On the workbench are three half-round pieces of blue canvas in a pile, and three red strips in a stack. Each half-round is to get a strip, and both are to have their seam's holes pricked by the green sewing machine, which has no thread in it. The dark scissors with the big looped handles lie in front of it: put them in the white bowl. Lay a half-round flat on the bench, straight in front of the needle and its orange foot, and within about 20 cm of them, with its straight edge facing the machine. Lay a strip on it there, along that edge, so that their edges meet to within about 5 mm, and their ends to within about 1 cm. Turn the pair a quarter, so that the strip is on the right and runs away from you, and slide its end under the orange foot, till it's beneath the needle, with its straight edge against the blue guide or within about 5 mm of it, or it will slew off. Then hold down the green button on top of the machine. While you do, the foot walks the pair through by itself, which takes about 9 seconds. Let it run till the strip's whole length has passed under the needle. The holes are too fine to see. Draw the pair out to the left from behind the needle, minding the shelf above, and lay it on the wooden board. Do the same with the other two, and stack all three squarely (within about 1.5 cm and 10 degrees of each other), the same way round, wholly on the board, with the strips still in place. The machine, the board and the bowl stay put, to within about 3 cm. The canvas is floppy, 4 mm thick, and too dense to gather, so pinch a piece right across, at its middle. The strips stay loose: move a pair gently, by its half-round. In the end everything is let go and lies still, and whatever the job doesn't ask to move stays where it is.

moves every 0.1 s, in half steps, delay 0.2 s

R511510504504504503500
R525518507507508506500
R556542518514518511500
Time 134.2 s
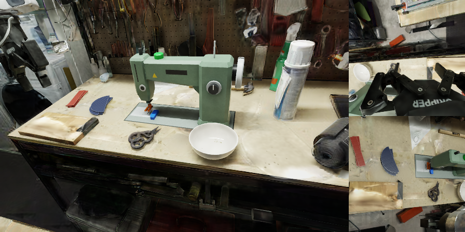C534 R409554364520596482412526540088e337465274

R582564527519526516500
R611586537522536521500
R628602543522540523500
R643606550518542520500
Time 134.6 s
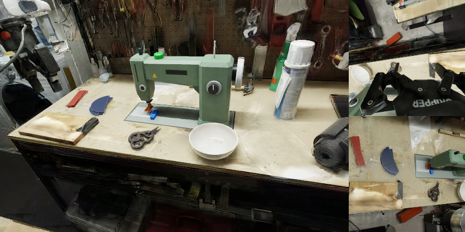C534 R419562367512599492417515554088e344463281

R652608554515542517500
R652604556509540514500
R648602553506538509500
R633588550503532507500
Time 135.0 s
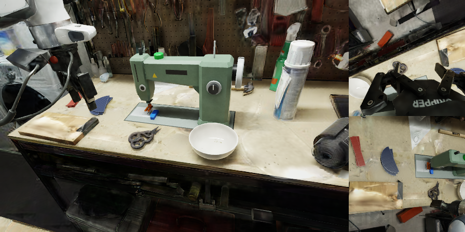C534 R436575371503600499429503570088e355461295

R617578545499526504500
R591556535500518502500
R570540529500514500500
R547520520500508500500
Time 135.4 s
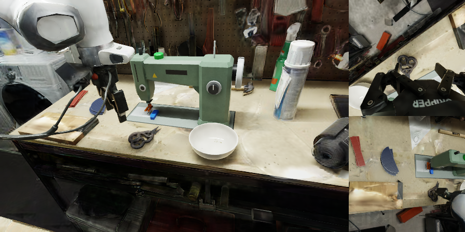C534 R451587376500600500440500580088e367464312

R530508514
R520500510
R515498507
R513498507
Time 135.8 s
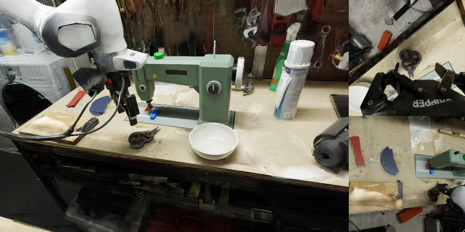C534 R455590378501600499442501581088e371466317

R513498507
R511500504
R508502502
hold
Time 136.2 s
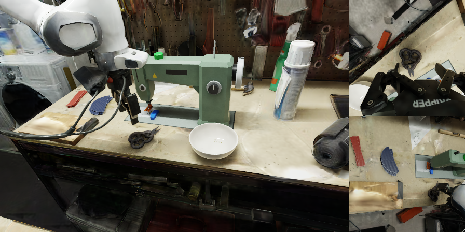C534 R457590379501600500443500582088e371466318

hold
hold
R496498499
R496496499
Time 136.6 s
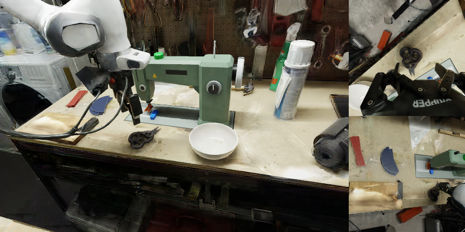C534 R458590379501600500443501582088e372466319

R496498499
R496498499
R496498499
hold
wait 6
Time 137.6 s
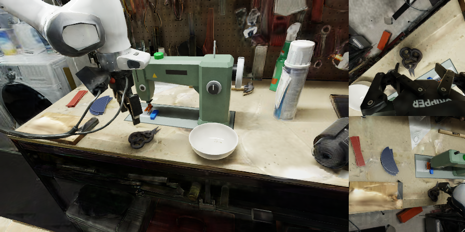C534 R457590379500600500443500582088e372467319

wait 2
R504512501500504500500
R510526502
R516540501500508500500
R522554501500508500500
R528562504500508498500
R533566507499508496500
R533568509499508496500
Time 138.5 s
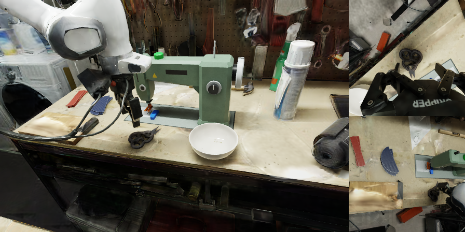C534 R457594378498600500446499584088e374468321

R534566511499508496500
R532562511501506496500
R531556510501504496500
R527550510
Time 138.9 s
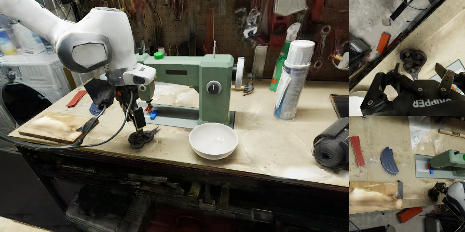C534 R459602378499600500448499586088e377470325

R523536509
R521532508
R521530508
R519530506
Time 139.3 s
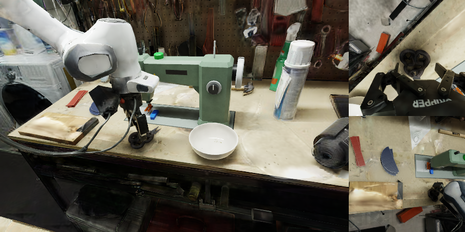C534 R460606379498600500449499586088e379472327

R519534506
R519534506
R519530506
R519524506
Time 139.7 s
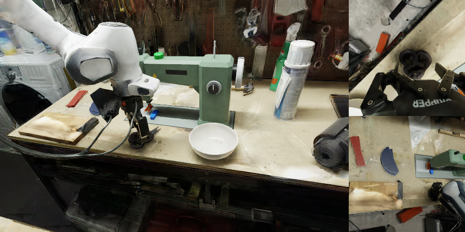C534 R460609379498600500449499586088e380473328

R519520506
R517516506
R517514506
R515514505
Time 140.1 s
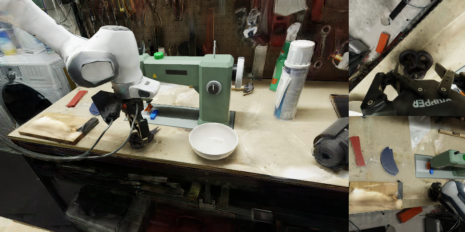C534 R461610379499600500449499586088e381474329

R509510504
R505506503
hold
hold
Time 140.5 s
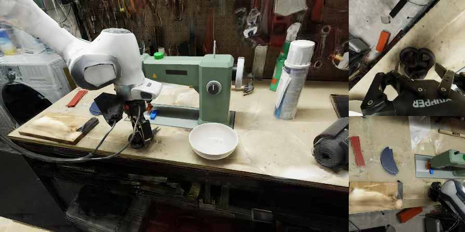C534 R463612379500600500449500586088e382475331

R498496500
R498496500
R498498498
R498498498
R496498497
R496498499
R496498499
R496498499
R496498499
R496498499
R496498499
R496498499
R496498499
R496498499
R498498498
R498498498
R496498497500502500488
R496498497500502500488
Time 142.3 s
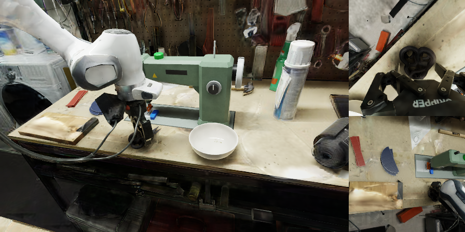C534 R463612380500600500449500586088e382475331

R498498498500502500474
R500498500500502500484
R500500500498502500465
R500500498498502500473
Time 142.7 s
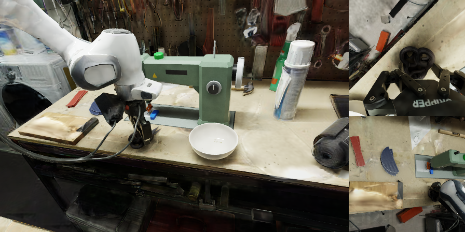C534 R463612380500600501449500586068e382475331

R500500500498502500473
R500500500498502500473
R500486500
R500470500
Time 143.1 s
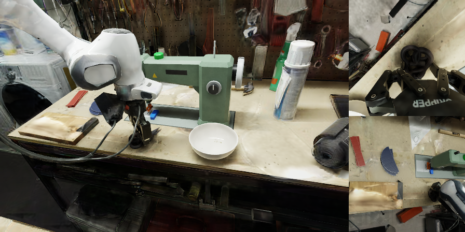C534 R463612380500600501450500586067e382475330

R502434498
R503404496
R520392492
R535392487
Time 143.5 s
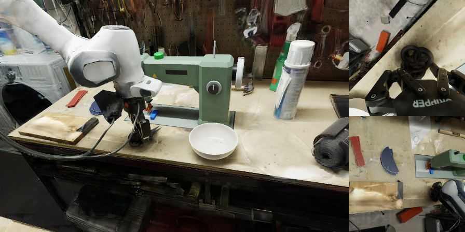C534 R463605379500600501450500587067e380473327

R566420477
R592446468
R625476457498496498490
R651494450499494496490
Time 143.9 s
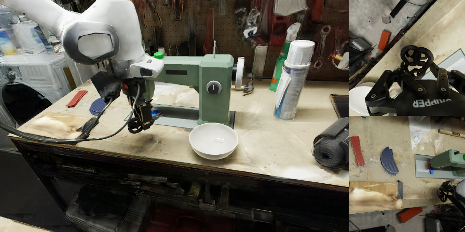C534 R468592377501600502452499588067e379470323

R667508451502494488490
R674514457508496483490
R669516466511496478490
R663516471512494474490
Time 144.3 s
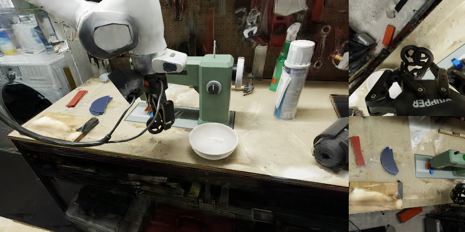C534 R488590368505600504452499588067e385473324

R641514478511494476490
R622512484511494476490
R595510495510494482490
R573508501507494485490
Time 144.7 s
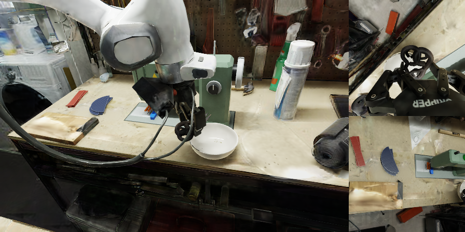C534 R507590361517598509452500588067e392478324

R552506507504494491490
R538506512504494493490
R530506512503494495490
R526506512501494496490
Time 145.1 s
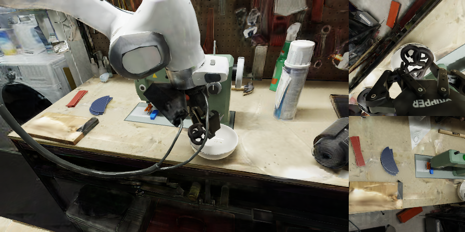C534 R513591360522597512452500588067e395480324

R527506510501496496490
R527506510501496496490
R523508507
R516508503
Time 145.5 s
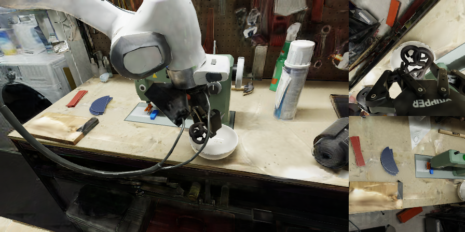C534 R515591361522597513451500587067e396481325

R510504502
hold
R500496502
R496496501
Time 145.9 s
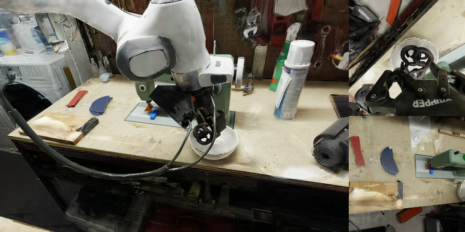C534 R517592361523596513450500587067e397482325

R496496499
R494498499
R494498499
R494498499
R494498499
R494498499
R494498499
R494498499
R494498499
R494498499
R494498499
R494498499
R496498499
hold
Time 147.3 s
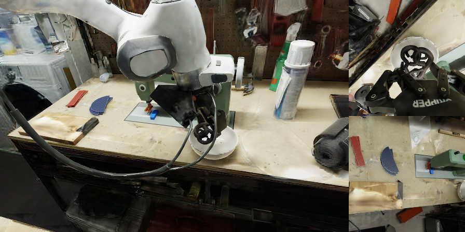C534 R517592361523596513450500587067e397482325

hold
hold
hold
hold
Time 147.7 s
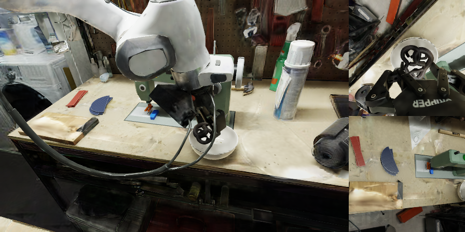C534 R517592361523596513450500587067e397482325

R502516502
R503530505
R507542506
R513546505
R520546504
R520538500
R522532501
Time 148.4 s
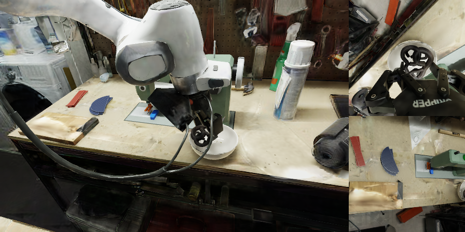C534 R515596362522597513450499587067e398483326

R522530501
R524528501
R524532501
R524534501
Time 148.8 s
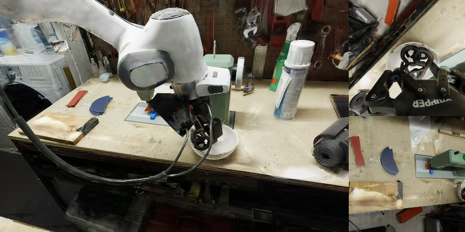C534 R515599362522597513451499587067e399484327

R524530501
R524526501
R525520499
R523516499
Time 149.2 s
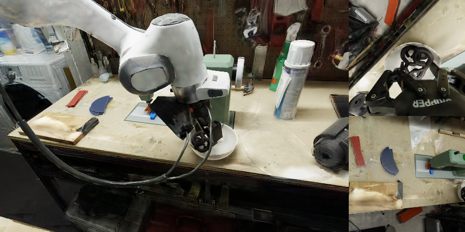C534 R515601363522597513451500587067e399485327

R523516499
R523516499
R520516500
R516512501
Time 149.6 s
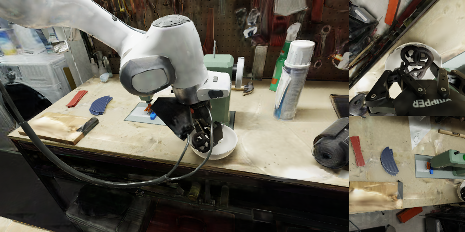C534 R516601362523597513450500587067e400486327

R510506502
R505500503
R502494502
R500492500
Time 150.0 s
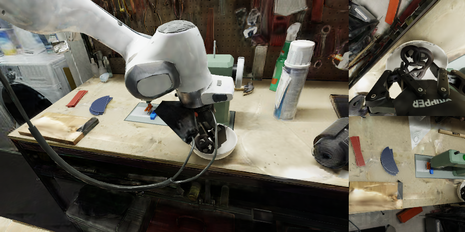C534 R518604362523596513450500587067e402488328

R498494500
R496496499
R494496499
R494496499
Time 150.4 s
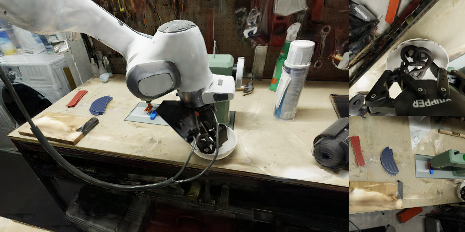C534 R519603363524596513450500587067e402488328

R494496499
R494496499
R494496499
R494496499
R494496499
R494498499
R494498499
R492500498
R494500499
R494502499
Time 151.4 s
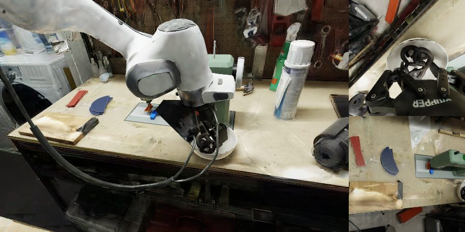C534 R519603363524596513450500587067e402488328

R496500501
R498500502
hold
hold
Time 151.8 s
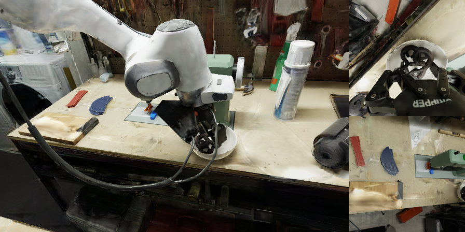C534 R518603362523596513450500587067e402487328

hold
R500502500500500500514
R500502500500500500512
R500502500500500500516
R502502500500500500509
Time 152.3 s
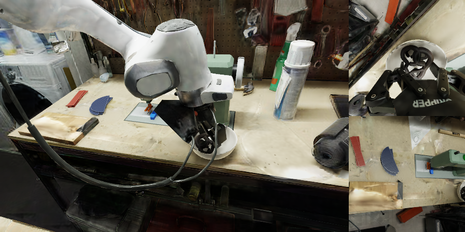C534 R518603362523596513450500587077e402487328

R500502500
hold
R500486500
R500468500
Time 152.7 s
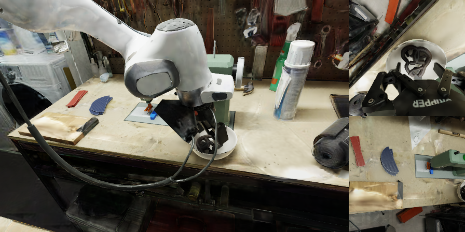C534 R518602363523596514450500587083e401486327

R494436501
R485410501498498502500
R462412504495496505505
R439422508492496507505
R399456516490494510500
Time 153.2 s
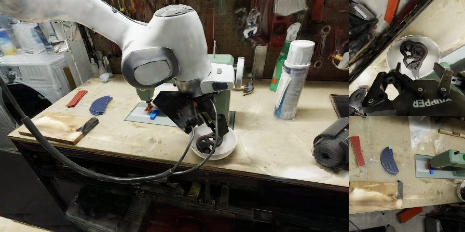C534 R517593364523596515448499585084e398483326

R367484521487492514500
R342502524485490515500
R329508526485490515500
R327508527485488513500
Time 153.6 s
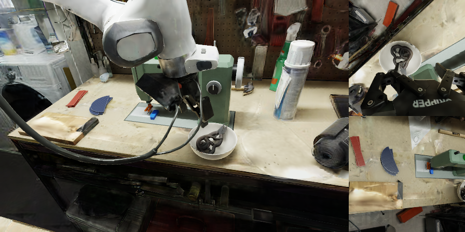C534 R501587369516598512443499582088e389476323

R328504530485486513500
R334502541485482511500
R340500553488478510500
R350502565489472506500
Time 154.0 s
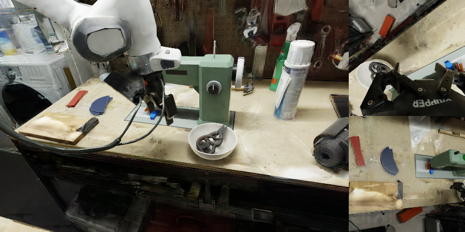C534 R476589376507600507435499576088e379470321

R358502575489470506500
R366504583491466504500
R375504590491464502500
R384506598492460500500
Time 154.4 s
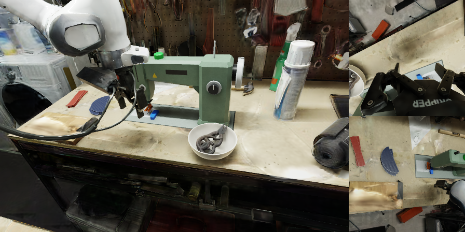C534 R452590389501600504422499563088e372467320

R391506604494458499500
R399506612494454499500
R406508617495452497500
R417510626495450497500
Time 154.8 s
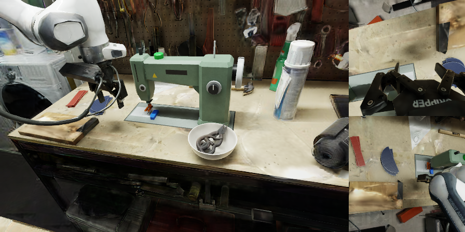C534 R429590408499600502409498541088e368467324

R423514635495448497500
R431518635495450497500
R438522632496454497500
R454522615496460497500
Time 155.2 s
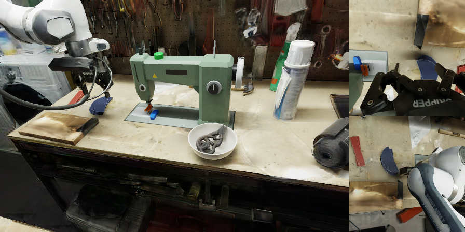C534 R414590423499600502402499519088e366468329

R465520601496466497500
R482518576495476497500
R494514560495482497500
R508512542497490495500
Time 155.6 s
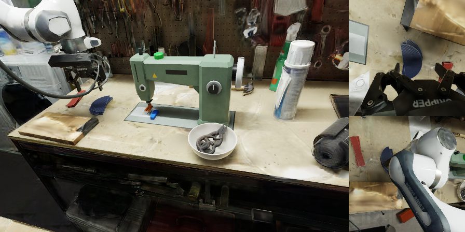C534 R404591437498600502400498500088e366472336

R514512530497494495500
R518510520
R517510516
R515510515
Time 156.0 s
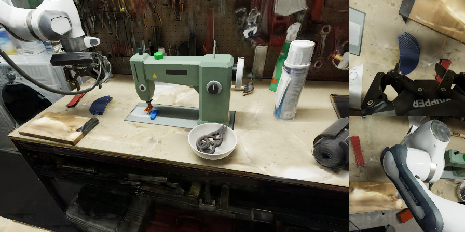C534 R403592441499600501400499495088e367474339

R516510513
R514510513
R510508510
R507504506
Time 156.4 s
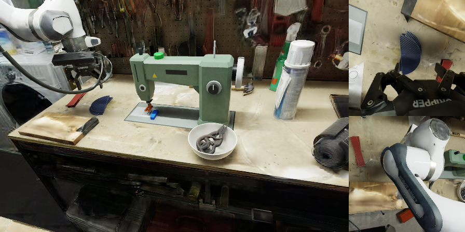C534 R404592442500600500400500494088e367475340

R504500503
hold
R498496498
R496496497
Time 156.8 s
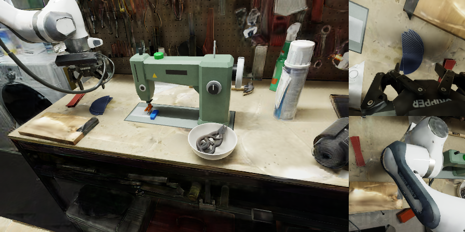C534 R405593443500600500400500494088e368476341

R497498495
R499498496
R499498496
R499498496
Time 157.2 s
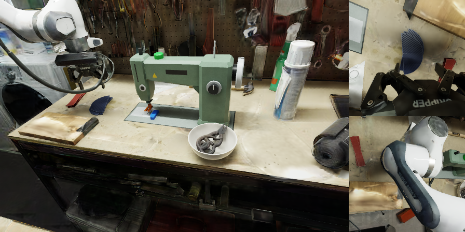C534 R405593443500600500400500495088e368476341

R499498496
R499498496
R499498496
R499498496
R499498496
R499498496
R499498496
R499498496
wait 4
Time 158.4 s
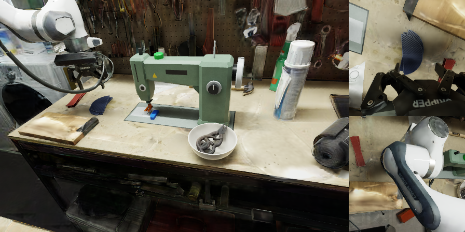C534 R405593442500600500400500495088e368475341

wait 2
R502516502
R502532502500498500500
R504546503
R505556507502496500500
R506562511502494500500
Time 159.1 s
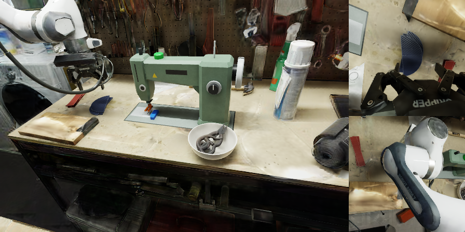C534 R404595441500600499400500495088e368476341

R507566514502492500500
R509566514504492501500
R511566515504492501500
R512562513504492501500
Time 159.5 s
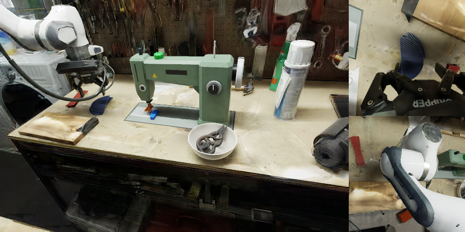C534 R404602440500600499400500493088e369478344

R512554513502492500500
R511548515502494500500
R509534514504494501500
R511530517504494501500
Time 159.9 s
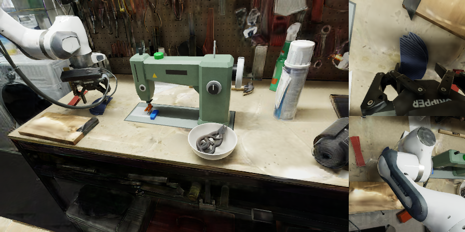C534 R404609440500600498400500491088e370480346

R511528515504494501500
R511530515
R511534515
R511536515
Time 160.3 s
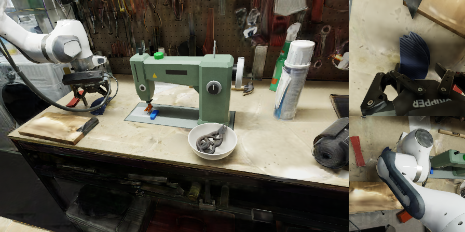C534 R404611440500600499400500490088e371481347

R511530515
R509524514
R511518515
R511514515
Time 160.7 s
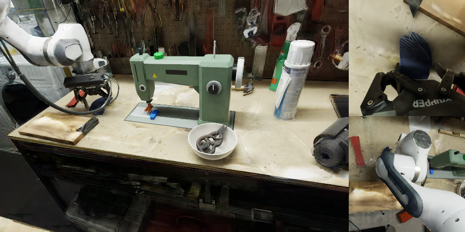C534 R404614440500600499400500490088e371482348

R511514515
R511514515
R510514512
R504510511
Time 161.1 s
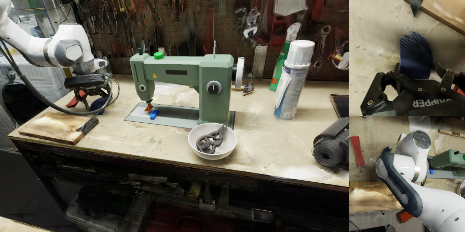C534 R405614441500600499401500489088e371482349

R500510508
R497510505
R497510504
R495510503
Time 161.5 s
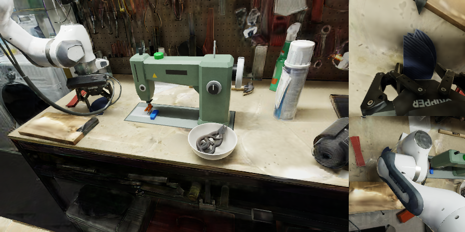C534 R406615442500600500401500489088e372483349

R495510503
R495500503
R495490503
R496480501
R496468501
R496470499
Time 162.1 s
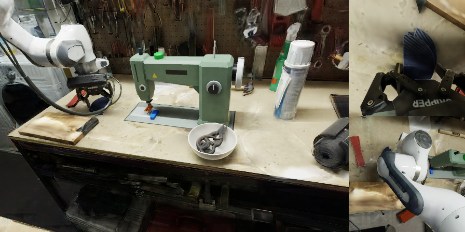C534 R406614442500600501401500488088e372483349

R497472495
R496474491
R496476489
R496476489
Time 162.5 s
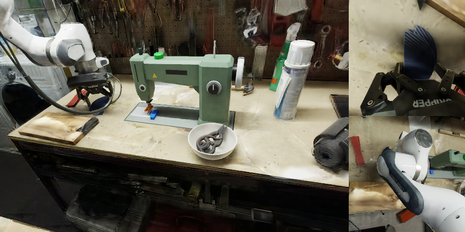C534 R406614443500600501401501488088e372483349

R494476491
R494478491
R495480493
R497488493
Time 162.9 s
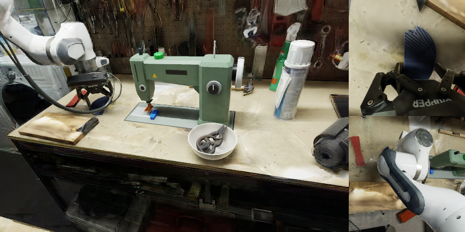C534 R406612443500600500401500488088e372483349

R497496493
R497502495
R497506495
R497506495
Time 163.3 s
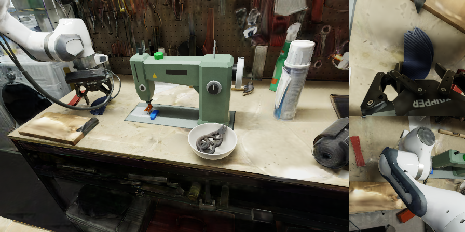C534 R406610442500600500401500488088e372482348

hold
hold
hold
R501498504
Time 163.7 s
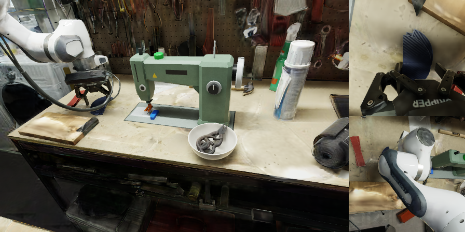C534 R406611441500600499401500488088e372482348

R501498504
R501500504
hold
hold
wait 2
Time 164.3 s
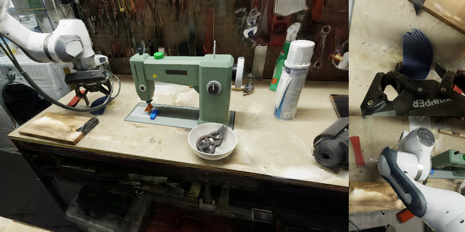C534 R406611442500600500401500489088e372481347

R501502494
R500502490
R500502490
R500500492
R501498496
R500496498
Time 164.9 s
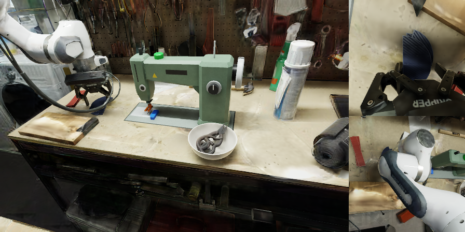C534 R406611441500600500401500489088e372481347

hold
hold
hold
hold
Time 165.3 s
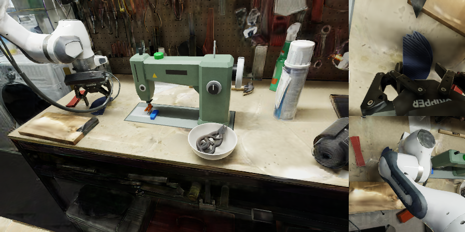C534 R406611441500600500401500489088e371481347

hold
R500502500500500500486
R500502500500500500486
R500502500500500500477
R500500500500500500487
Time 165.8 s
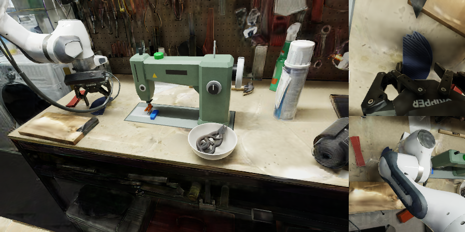C534 R406611441500600500401500489076e371481347

R502500500500500500483
R502500500500500500487
R502500500500500500487
R502500500500500500487
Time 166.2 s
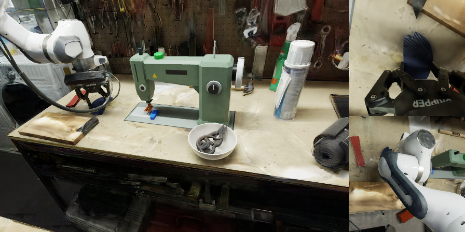C534 R406611441500600500401500489069e371481347

R500488500
R500476500
R502448498
R503424495
R508416483
R514418474
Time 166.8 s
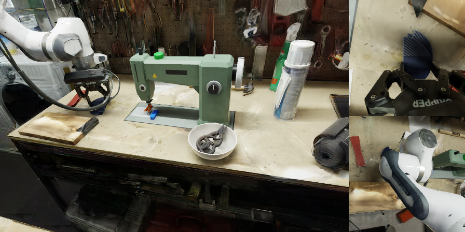C534 R406606441500600501401500489069e371479345

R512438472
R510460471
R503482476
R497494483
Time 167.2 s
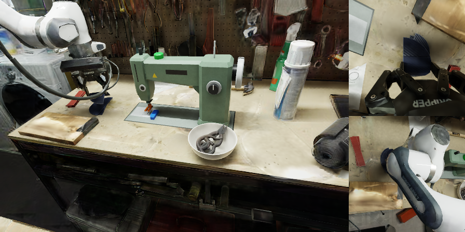C534 R409595438500600502401501489069e369475340

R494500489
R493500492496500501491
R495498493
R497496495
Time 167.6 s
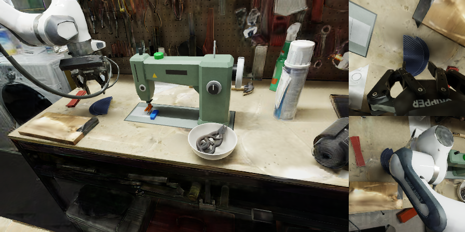C534 R409595437500600501401500489056e369474339

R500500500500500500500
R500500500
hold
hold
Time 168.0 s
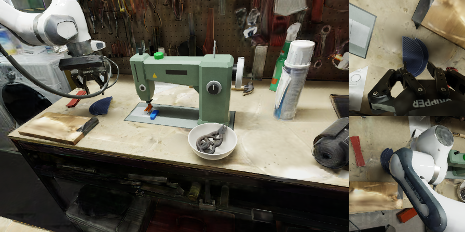C534 R409595437500600500401500489056e369474338

R496514499500492500533
R492526498500482500533
R486544499500472500529
R483560503500464498521
R488564508502470498512
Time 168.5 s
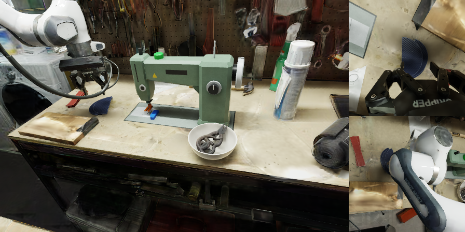C534 R408597435499600499402499482077e369474339

R496562509502476498500
R504556511503484496500
R510552512503488496500
R510546512503492496500
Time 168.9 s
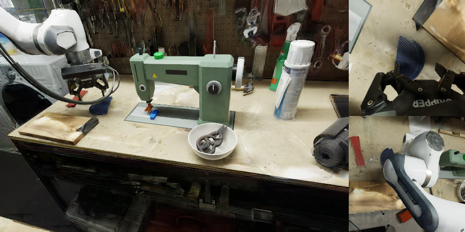C534 R404604435498600499405498469088e370476340

R510544512503496496500
R512534513
R512526513
R512518513
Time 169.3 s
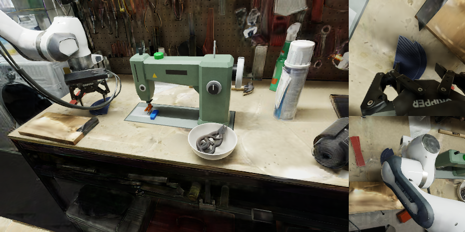C534 R404608434498600499406498467088e371477342

R512514513
R510514512
R508514512
R504512509
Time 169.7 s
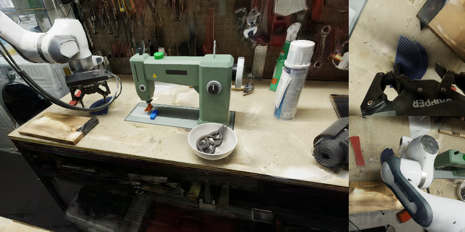C534 R405609435499600500406499466088e371478343

R503506507
R503500507
R503496507
R501496504
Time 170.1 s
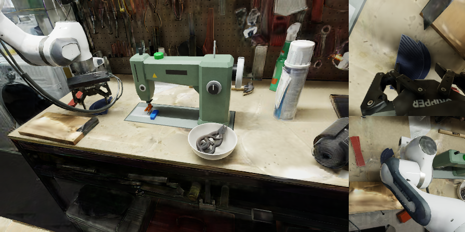C534 R406611436500600500406500465088e372479344

hold
hold
hold
hold
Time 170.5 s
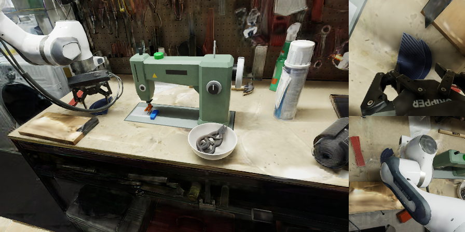C534 R406611436500600501406500466088e372479344

hold
hold
R499500496498500500486
R499500496498500500486
R498500498498500500477
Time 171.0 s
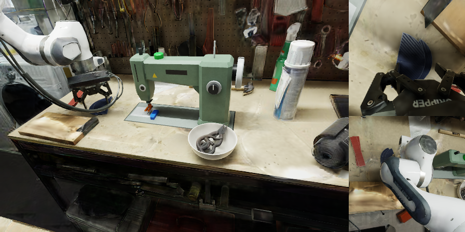C534 R406611436500600501406500466086e372479344

R498500500500500500486
R498500498500500500482
R495504495498500502491
R493506492498498502494
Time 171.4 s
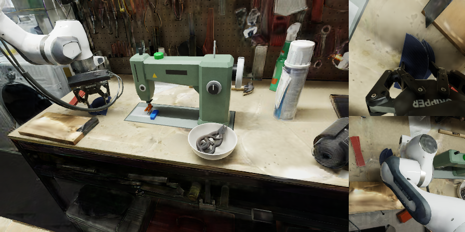C534 R407610437500600501406501467062e372479344

R494508491
R493496492
R493482492
R496454491
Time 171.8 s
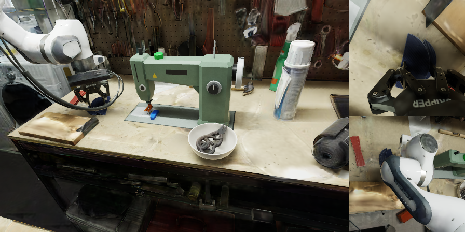C534 R407610437500600501406501466056e372479344

R500428490
R509412486
R518404483
R520418482
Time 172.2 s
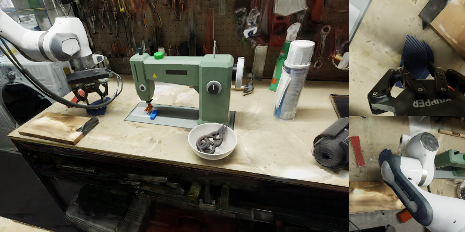C534 R406606435500600498406499466056e371477342

R521438480
R511460484
R504474489
R499480494
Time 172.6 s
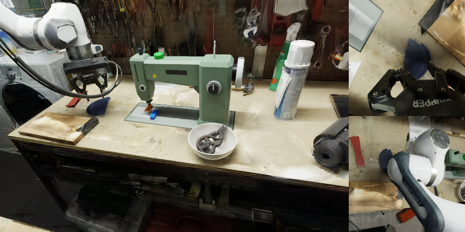C534 R409597433501600498406500467056e370474338

R499480496
R499480496
R498480498
R501480496
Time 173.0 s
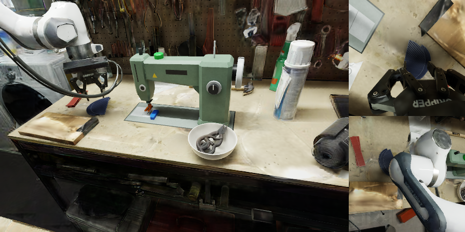C534 R409597433501600498406500467056e369474337

R501486496
R501492496
hold
hold
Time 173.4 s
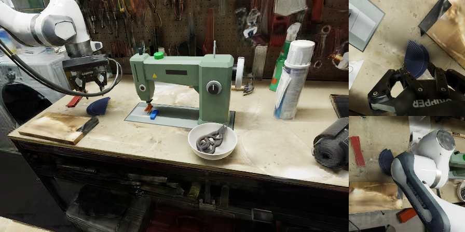C534 R409594432500600500406500466056e369473336

R499504504
R501504504
R501502506
R501502506
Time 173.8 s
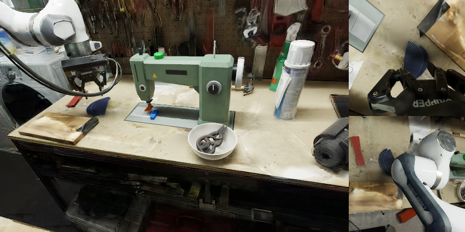C534 R409594432500600500406500466056e369472335

R501502506
R501502506
R501504504
R501504504
R499504504
R499504504
R500504502
R502504502
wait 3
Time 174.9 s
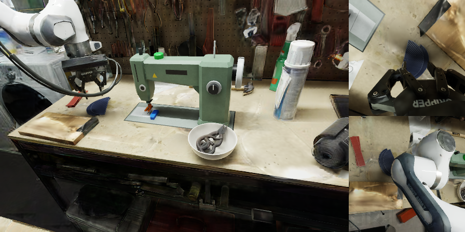C534 R409595432500600500406500465056e369472335

hold
hold
R500510510498508500532
R497522516498516500532
R495542525498526500529
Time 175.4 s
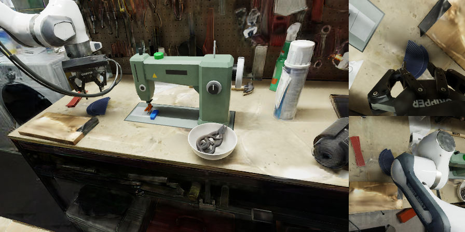C534 R409595432500600500406500466059e369473336

R491558533498534498520
R492560531498530498511
R495554525498522498500
R503544517498514498500
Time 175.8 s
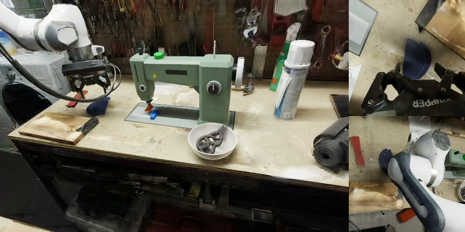C534 R407602436499600500402499479088e370475340

R506536511499510496500
R507530508499508496500
R505528505499506496500
R505518503
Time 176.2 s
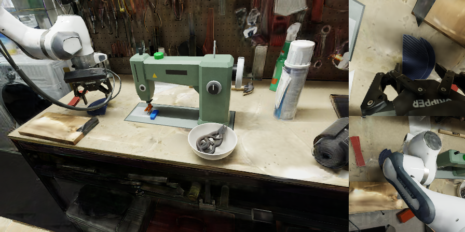C534 R407608437498600500401498485088e372479344

R506510501
R506504501
R504500501
R504498501
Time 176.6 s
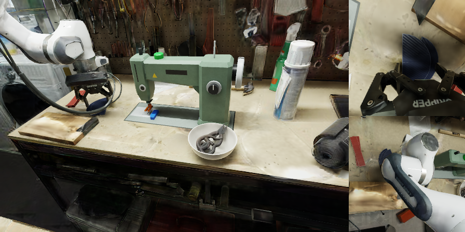C534 R407611438498600500401498486088e373480345

hold
hold
hold
hold
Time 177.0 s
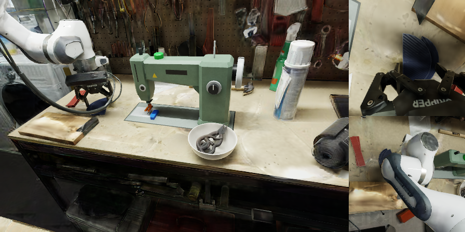C534 R407611438499600500401499486088e372480345

hold
hold
hold
hold
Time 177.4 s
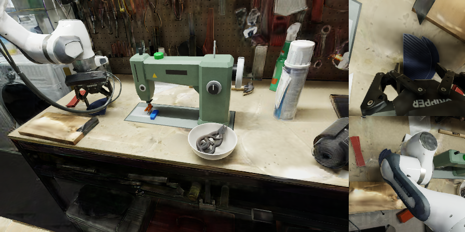C534 R408611438500600500401500487088e372480345

hold
R498500500500498500486
R498500498500498500486
R498500500500500500477
R498500500500500500487
R498500500500500500482
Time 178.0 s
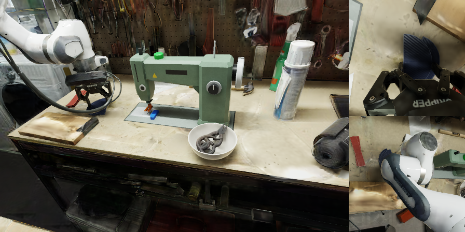C534 R408611438501600500401500486074e372480345

R498500498500500500487
R498500500500500502487
R498500500500500502487
R498488500
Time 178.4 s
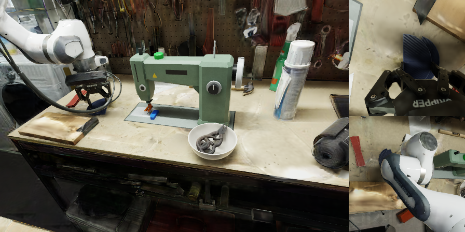C534 R408610438501600500401501486069e372480345

R498476500
R501448496
R502422492498500500490
R506412483
R512410472
R513430468
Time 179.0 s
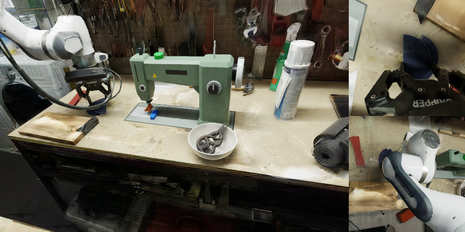C534 R409604439501600500401501486069e371478343

R516450464
R511472468
R504486472
R499492475
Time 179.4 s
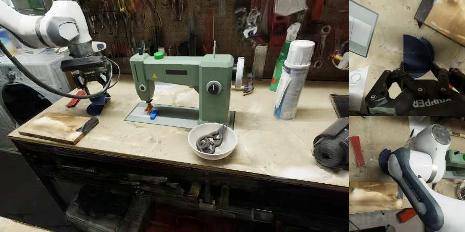C534 R411596437502600500401502488069e370475340

R496492479
R498490479
R498490481
R497490483
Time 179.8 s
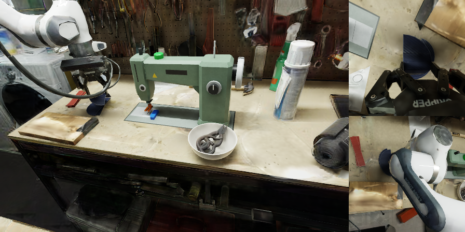C534 R411596436502600499401502487069e369474339

R499492487
R495494493
R494498499
R496500501
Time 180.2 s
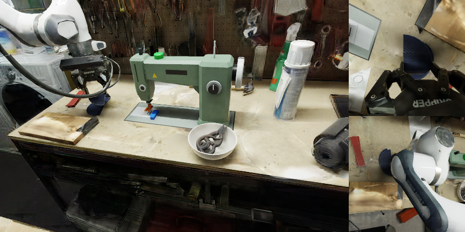C534 R411595434502600499401501486069e369474337

R497502504
R499502504
R499502504
R501502504
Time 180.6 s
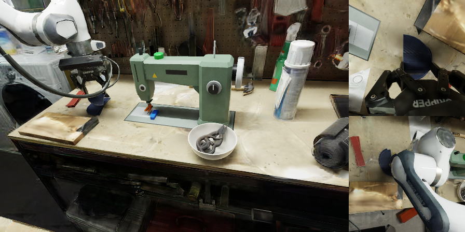C534 R411594434501600499401501486069e369473337

R501502504
R502502502
R502502502
R502502502
R502502502
R501502504
R501502504
R501502504
R502502502
R502502502
R510496492500498500490
R517488479502496500490
R535484448502490500490
R550480418502484500490
R565480383500476500490
R574480360502468500490
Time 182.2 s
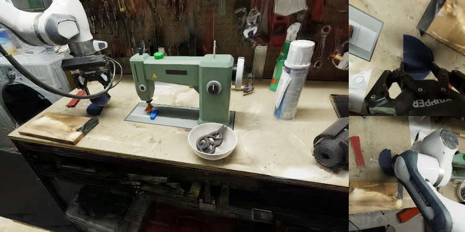C534 R415594430500600499402500482069e370472335

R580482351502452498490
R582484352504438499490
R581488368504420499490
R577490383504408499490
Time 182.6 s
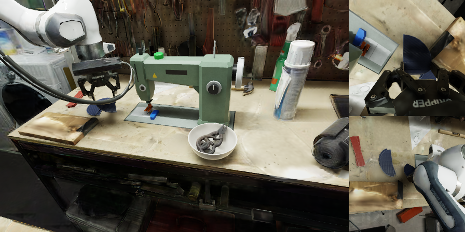C534 R431593408499600498410498457069e371469326

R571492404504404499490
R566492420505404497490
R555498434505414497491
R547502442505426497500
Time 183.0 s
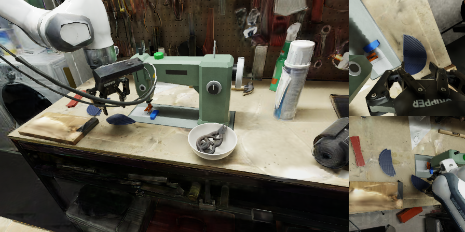C534 R442592394499600497436497424059e372467322

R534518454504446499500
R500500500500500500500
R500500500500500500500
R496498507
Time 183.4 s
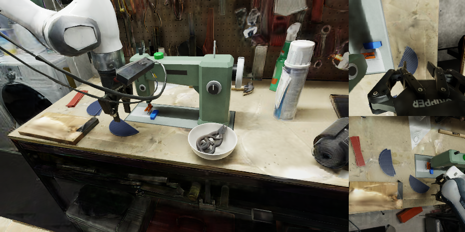C534 R449593387499600498459497409056e373467320

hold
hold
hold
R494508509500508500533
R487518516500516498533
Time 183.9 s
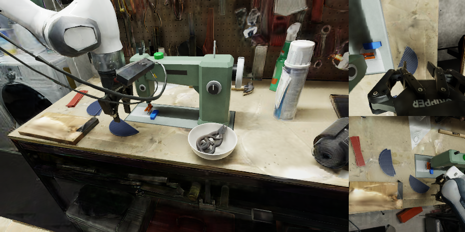C534 R448593388499600498459498409056e373467320

R473540529502532498529
R463560541503546496521
R460570543503550496512
R461574541503550496500
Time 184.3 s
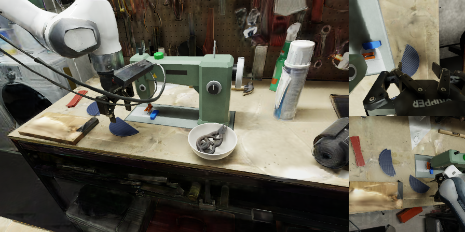C534 R444598392498600498447498415087e374469323

R472564529503540496500
R481552521503530496500
R492544511503520496500
R495538505503516496500
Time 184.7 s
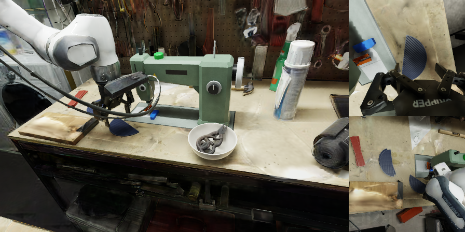C534 R440606397499600498434498425088e376471327

R497536504503512496500
R498534502503510496500
R498524502503506496500
R496516501503506496500
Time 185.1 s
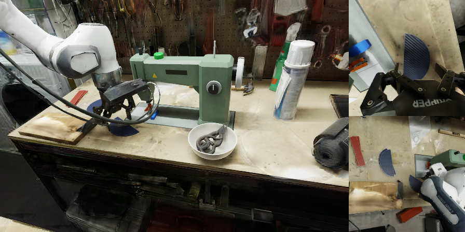C534 R440611397499600499431498428088e378473329

R496508501503506496500
R496504501503506496500
R496504501503506496500
R496504501502506498500
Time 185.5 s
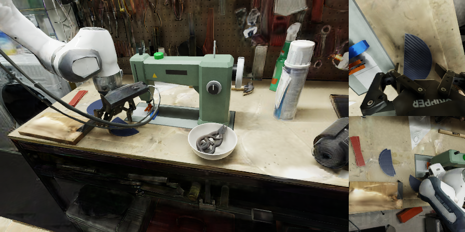C534 R440612397499600499430498428088e379473330

R496502499
hold
hold
hold
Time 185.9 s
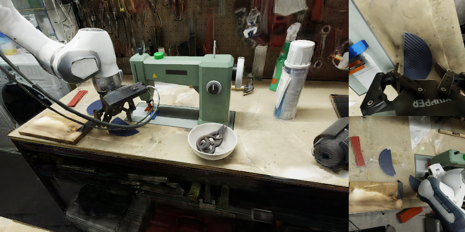C534 R439613397500600500429499430088e378473330

hold
hold
hold
R500498500500498500486
R500498498500498500486
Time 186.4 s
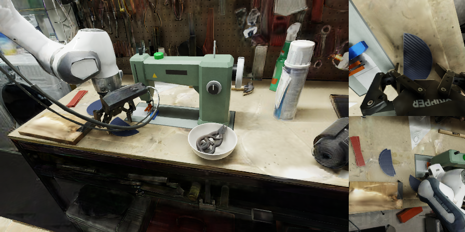C534 R439613397500600500428500430088e378473330

R500498498500498500476
R500498498500498500486
R498498498500498500482
R497502495500498500487
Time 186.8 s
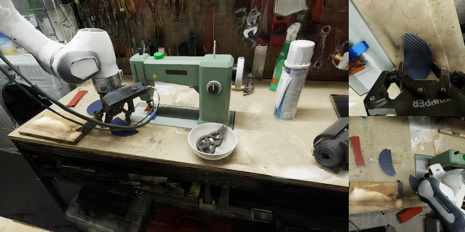C534 R440613398500600500428500430069e378473330

R496500497500498500487
R496500497500498500487
R499492496
R501482496
R509480486500486500490
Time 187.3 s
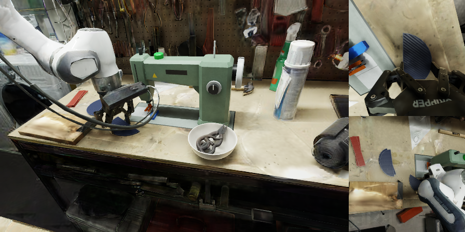C534 R439613397500600500429500430069e378473330

R519478475500474500490
R533482460500458500490
R544486446500448502490
R549490443500446502490
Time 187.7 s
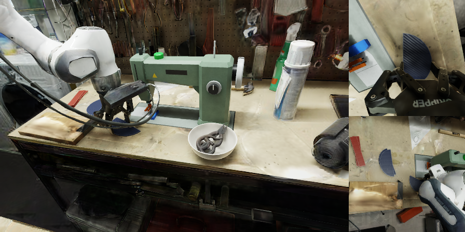C534 R441611395501600501437501423069e378472328

R546490444500446502490
R533496460500456502490
R522500472500464502490
R511506486500478502490
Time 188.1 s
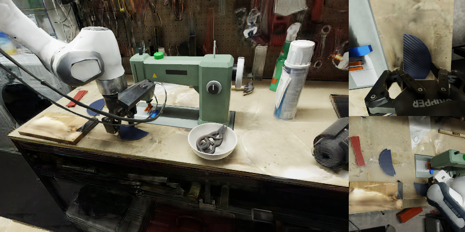C534 R449611387501600500459501409069e379472326

R505510495500486502490
R504510501502492500490
R505508503
R507506506
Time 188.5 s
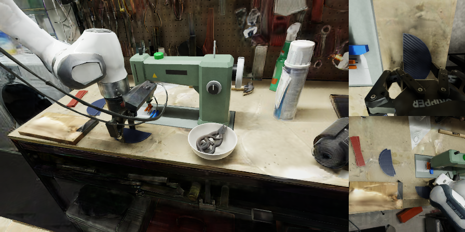C534 R449612384500600500468500405069e380472325

R509504506
R509504506
R509504506
R507504504
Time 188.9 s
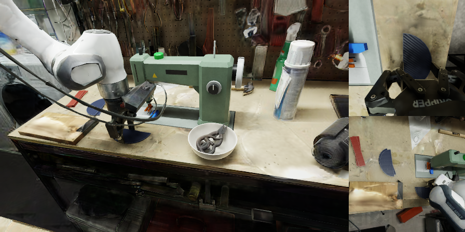C534 R449612384500600500469501405069e380472325

R505504505
R505504505
R503502505
R503500505
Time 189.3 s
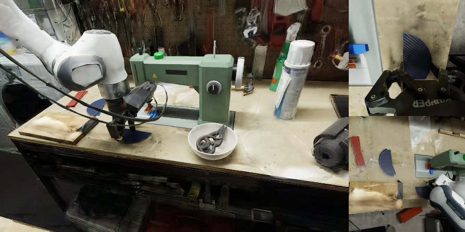C534 R449612384500600501469501405069e381472325

R504500503
hold
hold
hold
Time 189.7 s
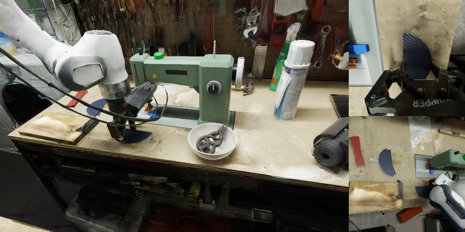C534 R450613385500600501469501405069e381472325

hold
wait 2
R500498498498500502514
R500498498498500502511
R498498498498500502513
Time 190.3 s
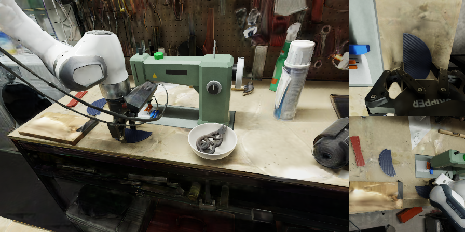C534 R450613385500600501469501405069e382472325

R498500498498500502505
R498484498
R498468498
R498432500498502500500
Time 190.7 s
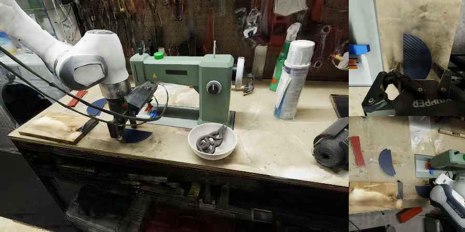C534 R450612385500600501469501405082e381472325

R494400501
R478390510500514498478
R461394520500524498478
R430424543500544498481
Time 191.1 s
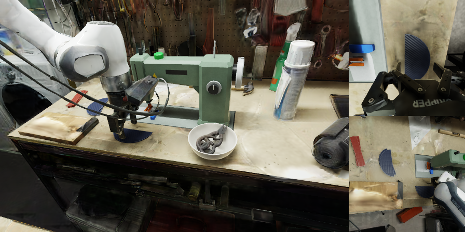C534 R451604386499600500468500405079e378470323

R405452562498560500491
R383476580498576500500
R369488589498586500500
R366492593498588498500
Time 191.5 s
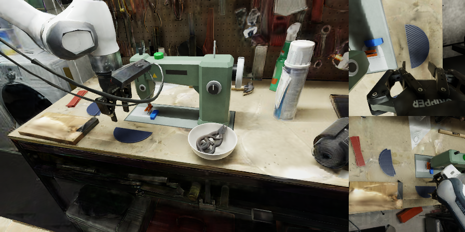C534 R441594395499600501445500417060e372467321

R368492593498586498500
R374492596498580498500
R381492600498572498500
R388494607498564498500
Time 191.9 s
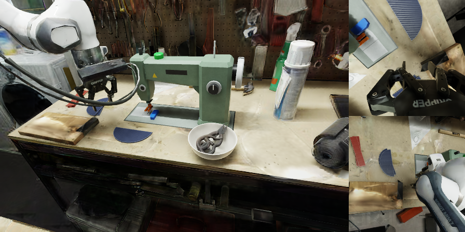C534 R420594412498600501415499447060e368467325

R392498614498558498500
R395502621496552497500
R397504624496548497500
R398504628496542497500
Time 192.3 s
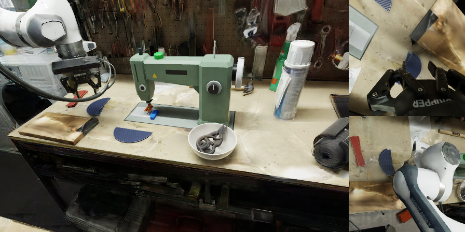C534 R402592428499600501403499474060e365469330

R399506630498538498500
R404506627498532498500
R409506624498528498500
R424506609496524497500
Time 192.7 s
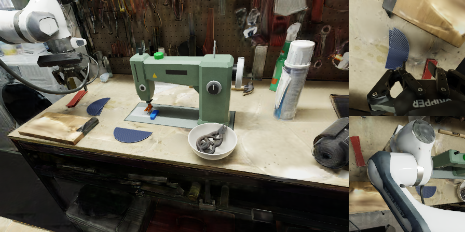C534 R385592446499600501400499493060e364474340

R435504597496520497500
R456504575496516497500
R470502557498512498500
R486502536498508498500
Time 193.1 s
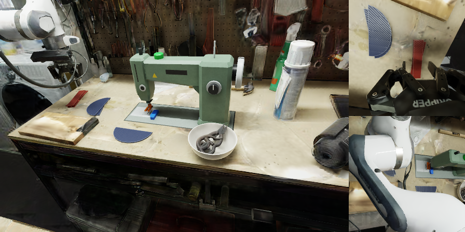C534 R373593461499600500400499503060e363481349

R496500522499506496500
R498498510
R497498505
R495498503
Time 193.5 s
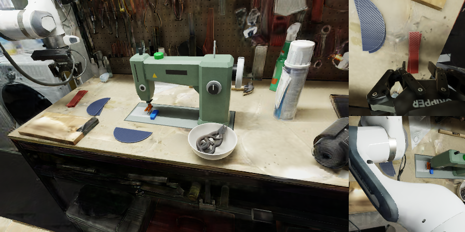C534 R372593464498600500400498505060e363483352

R495498503
R495498503
hold
hold
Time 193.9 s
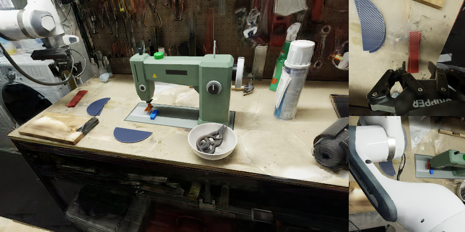C534 R372593464500600500400500506060e363483353

R504500499
R504500499
hold
hold
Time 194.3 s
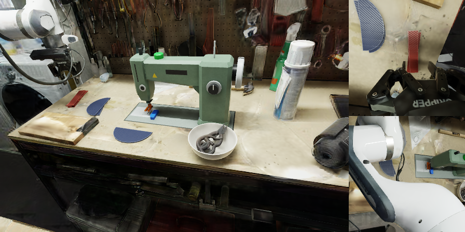C534 R372593465501600500400501506060e362484353

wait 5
R501514496500496502500
R499528494500494502500
R500540490500490502500
R500548490502488500500
R502552490502488500500
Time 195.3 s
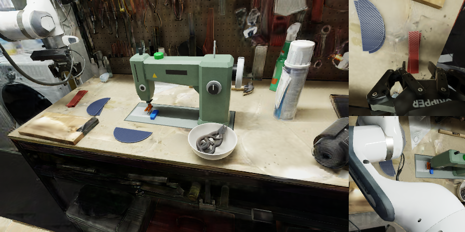C534 R372596464500600498400500505060e363485354

R502552492504490501500
R502550492504490501500
R501548494504492501500
R501546496504492501500
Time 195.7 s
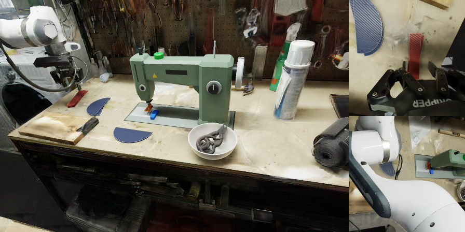C534 R371602463500600498400500502060e363486355

R500540498504494501500
R502534498506496501500
R502524498506496501500
R502520498504496501500
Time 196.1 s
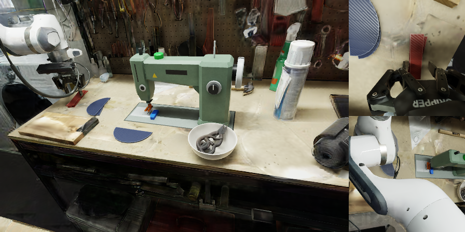C534 R371608462500600498400500500060e364488357

R502518498
R500520498504496501500
R502522500506496501500
R502522500506496501500
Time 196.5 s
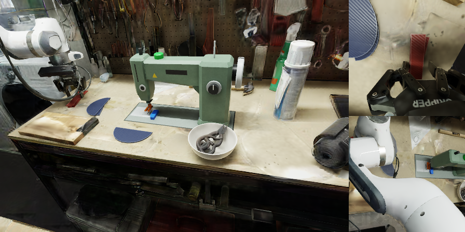C534 R371611462500600498400500500060e364489358

R502516500
R500510498
R500508498
R500508498
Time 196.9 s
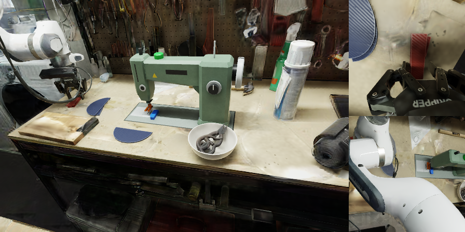C534 R372612462500600498400500500060e364490358

R500508498
R500508498
R501508496
R501508494
R502508492
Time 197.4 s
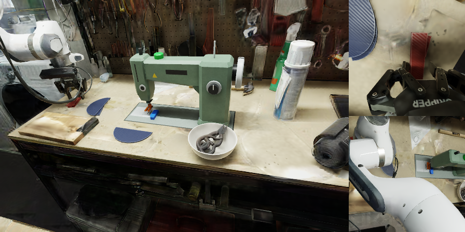C534 R372612463500600499400500499060e364490358

R502508492
R500508492
R500500492
R500492492
R502482492
R502474492
R500474492
R500476492
R500478490
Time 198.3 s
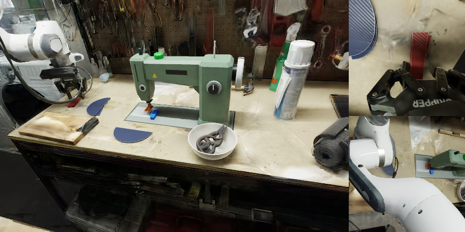C534 R372612463500600500400500499060e364490358

R500482490
R500482488
R500482488
R499484487
R498488489
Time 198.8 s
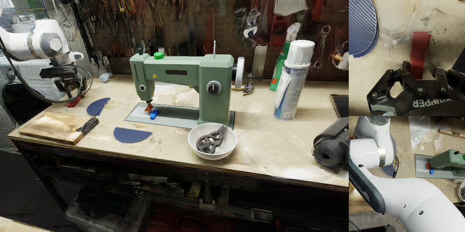C534 R372611464501600501400501498060e364489358

R496494491
R495498495
R495502497
R496502501
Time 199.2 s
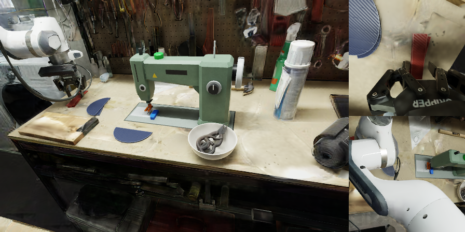C534 R372609462501600500400501498060e364488356

hold
hold
hold
hold
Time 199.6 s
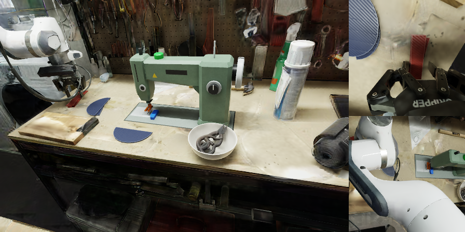C534 R372609462500600500400500498060e364488356

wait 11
R500506502
R500508502
R500506502
R502506502
hold
hold
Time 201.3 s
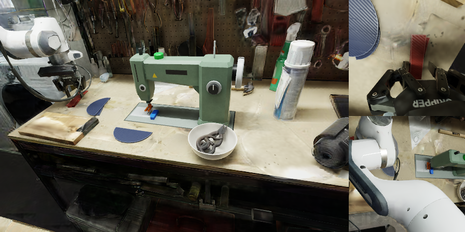C534 R372609462500600500400500498060e364488357

hold
hold
R502500500
R502498500
hold
hold
hold
hold
R500498500
R498496500
R498496500
R498496500
R498496500
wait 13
R501500496498500500482
R501500496498500500482
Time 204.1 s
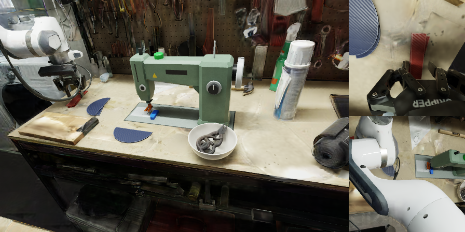C534 R372609463500600500400500498060e364488357

R501500496498500500469
R501500496498500500479
R501500496498500500479
R501500496498500500487
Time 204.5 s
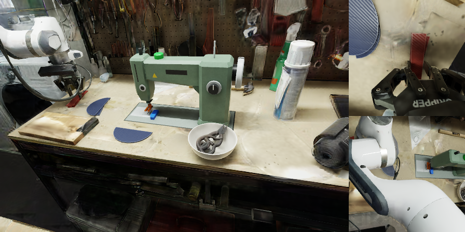C534 R372609463500600500400500498031e364488357

R500500498498500500487
R500500498500500498488
R500484500
R500468500
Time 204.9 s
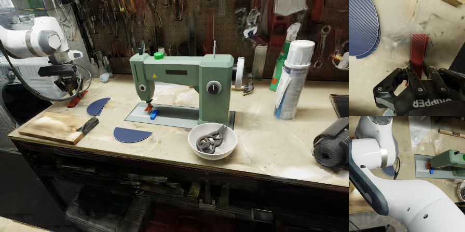C534 R372609462500600500400500498031e364487356

R502432498
R505404497
R508400491
R511408486
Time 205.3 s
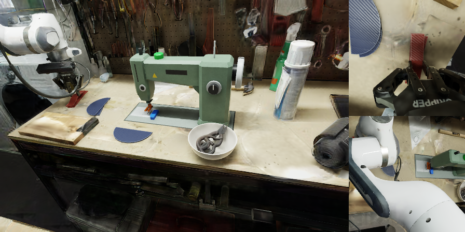C534 R372602462501600500400501498031e363485354

R525440466500496502490
R539468449499494504490
R567492416499488504490
R586502391500482502490
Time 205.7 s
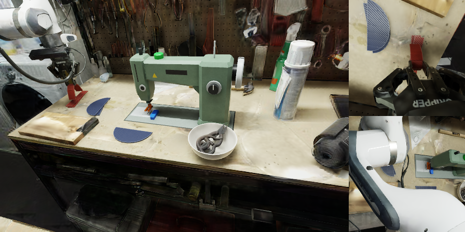C534 R376590458501600499400501496031e363479347

R600502374502478502490
R604500364506476501490
R604496362506470501490
R604496362506464501490
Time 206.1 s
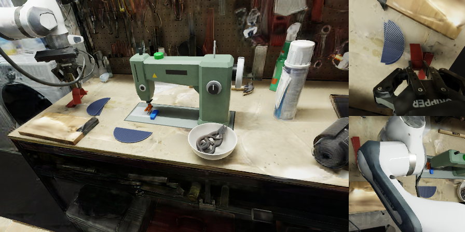C534 R389591443500600497401500487031e364474339

R605494367506452501490
R606496373508442502490
R611496378508430500490
R614498383508420500490
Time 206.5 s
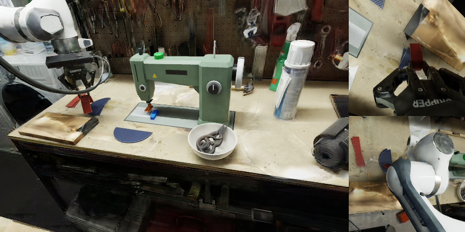C534 R408590420499600497408498462031e365468327

R615498391508410500490
R613498397506404499490
R604500411506410499490
R596502424506418499490
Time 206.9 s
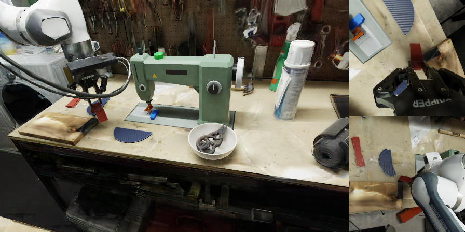C534 R423590404499600497430497429031e366465320

R582508441506434499490
R571514452506446499490
R554518468506464499490
R543520480507476497490
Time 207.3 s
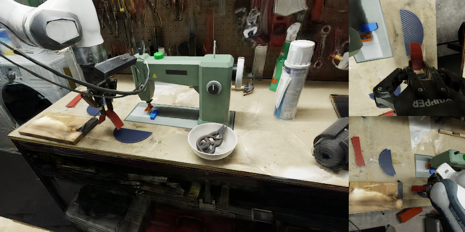C534 R436590391499600497460497408031e367465317

R529518496507486497490
R520516504507492497490
R516514510506496499490
R514512511
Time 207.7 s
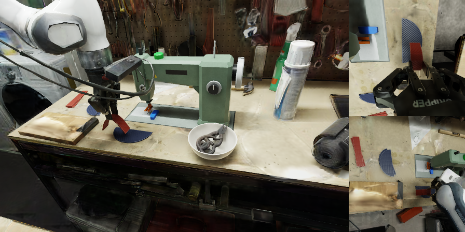C534 R440591387499600498470498405031e368465316

R516510511
R516510510
R515510507
R511510506
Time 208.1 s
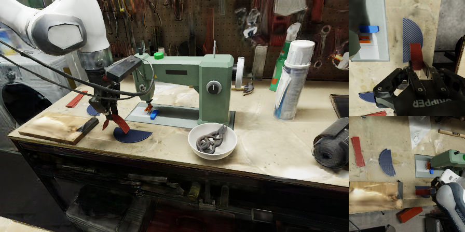C534 R440592388499600499470499405031e368465317

R505506505
R501502506
R501498506
R501496504
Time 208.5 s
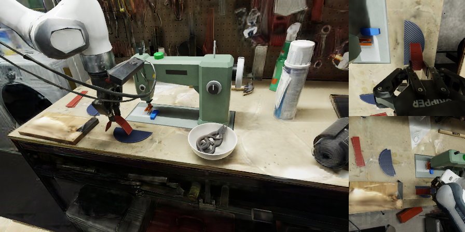C534 R441593388499600500470500405031e369465317

R502496502
hold
hold
hold
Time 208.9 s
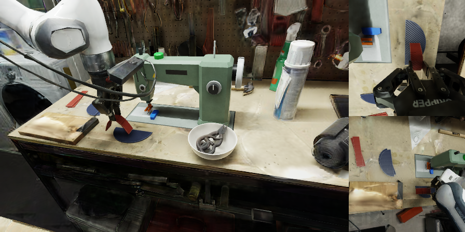C534 R442593389500600501470500404031e370466318

hold
R512504500
R526508501
R538514502
R547520502
R545530501
R540536502
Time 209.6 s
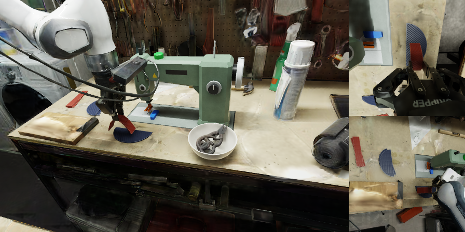C534 R446594389500600501470501405031e372467319

R532542503
R525546505
R518546504
R514542503
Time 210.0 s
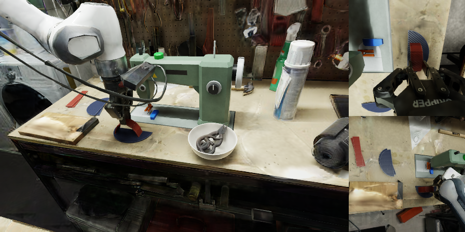C534 R450600389499600500470499405031e377469323

R510536502
R508522502
R508518502
R508514502
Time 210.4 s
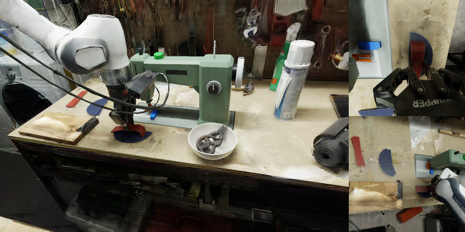C534 R451605389498600500470499405031e380471325

R508516502
R506518501
R506520499
R506516499
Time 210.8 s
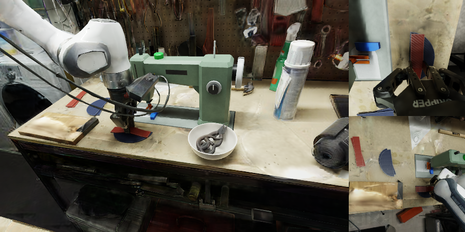C534 R451608389498600500470499405031e381472326

R506510499
R506504499
R506500501
R506498501
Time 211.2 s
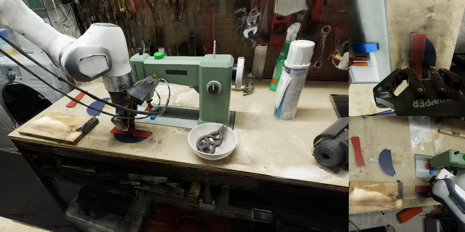C534 R451610389498600500470499405031e382473327

R504500499
hold
hold
hold
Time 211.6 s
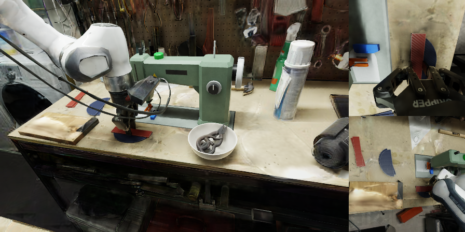C534 R452609389499600500470500405031e382473327

R496500501
R496500501
hold
hold
hold
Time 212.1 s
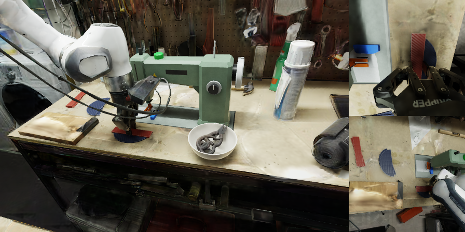C534 R452609389499600500470500404031e382473327

hold
hold
R498500498498502500514
R498500500498502500511
R498500500500502500515
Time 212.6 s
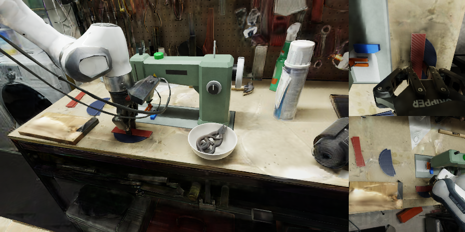C534 R452609389499600500470500404031e382473327

R498500500500502500507
R497498495502502511540
R494496491506502520540
R493498484510500533540
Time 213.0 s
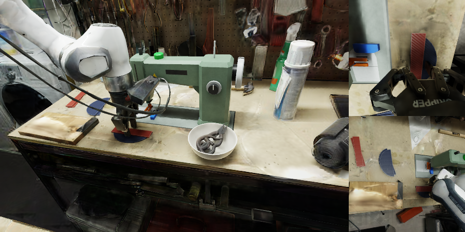C534 R451610389499600500470500405049e382473327

R496500481512498539530
R501506486513496537521
R502512492512496533512
R500516500510496529500
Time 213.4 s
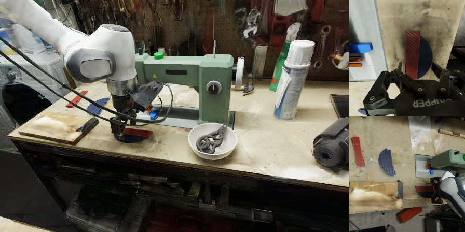C534 R449610385483598505468500405085e384474326

R497516505509496526500
R498510510506496520500
R502504511505494513500
R502498511505494507500
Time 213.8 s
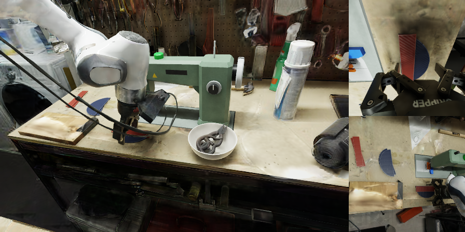C534 R449613384472596509468499405088e389476325

R502494511505496507500
R500492508503496505500
R501492506503496505500
R503494505503496505500
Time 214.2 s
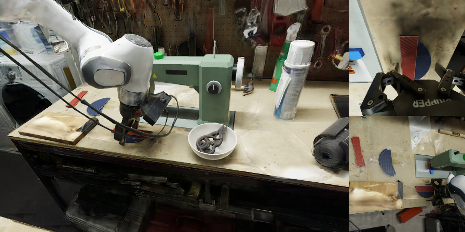C534 R449613385471595509468499405088e390477326

R504498503
hold
hold
hold
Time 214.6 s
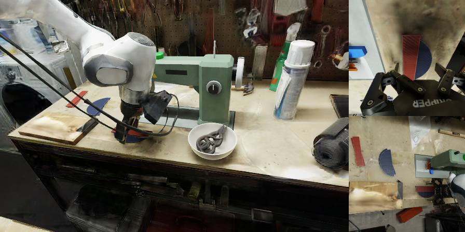C534 R449612385469595510470500405088e391478325

hold
hold
hold
hold
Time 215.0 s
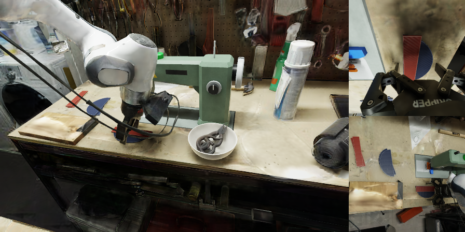C534 R449613385468594510470500405088e391478325

R498498498500502500483
R498498498500502500483
R498498498498502500486
hold
R497502495
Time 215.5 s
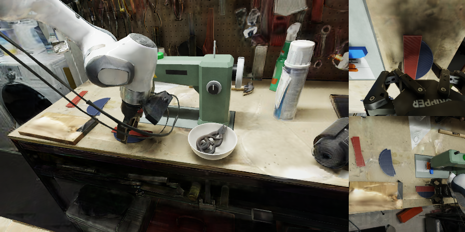C534 R449612386468594510470500405071e391478325

R499502496
R497502495
R499502496
R499502496
R499502496
R499502496498500498487
R499502496498500498487
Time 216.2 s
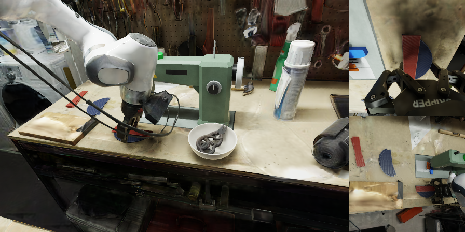C534 R449612386468594510469500405071e391478325

R496502497498510498489
R496502497500522498489
R496500499500540498489
R496500501500556498490
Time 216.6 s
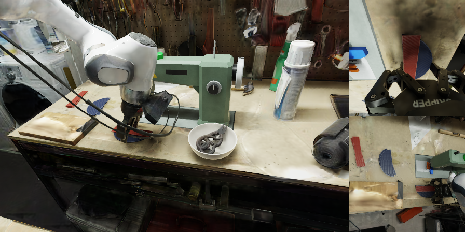C534 R449612386469594511466499406069e391477325

R496498501500568498490
R495498503501572496490
R495496505501574496490
R495496505501574496490
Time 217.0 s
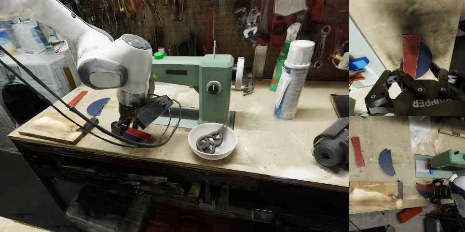C534 R449612387473594519439499421069e388475324

R495496505500576498490
R495494505502576498490
R495494505502576498490
R495494505500574498490
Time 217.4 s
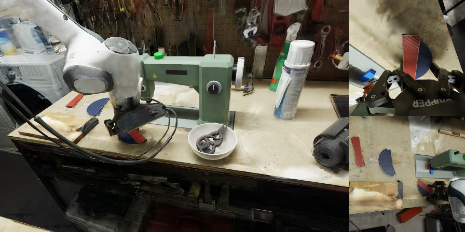C534 R448612389483595527414499450069e385473323

R496494507500574498490
R498494510500574498490
R499494514501574496490
R501494516500574498490
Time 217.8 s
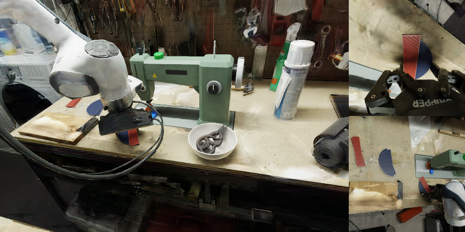C534 R448612390494595532401499486069e381472324

R505494524500564498490
R510494529502554498490
R517494534502538498490
R527494538503526496490
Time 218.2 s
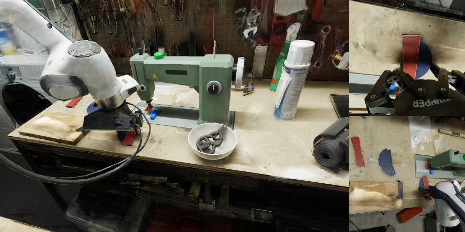C534 R448612393505595531402499520069e379471326

R532498541501514496490
R537502547501508496490
R538504551
R536506552
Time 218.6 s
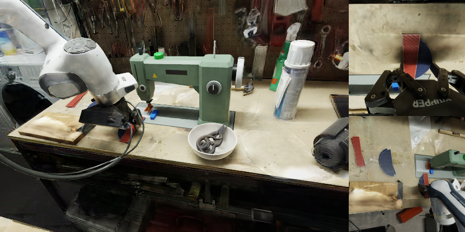C534 R449611397509595531405499530069e378472328

R535506550
R533506548
R527504536
R521504527
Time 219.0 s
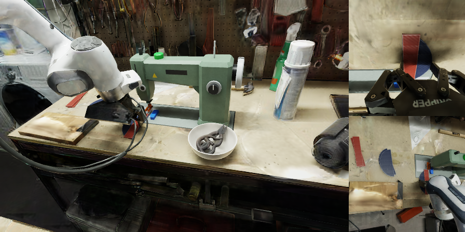C534 R452611403510595531405500531069e380474331

R516502520
R513500515
R513500515
R511500515
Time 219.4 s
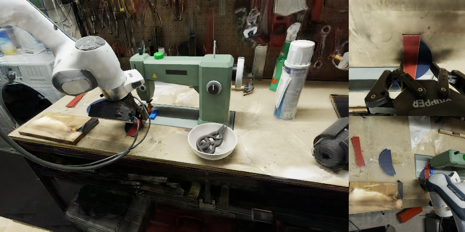C534 R453612404510595531405500532069e381475332

R510500512
R506502509
R503502505
hold
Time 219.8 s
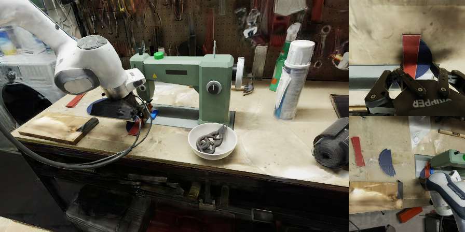C534 R455611406510595531405500531069e381476332

hold
hold
hold
hold
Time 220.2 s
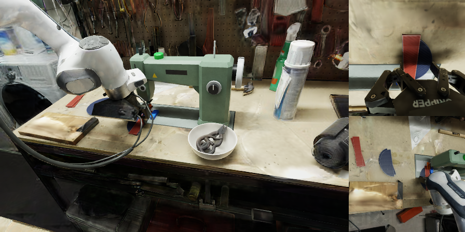C534 R455612406510595531405500531069e382476333

R498498498500500500514
R498498498500500500509
R498498498500500500511
hold
R498484491
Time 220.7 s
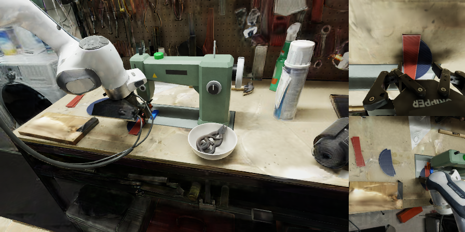C534 R455612406510595531405500531078e382476333

R497468485
R494430470
R489396457
R490358451498500502460
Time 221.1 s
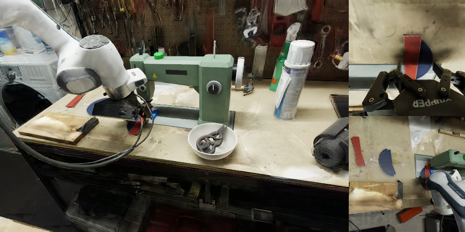C534 R456610405511595530405501531080e380474331

R490334451497500504460
R494320458495500503460
R497320465495500503460
R504324472493500503460
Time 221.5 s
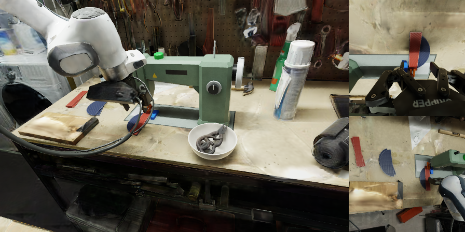C534 R458589400510596528405501530058e373468321

R510328480493500503460
R522340490491500504461
R533350501489500506471
R550380527485500505480
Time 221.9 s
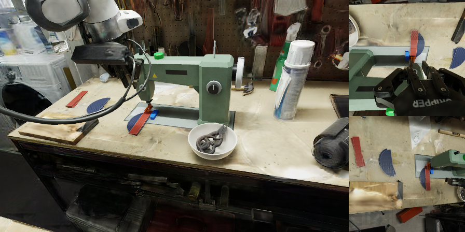C534 R459563396508597524405500530020e366463311

R566406548480500506490
R584446577476500507500
R599478602472500508500
R602504611472500508500
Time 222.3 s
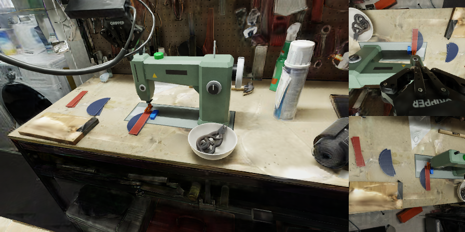C534 R465544397505599516405500531000e369465314

R595518612474500509500
R579518594480498506500
R564510575487498503500
R545500550494498501500
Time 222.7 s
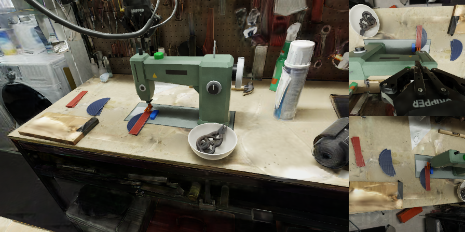C534 R476544409501600502405500531001e381475329

R530494531
R521492519
R514492511
R511494508
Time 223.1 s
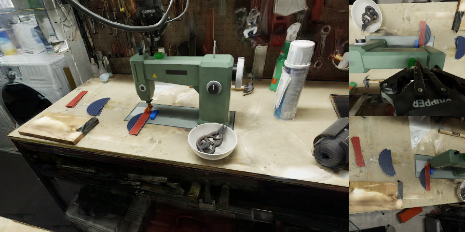C534 R480545415501600499405501531001e388483338

R509498508
R507500508
R503502507
R501502506
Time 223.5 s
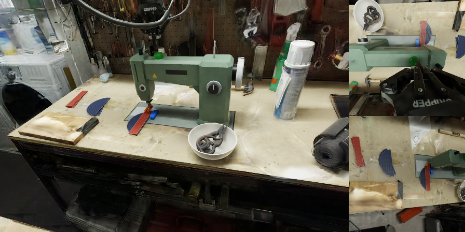C534 R481544415501600499405501531001e390484338

R497502504
R497500504
R496498501
hold
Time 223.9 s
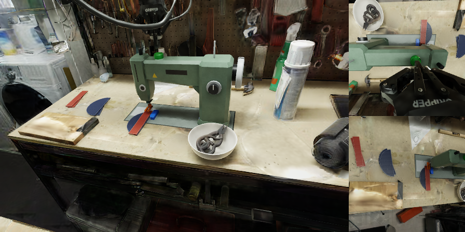C534 R482545416501600499405501531001e390485339

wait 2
R498506500
R500512498
R500514498
R500518498
R500522498
R502522498
R504522501
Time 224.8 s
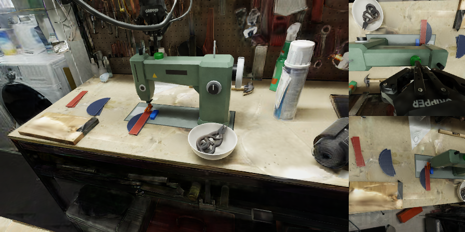C534 R482546415500600499405500531001e391485339

R506524501
R505522503
R505524503
R505524503
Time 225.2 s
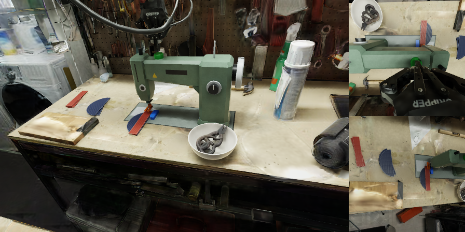C534 R482548415499600498405500531001e391485339

R504522501
R504522501
R506524501
R504528501
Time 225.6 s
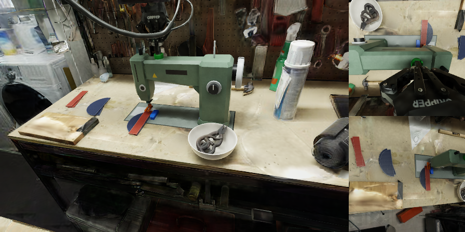C534 R482550415500600498405500531001e391485339

R506534499
R506538499
R504538499
R504534499
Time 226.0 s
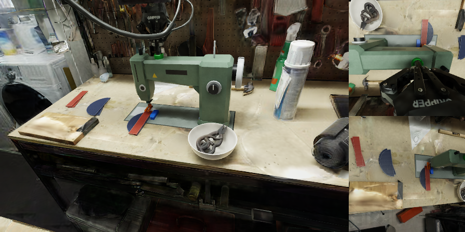C534 R482550415500600499405500531001e391485339

R504528499
R504526499
R504526499
R504526499
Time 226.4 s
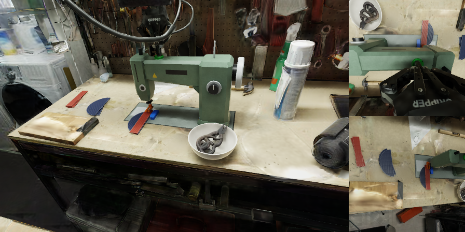C534 R482551415500600499405500531001e391485339

R504526499
R504526499
R504526499
R504526499
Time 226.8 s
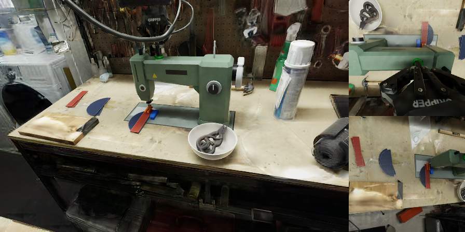C534 R482551415500600499405500531001e391485339

R504526499
R504526499
R504526499
R504526499
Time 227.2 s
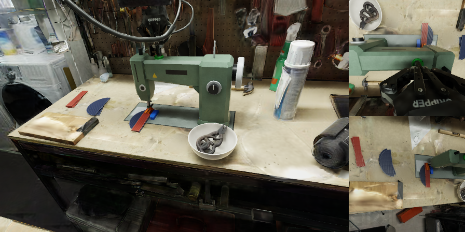C534 R482551415500600499405500531001e391485339

R504526499
R504526499
R504526499
R504526499
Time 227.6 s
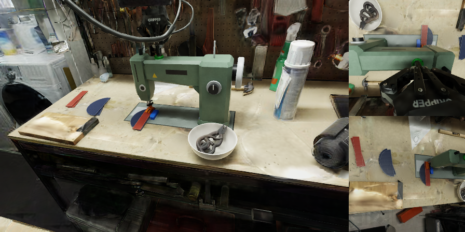C534 R482551415500600499405500531001e391485339

R504526499
R504526499
R504526499
R504526499
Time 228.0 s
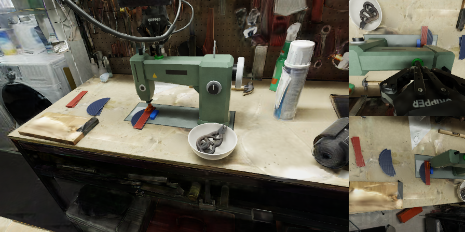C534 R482551415500600499405500531001e391485339

R504526499
R504526499
R504526499
R504526499
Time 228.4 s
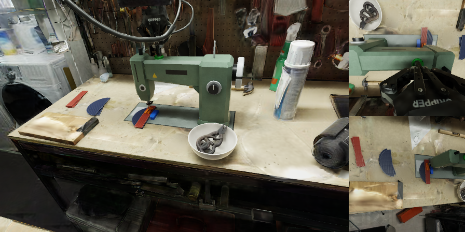C534 R482551415500600499405500531001e391485339

R504526499
R504526499
R504526499
R504526499
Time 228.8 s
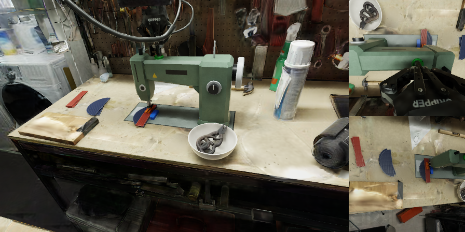C534 R482551415500600499405500531001e391485339

R504526499
R504526499
R504526499
R504526499
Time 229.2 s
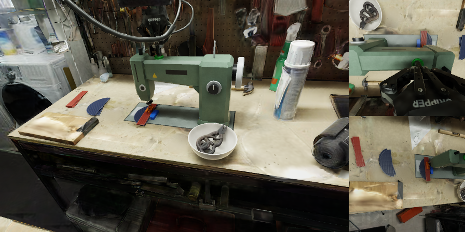C534 R483551415500600499405500531001e391485339

R504526499
R504526499
R504526499
R504526499
R504526499
R504526499
R504526499
R504526499
R504526499
R504526499
R504526499
R504526499
R504526499
R504526499
R504526499
R504526499
R504526499
R504526499
R504526499
R504526499
R504526499
R504526499
R504526499
R504526499
R504526499
R504526499
R504526499
R504526499
R504526499
R504526499
R504526499
R504526499
R504526499
R504526499
R504526499
R504526499
R504526499
R504526499
R504526499
R504526499
R504526499
R504526499
R504526499
R504526499
R504526499
R504526499
R504526499
R504526499
R504526499
R504526499
R504526499
R504526499
R504526499
R504526499
R504526499
R504526499
R504526499
R504526499
R504526499
R504526499
R504526499
R504526499
R504526499
R504526499
R504526499
R504526499
R504526499
R504526499
R504526499
R504526499
R504526499
R504526499
R504526499
R504526499
R504526499
R504526499
R500510498
R496494497
R488464498
R478438496
R456440503499500496500
R439446510498500491500
R403464523494502480500
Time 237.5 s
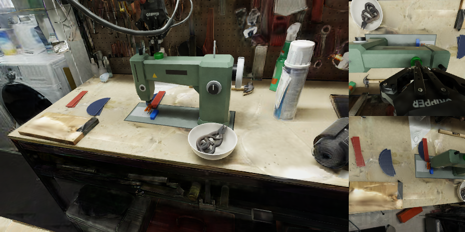C534 R481545416500600500405500530001e389483338

R372484528489502473500
R345500537487502467500
R331508538487502463500
R347530538490502461500
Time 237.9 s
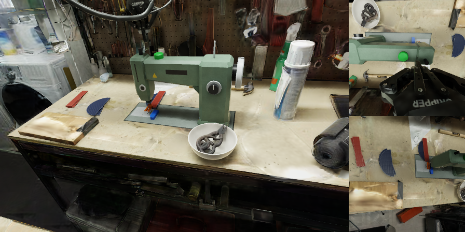C534 R467540423510599496405510529001e380478336

R368548534492502461500
R409584534492502461500
R443610539492502461500
R474636546492502461500
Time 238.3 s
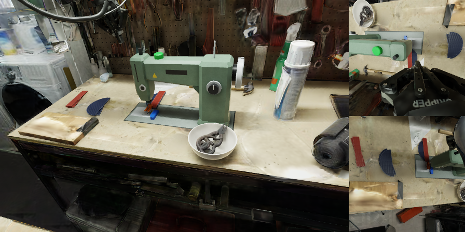C534 R446545433528596490409529528001e370473336

R496652556491500463500
R518662561493500466500
R532664562494500468500
R558656553495500474500
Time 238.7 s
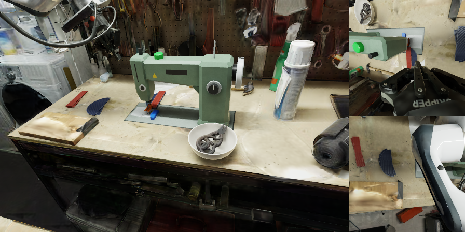C534 R442565440543589484415546526001e368477343

R578646547498500479500
R592622538499498484500
R596606530502498488500
R581582523502498490500
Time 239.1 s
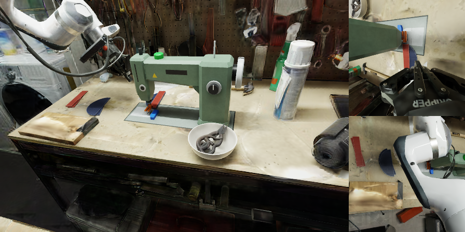C534 R452591444551584481420554525001e373490355

R568566518504498493500
R550552516504496493500
R538544516503496495500
R528538514501496494500
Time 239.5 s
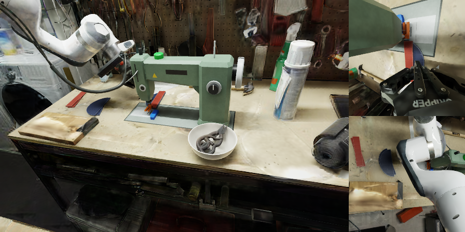C534 R462603445551584481421555526001e377498360

R522532511501496494500
R516522511501494494500
R512512513503494495500
R508504512503494495500
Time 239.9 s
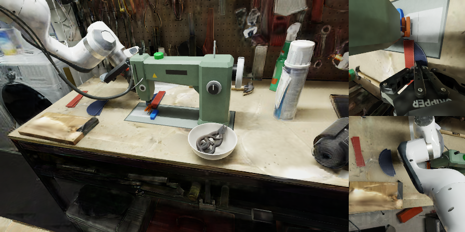C534 R464607444551583480421555526001e379501361

R506498511503496495500
R506498511501496494500
R504498509501496494500
R502500509501496494500
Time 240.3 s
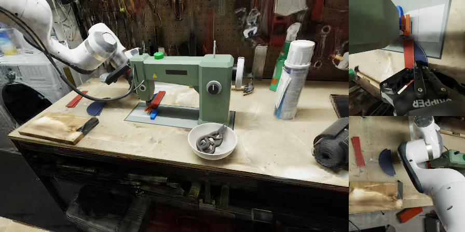C534 R465608445552583481421555526001e379502362

R501502504
hold
hold
R496500499
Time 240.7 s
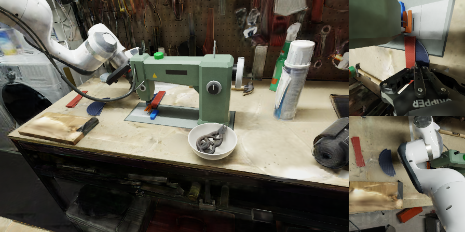C534 R466608446554582483421557525001e379503362

R496498497
R498498498
R499500496
R499500496
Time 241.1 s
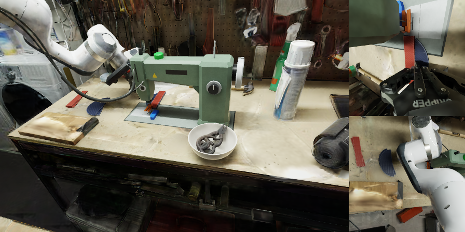C534 R465608446555582482422557525001e379503362

R499500496
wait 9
R501512496
R501528494
R499526496
R498520500
R483518505503500507500
R466518507504500511500
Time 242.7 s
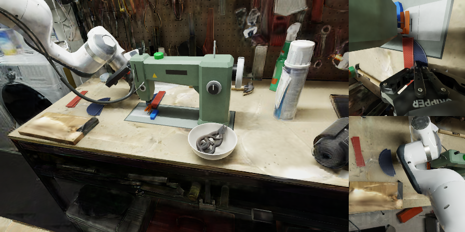C534 R465609446555582483422557525001e379503362

R451518510505500515500
R436520513506502520500
R430520514505502524500
R428520512505500526500
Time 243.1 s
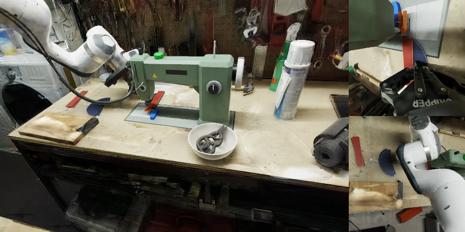C534 R462609447553584484421555526000e378502362

R430520510505500526500
R431520506503500525500
R431520506503498527500
R429520506503498527500
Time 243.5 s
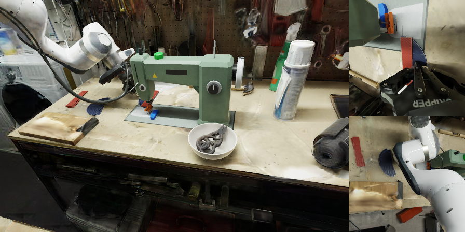C534 R454609450546588487417548528000e378500361

R429520506503498527500
R429520506503498527500
R444520503502498521500
R447520501502498521500
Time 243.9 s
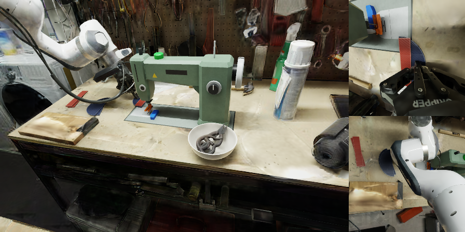C534 R447609451538592490413540530000e378498360

R451518502500498520500
R451518502502498521500
R459518500501498516500
R464518499499498516500
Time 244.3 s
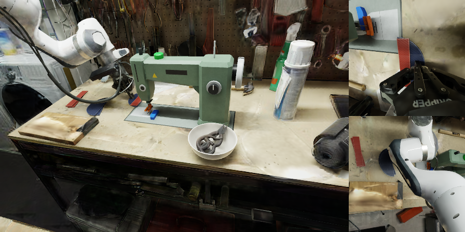C534 R441610452533594491411535530000e378496359

R463518501499498516500
R463518501501498516500
R461518500501498516500
R461518500501498516500
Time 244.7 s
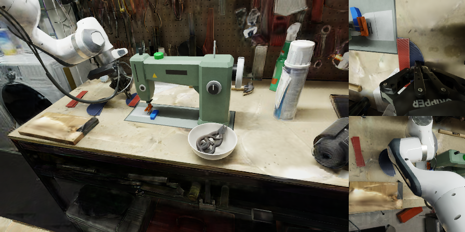C534 R438610453530595492410531531000e378496358

R465518499499496514500
R472518498499496514500
R476518497500498512500
R480518498500498512500
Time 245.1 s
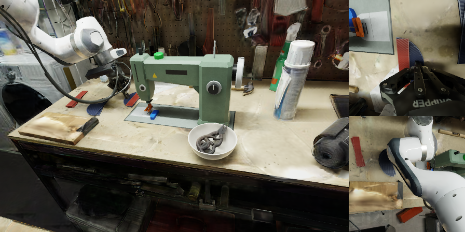C534 R436610453528596493409529531000e378495358

R482518498498498510500
R482518498498498510500
R482518498498498508500
R484518499498498508500
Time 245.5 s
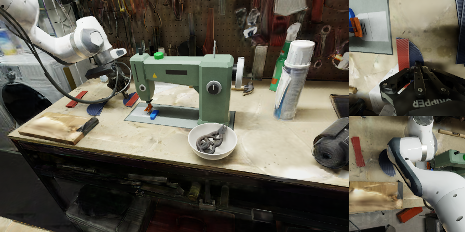C534 R436610453527596493409528531000e378495358

R484518497498498508500
R486504497498498508500
R490490498498498508500
R496476499498498510500
R502460498500498510500
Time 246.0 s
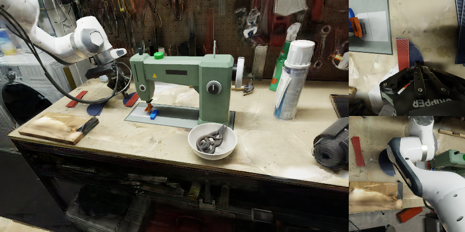C534 R435610454526596493409527530000e378495357

R513460499501498516540
R518464500504496521540
R522476503504494527540
R523488505506494530540
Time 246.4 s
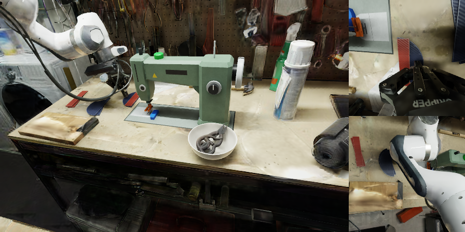C534 R436606453521598495407522530012e380494356

R523498509506494530540
R522506513506492530540
R517520518505494524540
R512532521502494519540
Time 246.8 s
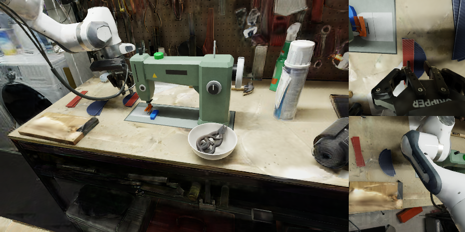C534 R439604452507600499404507528053e385494353

R508540520501496513531
R504542521500496508522
R504538521501498506514
R506534522501498504505
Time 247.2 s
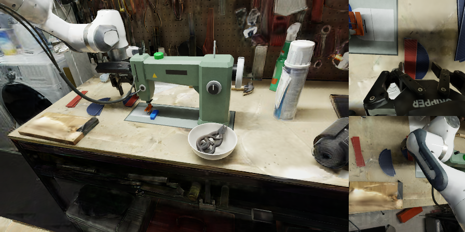C534 R440609452502600499404502527084e388497353

R508522522
R510514522
R512508521
R512504521
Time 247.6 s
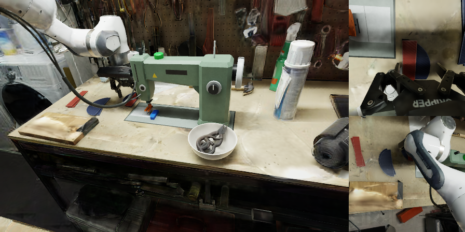C534 R439612452501600498404502527088e388499355

R510504520
R508504518
R505504513
R505502507
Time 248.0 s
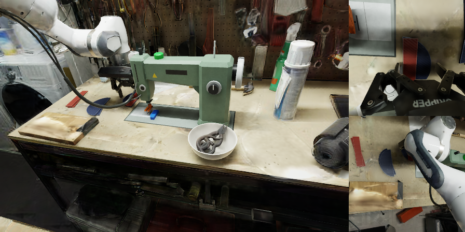C534 R440613453501600499404501526088e389500355

hold
hold
R497496495
R497496495
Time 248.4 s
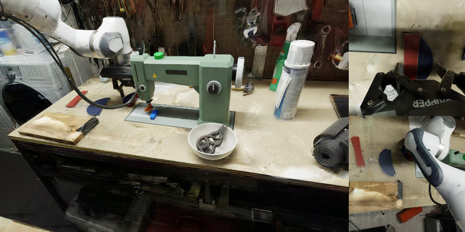C534 R441613455501600500403501526088e389502356

R497496495
R497498495
R499498496
R499498496
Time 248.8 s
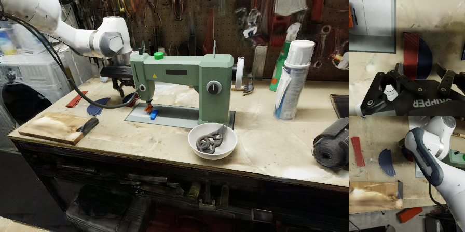C534 R440613455500600500403500526088e389502356

R499498496
R498498498
R498498498
R498498498
R498498498
R498498498
R498498498
R499498496
R499498496
R499498496500500500484
R499498496500500500484
R499498496500500500487
hold
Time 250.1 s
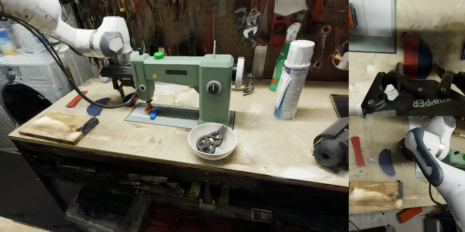C534 R440613455500600500403500526076e389502356

hold
hold
hold
hold
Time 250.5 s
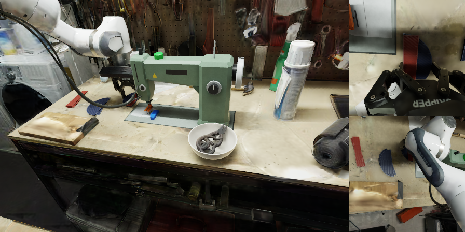C534 R440613454500600499403500526072e389501356

hold
hold
R502502502502500500486
R501502504502500500486
R501486504502500500489
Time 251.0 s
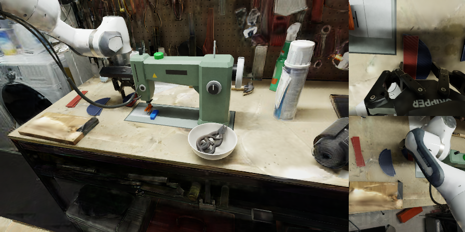C534 R440613454500600499403500526070e389501355

R499470504500500500489
R500442502500500500489
R498420500
R488408489
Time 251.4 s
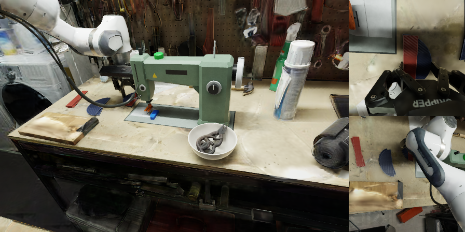C534 R440609454500600500404500526069e388499354

R479406481498498500490
R459426463498496500490
R438448444498494502490
R423470429498494502490
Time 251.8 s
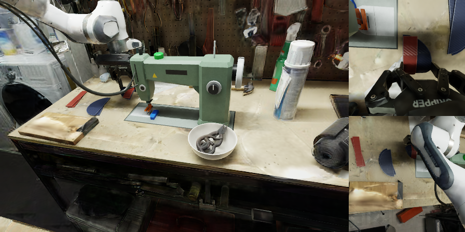C534 R439597454501600501403501526069e386493351

R416484421498492502490
R415490419500492500490
R415490417500492498490
R415490417500494498490
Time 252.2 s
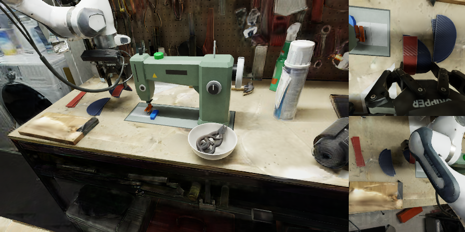C534 R427593445499600499402499522069e380483344

R417486417502494498490
R417486419502494498490
R419486420503494496490
R424486425503494496490
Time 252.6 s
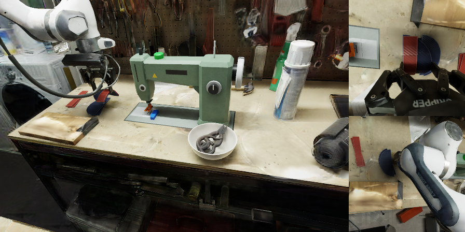C534 R414593434499600499402499519069e373474336

R428486432503494496490
R445486448502496498490
R459486463
R477488481
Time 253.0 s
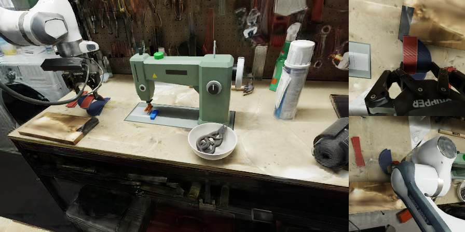C534 R403592424499600498401500516069e367468328

R491492496
R497494505
R500496510
R501496513
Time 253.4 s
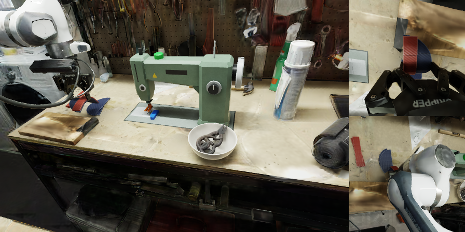C534 R400591420500600498401500515069e363466324

R501494515
R501494513
R500496510
R501496506
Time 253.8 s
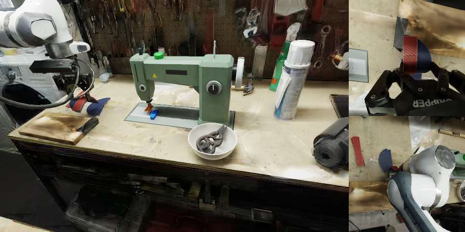C534 R400591421500600499401500515069e363466324

R503496505
R504498503
R504498503
hold
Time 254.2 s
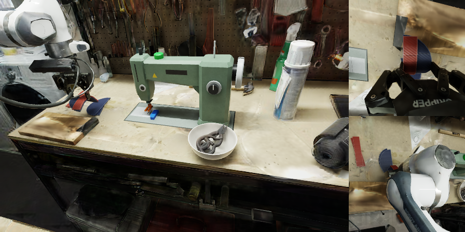C534 R400591421500600500401500515069e363466324

hold
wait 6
R493504494500488500490
R488504489500476500490
R475504481500456500490
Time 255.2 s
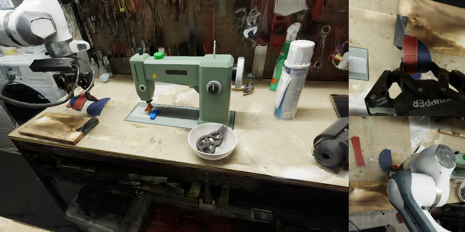C534 R400590421500600500401500514069e363466324

R463504470500440500490
R453504460500428500490
R449500453502422498490
R449496451505418497490
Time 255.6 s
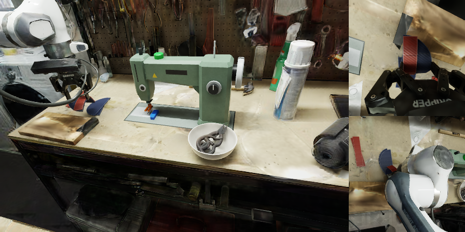C534 R396592420499600499401498487069e362466323

R451494451505416497490
R451494449505416497490
R453496451507416497490
R453500451507416495490
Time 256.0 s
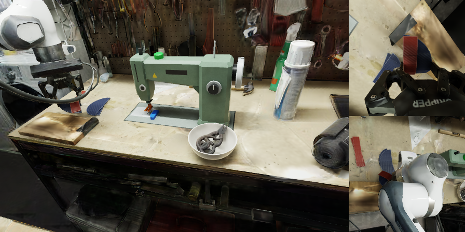C534 R388592413498600497419497442069e358464319

R453502451507416495490
R457512452507422495490
R458522455507428497490
R472538466507448497490
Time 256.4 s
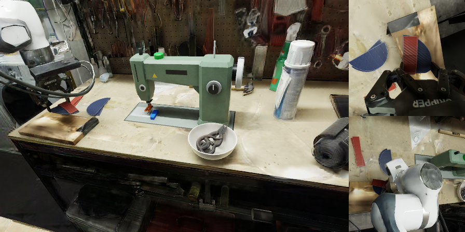C534 R382593408498600498446497416069e354462315

R483550474505466497490
R493554484505482497490
R500556492505490497490
R502552498505494497490
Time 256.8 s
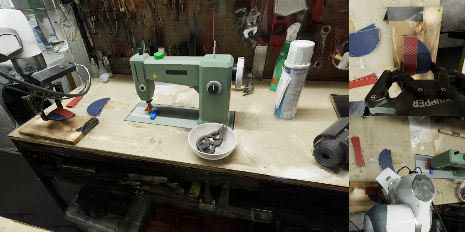C534 R378599404498600498466498406069e353462315

R504548501503496496490
R504542501503496496490
R506538501
R506528501503498495490
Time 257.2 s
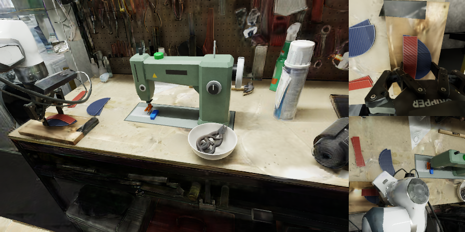C534 R377604404498600499468498405069e355463317

R506520501503500495490
R506514501503500495490
R506510501503502495490
R506508501503502495490
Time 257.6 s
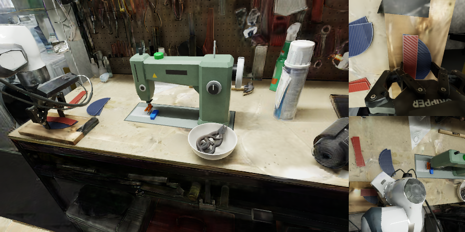C534 R377607404498600498469498405069e356464320

R506508501503502495490
R504508499
R503506496
R502504498
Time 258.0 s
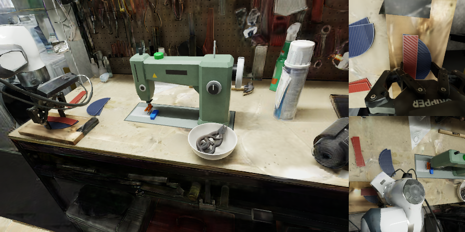C534 R378607404500600499469499405069e356464320

hold
hold
hold
hold
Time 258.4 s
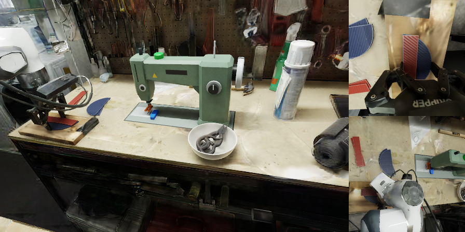C534 R378608404500600500468500405069e357464320

hold
hold
hold
R500498500500500502514
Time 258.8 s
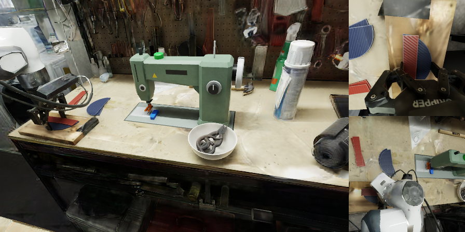C534 R378608404500600500468500405069e357464320

R500498500500500502511
R500498500500500502513
R498498500500500502505
R498482500
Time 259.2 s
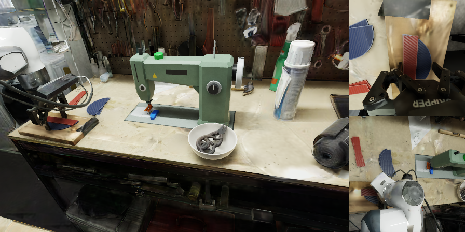C534 R378608404500600500468500405081e357464320

R498464500
R500430502
R500396500500502500500
R508390512500516500506
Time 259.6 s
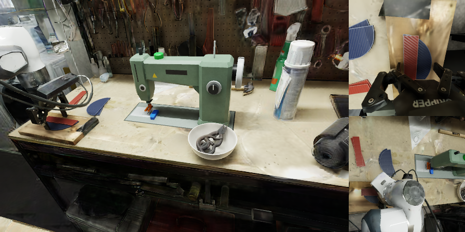C534 R378606404500600500467500405083e356463318

R514398519500530500506
R528432541500556500500
R541462560500578502500
R553490578497594504500
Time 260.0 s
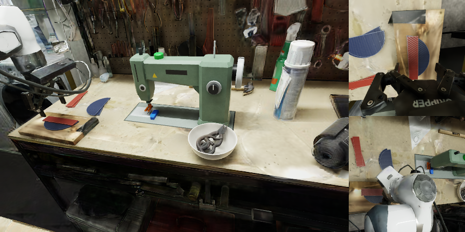C534 R381592408501600501456502410088e353462314

R562508593495604503500
R569518602495608503500
R569522608495610503500
R568522604495606503500
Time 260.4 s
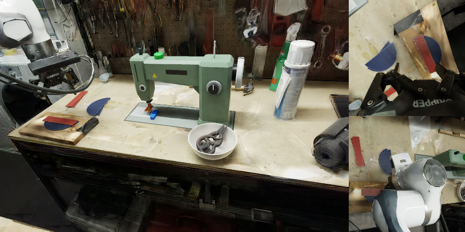C534 R389589419501600503418502443088e357464319

R566520597495600503500
R554516583495584503500
R544512573494572501500
R530508553494552501500
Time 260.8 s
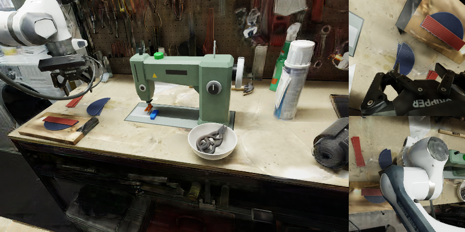C534 R398592433500600503400500491088e366469330

R520504541494538499500
R511500525494522499500
R505498513495512497500
R503498507495506497500
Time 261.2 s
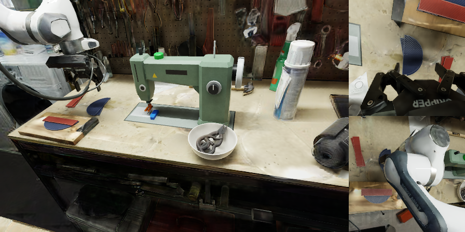C534 R402593440499600503401499514088e370473336

R502498502495504497500
R502498500495502497500
R502498498495502497500
hold
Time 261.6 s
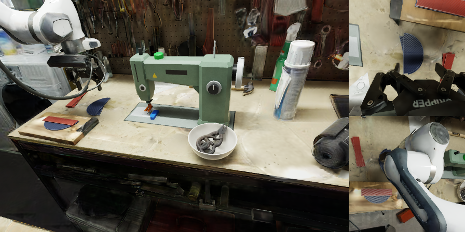C534 R403593440499600502401499517088e370474337

hold
hold
hold
hold
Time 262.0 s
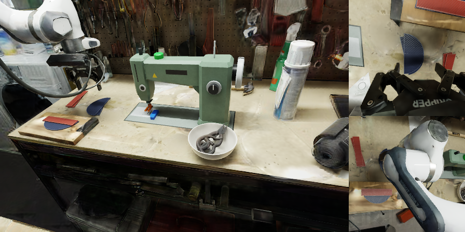C534 R403593440500600500401500517088e369474338

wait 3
R498516500
R498536500
R498560500
R498580502
R499576504
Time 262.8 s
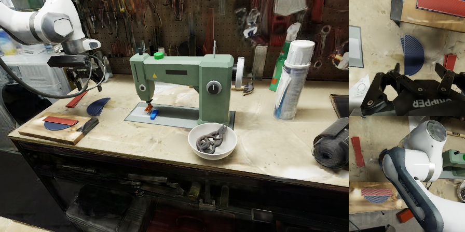C534 R403596440500600499401500517088e370475340

R500566502
R500550502
R500538502
R500530502
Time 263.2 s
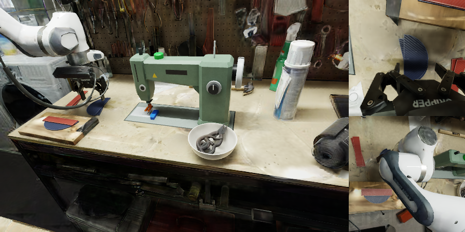C534 R403607440500600498401500517088e373479344

R498528502
R498520502
R498514502
R500506500
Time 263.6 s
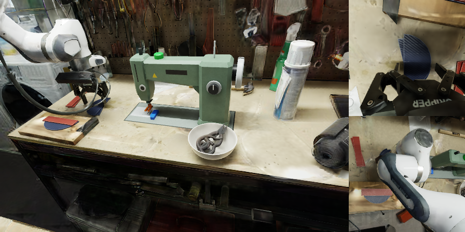C534 R403611440500600498401500517088e373481345

hold
hold
hold
hold
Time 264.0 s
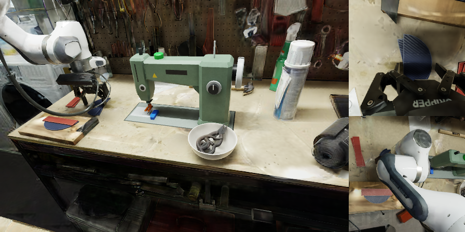C534 R403612440500600499401500517088e374481346

R496500497
R497498495
R499496496
R499494496
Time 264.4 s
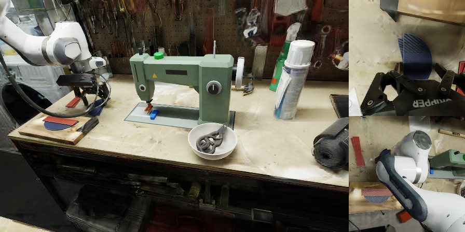C534 R403612441500600500401500517088e374481346

R501494496
R500494498
R498494498
R498496498
hold
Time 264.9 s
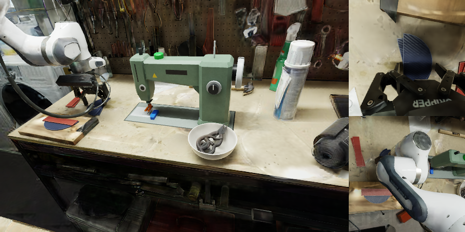C534 R403612440500600501401500517088e373481346

hold
hold
hold
hold
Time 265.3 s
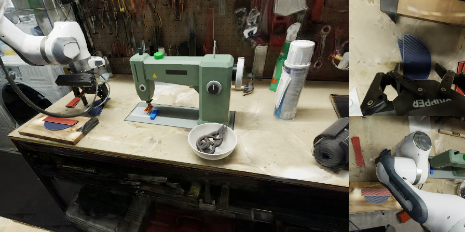C534 R403612440500600500401500517088e373480345

R500502500498500500486
R500502500498500500486
R500502500498500500477
R500502500500500502486
R500502500500500502482
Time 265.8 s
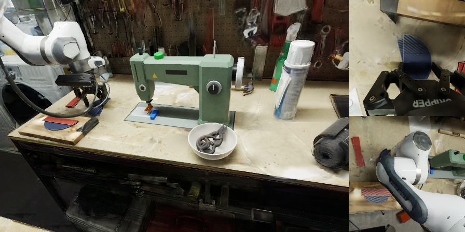C534 R402612440501600500401501517072e373480345

R500502500500500502487
R500502500500500502487
R502502500500500502487
R502486498
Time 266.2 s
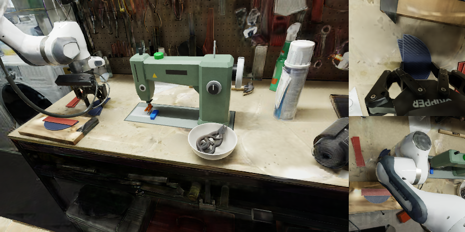C534 R402612440501600500401501517069e373480345

R505472497
R513470488
R518470483
R515478485
R507486487
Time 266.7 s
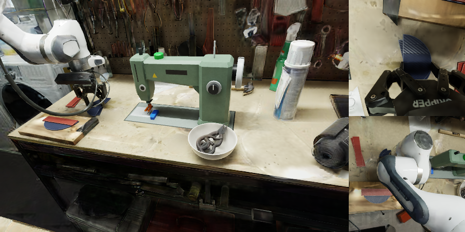C534 R404609439501600499402501518069e373480344

R500492490
R495494493
R495494495
R495492497
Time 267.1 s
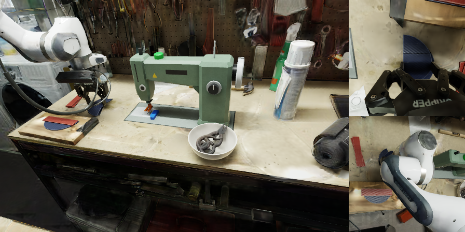C534 R406608438501600499402501518069e373479343

R496492497
R498494498
R498496498
hold
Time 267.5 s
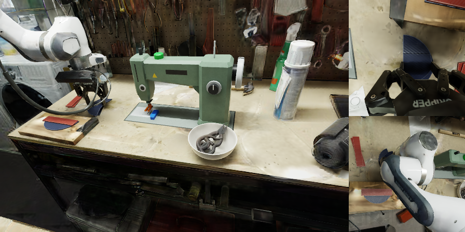C534 R405608438500600500402500517069e373478343

hold
R497502504
R499502504
R501502504
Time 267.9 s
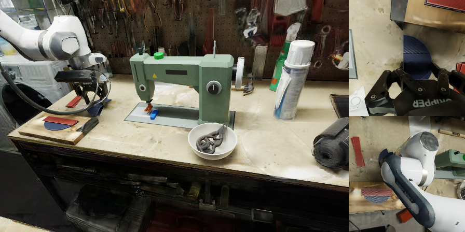C534 R405607437500600500401500517069e373478342

R501502504
R501502504
R501502504
R501502504
R502502502
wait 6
R517504508500498500490
R532504515500496500490
R564504517500486500490
R592504521500478500490
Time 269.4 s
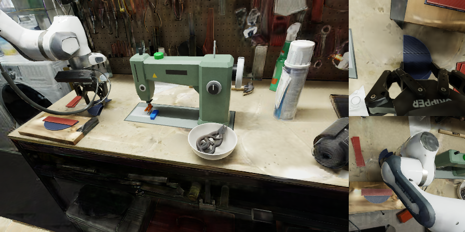C534 R406607437500600500401500517069e374478342

R603506495498468500490
R602508470496460499490
R582508429496454499490
R562506400496450499490
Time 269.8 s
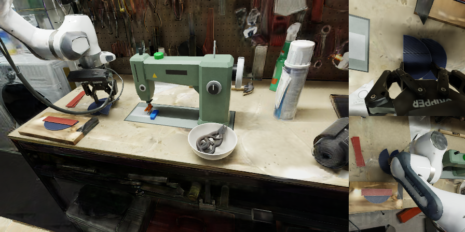C534 R419608437500600502400500504069e378480342

R541502380496446499490
R530496365498444500490
R527488359498436498490
R532484357500430498490
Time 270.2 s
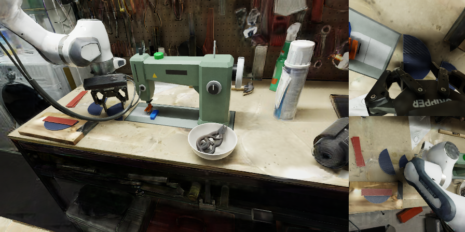C534 R430611422499600500402499479069e382478337

R540484365500420498490
R549484373500412498490
R555486391500408498490
R558488406502406498490
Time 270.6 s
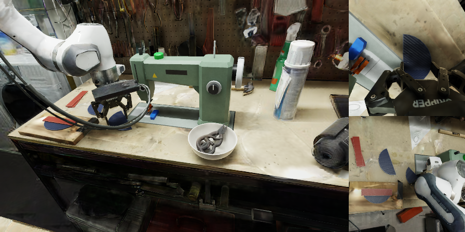C534 R437611402499600500417499444069e382474328

R554490425502414500490
R548492438502422500490
R536496456500438500490
R525500468500452500490
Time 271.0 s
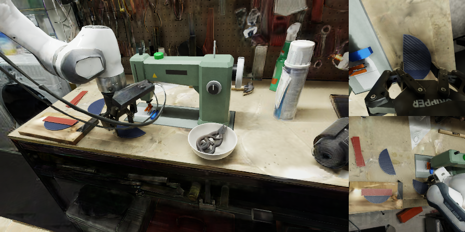C534 R447611389499600500449500414069e383472323

R511508484500468500490
R504516493500480500490
R500514498500488500490
R500512500500492498490
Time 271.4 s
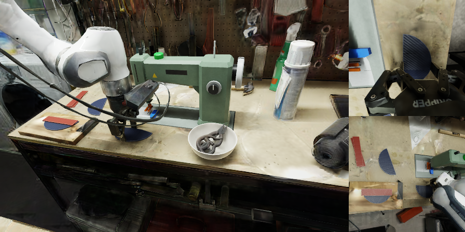C534 R450611385499600500466500406069e385472321

R502508500
R504504501
R504504501
R504502499
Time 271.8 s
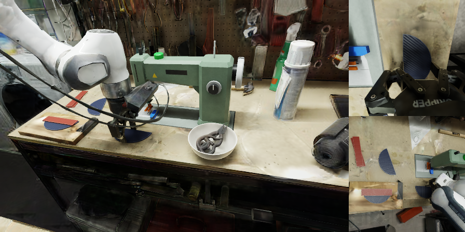C534 R450612385499600500468500405069e385473321

R504504499
R502502498
R502502500
hold
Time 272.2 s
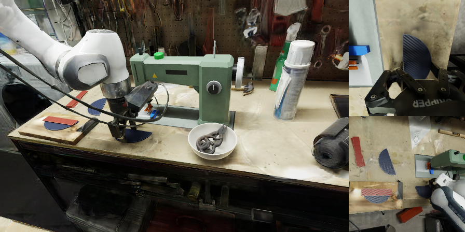C534 R450612385500600500469500405069e385473321

hold
hold
R502502500500500502514
R502502500500500502511
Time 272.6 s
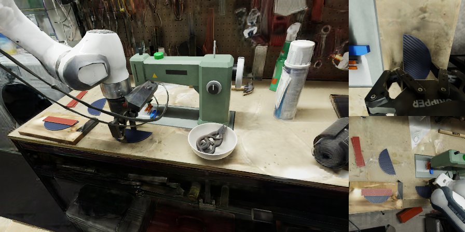C534 R450612385500600500470500405069e385473321

R502502500500500502513
R502500500500500500505
R502482502
R501464504
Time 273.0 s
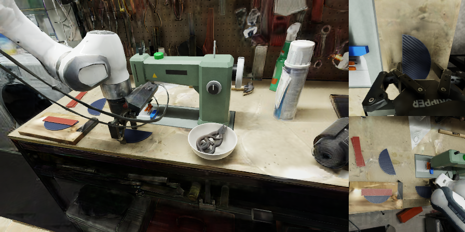C534 R450613384500600500470500405082e386473321

R499430504
R494398501500504502500
R474388507500514502478
R458390518500522502478
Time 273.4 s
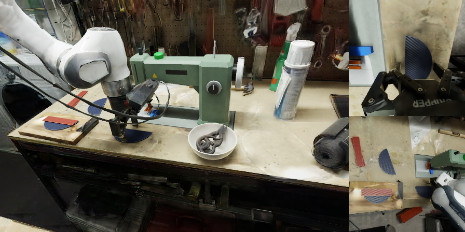C534 R452608386501600501470501405082e383472320

R427420538500540502481
R403446555498558502491
R376470574497574504500
R360484585499584504500
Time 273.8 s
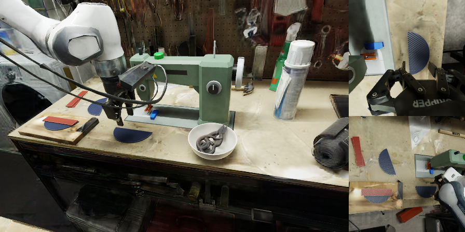C534 R447596392501600501456502410060e376468319

R357488589499586504500
R359488589498586502500
R365486590498580502500
R372486594498574500500
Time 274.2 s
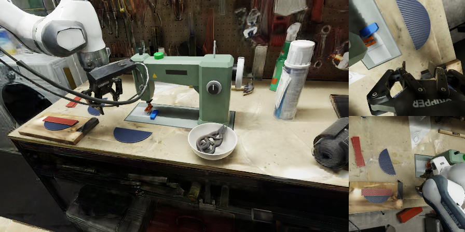C534 R427595408500600501424501434060e372467322

R381488600496564499500
R386490607496558499500
R389496614496552501500
R390500618496548501500
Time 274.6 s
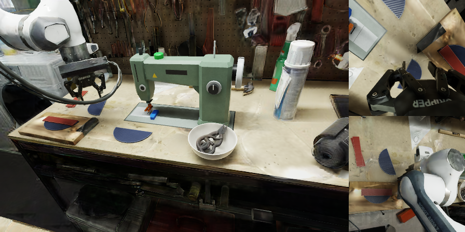C534 R407593423500600502407501462060e369468326

R393502621496542501500
R393504623494538501500
R399504620494532501500
R404504617494528501500
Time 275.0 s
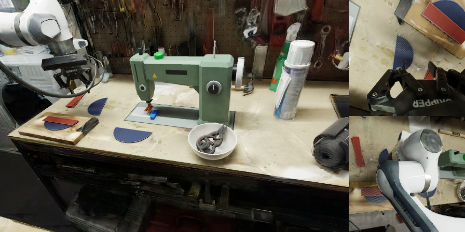C534 R390592441500600503402501482060e369472335

R419504604494524499500
R434502590494522499500
R454502566494516499500
R469502549495514497500
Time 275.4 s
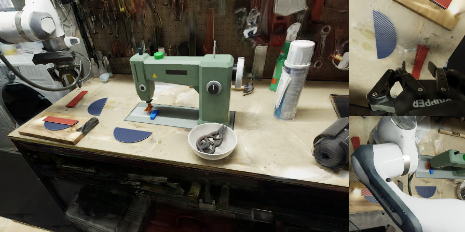C534 R375593456499600502400499493060e369478345

R486500528495510497500
R495498513495508495500
R499496504495506495500
R500496500495504495500
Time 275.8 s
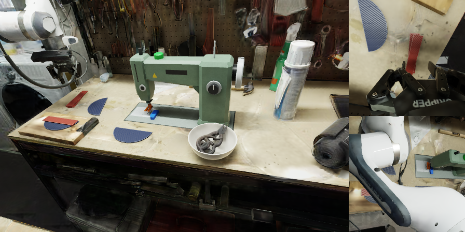C534 R372593463498600502400498497060e369483350

R498496498495504495500
R496496497495504495500
R496496497
R496498499
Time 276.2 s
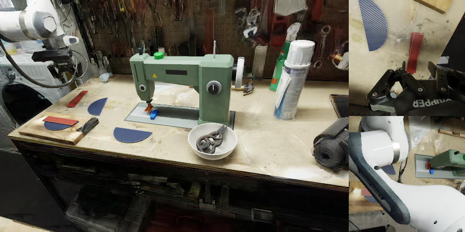C534 R372593462499600501400499498060e369483350

hold
hold
hold
hold
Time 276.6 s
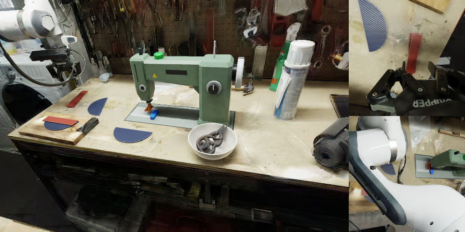C534 R371593462501600500400501499060e368483351

hold
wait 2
R500514500502506502500
R500530500502512502500
R502552502502520500500
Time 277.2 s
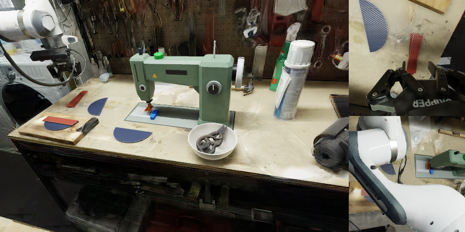C534 R372593462501600500400501499060e368484351

R501570504502526500500
R501568506502522500500
R499560506504516501500
R499546506504510499500
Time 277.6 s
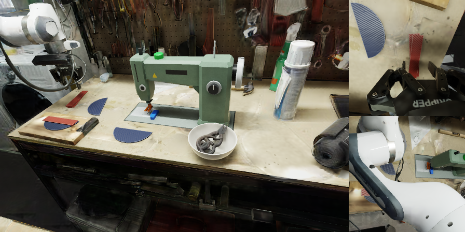C534 R372601462500600498401500510060e369486353

R499536506504508499500
R499530504504504499500
R499528504
R499520504
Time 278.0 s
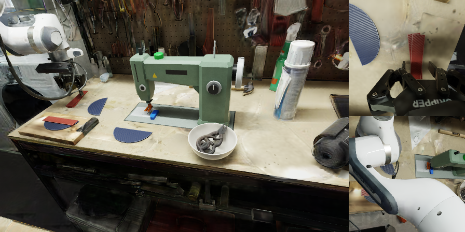C534 R372608462500600498401500514060e369489356

R500512502
R500506502
hold
hold
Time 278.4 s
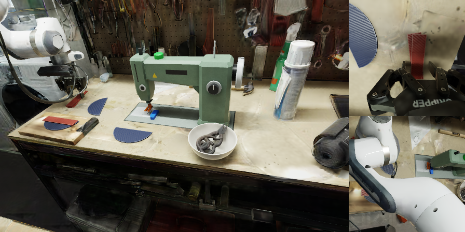C534 R372610462500600498401500514060e370490357

hold
hold
hold
R499498496
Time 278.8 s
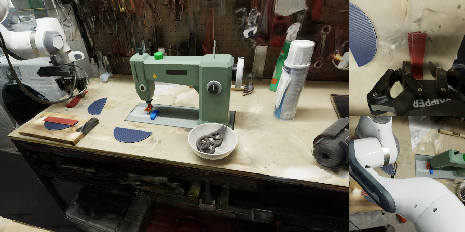C534 R372610463500600500401500515060e369490357

R501496496
R501494496
R501494496
R501494496
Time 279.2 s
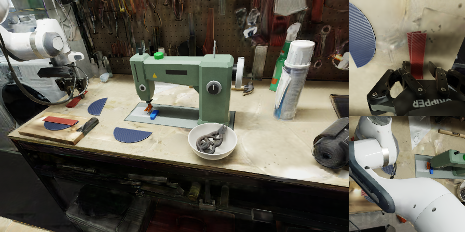C534 R372611463500600500401500515060e369490357

R501494496500500500482
R501496496500500500482
R500498498500500500469
R500500500500500500479
R498500500500500500479
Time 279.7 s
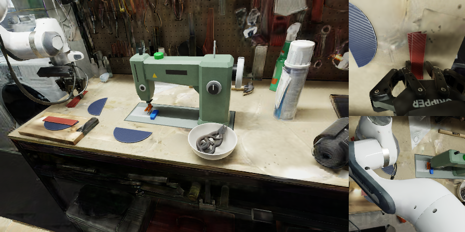C534 R372610463500600500401500515035e369489356

R498502500500500500487
R500502500500500500487
R500502500500500500487
R500484502
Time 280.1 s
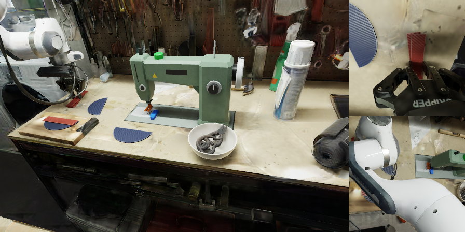C534 R372610463500600500401500515031e369489356

R500468500
R500430500
R499398496
R504388482
R508390473
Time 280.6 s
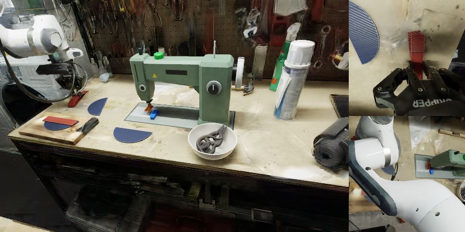C534 R373604463502600502401502515031e368486354

R527418448497492505490
R545446423496486507490
R569474392494480507490
R584490370494474507490
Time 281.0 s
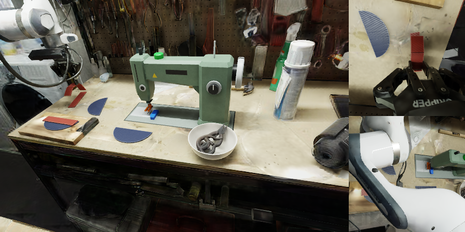C534 R377589460503600502401503514031e367479347

R591496359497470505490
R591496358501466506490
R591494359501458504490
R592492362503450505490
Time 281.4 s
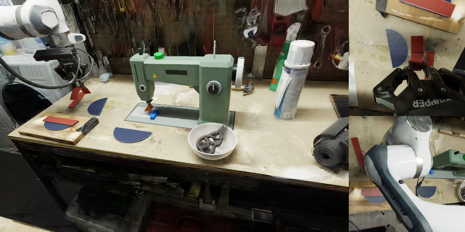C534 R393589441502600499400502502031e367473336

R595492367504436503490
R598492371504426503490
R601492378504412503490
R603494387503402505490
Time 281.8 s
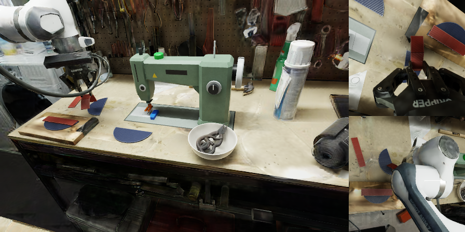C534 R409589420501600499403501475031e366467325

R603494397503396505490
R601494407504392503490
R590498421504400503490
R582502431504408503490
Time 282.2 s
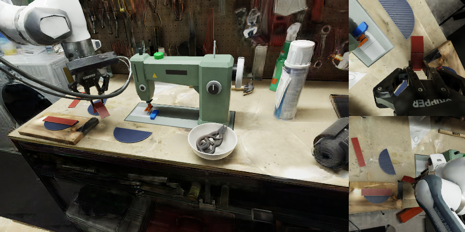C534 R426588402501600499427500432031e366465318

R566512446504426503490
R556522456504440503490
R540526474504460503490
R530528486503472505490
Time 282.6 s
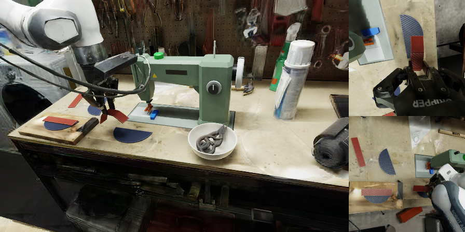C534 R438589390501600498459499409031e367464316

R520522502503482505490
R514516511505488505490
R511512515505492503490
R509510516505494503490
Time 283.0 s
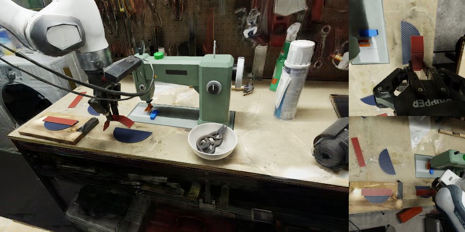C534 R441592386501600498468499405031e368465315

R509508516504494503490
R507508514503494505490
R507508514503496505490
R507506514
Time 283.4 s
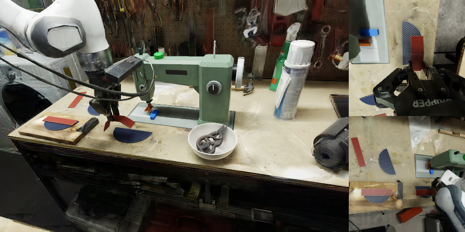C534 R441592387501600499470499405031e369465316

R508502512
R504500509
R501498504
hold
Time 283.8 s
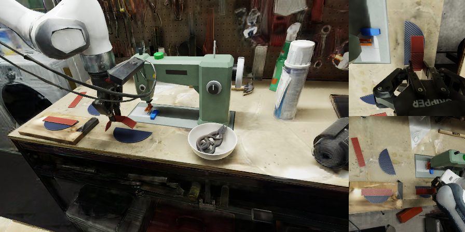C534 R442593388500600500471500404031e370465317

R496498497
R496498497
R497498495
R497498495
R497498495
R497498495
R496498497
R496498497
R496498497
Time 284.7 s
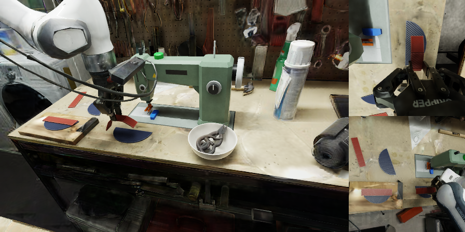C534 R442593389499600500471500404031e371466317

R498498498
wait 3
R513500499
R527504499
R540512502
R550520504
R552534505
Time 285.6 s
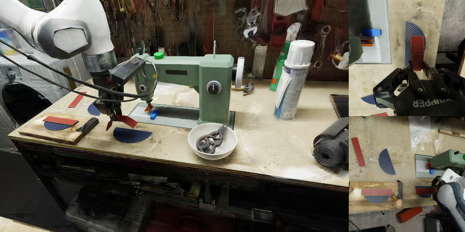C534 R443593388500600501470500405031e372466317

R550546506
R543556509
R537560510
R531560510
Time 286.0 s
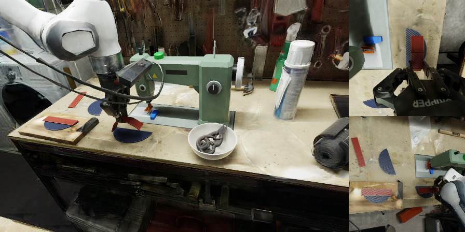C534 R448596388498600500469500405031e375468319

R527556510
R523548509499498494490
R523536507499498494490
R521532506499498494490
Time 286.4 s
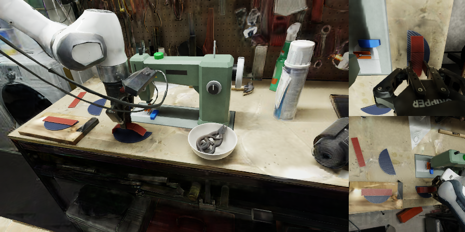C534 R449603388497600500469499405031e379470321

R519530506
R519530508
R517534508
R517534508
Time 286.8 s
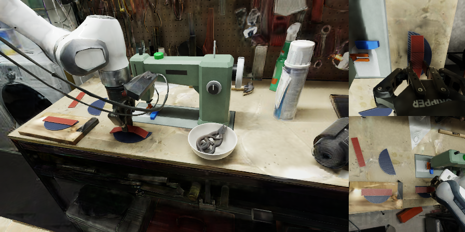C534 R450605388498600500469500405031e381471322

R517530508
R517524506
R517518506
R517516508
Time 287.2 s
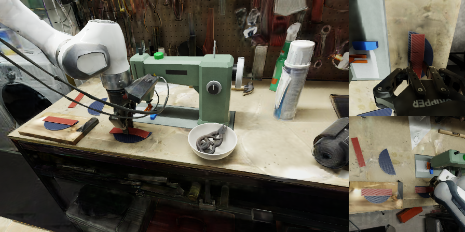C534 R450608388498600500470500405031e382472323

R517514508
R517514508
R513514507
R507510506
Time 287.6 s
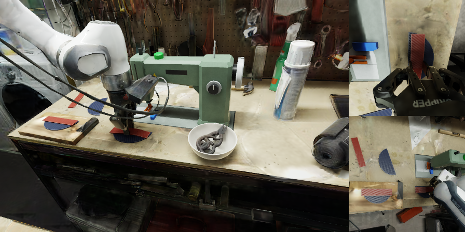C534 R451608388499600500470500405031e383472323

R503506505
R501502504
hold
hold
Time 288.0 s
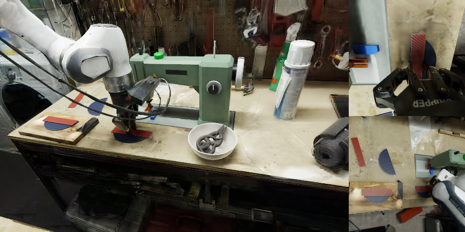C534 R452610389500600500470500405031e384473324

hold
hold
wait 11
R498498498500500500514
R498498498500500500511
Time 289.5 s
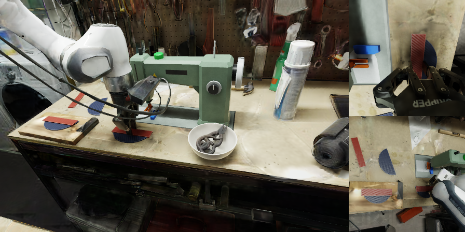C534 R452610389500600500470500405031e384473324

R498498498500500500515
R498498498500500500508
R495496495504500511540
R492494490508500522540
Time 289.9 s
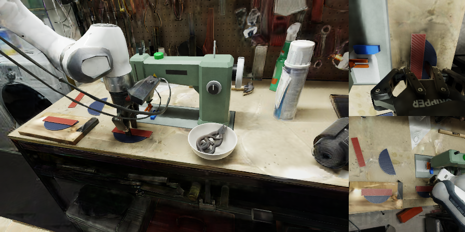C534 R452610389500600500470500405046e384473324

R487498485511498535540
R489500485514498542532
R491506492514498540523
R494516499515496536514
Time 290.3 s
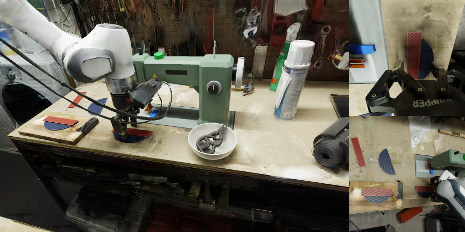C534 R450609386488599503468499405074e386474323

R494522507514496531505
R494524511513496527500
R495516515510496520500
R496510518509496514500
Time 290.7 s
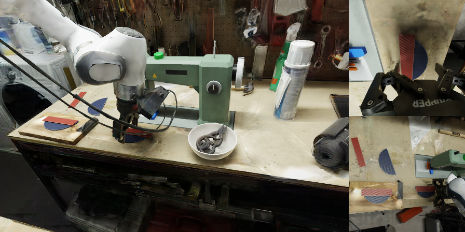C534 R450612383474596507468498405089e390476322

R496502520508496510500
R496500518507498508500
R497498516507498508500
R497498514507498508500
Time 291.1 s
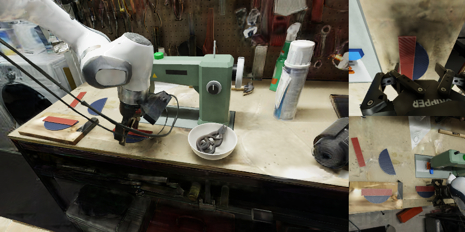C534 R449613384472596508469499405089e392477322

R500500510505498505500
R501502506
R501502504
R500502502
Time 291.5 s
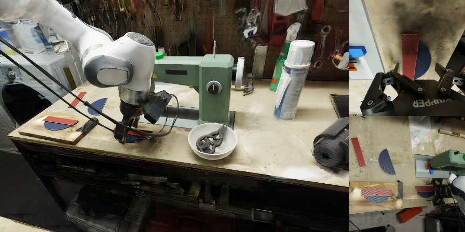C534 R449612385469595510470500405089e393477322

hold
hold
hold
hold
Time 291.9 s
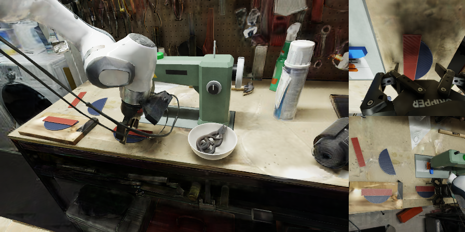C534 R449613386469594510470500405089e394478322

R498498498500500500483
R500498498500500500483
R498498498500500500486
hold
hold
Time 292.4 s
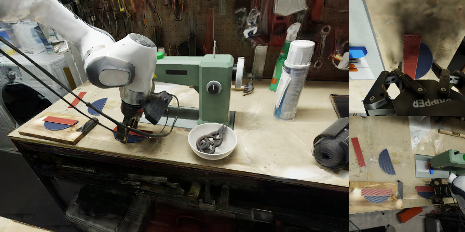C534 R449612385469594510470500405071e394478322

hold
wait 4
R498502500500500500487
R498502500500500500487
R498502500500512500489
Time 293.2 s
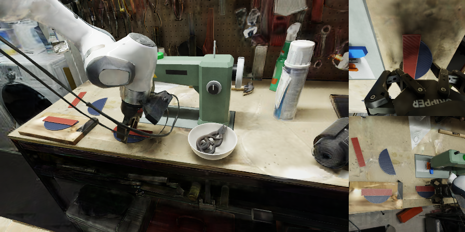C534 R449612385468594510470500405070e393478322

R496500501500524500489
R496500501498544498489
R496498501496560497490
R494498501496570497490
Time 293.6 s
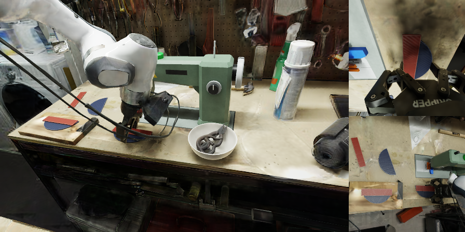C534 R449612386469594515458501409069e392477321

R492496500496576497490
R492496500496578497490
R490494500496578497490
R489494502496578499490
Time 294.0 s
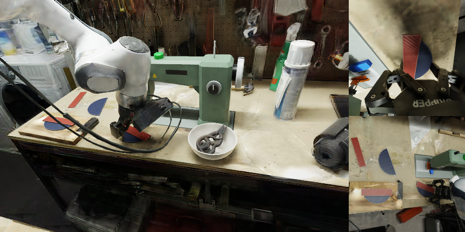C534 R449612387475594524432501427069e390475320

R489494506494578499490
R492492509494578499490
R492492509496578499490
R494492507496578497490
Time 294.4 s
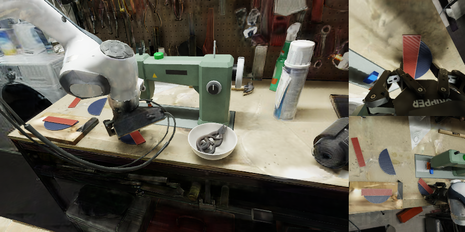C534 R448612389485594531409500458069e386473320

R496494507496578497490
R500494510496578497490
R501492515498578500490
R508492522498566500490
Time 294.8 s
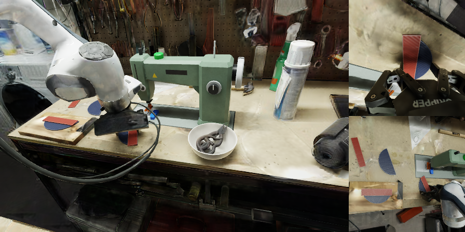C534 R448612391498594533400500495069e383471322

R513492527498556500490
R519492535498538498490
R527494538498526498490
R530498543498516498490
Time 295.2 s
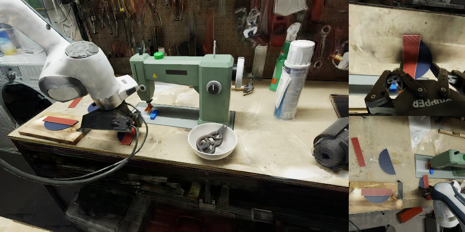C534 R448612394507595532403499524069e381471324

R537500549499510496490
R538502551499506496490
R538504555
R534506552
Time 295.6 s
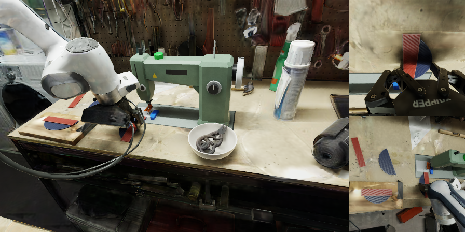C534 R450611399509595531404499529069e381472326

R533506550
R527504538
R521502527
R516502520
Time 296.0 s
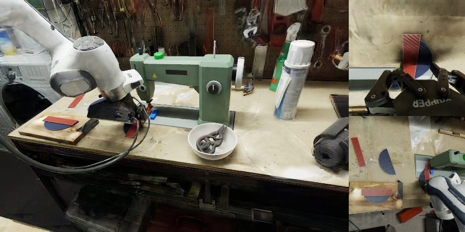C534 R453611404510594531405500530069e382474329

R513500515
R513500515
R513498515
R509500514
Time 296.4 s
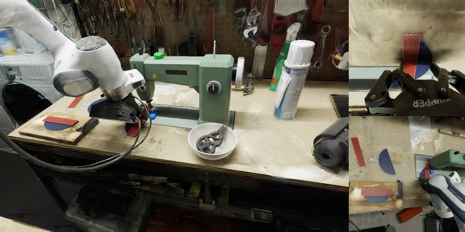C534 R454611404510594531405500530069e383475330

R506502509
R503502505
hold
hold
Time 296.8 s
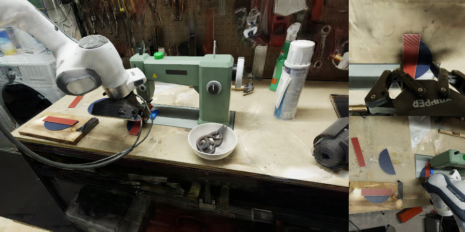C534 R455611406511595531405501531069e383476331

hold
hold
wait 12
R498498500502500500514
R498498498502500500509
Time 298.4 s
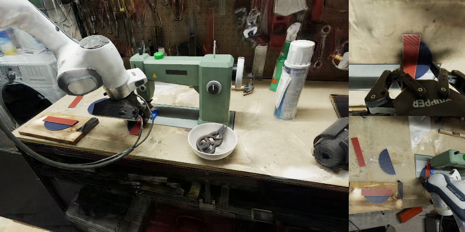C534 R455612406510595531405501531069e384476331

R498498500502500500511
hold
R498482491
R497468483
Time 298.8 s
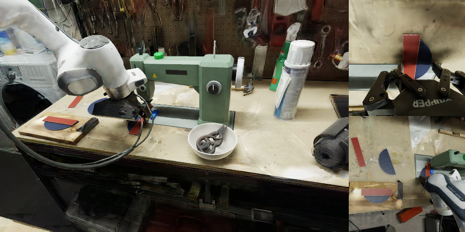C534 R455612406510595531405500531081e383476330

R494432468
R489402453
R495366448496498501460
R499342447494498501460
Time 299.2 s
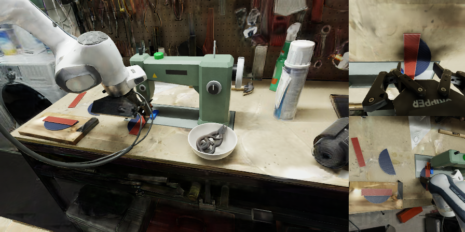C534 R455605405510594532405500531081e380472326

R507330455491502502460
R512328462491502502460
R518332471489504502460
R525336477489504502460
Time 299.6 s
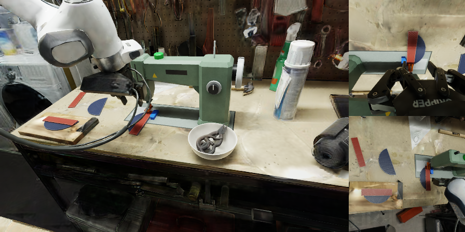C534 R456581398509595529404500529049e370465316

R537348489487504503461
R547358498485504505470
R565386524480504506480
R580412545476504505489
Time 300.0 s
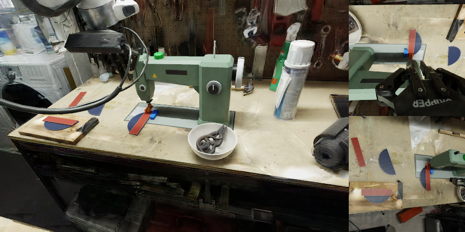C534 R459556395507597525404499529011e364463310

R599452576472502506500
R614484601470502508500
R614512611470502508500
R610524611472504506500
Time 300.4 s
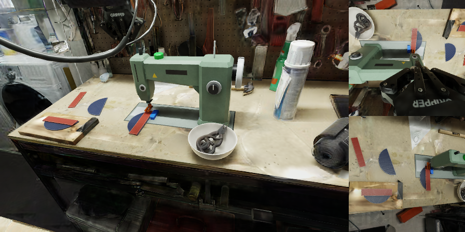C534 R466541400504599514404499529000e371466316

R591526592477504503500
R575520573483504503500
R555512550488504500500
R540506533493504496500
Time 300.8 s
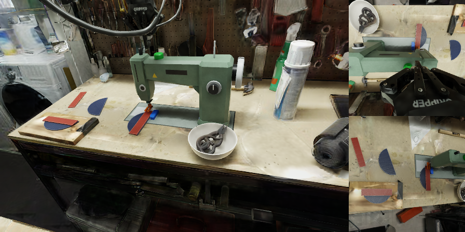C534 R477543411499600503404498529000e385476329

R528502522495504497500
R519502516496504497500
R516504513496504497500
R516508513497504495500
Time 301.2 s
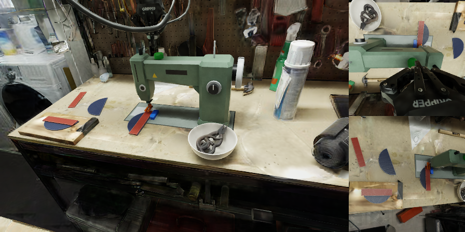C534 R480543414498600502404498529000e390482334

R514510513
R510508510
R507502508
R504498501
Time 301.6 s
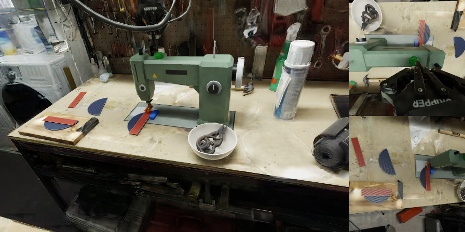C534 R481544415500600500405499531000e391483335

R502496498
R501496496
R498498498
R496500497
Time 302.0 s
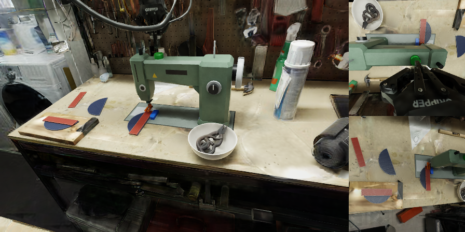C534 R482544416501600500405500531000e392484336

R496500499
R496500497
R496500497
R496500497
R496500497
R496500497
R496500497
R496500497
R496500497
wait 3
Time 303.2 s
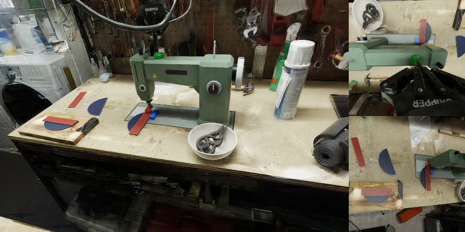C534 R482544415500600500405500531000e392484336

hold
hold
hold
hold
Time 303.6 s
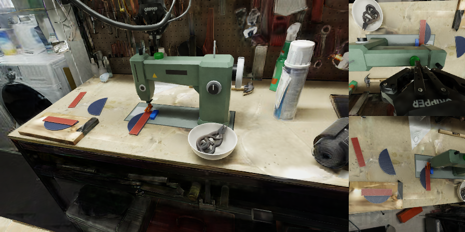C534 R481544415500600500405500531000e391484336

R504506503
R504512503
R502512502
R502516500
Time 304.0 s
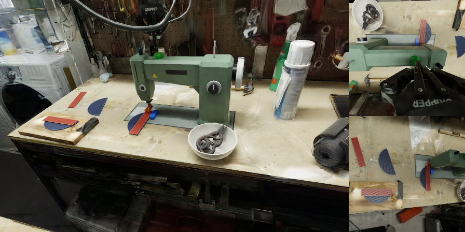C534 R481545415501600500405500531000e391483336

R504518501
R502516500
R502516500
R504516501
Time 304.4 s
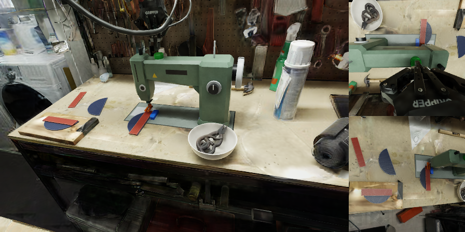C534 R482547415501600500405500531000e391483336

R504514501
R504514501
R504516499
R504514499
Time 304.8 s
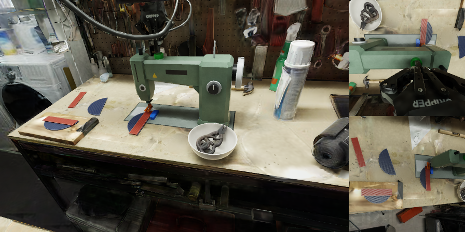C534 R482549415501600500405500531000e391483336

R504516499
R504522499
R506524499
R506530499
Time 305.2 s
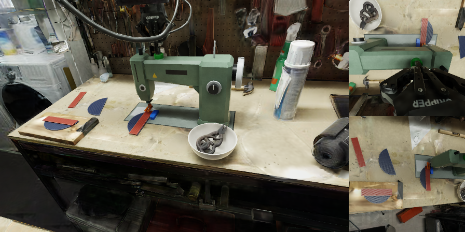C534 R482550415501600501405501531000e391483336

R506536499
R506536499
R506532499
R506526499
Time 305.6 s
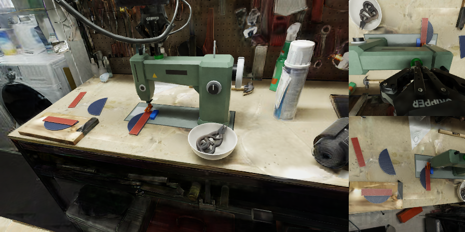C534 R482551415501600501405501531000e391483335

R506524499
R506524499
R506524499
R506524499
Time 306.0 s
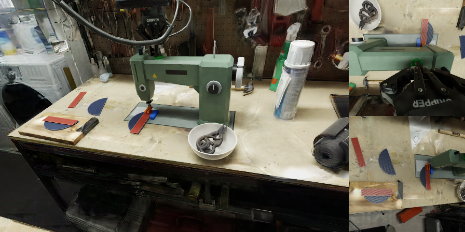C534 R482551415501600501405501531000e391483335

R506524499
R506524499
R506524499
R506524499
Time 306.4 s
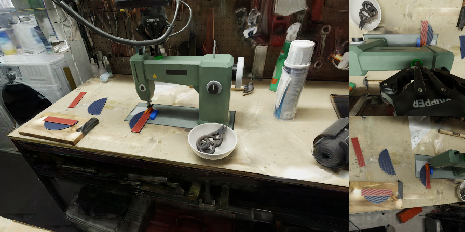C534 R482551415501600501405501531000e391483335

R506524499
R506524499
R506524499
R506524499
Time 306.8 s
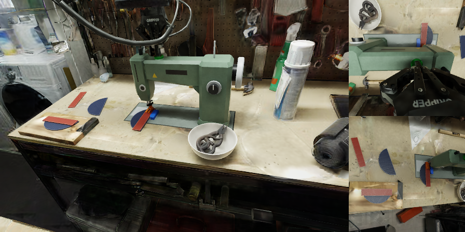C534 R482551415501600501405501531000e391483335

R506524499
R506524499
R506524499
R506524499
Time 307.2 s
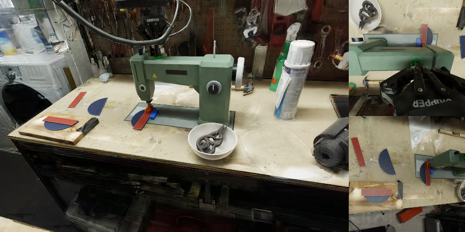C534 R482551415501600501405501531000e391483335

R506524499
R506524499
R506524499
R506524499
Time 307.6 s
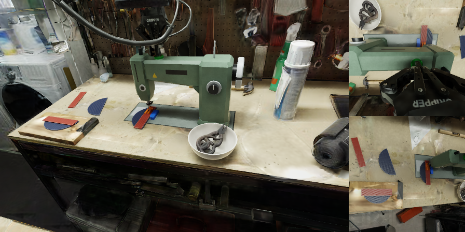C534 R482551415501600501405501531000e391483335

R506524499
R506524499
R506524499
R506524499
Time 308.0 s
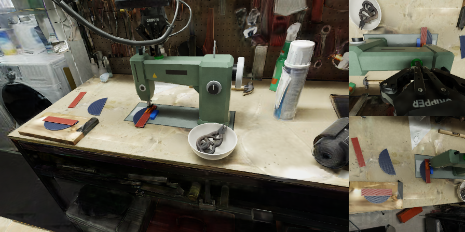C534 R482551415501600501405501531000e391483335

R506524499
R506524499
R506524499
R506524499
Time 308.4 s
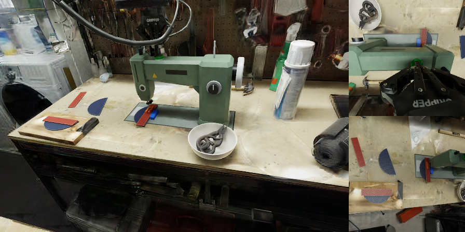C534 R482551415501600501405501531000e391483335

R506524499
R506524499
R506524499
R506524499
R506524499
R506524499
R506524499
R506524499
R506524499
R506524499
R506524499
R506524499
R506524499
R506524499
R506524499
R506524499
R506524499
R506524499
R506524499
R506524499
R506524499
R506524499
R506524499
R506524499
R506524499
R506524499
R506524499
R506524499
R506524499
R506524499
R506524499
R506524499
R506524499
R506524499
R506524499
R506524499
R506524499
R506524499
R506524499
R506524499
R506524499
R506524499
R506524499
R506524499
R506524499
R506524499
R506524499
R506524499
R506524499
R506524499
R506524499
R506524499
R506524499
R506524499
R506524499
R506524499
R506524499
R506524499
R506524499
R506524499
R506524499
R506524499
R506524499
R506524499
R506524499
R506524499
R506524499
R506524499
R506524499
R506524499
R506524499
R506524499
R506524499
R506524499
R506524499
R506524499
R506524499
R506524499
R506524499
R502508498
R500490498
R493462496
R485438495
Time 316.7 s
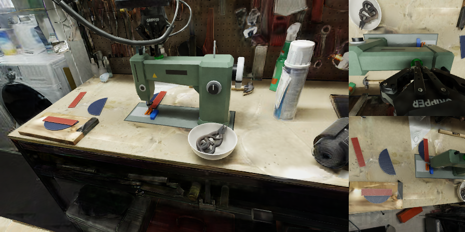C534 R482551415501600501405501531000e390483335

R463440502494498499500
R444446513493498494500
R410464528491500486500
R380484536488502479500
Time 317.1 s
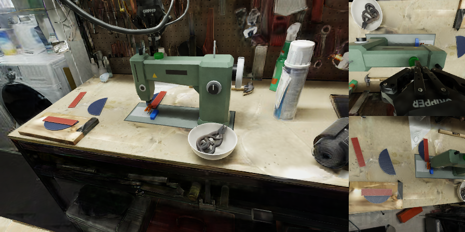C534 R479543416503600501405502530000e387480334

R354498543488502471500
R341506547488502467500
R354526545489502465500
R375542543489504465500
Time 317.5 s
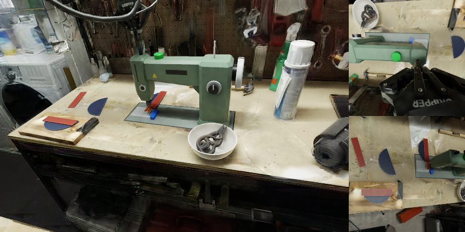C534 R460541424515599495406516529000e377474333

R417578546489504465500
R450604553491504465500
R485632560491504465500
R506648571491504465500
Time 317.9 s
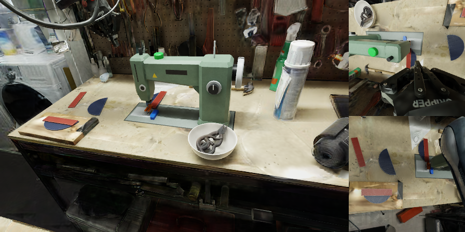C534 R442549432533594490410535527000e369471333

R528658573492504470500
R541662576492504472500
R568656565495504476500
R592646558498506481500
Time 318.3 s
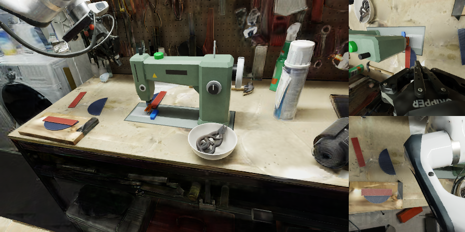C534 R442571440547587485417550524000e370477342

R604626548499506487500
R608610539500504490500
R593588534501504494500
R580572529503504495500
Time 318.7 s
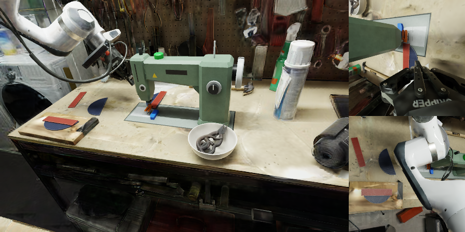C534 R454594443553583483420555523000e375489354

R563558523
R553550521
R543544519
R537542518
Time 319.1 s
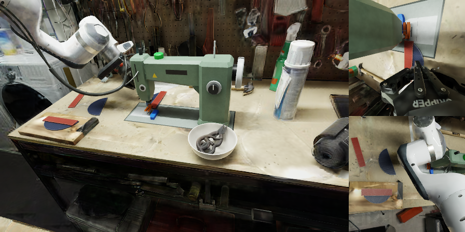C534 R461602444553583483421556524000e379496358

R531530517
R525520517
R521512517
R519508516
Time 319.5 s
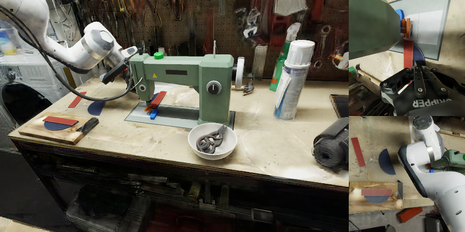C534 R463606444553583483421556524000e380499359

R519506516
R518508514
R512506511
R507504508
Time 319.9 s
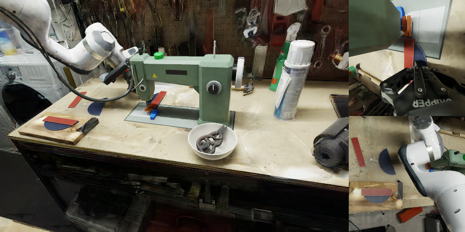C534 R465607445554582483421557525000e381500360

hold
R496496501
R495494497
R495494495
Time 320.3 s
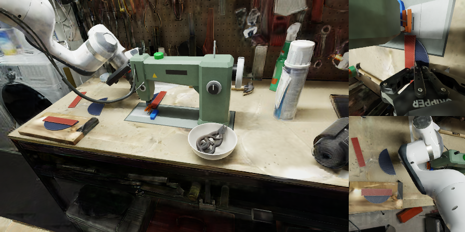C534 R466608447554582483422557526000e382502361

R497496493
R497498493
R497496495
R497496495
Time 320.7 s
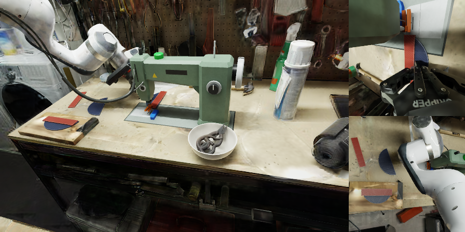C534 R466608447554582483422557526000e382502361

R497496495
R497496495
R497496495
R497496495
R497498495
R497500495
R497500495
hold
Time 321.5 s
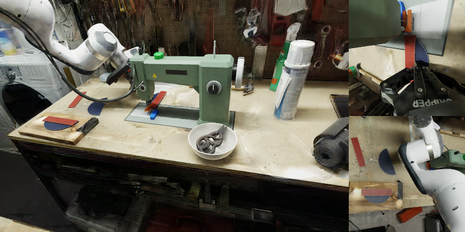C534 R466607446554582483422557526000e382502361

hold
hold
hold
hold
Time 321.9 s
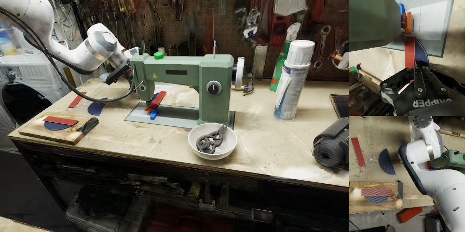C534 R465607446554582482422557525000e382502360

hold
R504516503
R507532504
R503532505
R502528509
R489522516503500505500
R476518519506500509500
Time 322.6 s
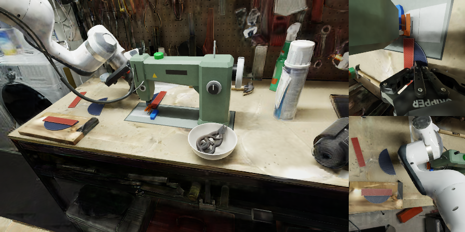C534 R465609445554582482421557525000e382502360

R461516522507500514500
R450516522508500518500
R443518521508500520500
R439518516508500522500
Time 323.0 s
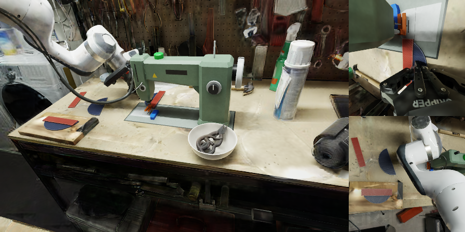C534 R462609447551584483420554526000e382501360

R440518514508498522500
R440518512505498524500
R441518510505498524500
R441518510507498524500
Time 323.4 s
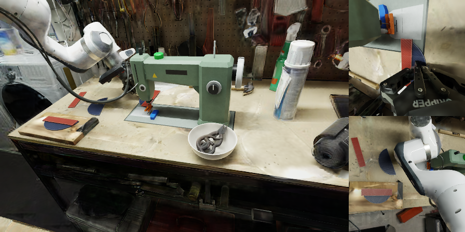C534 R454609449545588486416547528000e382500359

R441518508507498524500
R439518510507498524500
R454518507504498519500
R458516506505498517500
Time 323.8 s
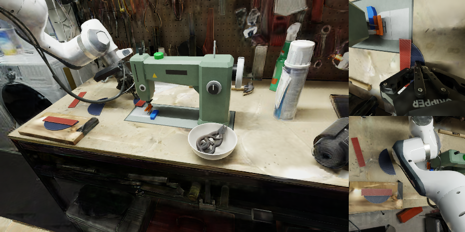C534 R447610451537592488413539529000e382498358

R462516506505498517500
R462516506505498517500
R471516504503498513500
R474516505503500513500
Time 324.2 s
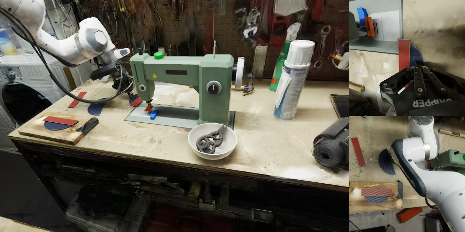C534 R442610452532594490410534529000e381497357

R474516505503500513500
R473516504503500513500
R473516504503498513500
R471516504503498513500
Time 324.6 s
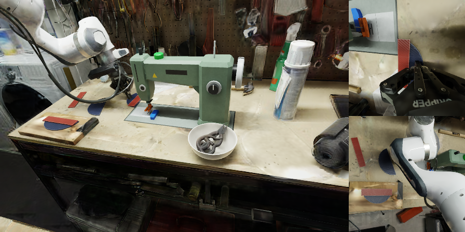C534 R439610452529595491410531530000e381496357

R477516503504498511500
R483516503504498511500
R487516501502498509500
R489516502502498509500
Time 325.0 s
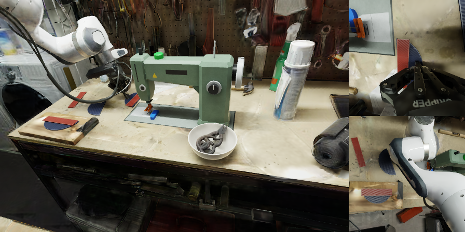C534 R437610453527596491409528530000e381496356

R491516502503500507500
R491516502503500507500
R491516502503500507500
R494516501
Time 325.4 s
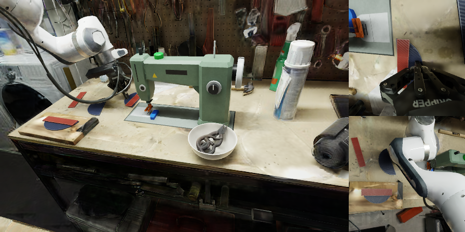C534 R436610453526596492408527530000e382496356

R494516501
R494516501
R494516501
R494516501
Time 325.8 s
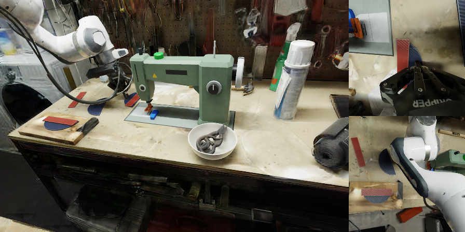C534 R436610453524597493408525530000e382495356

R494500501
R496484501
R500472500501500504540
R506458499501500506540
R516462499503500513540
R522468501504502519540
R528480504506502522540
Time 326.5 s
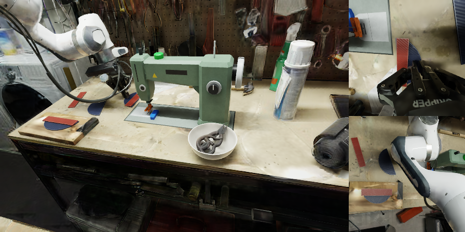C534 R436607453521598494407522530021e383495355

R531488507505502524540
R530494512505502524540
R527502518505502524540
R524518521504502519531
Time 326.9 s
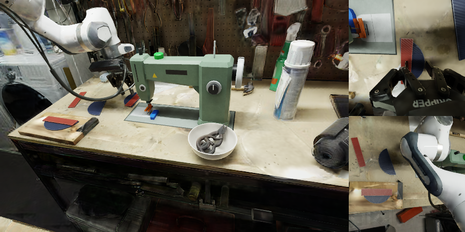C534 R439604452510599498406510532057e386494352

R520530521503500517523
R516540520502500511514
R512544519501500506505
R510542519
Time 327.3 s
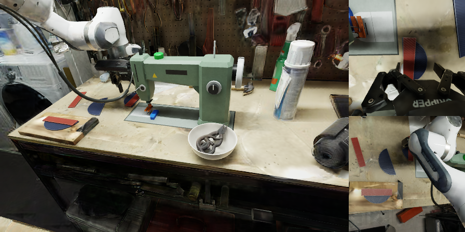C534 R441606452502600500406502533089e390497352

R510538520
R512526523
R514516521
R516508522
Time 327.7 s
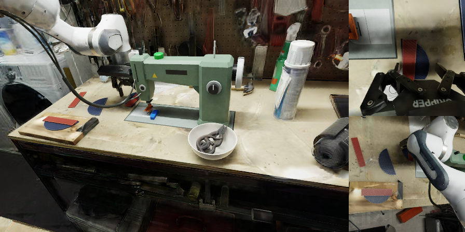C534 R440612452500600499406500533089e391499353

R516504522
R514504521
R514504519
R513506517
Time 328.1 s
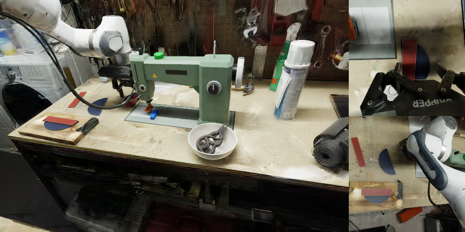C534 R440612452500600499406500533089e392500353

R510504512
R505502507
hold
R498496500
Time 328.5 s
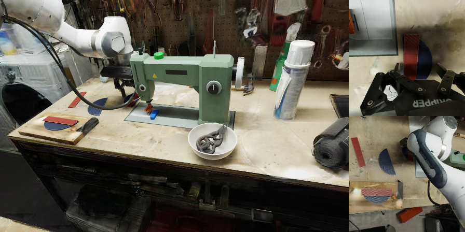C534 R442613455500600501406500533089e392502354

R496496497
R497496493
R499498494
R502498492
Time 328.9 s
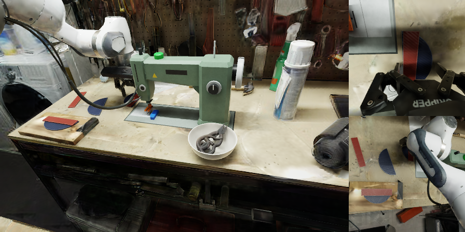C534 R442613455500600501406500533089e392503355

R501498494
R501498496
R499496496
R498496498
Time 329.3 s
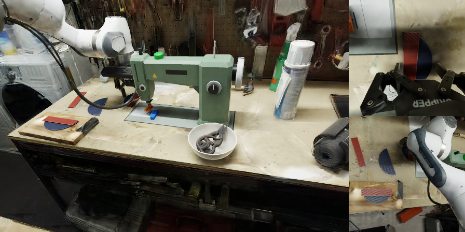C534 R442613455500600500406500533089e392503355

R498496498
R498496498
R498496498
R498496498
R498498498
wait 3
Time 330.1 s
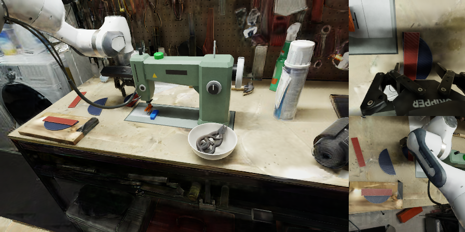C534 R442613455501600500406501533089e392503355

hold
R498500498500500500484
R498500498500500500484
R498500498500500500487
hold
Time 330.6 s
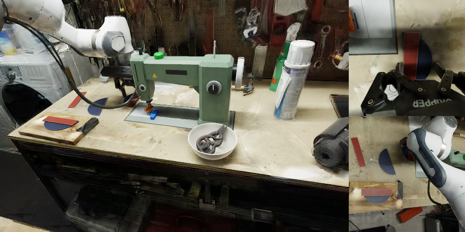C534 R442613455500600500406500533074e392503355

hold
hold
R502500500500500500496
hold
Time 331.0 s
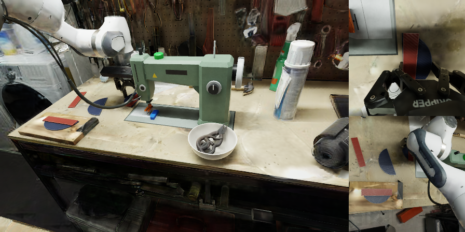C534 R442613454500600500406500533072e392502355

hold
hold
R500502500500500500489
R500502500500500500489
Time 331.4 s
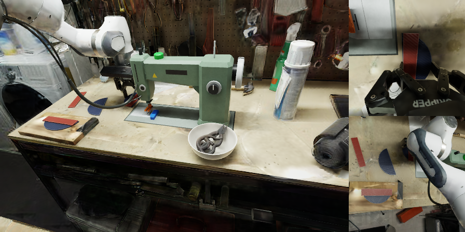C534 R442613454500600500406500533070e392502355

R500484500500500500489
R500468500
R500438500
R500414500
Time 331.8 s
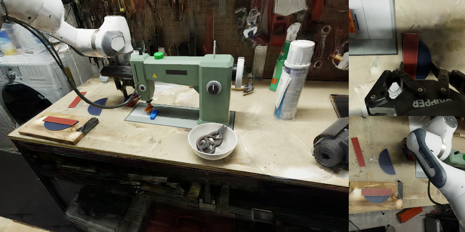C534 R442612454501600500406501533070e391501354

R491402494
R482398488
R459418471500496502490
R438440454500492502490
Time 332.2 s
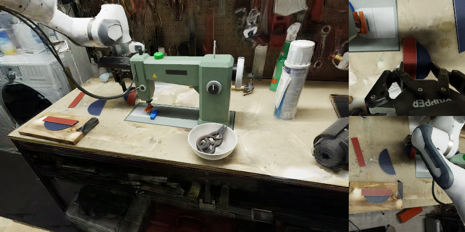C534 R442599454501600500406501534070e389496351

R419466436500490502490
R410480424500490502490
R406488419502490500490
R405490417502490500490
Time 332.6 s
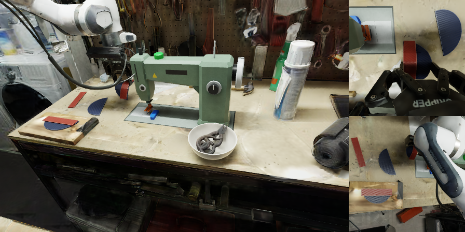C534 R433592448500600499405501531070e384487346

R407490415502490498490
R407488415504490499490
R409486418504490499490
R409486418504490499490
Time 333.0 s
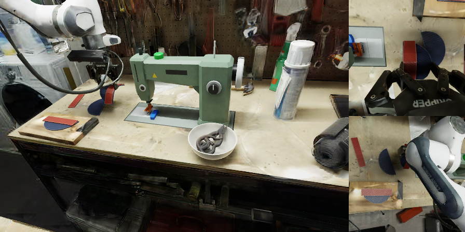C534 R419591437500600498404500528070e377477338

R416486423504490499490
R421486428505490497490
R440488445505490497490
R455490460505492497490
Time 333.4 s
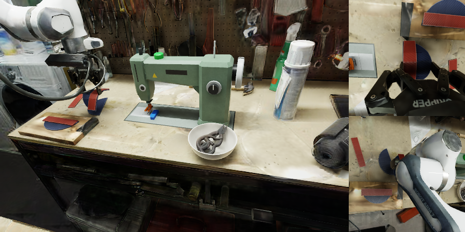C534 R406590426499600498403499525070e369469329

R474492478505494497490
R487494493504496499490
R495496503504496499490
R498498510504496499490
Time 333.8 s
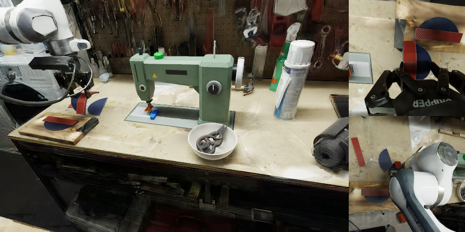C534 R400589420500600498403500523070e364466324

R500498512506496499490
R500498512506496499490
R500498510
R501498506
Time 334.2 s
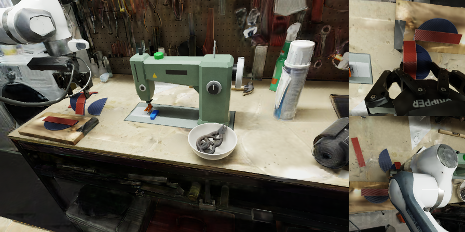C534 R400589420500600499403500523070e363466323

hold
hold
hold
hold
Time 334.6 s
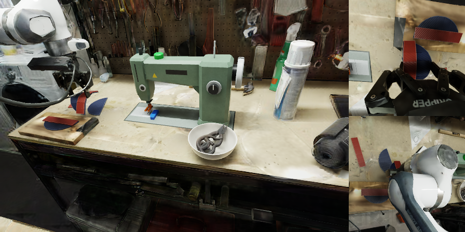C534 R400589421500600501402500522070e363466323

hold
R495500495498490500490
R489500492498480500490
R477500481498460500490
R469500473500444500490
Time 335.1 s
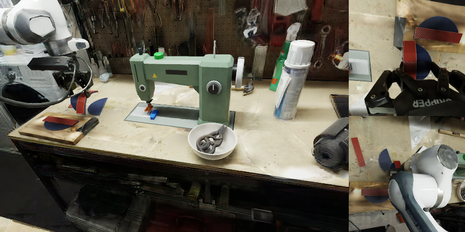C534 R400589421500600500402500518070e363465323

R462500468500432500490
R461500463500426500490
R459500461500422498490
R459500463500422498490
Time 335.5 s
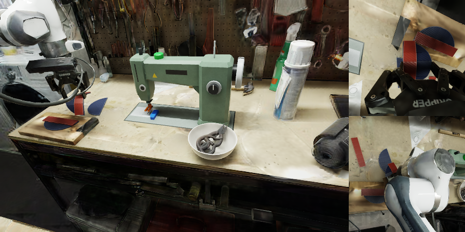C534 R395590418499600500401499486070e360464320

R459500463500422498490
R456498464500420498490
R454498466502420498490
R454498466502420498490
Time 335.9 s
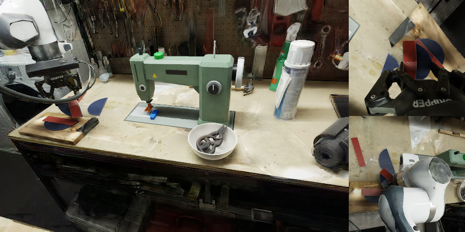C534 R389590412499600499415499448069e356463316

R454502466502420498490
R454504466502420498490
R457514471502428500490
R463524474500436500490
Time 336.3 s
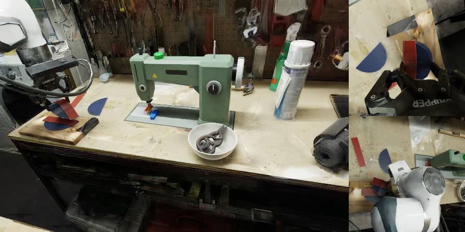C534 R383591407500600500443500418069e352462313

R475538485500456500490
R485550493502472500490
R492552500502486500490
R497554505500492500490
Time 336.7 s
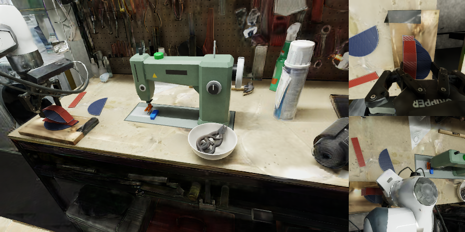C534 R378595403500600500467500406069e350461311

R498550508
R500546512
R500540512
R500538512
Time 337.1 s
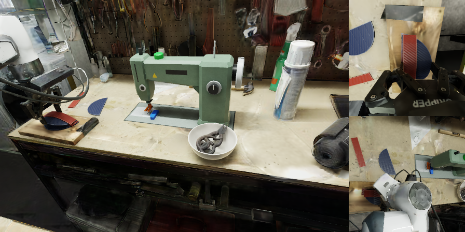C534 R377601402500600500470500405069e352462314

R500528512
R500522512
R501516513
R501512513
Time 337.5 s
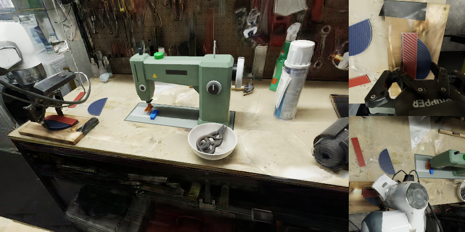C534 R377604402499600500471500404069e354462316

R502510511
R502510511
R500510512
R498506512
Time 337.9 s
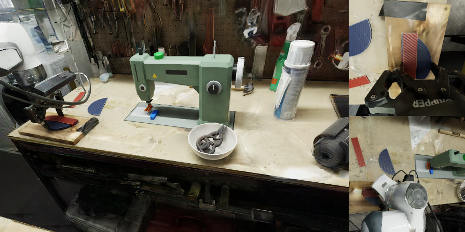C534 R378605402500600500471500404069e354463317

R498504510
R498500508
hold
hold
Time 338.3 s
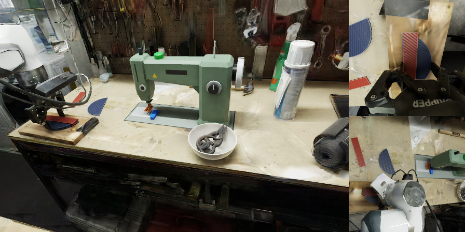C534 R377606404500600500470500405069e355463318

hold
R501498496
R501498496
R501498496
R501498496
R501498496
R501498496
R501498496
R501498496
R501498496
R501498496
R501498496
R501498496
R501498496500500500514
R501498496500500500511
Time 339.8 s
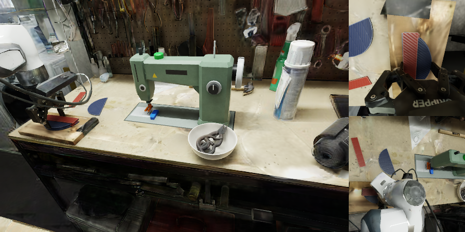C534 R378606404500600500470500405069e356463319

R501498496500500500513
hold
R498482498
R498468498
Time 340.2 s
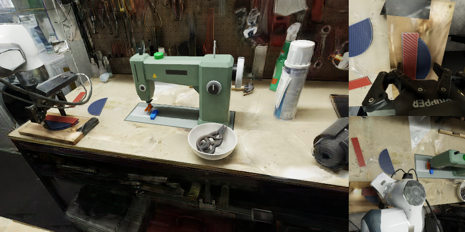C534 R378606404500600500470500405082e355463318

R500436500
R498408502
R503404517502512502506
R508410528504520503506
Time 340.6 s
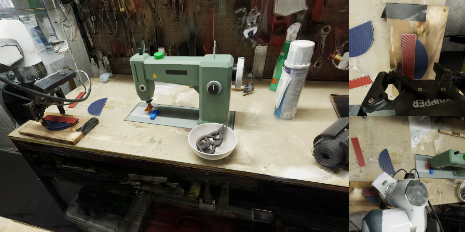C534 R378600403501600499469499405082e353462314

R522442552504542503505
R534472570501560504500
R549500596501582504500
R566520614499594506500
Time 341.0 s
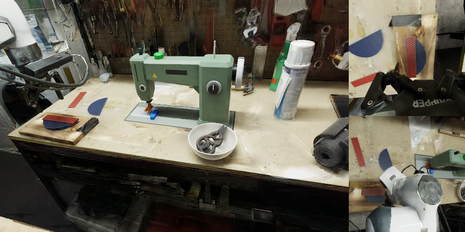C534 R381587407502600501454502411088e350461310

R576536628499600506500
R578544635498604508500
R574544628498596508500
R567542620499588506500
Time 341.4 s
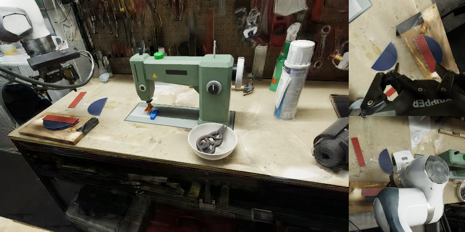C534 R390587420502600502418503443088e357464319

R554536605497574505500
R542530592497562504500
R528526573497546504500
R518522559498534502500
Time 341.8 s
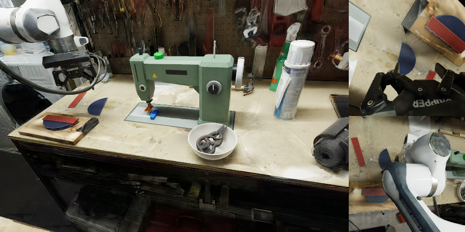C534 R400590433501600501402501480088e367469331

R510520541498522502500
R506518530498512502500
R503516523498506502500
R502514519
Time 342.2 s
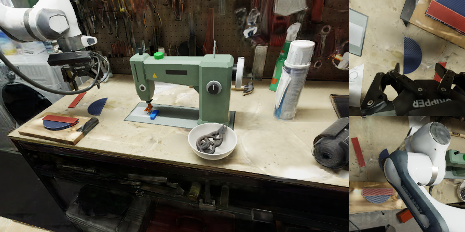C534 R402591438500600501400500494088e369472335

R500514518
R501516516
R501516515
R502512511
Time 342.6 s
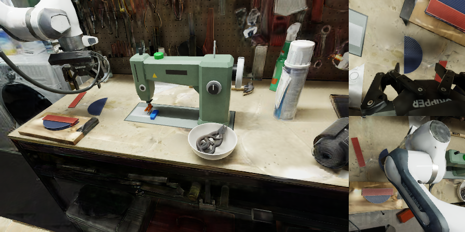C534 R402591439500600500400500495088e370473336

R501506506
hold
R500496500
R498494498
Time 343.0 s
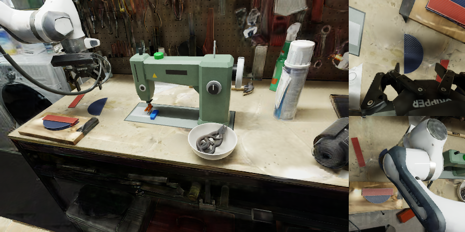C534 R402593441500600500400500495088e371475338

R499496496
R499498496
R499498496
R499498496
R499498496
R499498496
R499498496
R499498496
R499498496
R499498496
R499498496
R499498496
R499498496
hold
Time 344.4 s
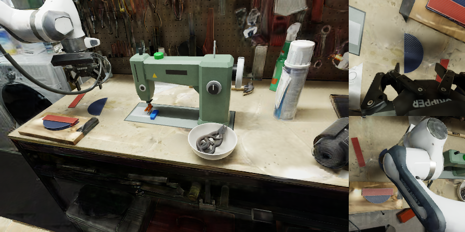C534 R402593441500600500400500495088e371475338

hold
hold
hold
hold
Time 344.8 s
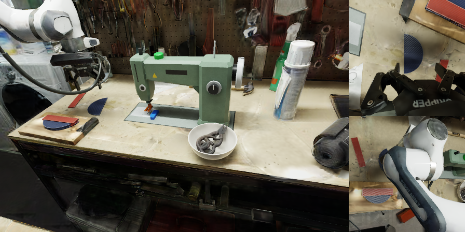C534 R402593440500600499400500495088e371475338

R502516502
R502530502
R502554502
R501576506
R502584511
R501582515
R503568517
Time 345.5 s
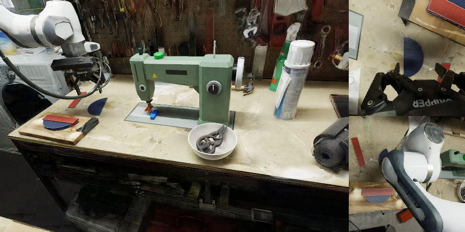C534 R402599438500600498400500495088e372476339

R502554519
R502544519
R502540519
R502538519
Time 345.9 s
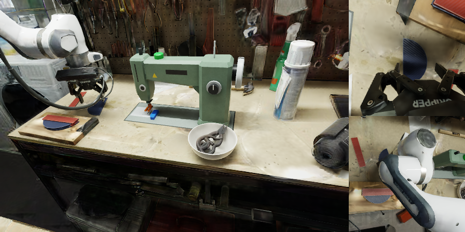C534 R402607438500600498400500495088e374478342

R502540519
R503532517
R503526517
R503518517
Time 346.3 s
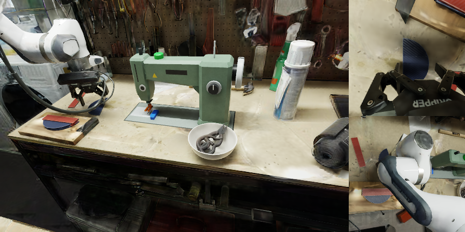C534 R402611438500600498400500495088e375480344

R503514517
R502514519
R503514517
R501512515
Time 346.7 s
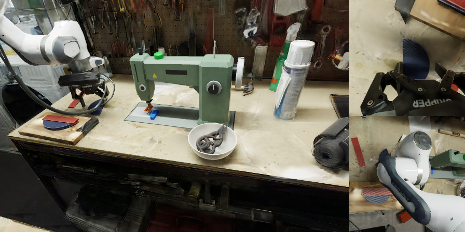C534 R402611438500600499400500495088e375480344

R501510513
R502506511
R502502509
R503498505
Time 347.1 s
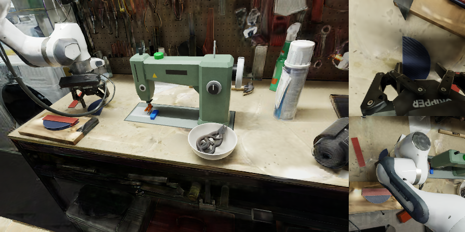C534 R402613440500600500400500495088e375481345

hold
hold
hold
R499500496
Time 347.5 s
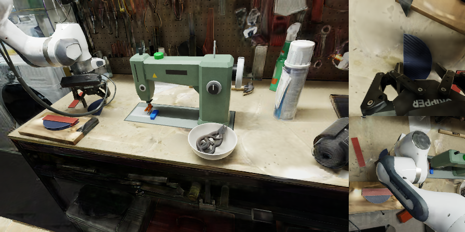C534 R402613441500600500400500495088e376482346

R499500496
R499500496
R499500496
R499500496
R499500496
R499500496
R499500496
R499498496
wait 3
R498498498500498500486
R498498498500498500486
R498498498502498500477
R498498500502498500487
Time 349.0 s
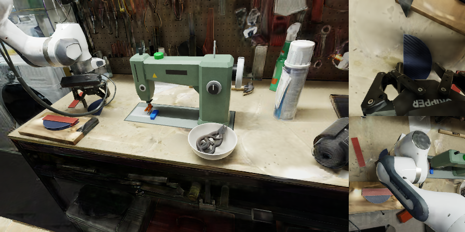C534 R402613441500600500400500495075e376482346

R498498500502498500482
R498502498500498500487
R498500500500498500487
R498500500500500500487
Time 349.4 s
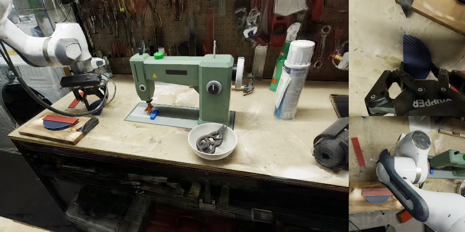C534 R403613440500600500400500495069e375481346

R500486498
R501472496
R509470488
R517470479
R515476479
R512484482
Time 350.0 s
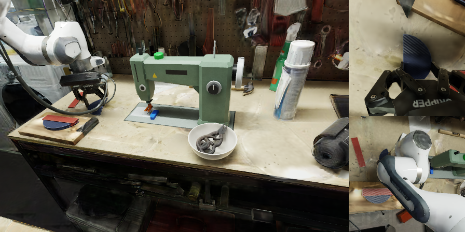C534 R403611440501600500400501494069e375481345

R506488489
R502490492
R501492496
R501492496
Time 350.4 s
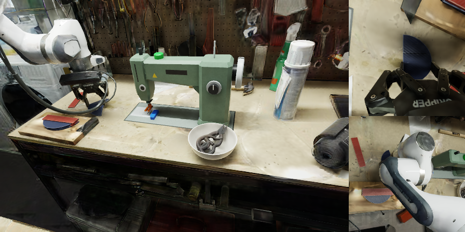C534 R404610438501600500400501494069e375479343

R500494498
R500496500
hold
hold
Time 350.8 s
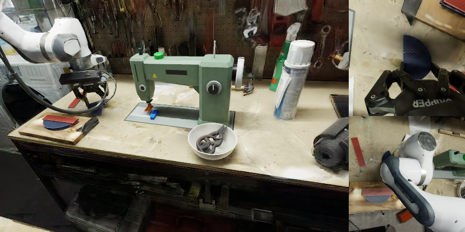C534 R405609438500600500400500495069e375479343

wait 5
R517500506
R533500509502504500490
R571498511502508500490
R603498513500512500490
R616502493500504500490
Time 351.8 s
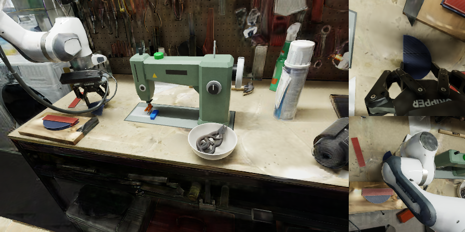C534 R408608437500600500400500497069e376479342

R615508477500498500490
R592514441500484500490
R569516414500474500490
R547514391500462500490
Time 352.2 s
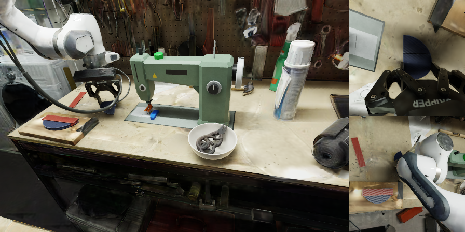C534 R424607432500600500400500497069e380479340

R532506376502454498490
R529498369504442499490
R534494368505432497490
R544492378505420497490
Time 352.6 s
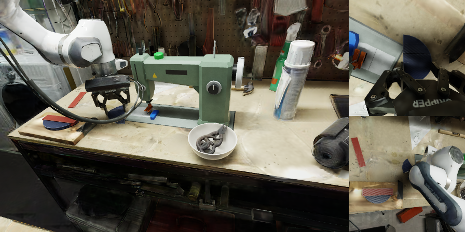C534 R432610415498600498403498475069e382477333

R549494390505412497490
R556496409505406497490
R559498424505404497490
R557500440505412497490
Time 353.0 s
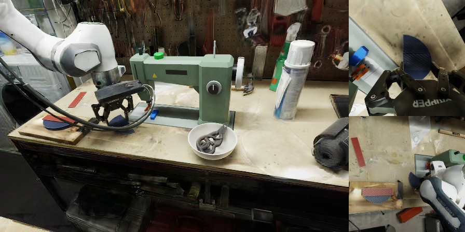C534 R440610396498600498423498437069e382473325

R553500452505420497490
R541504468505436497490
R533508478505450497490
R522516490505466497490
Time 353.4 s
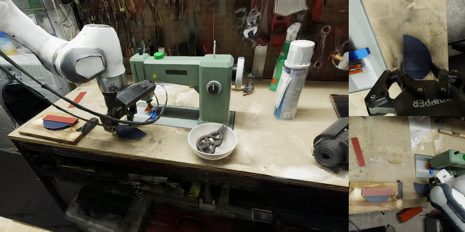C534 R448610386498600498456498410069e383472321

R516522499505480497490
R511520506505488497490
R510518512503494496490
R512514513503496496490
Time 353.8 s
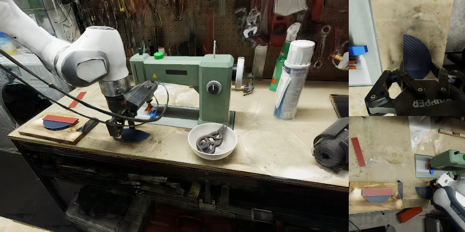C534 R449611383498600499468498405069e384472320

R512512513
R514512513
R514512513
R512512511
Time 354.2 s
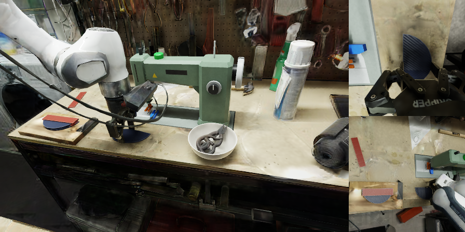C534 R449611383498600499469499405069e385472320

R509508508
R507504506
R507500504
R505498503
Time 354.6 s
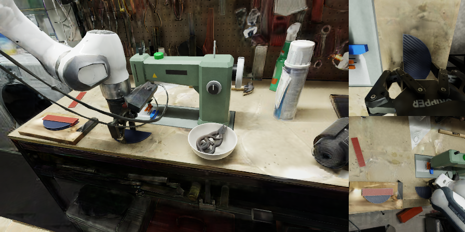C534 R450613384499600500470500404069e386473321

hold
hold
hold
hold
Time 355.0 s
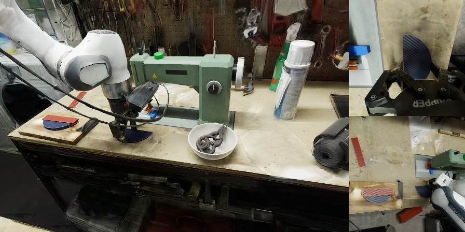C534 R451613385500600500470500404069e386473321

hold
hold
hold
hold
hold
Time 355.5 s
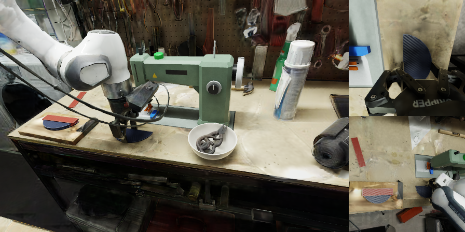C534 R451613385500600500470500405069e386473321

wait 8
R500498498500500500514
R500498498500500500511
R500498498500500500513
R500498498500500500505
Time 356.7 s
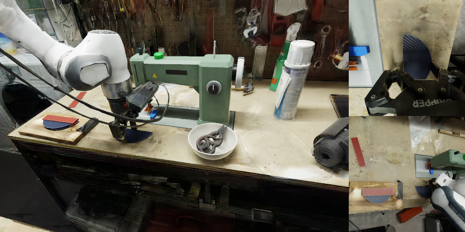C534 R451613385499600500470500405079e386473321

R500482500
R500466500
R498432502500502500500
R493402503
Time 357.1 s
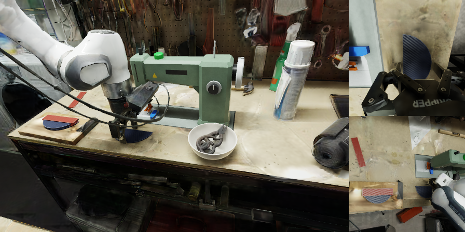C534 R451612385499600500470499405082e385472320

R474396515502514500478
R458402526504524501478
R429432548504544501481
R407460564504560501491
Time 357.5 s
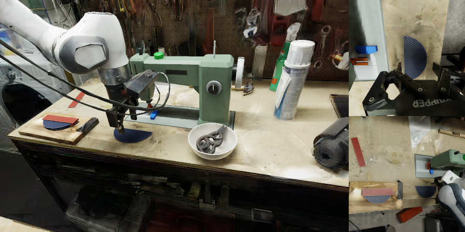C534 R451599386500600499465499407069e379469319

R382484586502578500500
R366498595502590502500
R360502602502592502500
R362500602502590500500
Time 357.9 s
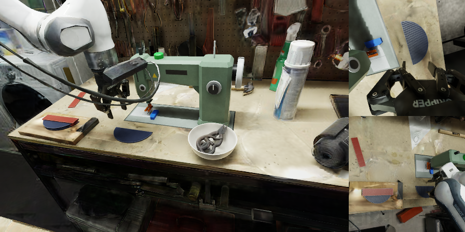C534 R437593398500600499434500425059e373467319

R368500603502584500500
R376500605502576500500
R383500612502566500500
R387502620500560500500
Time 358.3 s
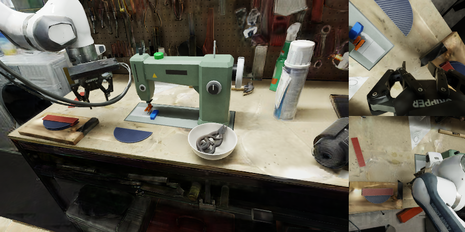C534 R416593413500600500408500460059e369467323

R390508626500552502500
R389512632500548502500
R390514634499542504500
R392516637499538504500
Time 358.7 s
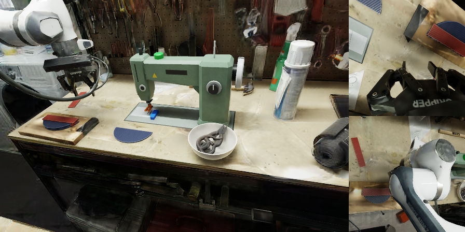C534 R399591430502600501401502488059e368469329

R397516634499532504500
R401516631499528504500
R417516615499522504500
R430516602498518502500
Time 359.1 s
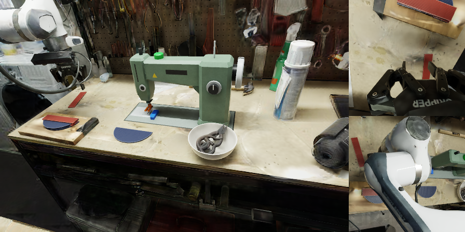C534 R381591450501600501400501507059e368475340

R451516578498512502500
R465516560498508502500
R479514541
R490512527
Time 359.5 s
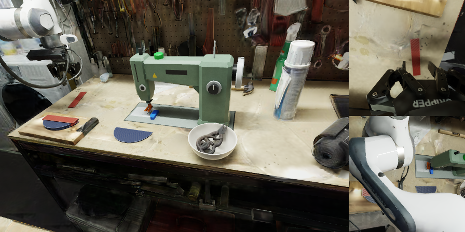C534 R373591459500600501401500513059e368480347

R494510517
R493510513
R492510511
R490510508
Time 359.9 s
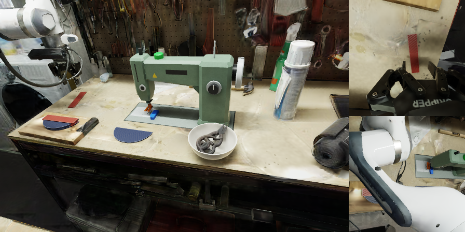C534 R373592462500600500401500515059e369482350

R493508505
R498504502
hold
R504498499
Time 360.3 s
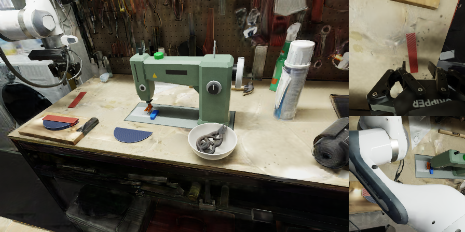C534 R372593463500600500401500514059e368483351

R502496498
hold
hold
hold
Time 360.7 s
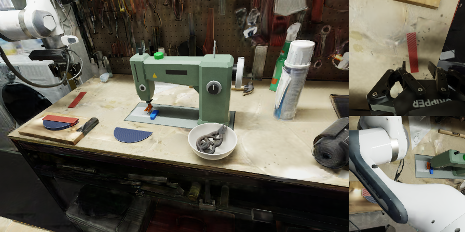C534 R372593463500600500401500515059e369484351

R499516496500494500500
R501532496500490500500
R501558494500482500500
R499578494502476500500
R501578496504478501500
R500568498504482501500
R500552500504486501500
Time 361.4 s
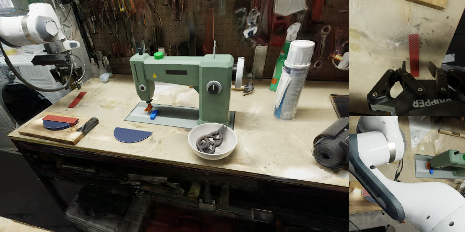C534 R372601462501600498400501507059e370486353

R500542502504490501500
R500536502506492501500
R500534502506494501500
R500524502504494501500
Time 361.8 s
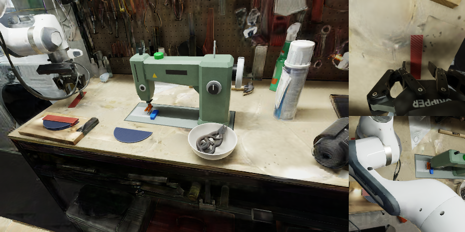C534 R373608461501600498400501503059e371489355

R500516502504494501500
R497508504504496501500
R499504504506496501500
R499504504506496501500
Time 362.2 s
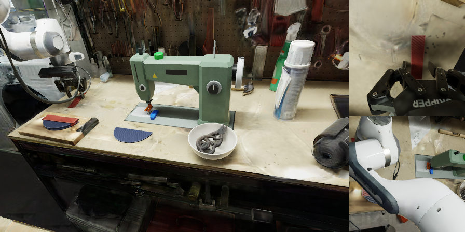C534 R373611461501600498400501503059e371490356

R499504504504496501500
R498504500
R498504498
hold
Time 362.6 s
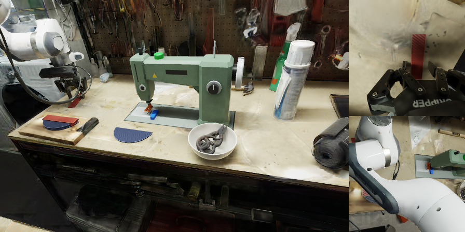C534 R373611462501600499400501501059e371490356

hold
hold
hold
hold
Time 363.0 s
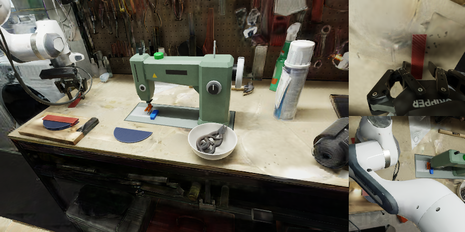C534 R373612462500600500400500501059e371490356

hold
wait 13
R498500498500500500482
R498500498500500500482
R498500498500500500470
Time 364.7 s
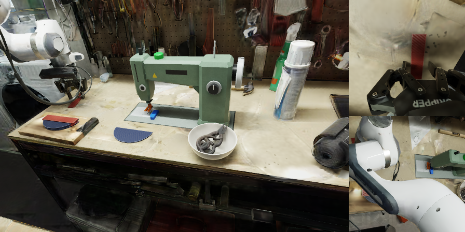C534 R373611462500600500400500501057e371490356

R500500498500500500479
R500500500500500500480
R500500498500500500487
R500502500500500500487
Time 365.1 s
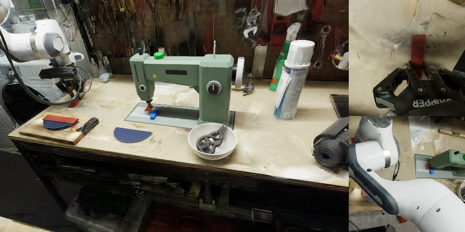C534 R373611462500600500400500501031e371490356

R500500500500500500487
R500484502
R500468502
R502428498
R503396496
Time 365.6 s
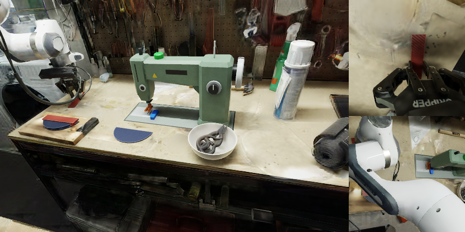C534 R373609462500600501400500501031e370488354

R510378484
R515374475498498500490
R535400450498494502490
R552428429498490502490
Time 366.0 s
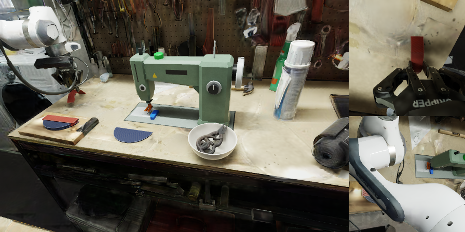C534 R374595461501600501400501501031e369483350

R574464399498484502490
R589486378498480502490
R596498365500476502490
R598500363502474500490
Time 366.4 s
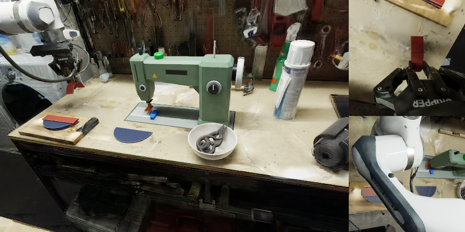C534 R384586450500600500400500494031e368475340

R598500363502466498490
R599498365502458498490
R603496370502446498490
R606496375502438498490
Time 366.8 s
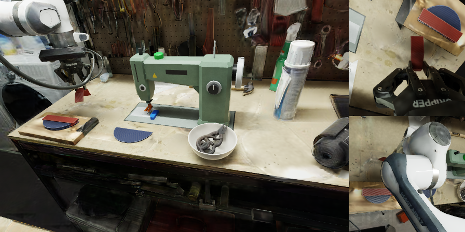C534 R400586430499600499402499479031e367469329

R610496382504424499490
R611496388504414499490
R611498397504406499490
R610498402505402497490
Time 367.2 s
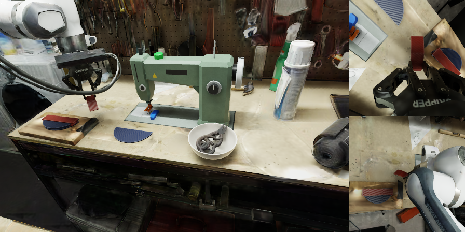C534 R417586411499600499416498446031e365465320

R599504416505410497490
R591510427502418498490
R573524444502436498490
R560536457502450498490
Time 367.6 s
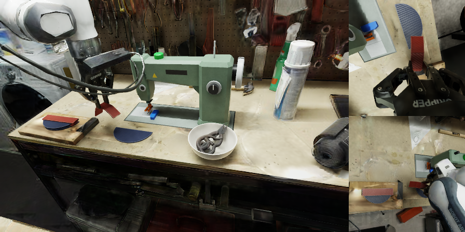C534 R433586395499600499449499414031e365464316

R544542476502468498490
R533542488502478500490
R522534503502488500490
R518524510500492500490
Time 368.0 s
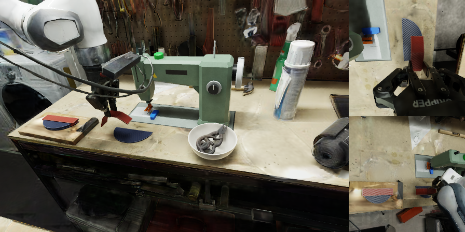C534 R440590387499600500468500405031e367464315

R516516513
R516512513
R516510513
R516510513
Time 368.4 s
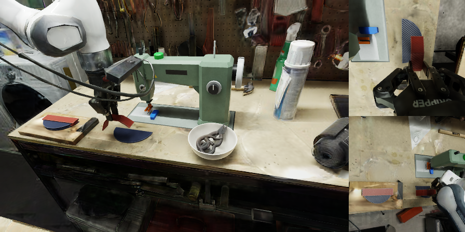C534 R440591387499600500470499405031e369465315

R514510513
R512508511
R511504506
R505502503
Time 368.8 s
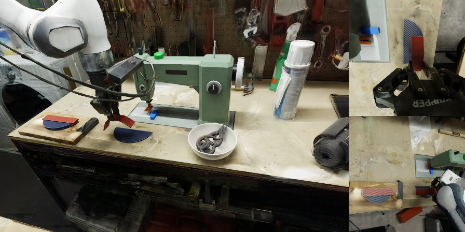C534 R441593388499600500471500404031e370465316

hold
hold
R498496498
R498496498
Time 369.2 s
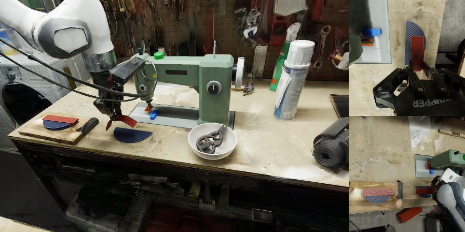C534 R442593389499600500471500404031e371466317

R498496498
R496498497
R496498497
R496498497
R496498497
R496498497
R496498497
R496498497
R496498497
R496498497
R496498497
R511502498
R525506499
R539514500
R549520502
R552534507502502500490
R551544511
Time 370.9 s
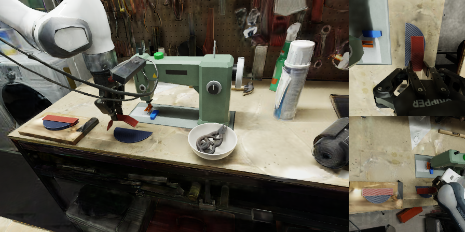C534 R445593388500600500471500404031e372466317

R544556513
R538562514
R530562514
R526556514
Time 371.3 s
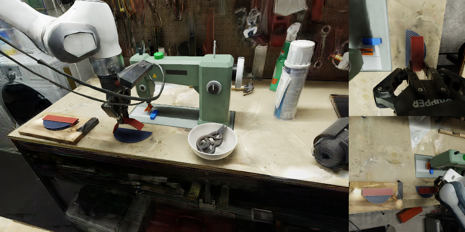C534 R449598387500600500469500405031e377468319

R522548513
R522536513
R520532512
R520530512
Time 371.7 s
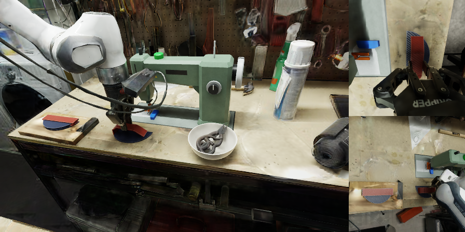C534 R450603387499600500470500405031e380470321

R518532512
R518534510
R518534510
R516530510
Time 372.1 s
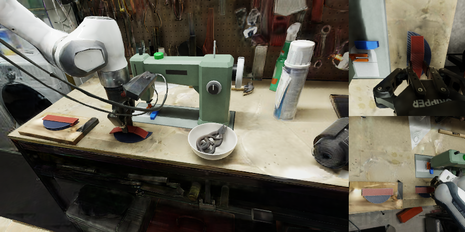C534 R450606388499600500470500405031e381471322

R516524510
R516518510
R516516510
R516514510
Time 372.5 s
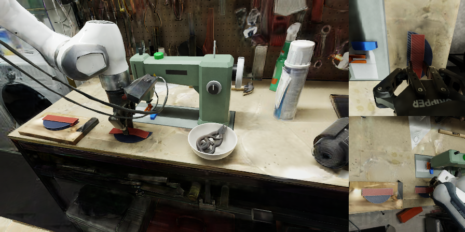C534 R450608388499600500470500405031e382472322

R514514509
R511512508
R505508507
R501502504
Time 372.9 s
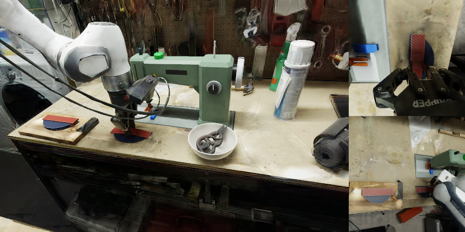C534 R452609388500600501470500405031e384472323

hold
R498496502
R496496499
R496496497
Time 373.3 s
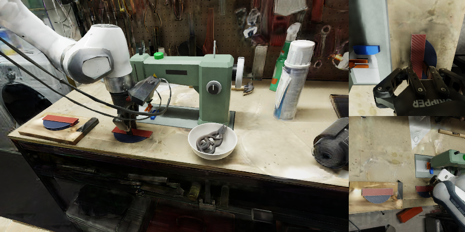C534 R452610389500600501470501405031e385473324

R497496495
R499496496
R499496496
R496496497
R496496497
R496496497
R496496497
R496496497
R496498497
R496500497
R495500497
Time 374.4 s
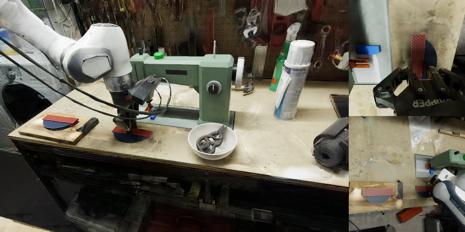C534 R452609389500600501470501405031e384473324

R496500497
hold
hold
hold
hold
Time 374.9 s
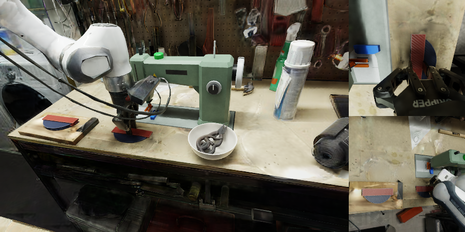C534 R452609389500600501470501405031e384473324

R500500500500500502514
R500500500500500502511
R500500500500500500515
R500500500500500500507
R496498497504500511540
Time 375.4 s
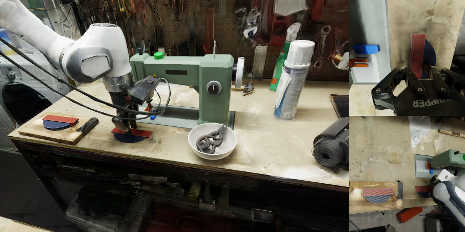C534 R452609389500600500470500405044e384473323

R493496492506500522540
R494500489510500533540
R499502487513500537532
R502510492513502535523
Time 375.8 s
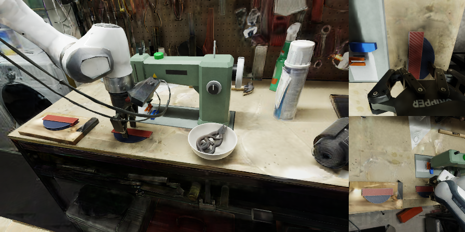C534 R450609387492600501471499404065e385473323

R504522501513502533514
R503530507512502529505
R503534513511500525500
R507528516508500518500
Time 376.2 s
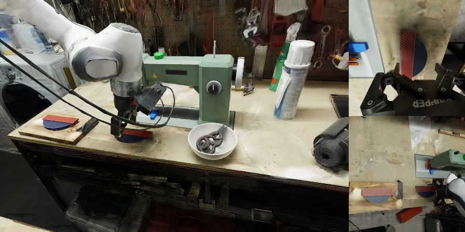C534 R449609383476597507470499405088e388474321

R509522516506500511500
R509514516505502507500
R509510516503502505500
R507510516
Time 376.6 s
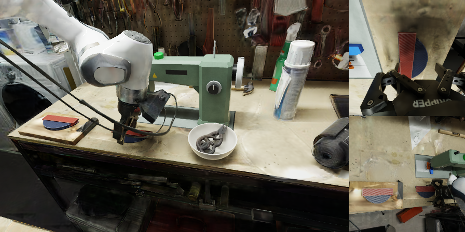C534 R448611383470595508471499404088e392476321

R509510514
R508510510
R507510506
R504506503
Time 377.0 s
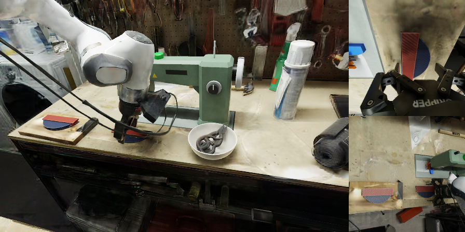C534 R449612385469595509471500404088e393477321

hold
hold
R498496500
R498496500
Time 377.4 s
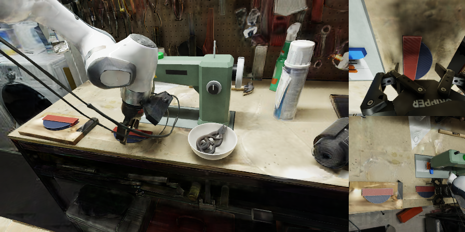C534 R449613385468594510470500405088e394478321

R498498498
R498498498
R498498498
R498498498
R498498498
R498498498
R498498498
R498498498
R498498498
R498498498
R498498498
R498498498
R498498498500500500484
R498498498500500500484
R498500498500500500486
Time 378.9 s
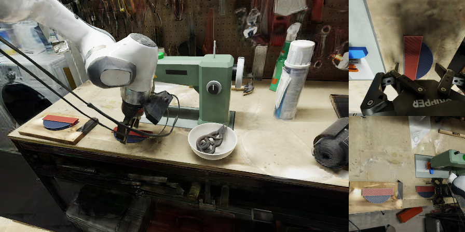C534 R450612386468594510470500405085e394478321

hold
hold
hold
hold
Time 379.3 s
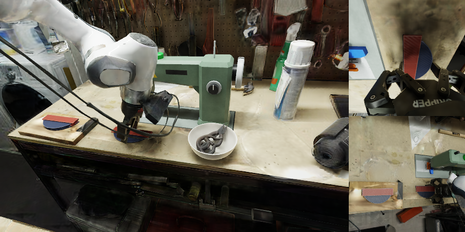C534 R449612385468594510470500405072e394478321

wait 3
R500500498500500500487
R500500500500500500487
R498502500500510500489
R498502502500522500489
R497500504500542498489
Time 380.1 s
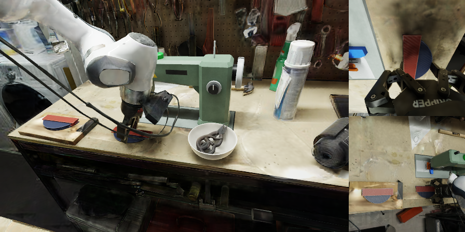C534 R449612385468594511468500405069e394478321

R497498505498560498490
R494498507498570498490
R492496507496574497490
R492496507496576497490
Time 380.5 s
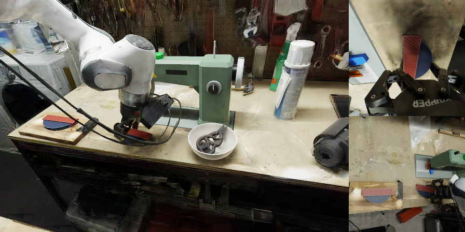C534 R449612386471594518447500415069e392476320

R492494509496576497490
R494494509496576497490
R496494509498576498490
R496494511498576498490
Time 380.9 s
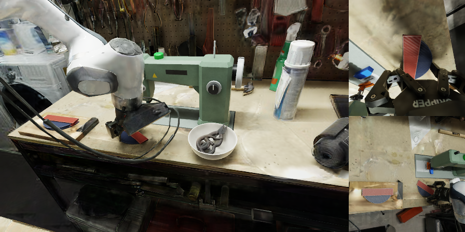C534 R448612387479594527420500440069e388474319

R498494512498576498490
R497492514498578498490
R499492516498578500490
R500492520498576500490
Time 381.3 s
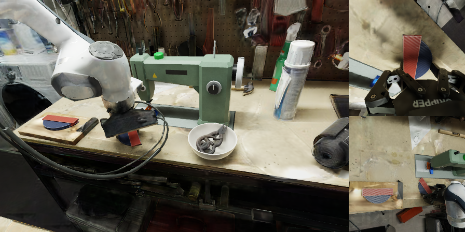C534 R448612389491594532403500475069e384472320

R503494523498576500490
R510494531498566498490
R515494538500556498490
R520496543500540498490
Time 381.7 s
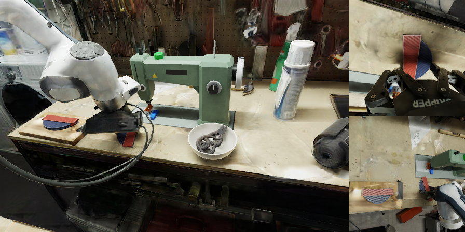C534 R448612391503595532401499512069e381471322

R526498544500528498490
R529502547498516498490
R534504552498510498490
R535510556
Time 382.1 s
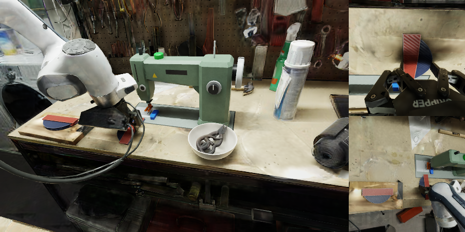C534 R449610395508595531404499528069e380471324

R535514558
R531516556
R530516553
R522516541
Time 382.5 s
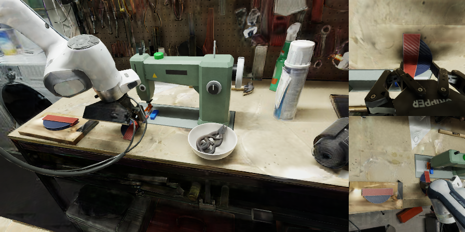C534 R452609400510595531405500531069e381472326

R518514532
R513512525
R512510521
R510510520
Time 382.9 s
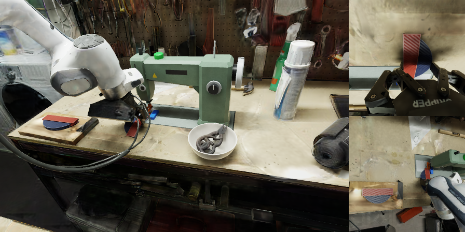C534 R454610403510594531405500531069e382474328

R508510520
R507510518
R506508511
R505506507
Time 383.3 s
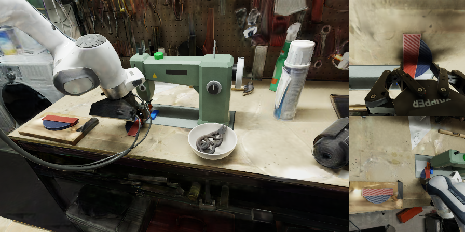C534 R454611405510595531405500531069e383475329

hold
hold
R498496498
R496496497
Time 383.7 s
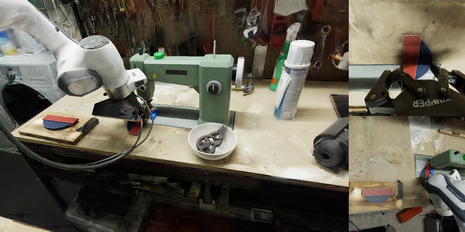C534 R455612406510595531405500531069e384476330

R496496497
R496496497
R496496497
R496496497
R496498497
R496498497
R496496497
R496498497
R496498497
R496498497
R496498497
R496498497
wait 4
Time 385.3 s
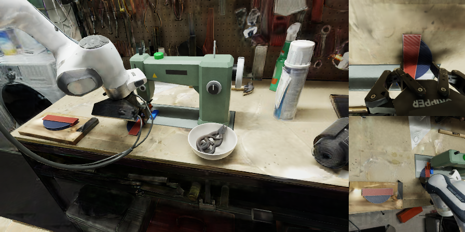C534 R455611406510595530405500531069e384476330

hold
R502500500502500500514
R502500500502500500509
R502500500502500500511
hold
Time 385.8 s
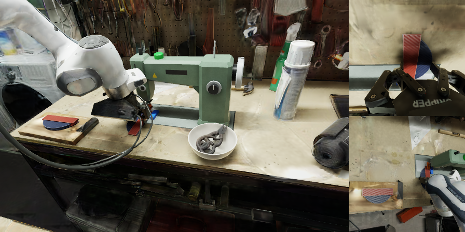C534 R455611406510595530405500531078e384475330

R501484494
R501470486
R498434471
R493402456
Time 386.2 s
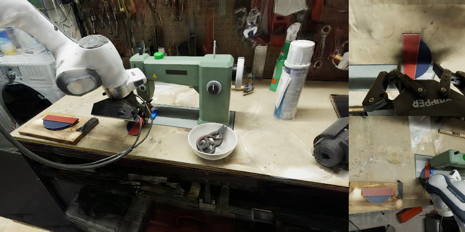C534 R455610405510595531405500531080e382474328

R498366451496498501460
R504342450494498501460
R511330455492500500460
R516328462489502502460
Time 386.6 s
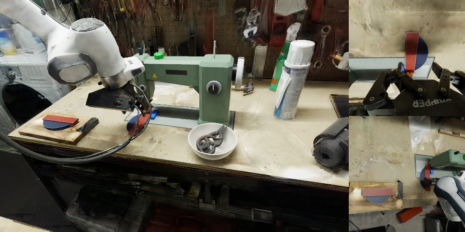C534 R456595401509595531405499530067e375469321

R521332470489502502460
R529336477487502503460
R541346488485502503461
R551358498483504503471
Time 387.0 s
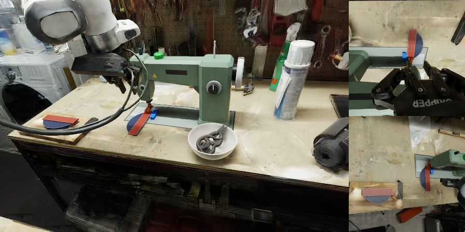C534 R457568396508596527404500529029e365463311

R569386522481504504480
R583412544476504505490
R601452572472504508500
R618484598467504510500
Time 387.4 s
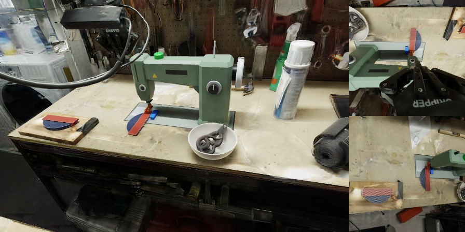C534 R461546396506598521404500529000e366463311

R618510608470504508500
R612524609472504506500
R596524589479504504500
R578518569483504503500
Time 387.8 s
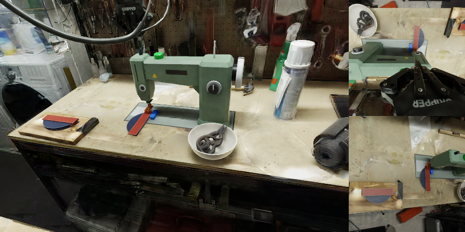C534 R472542407501600508404499529001e378471322

R558510547488504500500
R543506531490504498500
R530504521493504496500
R523504515495504495500
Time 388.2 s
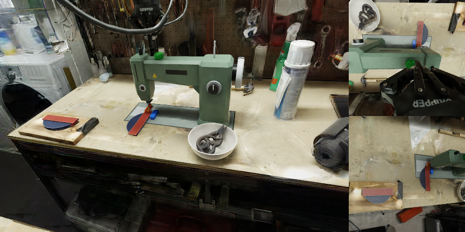C534 R479544413498600503404497529001e389480332

R520506512495504495500
R516508510495504495500
R514508509496504497500
R512504509
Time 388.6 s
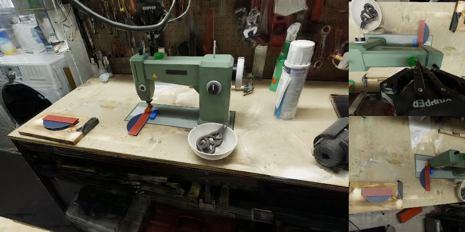C534 R480544414499600501404499529001e391482334

R509500504
R506496499
R502494498
R498494498
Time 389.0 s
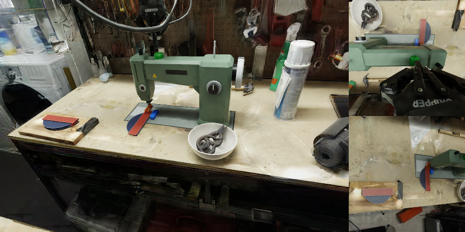C534 R482545416500600500405500531001e392484336

R496496497
R496500499
R496502497
R496502497
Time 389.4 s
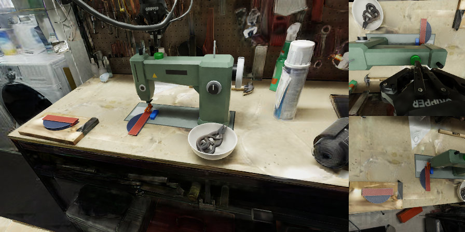C534 R482544416500600500405500531001e392485336

R496502497
R496502497
R496502497
R496502497
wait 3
R498496500
R498496500
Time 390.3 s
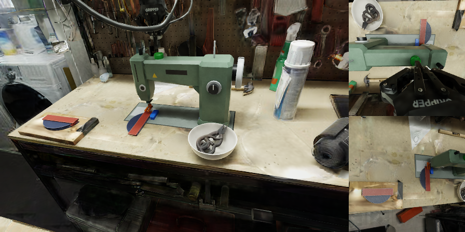C534 R482544415500600500405500531001e392484336

R498496500
hold
hold
hold
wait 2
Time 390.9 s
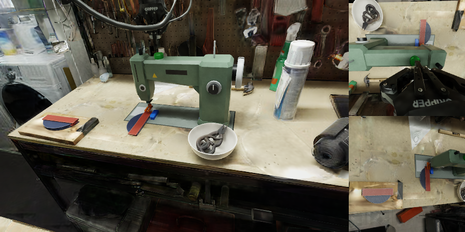C534 R481544415500600500405500531001e392484336

hold
R504506503
R504512503
R504514503
R504516501
R504518501
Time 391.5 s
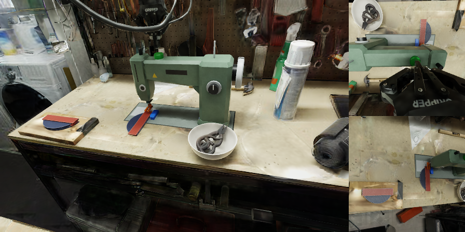C534 R482545415500600500405500531001e392484336

R504514501
R504516501
R504516501
R504514501
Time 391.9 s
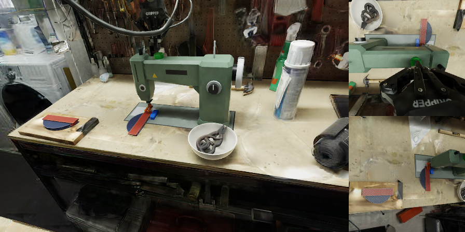C534 R482547415500600500405500531001e392484336

R504516501
R504518501
R504516501
R504516499
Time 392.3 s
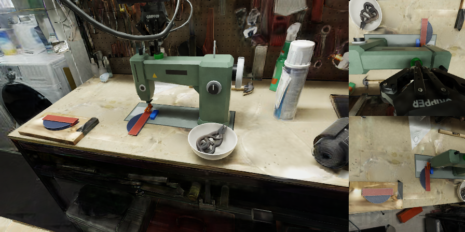C534 R482550415500600500405500531001e392484336

R506522499
R506522499
R506528499
R508534500
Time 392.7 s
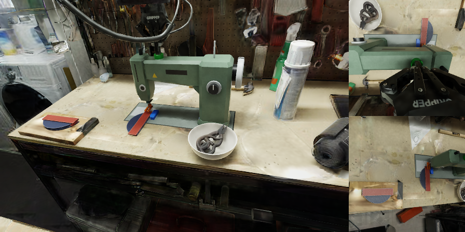C534 R482550415500600500405500531001e392484335

R508536500
R508534500
R508526500
R508522500
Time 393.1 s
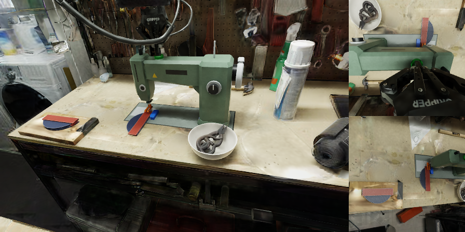C534 R482551415500600501405500531001e392483335

R508522500
R508522500
R508522500
R508522500
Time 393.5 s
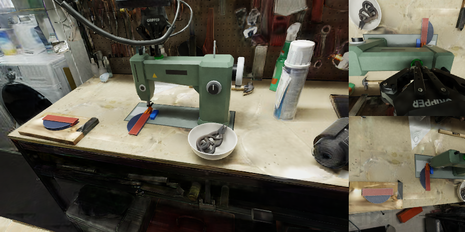C534 R482551415500600501405500531001e392483335

R508522500
R508522500
R508522500
R508522500
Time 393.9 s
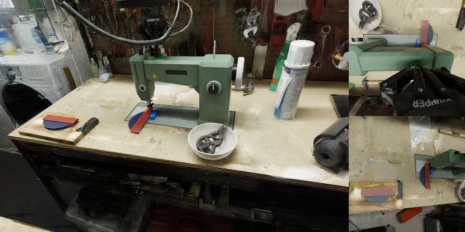C534 R482551415500600501405500531001e392483335

R508522500
R508522500
R508522500
R508522500
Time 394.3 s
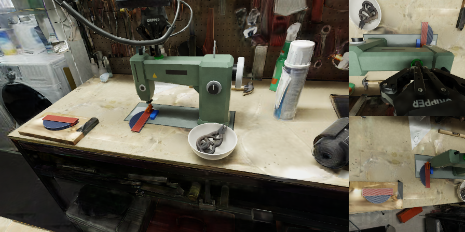C534 R482551415500600501405500531001e392483335

R508522500
R508524500
R508522500
R508522500
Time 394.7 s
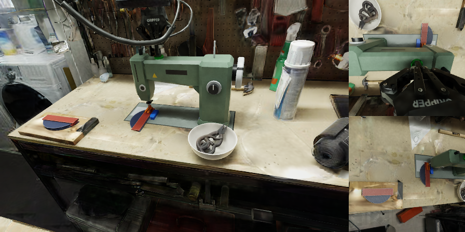C534 R482551415500600501405500531001e392483335

R508522500
R508522500
R508522500
R508522500
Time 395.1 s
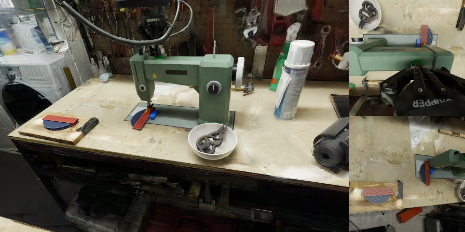C534 R482551415500600501405500531001e392483335

R508522500
R508522500
R508522500
R508522500
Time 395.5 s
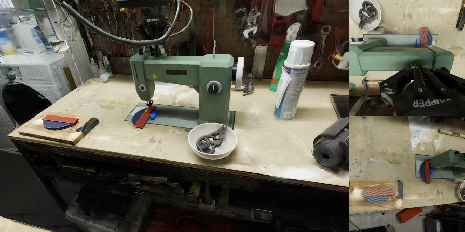C534 R482551415500600501405500531001e392483335

R508522500
R508522500
R508522500
R508522500
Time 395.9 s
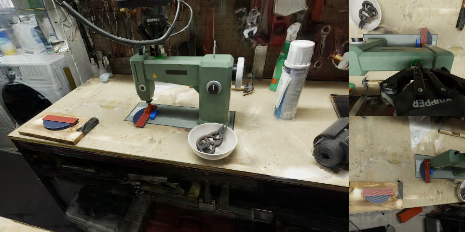C534 R482551415500600501405500531001e392483335

R508522500
R508522500
R508522500
R508522500
R508522500
R508522500
R508522500
R508522500
R508522500
R508522500
R508522500
R508522500
R508522500
R508522500
R508522500
R508522500
R508522500
R508522500
R508522500
R508522500
R508522500
R508522500
R508522500
R508522500
R508522500
R508522500
R508522500
R508522500
R508522500
R508522500
R508522500
R508522500
R508522500
R508522500
R508522500
R508522500
R508522500
R508524500
R508522500
R508522500
R508522500
R508522500
R508522500
R508522500
R508522500
R508522500
R508522500
R508522500
R508522500
R508522500
R508522500
R508522500
R508522500
R508524500
R508522500
R508522500
R508522500
R508522500
R508522500
R508524500
R508522500
R508522500
R508522500
R508524500
R508522500
R508522500
R508522500
R508522500
R508522500
R508522500
R508524500
R508522500
R508522500
R508522500
R508522500
R508522500
R508522500
R508522500
R508522500
R508522500
R508522500
R504506499
R500490498
R493462496
R482438496498498500500
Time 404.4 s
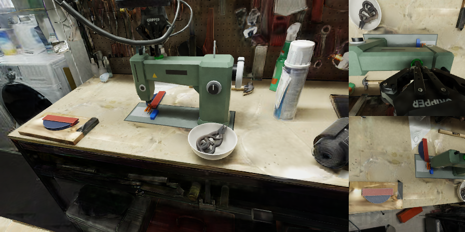C534 R482550415501600501405500531001e391483335

R462440504495498497500
R444444513493498492500
R409464526491500484500
R381484532486502477500
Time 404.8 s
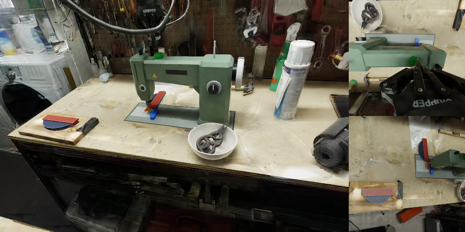C534 R479542416502600502405502530001e388480334

R357498540486502470500
R344506543487502465500
R358526544487502463500
R379544542487502463500
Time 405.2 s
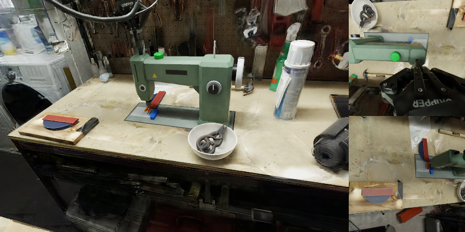C534 R460540424514599496406515529001e377474332

R419576546487502463500
R452604553487502463500
R485630560489502463500
R508646571489502463500
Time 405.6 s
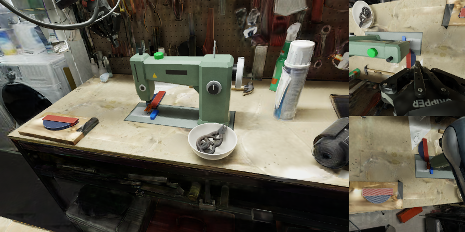C534 R442549432532594490410534528001e369471333

R529656576491502465500
R545660577492502470500
R570654568495502474500
R592646560496502479500
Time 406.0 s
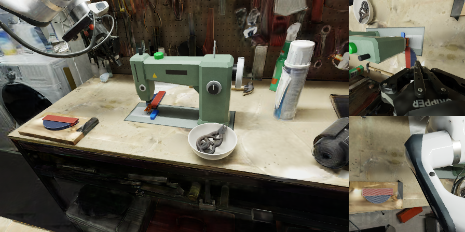C534 R441572439547587485417549525001e370477342

R604624548499502485500
R608608541500502490500
R593584536502502492500
R579568531501502494500
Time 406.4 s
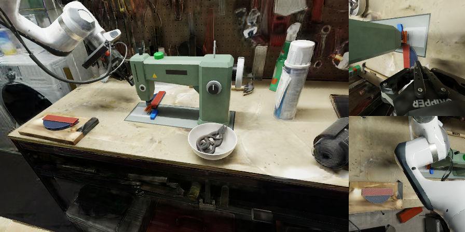C534 R452593443552584483420554524001e375488352

R562556527
R552550525
R542544523
R539540520
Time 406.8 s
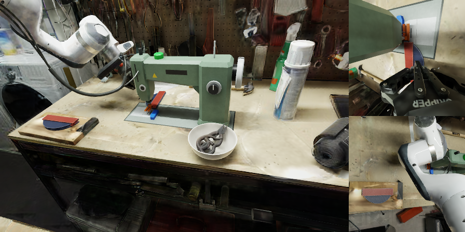C534 R461602443552584482420555526001e380495357

R531528519
R527518520
R522510521
R520506521
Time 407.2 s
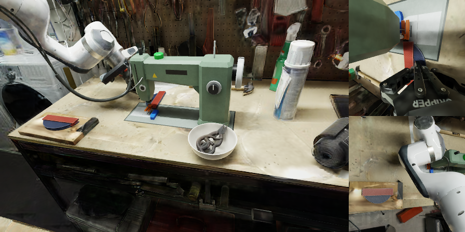C534 R463606443552584482420555526001e381498358

R519506518
R519506518
R515508515
R512506513
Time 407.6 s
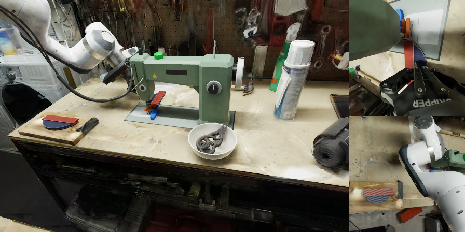C534 R464607444553583483421556525001e382500359

R505502507
R501498504
R498496500
R496496497
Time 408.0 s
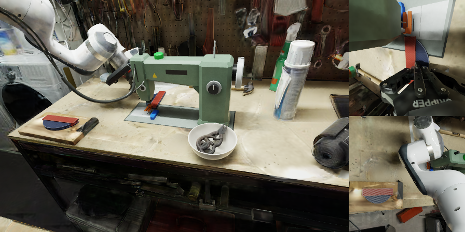C534 R466608446554583483421556525001e383502360

R495496495
R495498495
R497498495
R497498495
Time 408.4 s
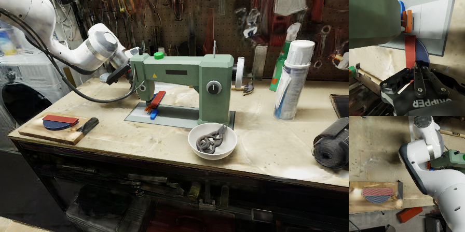C534 R466607446554583483421556525001e383502360

R499498496
R499496496
R499498496
R498498498
R498498498
R498498498
R498498498
R498498498
R498498498
R499512494
R500528490
R498528491
R496522497
R484516507503498505500
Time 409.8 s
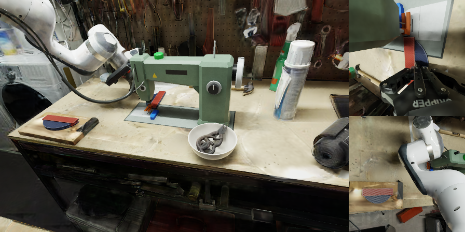C534 R465609445553582482421557525001e383502360

R469514512504498509500
R452516515507498514500
R439516518508498518500
R433516517508498522500
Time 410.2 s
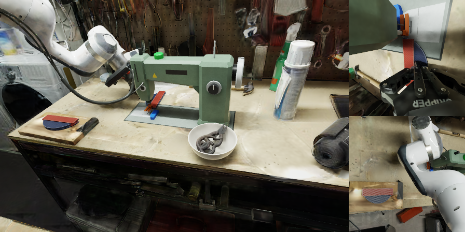C534 R464609445553583482421556525001e383502360

R434516515510498522500
R436516513507498524500
R436516511507498524500
R438516514507496524500
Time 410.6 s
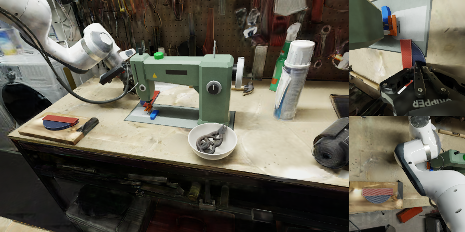C534 R455609448547587485418549528000e382500359

R436516511507496524500
R436516513507496524500
R436516513507496524500
R453516509506496520500
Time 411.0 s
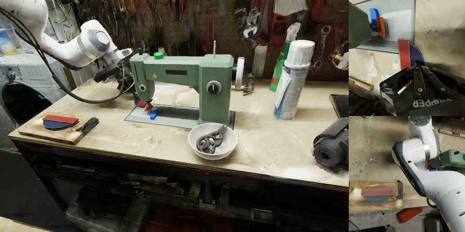C534 R448609450539591487414542529000e382498358

R456516507507496518500
R460516508507496518500
R460516508507496518500
R466516507505496515500
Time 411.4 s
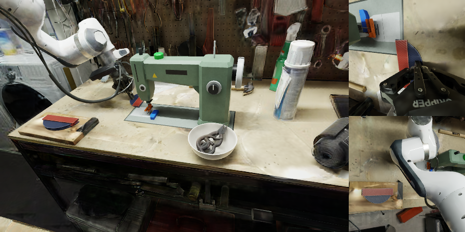C534 R442610451534593489411536530000e381497357

R470516508505496513500
R470516508505498513500
R470516508505498513500
R468516508505496513500
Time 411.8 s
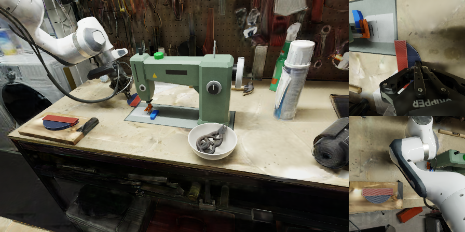C534 R438610452530595490410532530000e381496357

R468516508505496513500
R472516506505496513500
R479516504504496511500
R485516503504496509500
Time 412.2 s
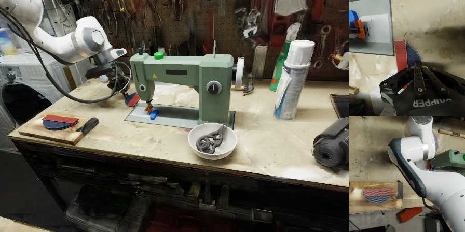C534 R436610452528596490409529530000e381496356

R487516503504496509500
R489514504504498509500
R489514504504498509500
R489514502503498507500
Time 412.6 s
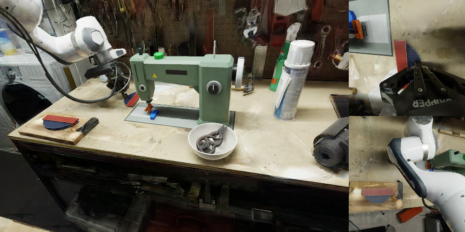C534 R435610453527596491409528530000e382496356

R489514502
R489514502
R489514502
R492498500
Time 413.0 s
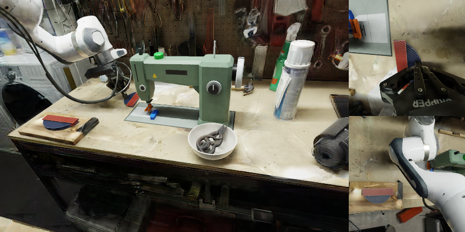C534 R435610453525597492408526530000e382495356

R494482501
R500470500501498506540
R508458500502496509540
R519460498503496513540
R525468497503494517540
R529480500504492521540
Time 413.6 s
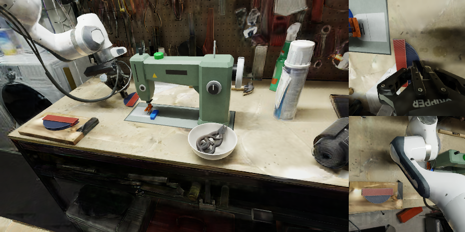C534 R434607453521598494407522529021e383494354

R530488504505492524540
R529494508505492526540
R530500514505492526540
R525514517504492521531
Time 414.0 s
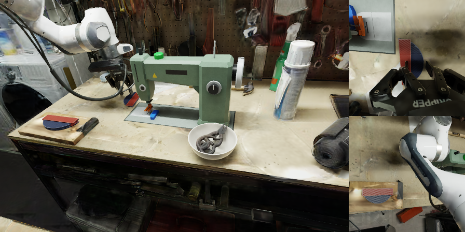C534 R438604452510599498404510526057e387494352

R522528521503494517522
R516540520502496511514
R510544520501498506505
R508542520
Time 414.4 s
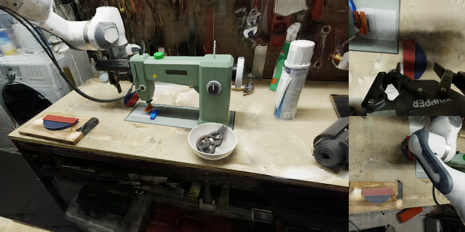C534 R440606452502600500403502523088e390496351

R510538520
R514526521
R516516522
R516508522
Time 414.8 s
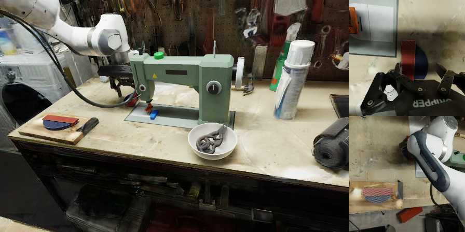C534 R439612451500600499403500523088e392499352

R516504520
R516504520
R514504519
R513504517
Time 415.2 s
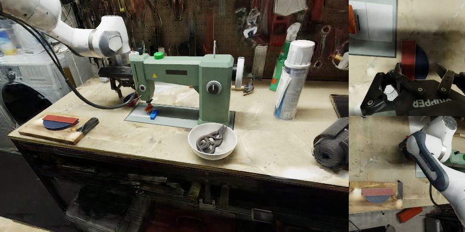C534 R439612452500600499403500523088e392500352

R510506512
R505504507
hold
hold
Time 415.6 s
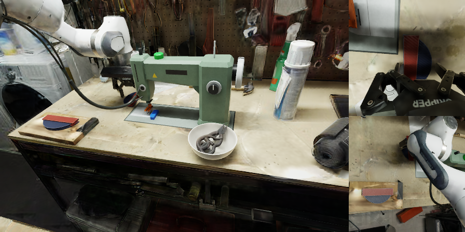C534 R441613454500600501403500523088e393502353

R498496498
R499496496
R501498494
R502498492
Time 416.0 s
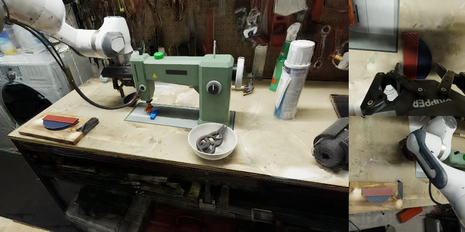C534 R441613455500600501403500523088e393502354

R502498492
R499496494
R499496496
R497496495
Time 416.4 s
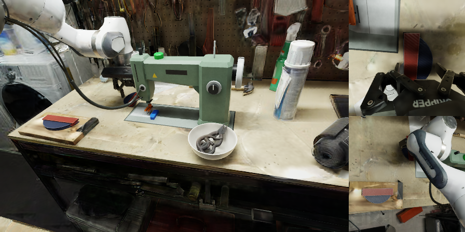C534 R441613454500600500403500523088e393502354

R498496498
R498496498
R498496498
R498496498
R498496498
R498498498
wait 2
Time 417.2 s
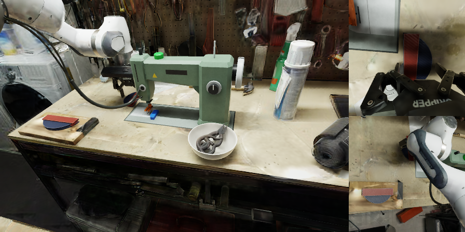C534 R441612454500600500403500523088e393502354

R498502498
R499502496500500500484
R499502496500500500484
R498502498500500500487
hold
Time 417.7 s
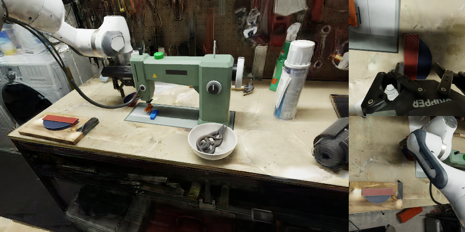C534 R441613454500600500403500523076e393502354

hold
hold
R500500500500500500496
R502500502
R502500500
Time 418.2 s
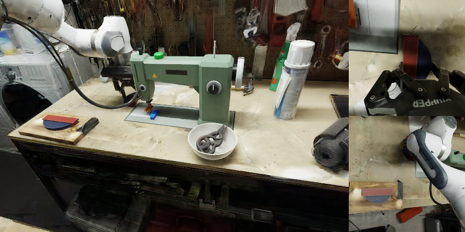C534 R441613454500600500403500523071e393502354

hold
R502500500500500500489
R502500502500500500489
R502484502500500500489
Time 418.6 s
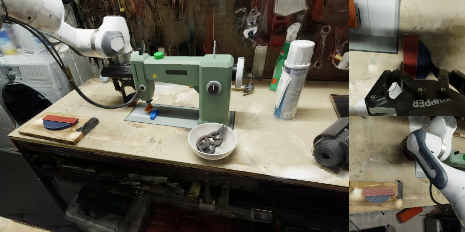C534 R441613454500600500403500523069e393502354

R502466502
R500436500
R498412500
R491398496
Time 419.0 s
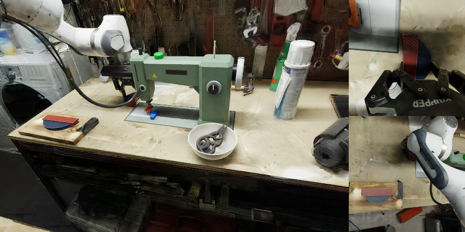C534 R441610454501600500403501523069e392500353

R485394493
R464410478502496502490
R445430462501494504490
R422458441499492504490
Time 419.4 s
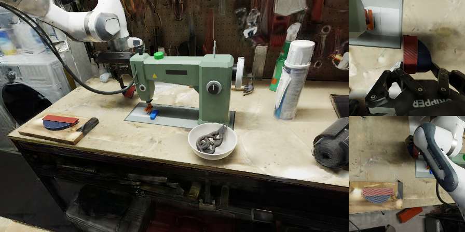C534 R441594453502600500403502523069e389493349

R409476426499490504490
R403488416500490502490
R401492414502490502490
R402492412502490500490
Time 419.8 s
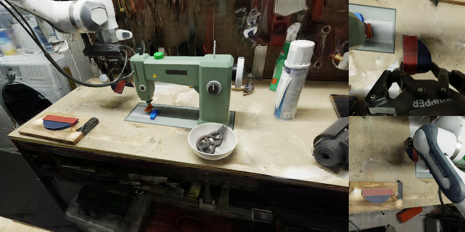C534 R430589446501600499402501520069e383484343

R404490413504490501490
R405488415504490501490
R407486415504490501490
R412486420504490499490
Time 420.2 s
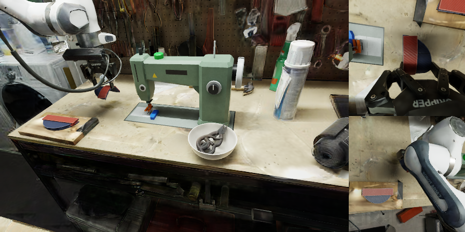C534 R416589435500600498401500517069e375474335

R417488426504490499490
R435490441504492499490
R450490455504492499490
R472492476504494499490
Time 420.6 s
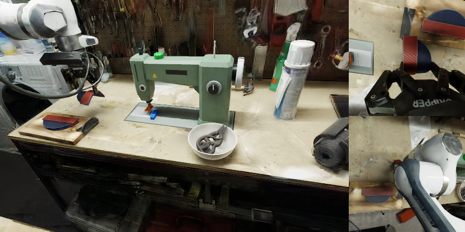C534 R403588424500600498401500514069e367468326

R486494491504494499490
R494498501504496499490
R496500507506496501490
R498500512506496501490
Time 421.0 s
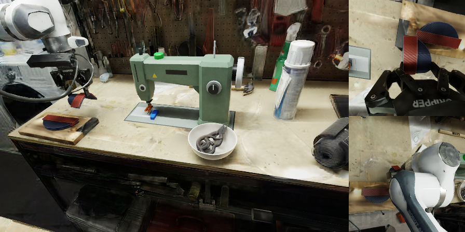C534 R400587420501600498401501513069e362465322

R498498512504496501490
R498498510
R499498506
R501498504
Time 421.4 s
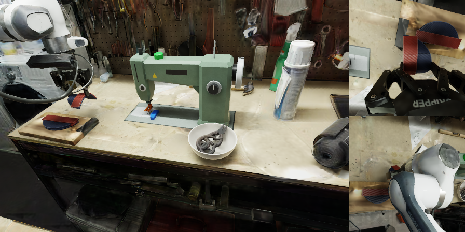C534 R400587420500600499401500511069e362465322

hold
hold
hold
hold
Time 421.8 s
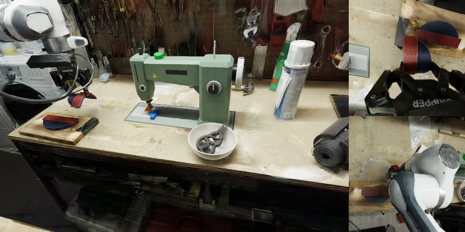C534 R400587421500600500401500511069e362465322

hold
R492500498500490500490
R487500493500480500490
R475502483500458500490
R465502470500442500490
R457502460500428500490
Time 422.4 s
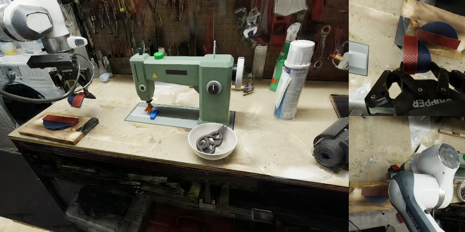C534 R398587421500600500400500501069e361465321

R454502454500422498490
R453500451500420498490
R451500449503418496490
R449500451503418496490
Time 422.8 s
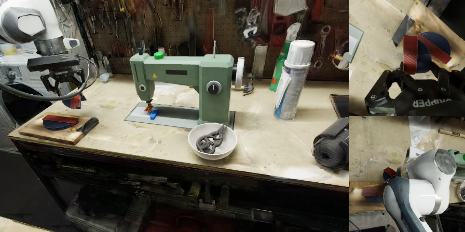C534 R392587416499600500407499464069e358464319

R449502451503416496490
R449502451500416498490
R449504453500416498490
R454514456502422498490
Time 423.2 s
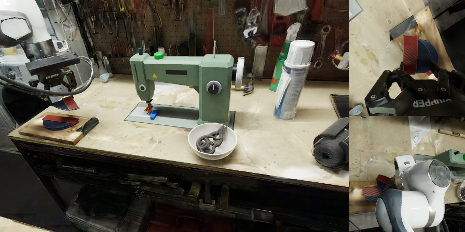C534 R385588410499600500431499428069e353462314

R458524458502428498490
R472540468502448498490
R483552476502468498490
R491554486502484498490
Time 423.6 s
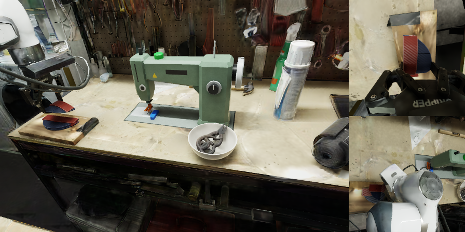C534 R379591405499600499462499407069e349461311

R495556493500492500490
R498552500
R499548504
R499544504
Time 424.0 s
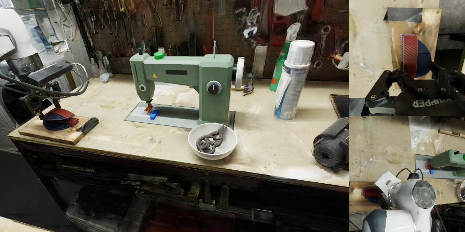C534 R378597403500600500468500405069e350462312

R501540504
R502532502
R502524502
R502516502
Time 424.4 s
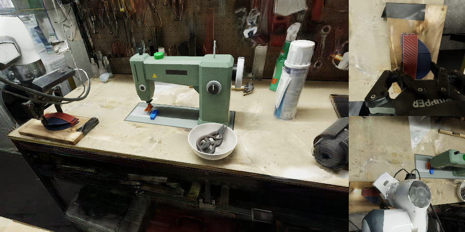C534 R377602403499600500469500405069e353462315

R502512502
R502512502
R500510502
R498508502
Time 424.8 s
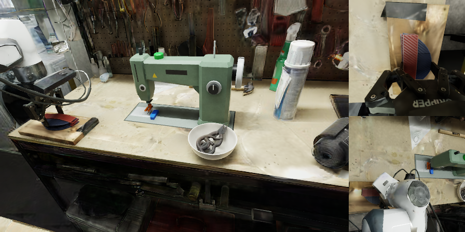C534 R378602403499600500469500405069e353462316

R498504502
hold
hold
hold
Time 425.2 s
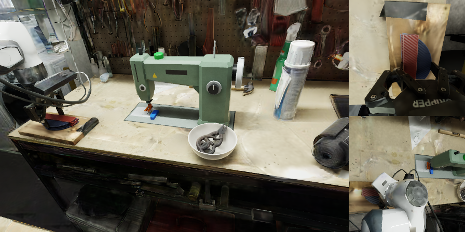C534 R378604403500600500469500405069e354463317

hold
R500498502500500500514
R500498502500500500511
R500498502500500500513
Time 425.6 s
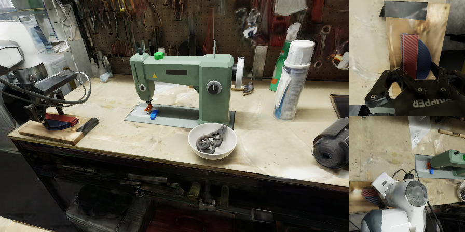C534 R378604403500600500469500405069e354463317

R500498500500498500505
R502484498500498500508
R507470497500500500507
R514438493
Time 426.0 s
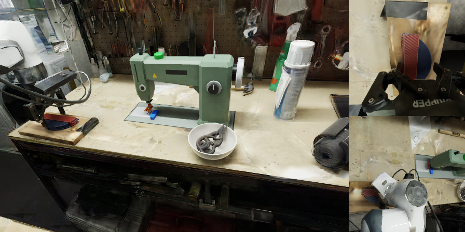C534 R378603404500600500469500405084e354463316

R521408486
R522394482
R518392481
R508412481
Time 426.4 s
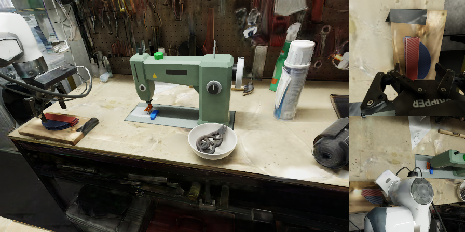C534 R381595404501600500467500405088e351462312

R500436482
R493462482499496504500
R491480486499496506500
R490490488499496506500
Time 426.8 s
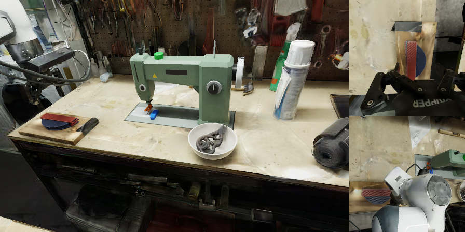C534 R384584403502600501467501406088e347461306

R490494488499496506500
R490494488499496506500
R490494490499496506500
R492494490
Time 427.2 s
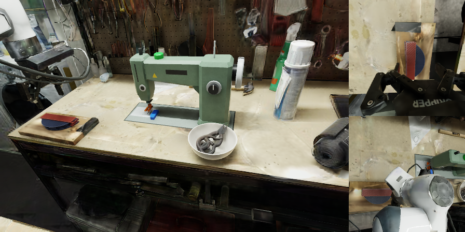C534 R384584403502600500468501405088e346461305

R495494493
R497496495
hold
hold
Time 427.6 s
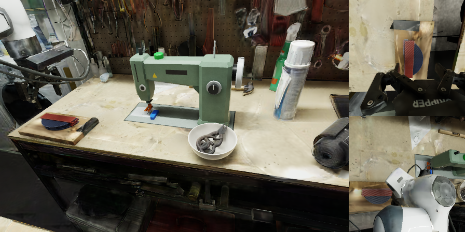C534 R383583402499600500469500405088e346461304

R500504498
R500504498
hold
hold
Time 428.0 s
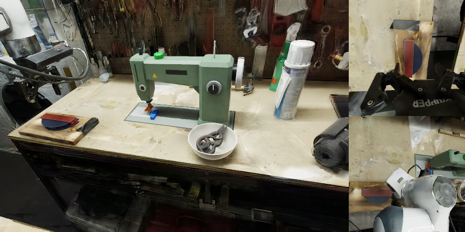C534 R383583402499600500469500405088e346461304

hold
hold
hold
hold
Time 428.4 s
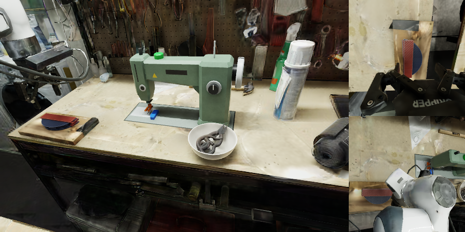C534 R382583402499600500469500405088e346461304

hold
hold
hold
hold
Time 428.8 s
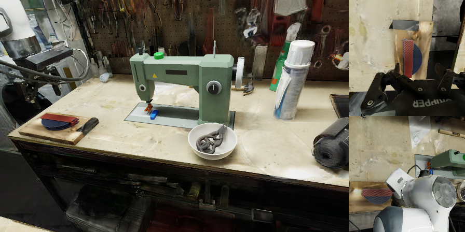C534 R383583402499600500469500405088e346461304

hold
hold
hold
hold
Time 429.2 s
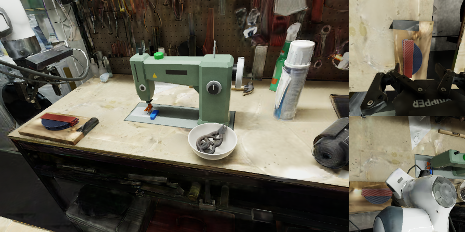C534 R383583402499600500469500405088e346461304

done
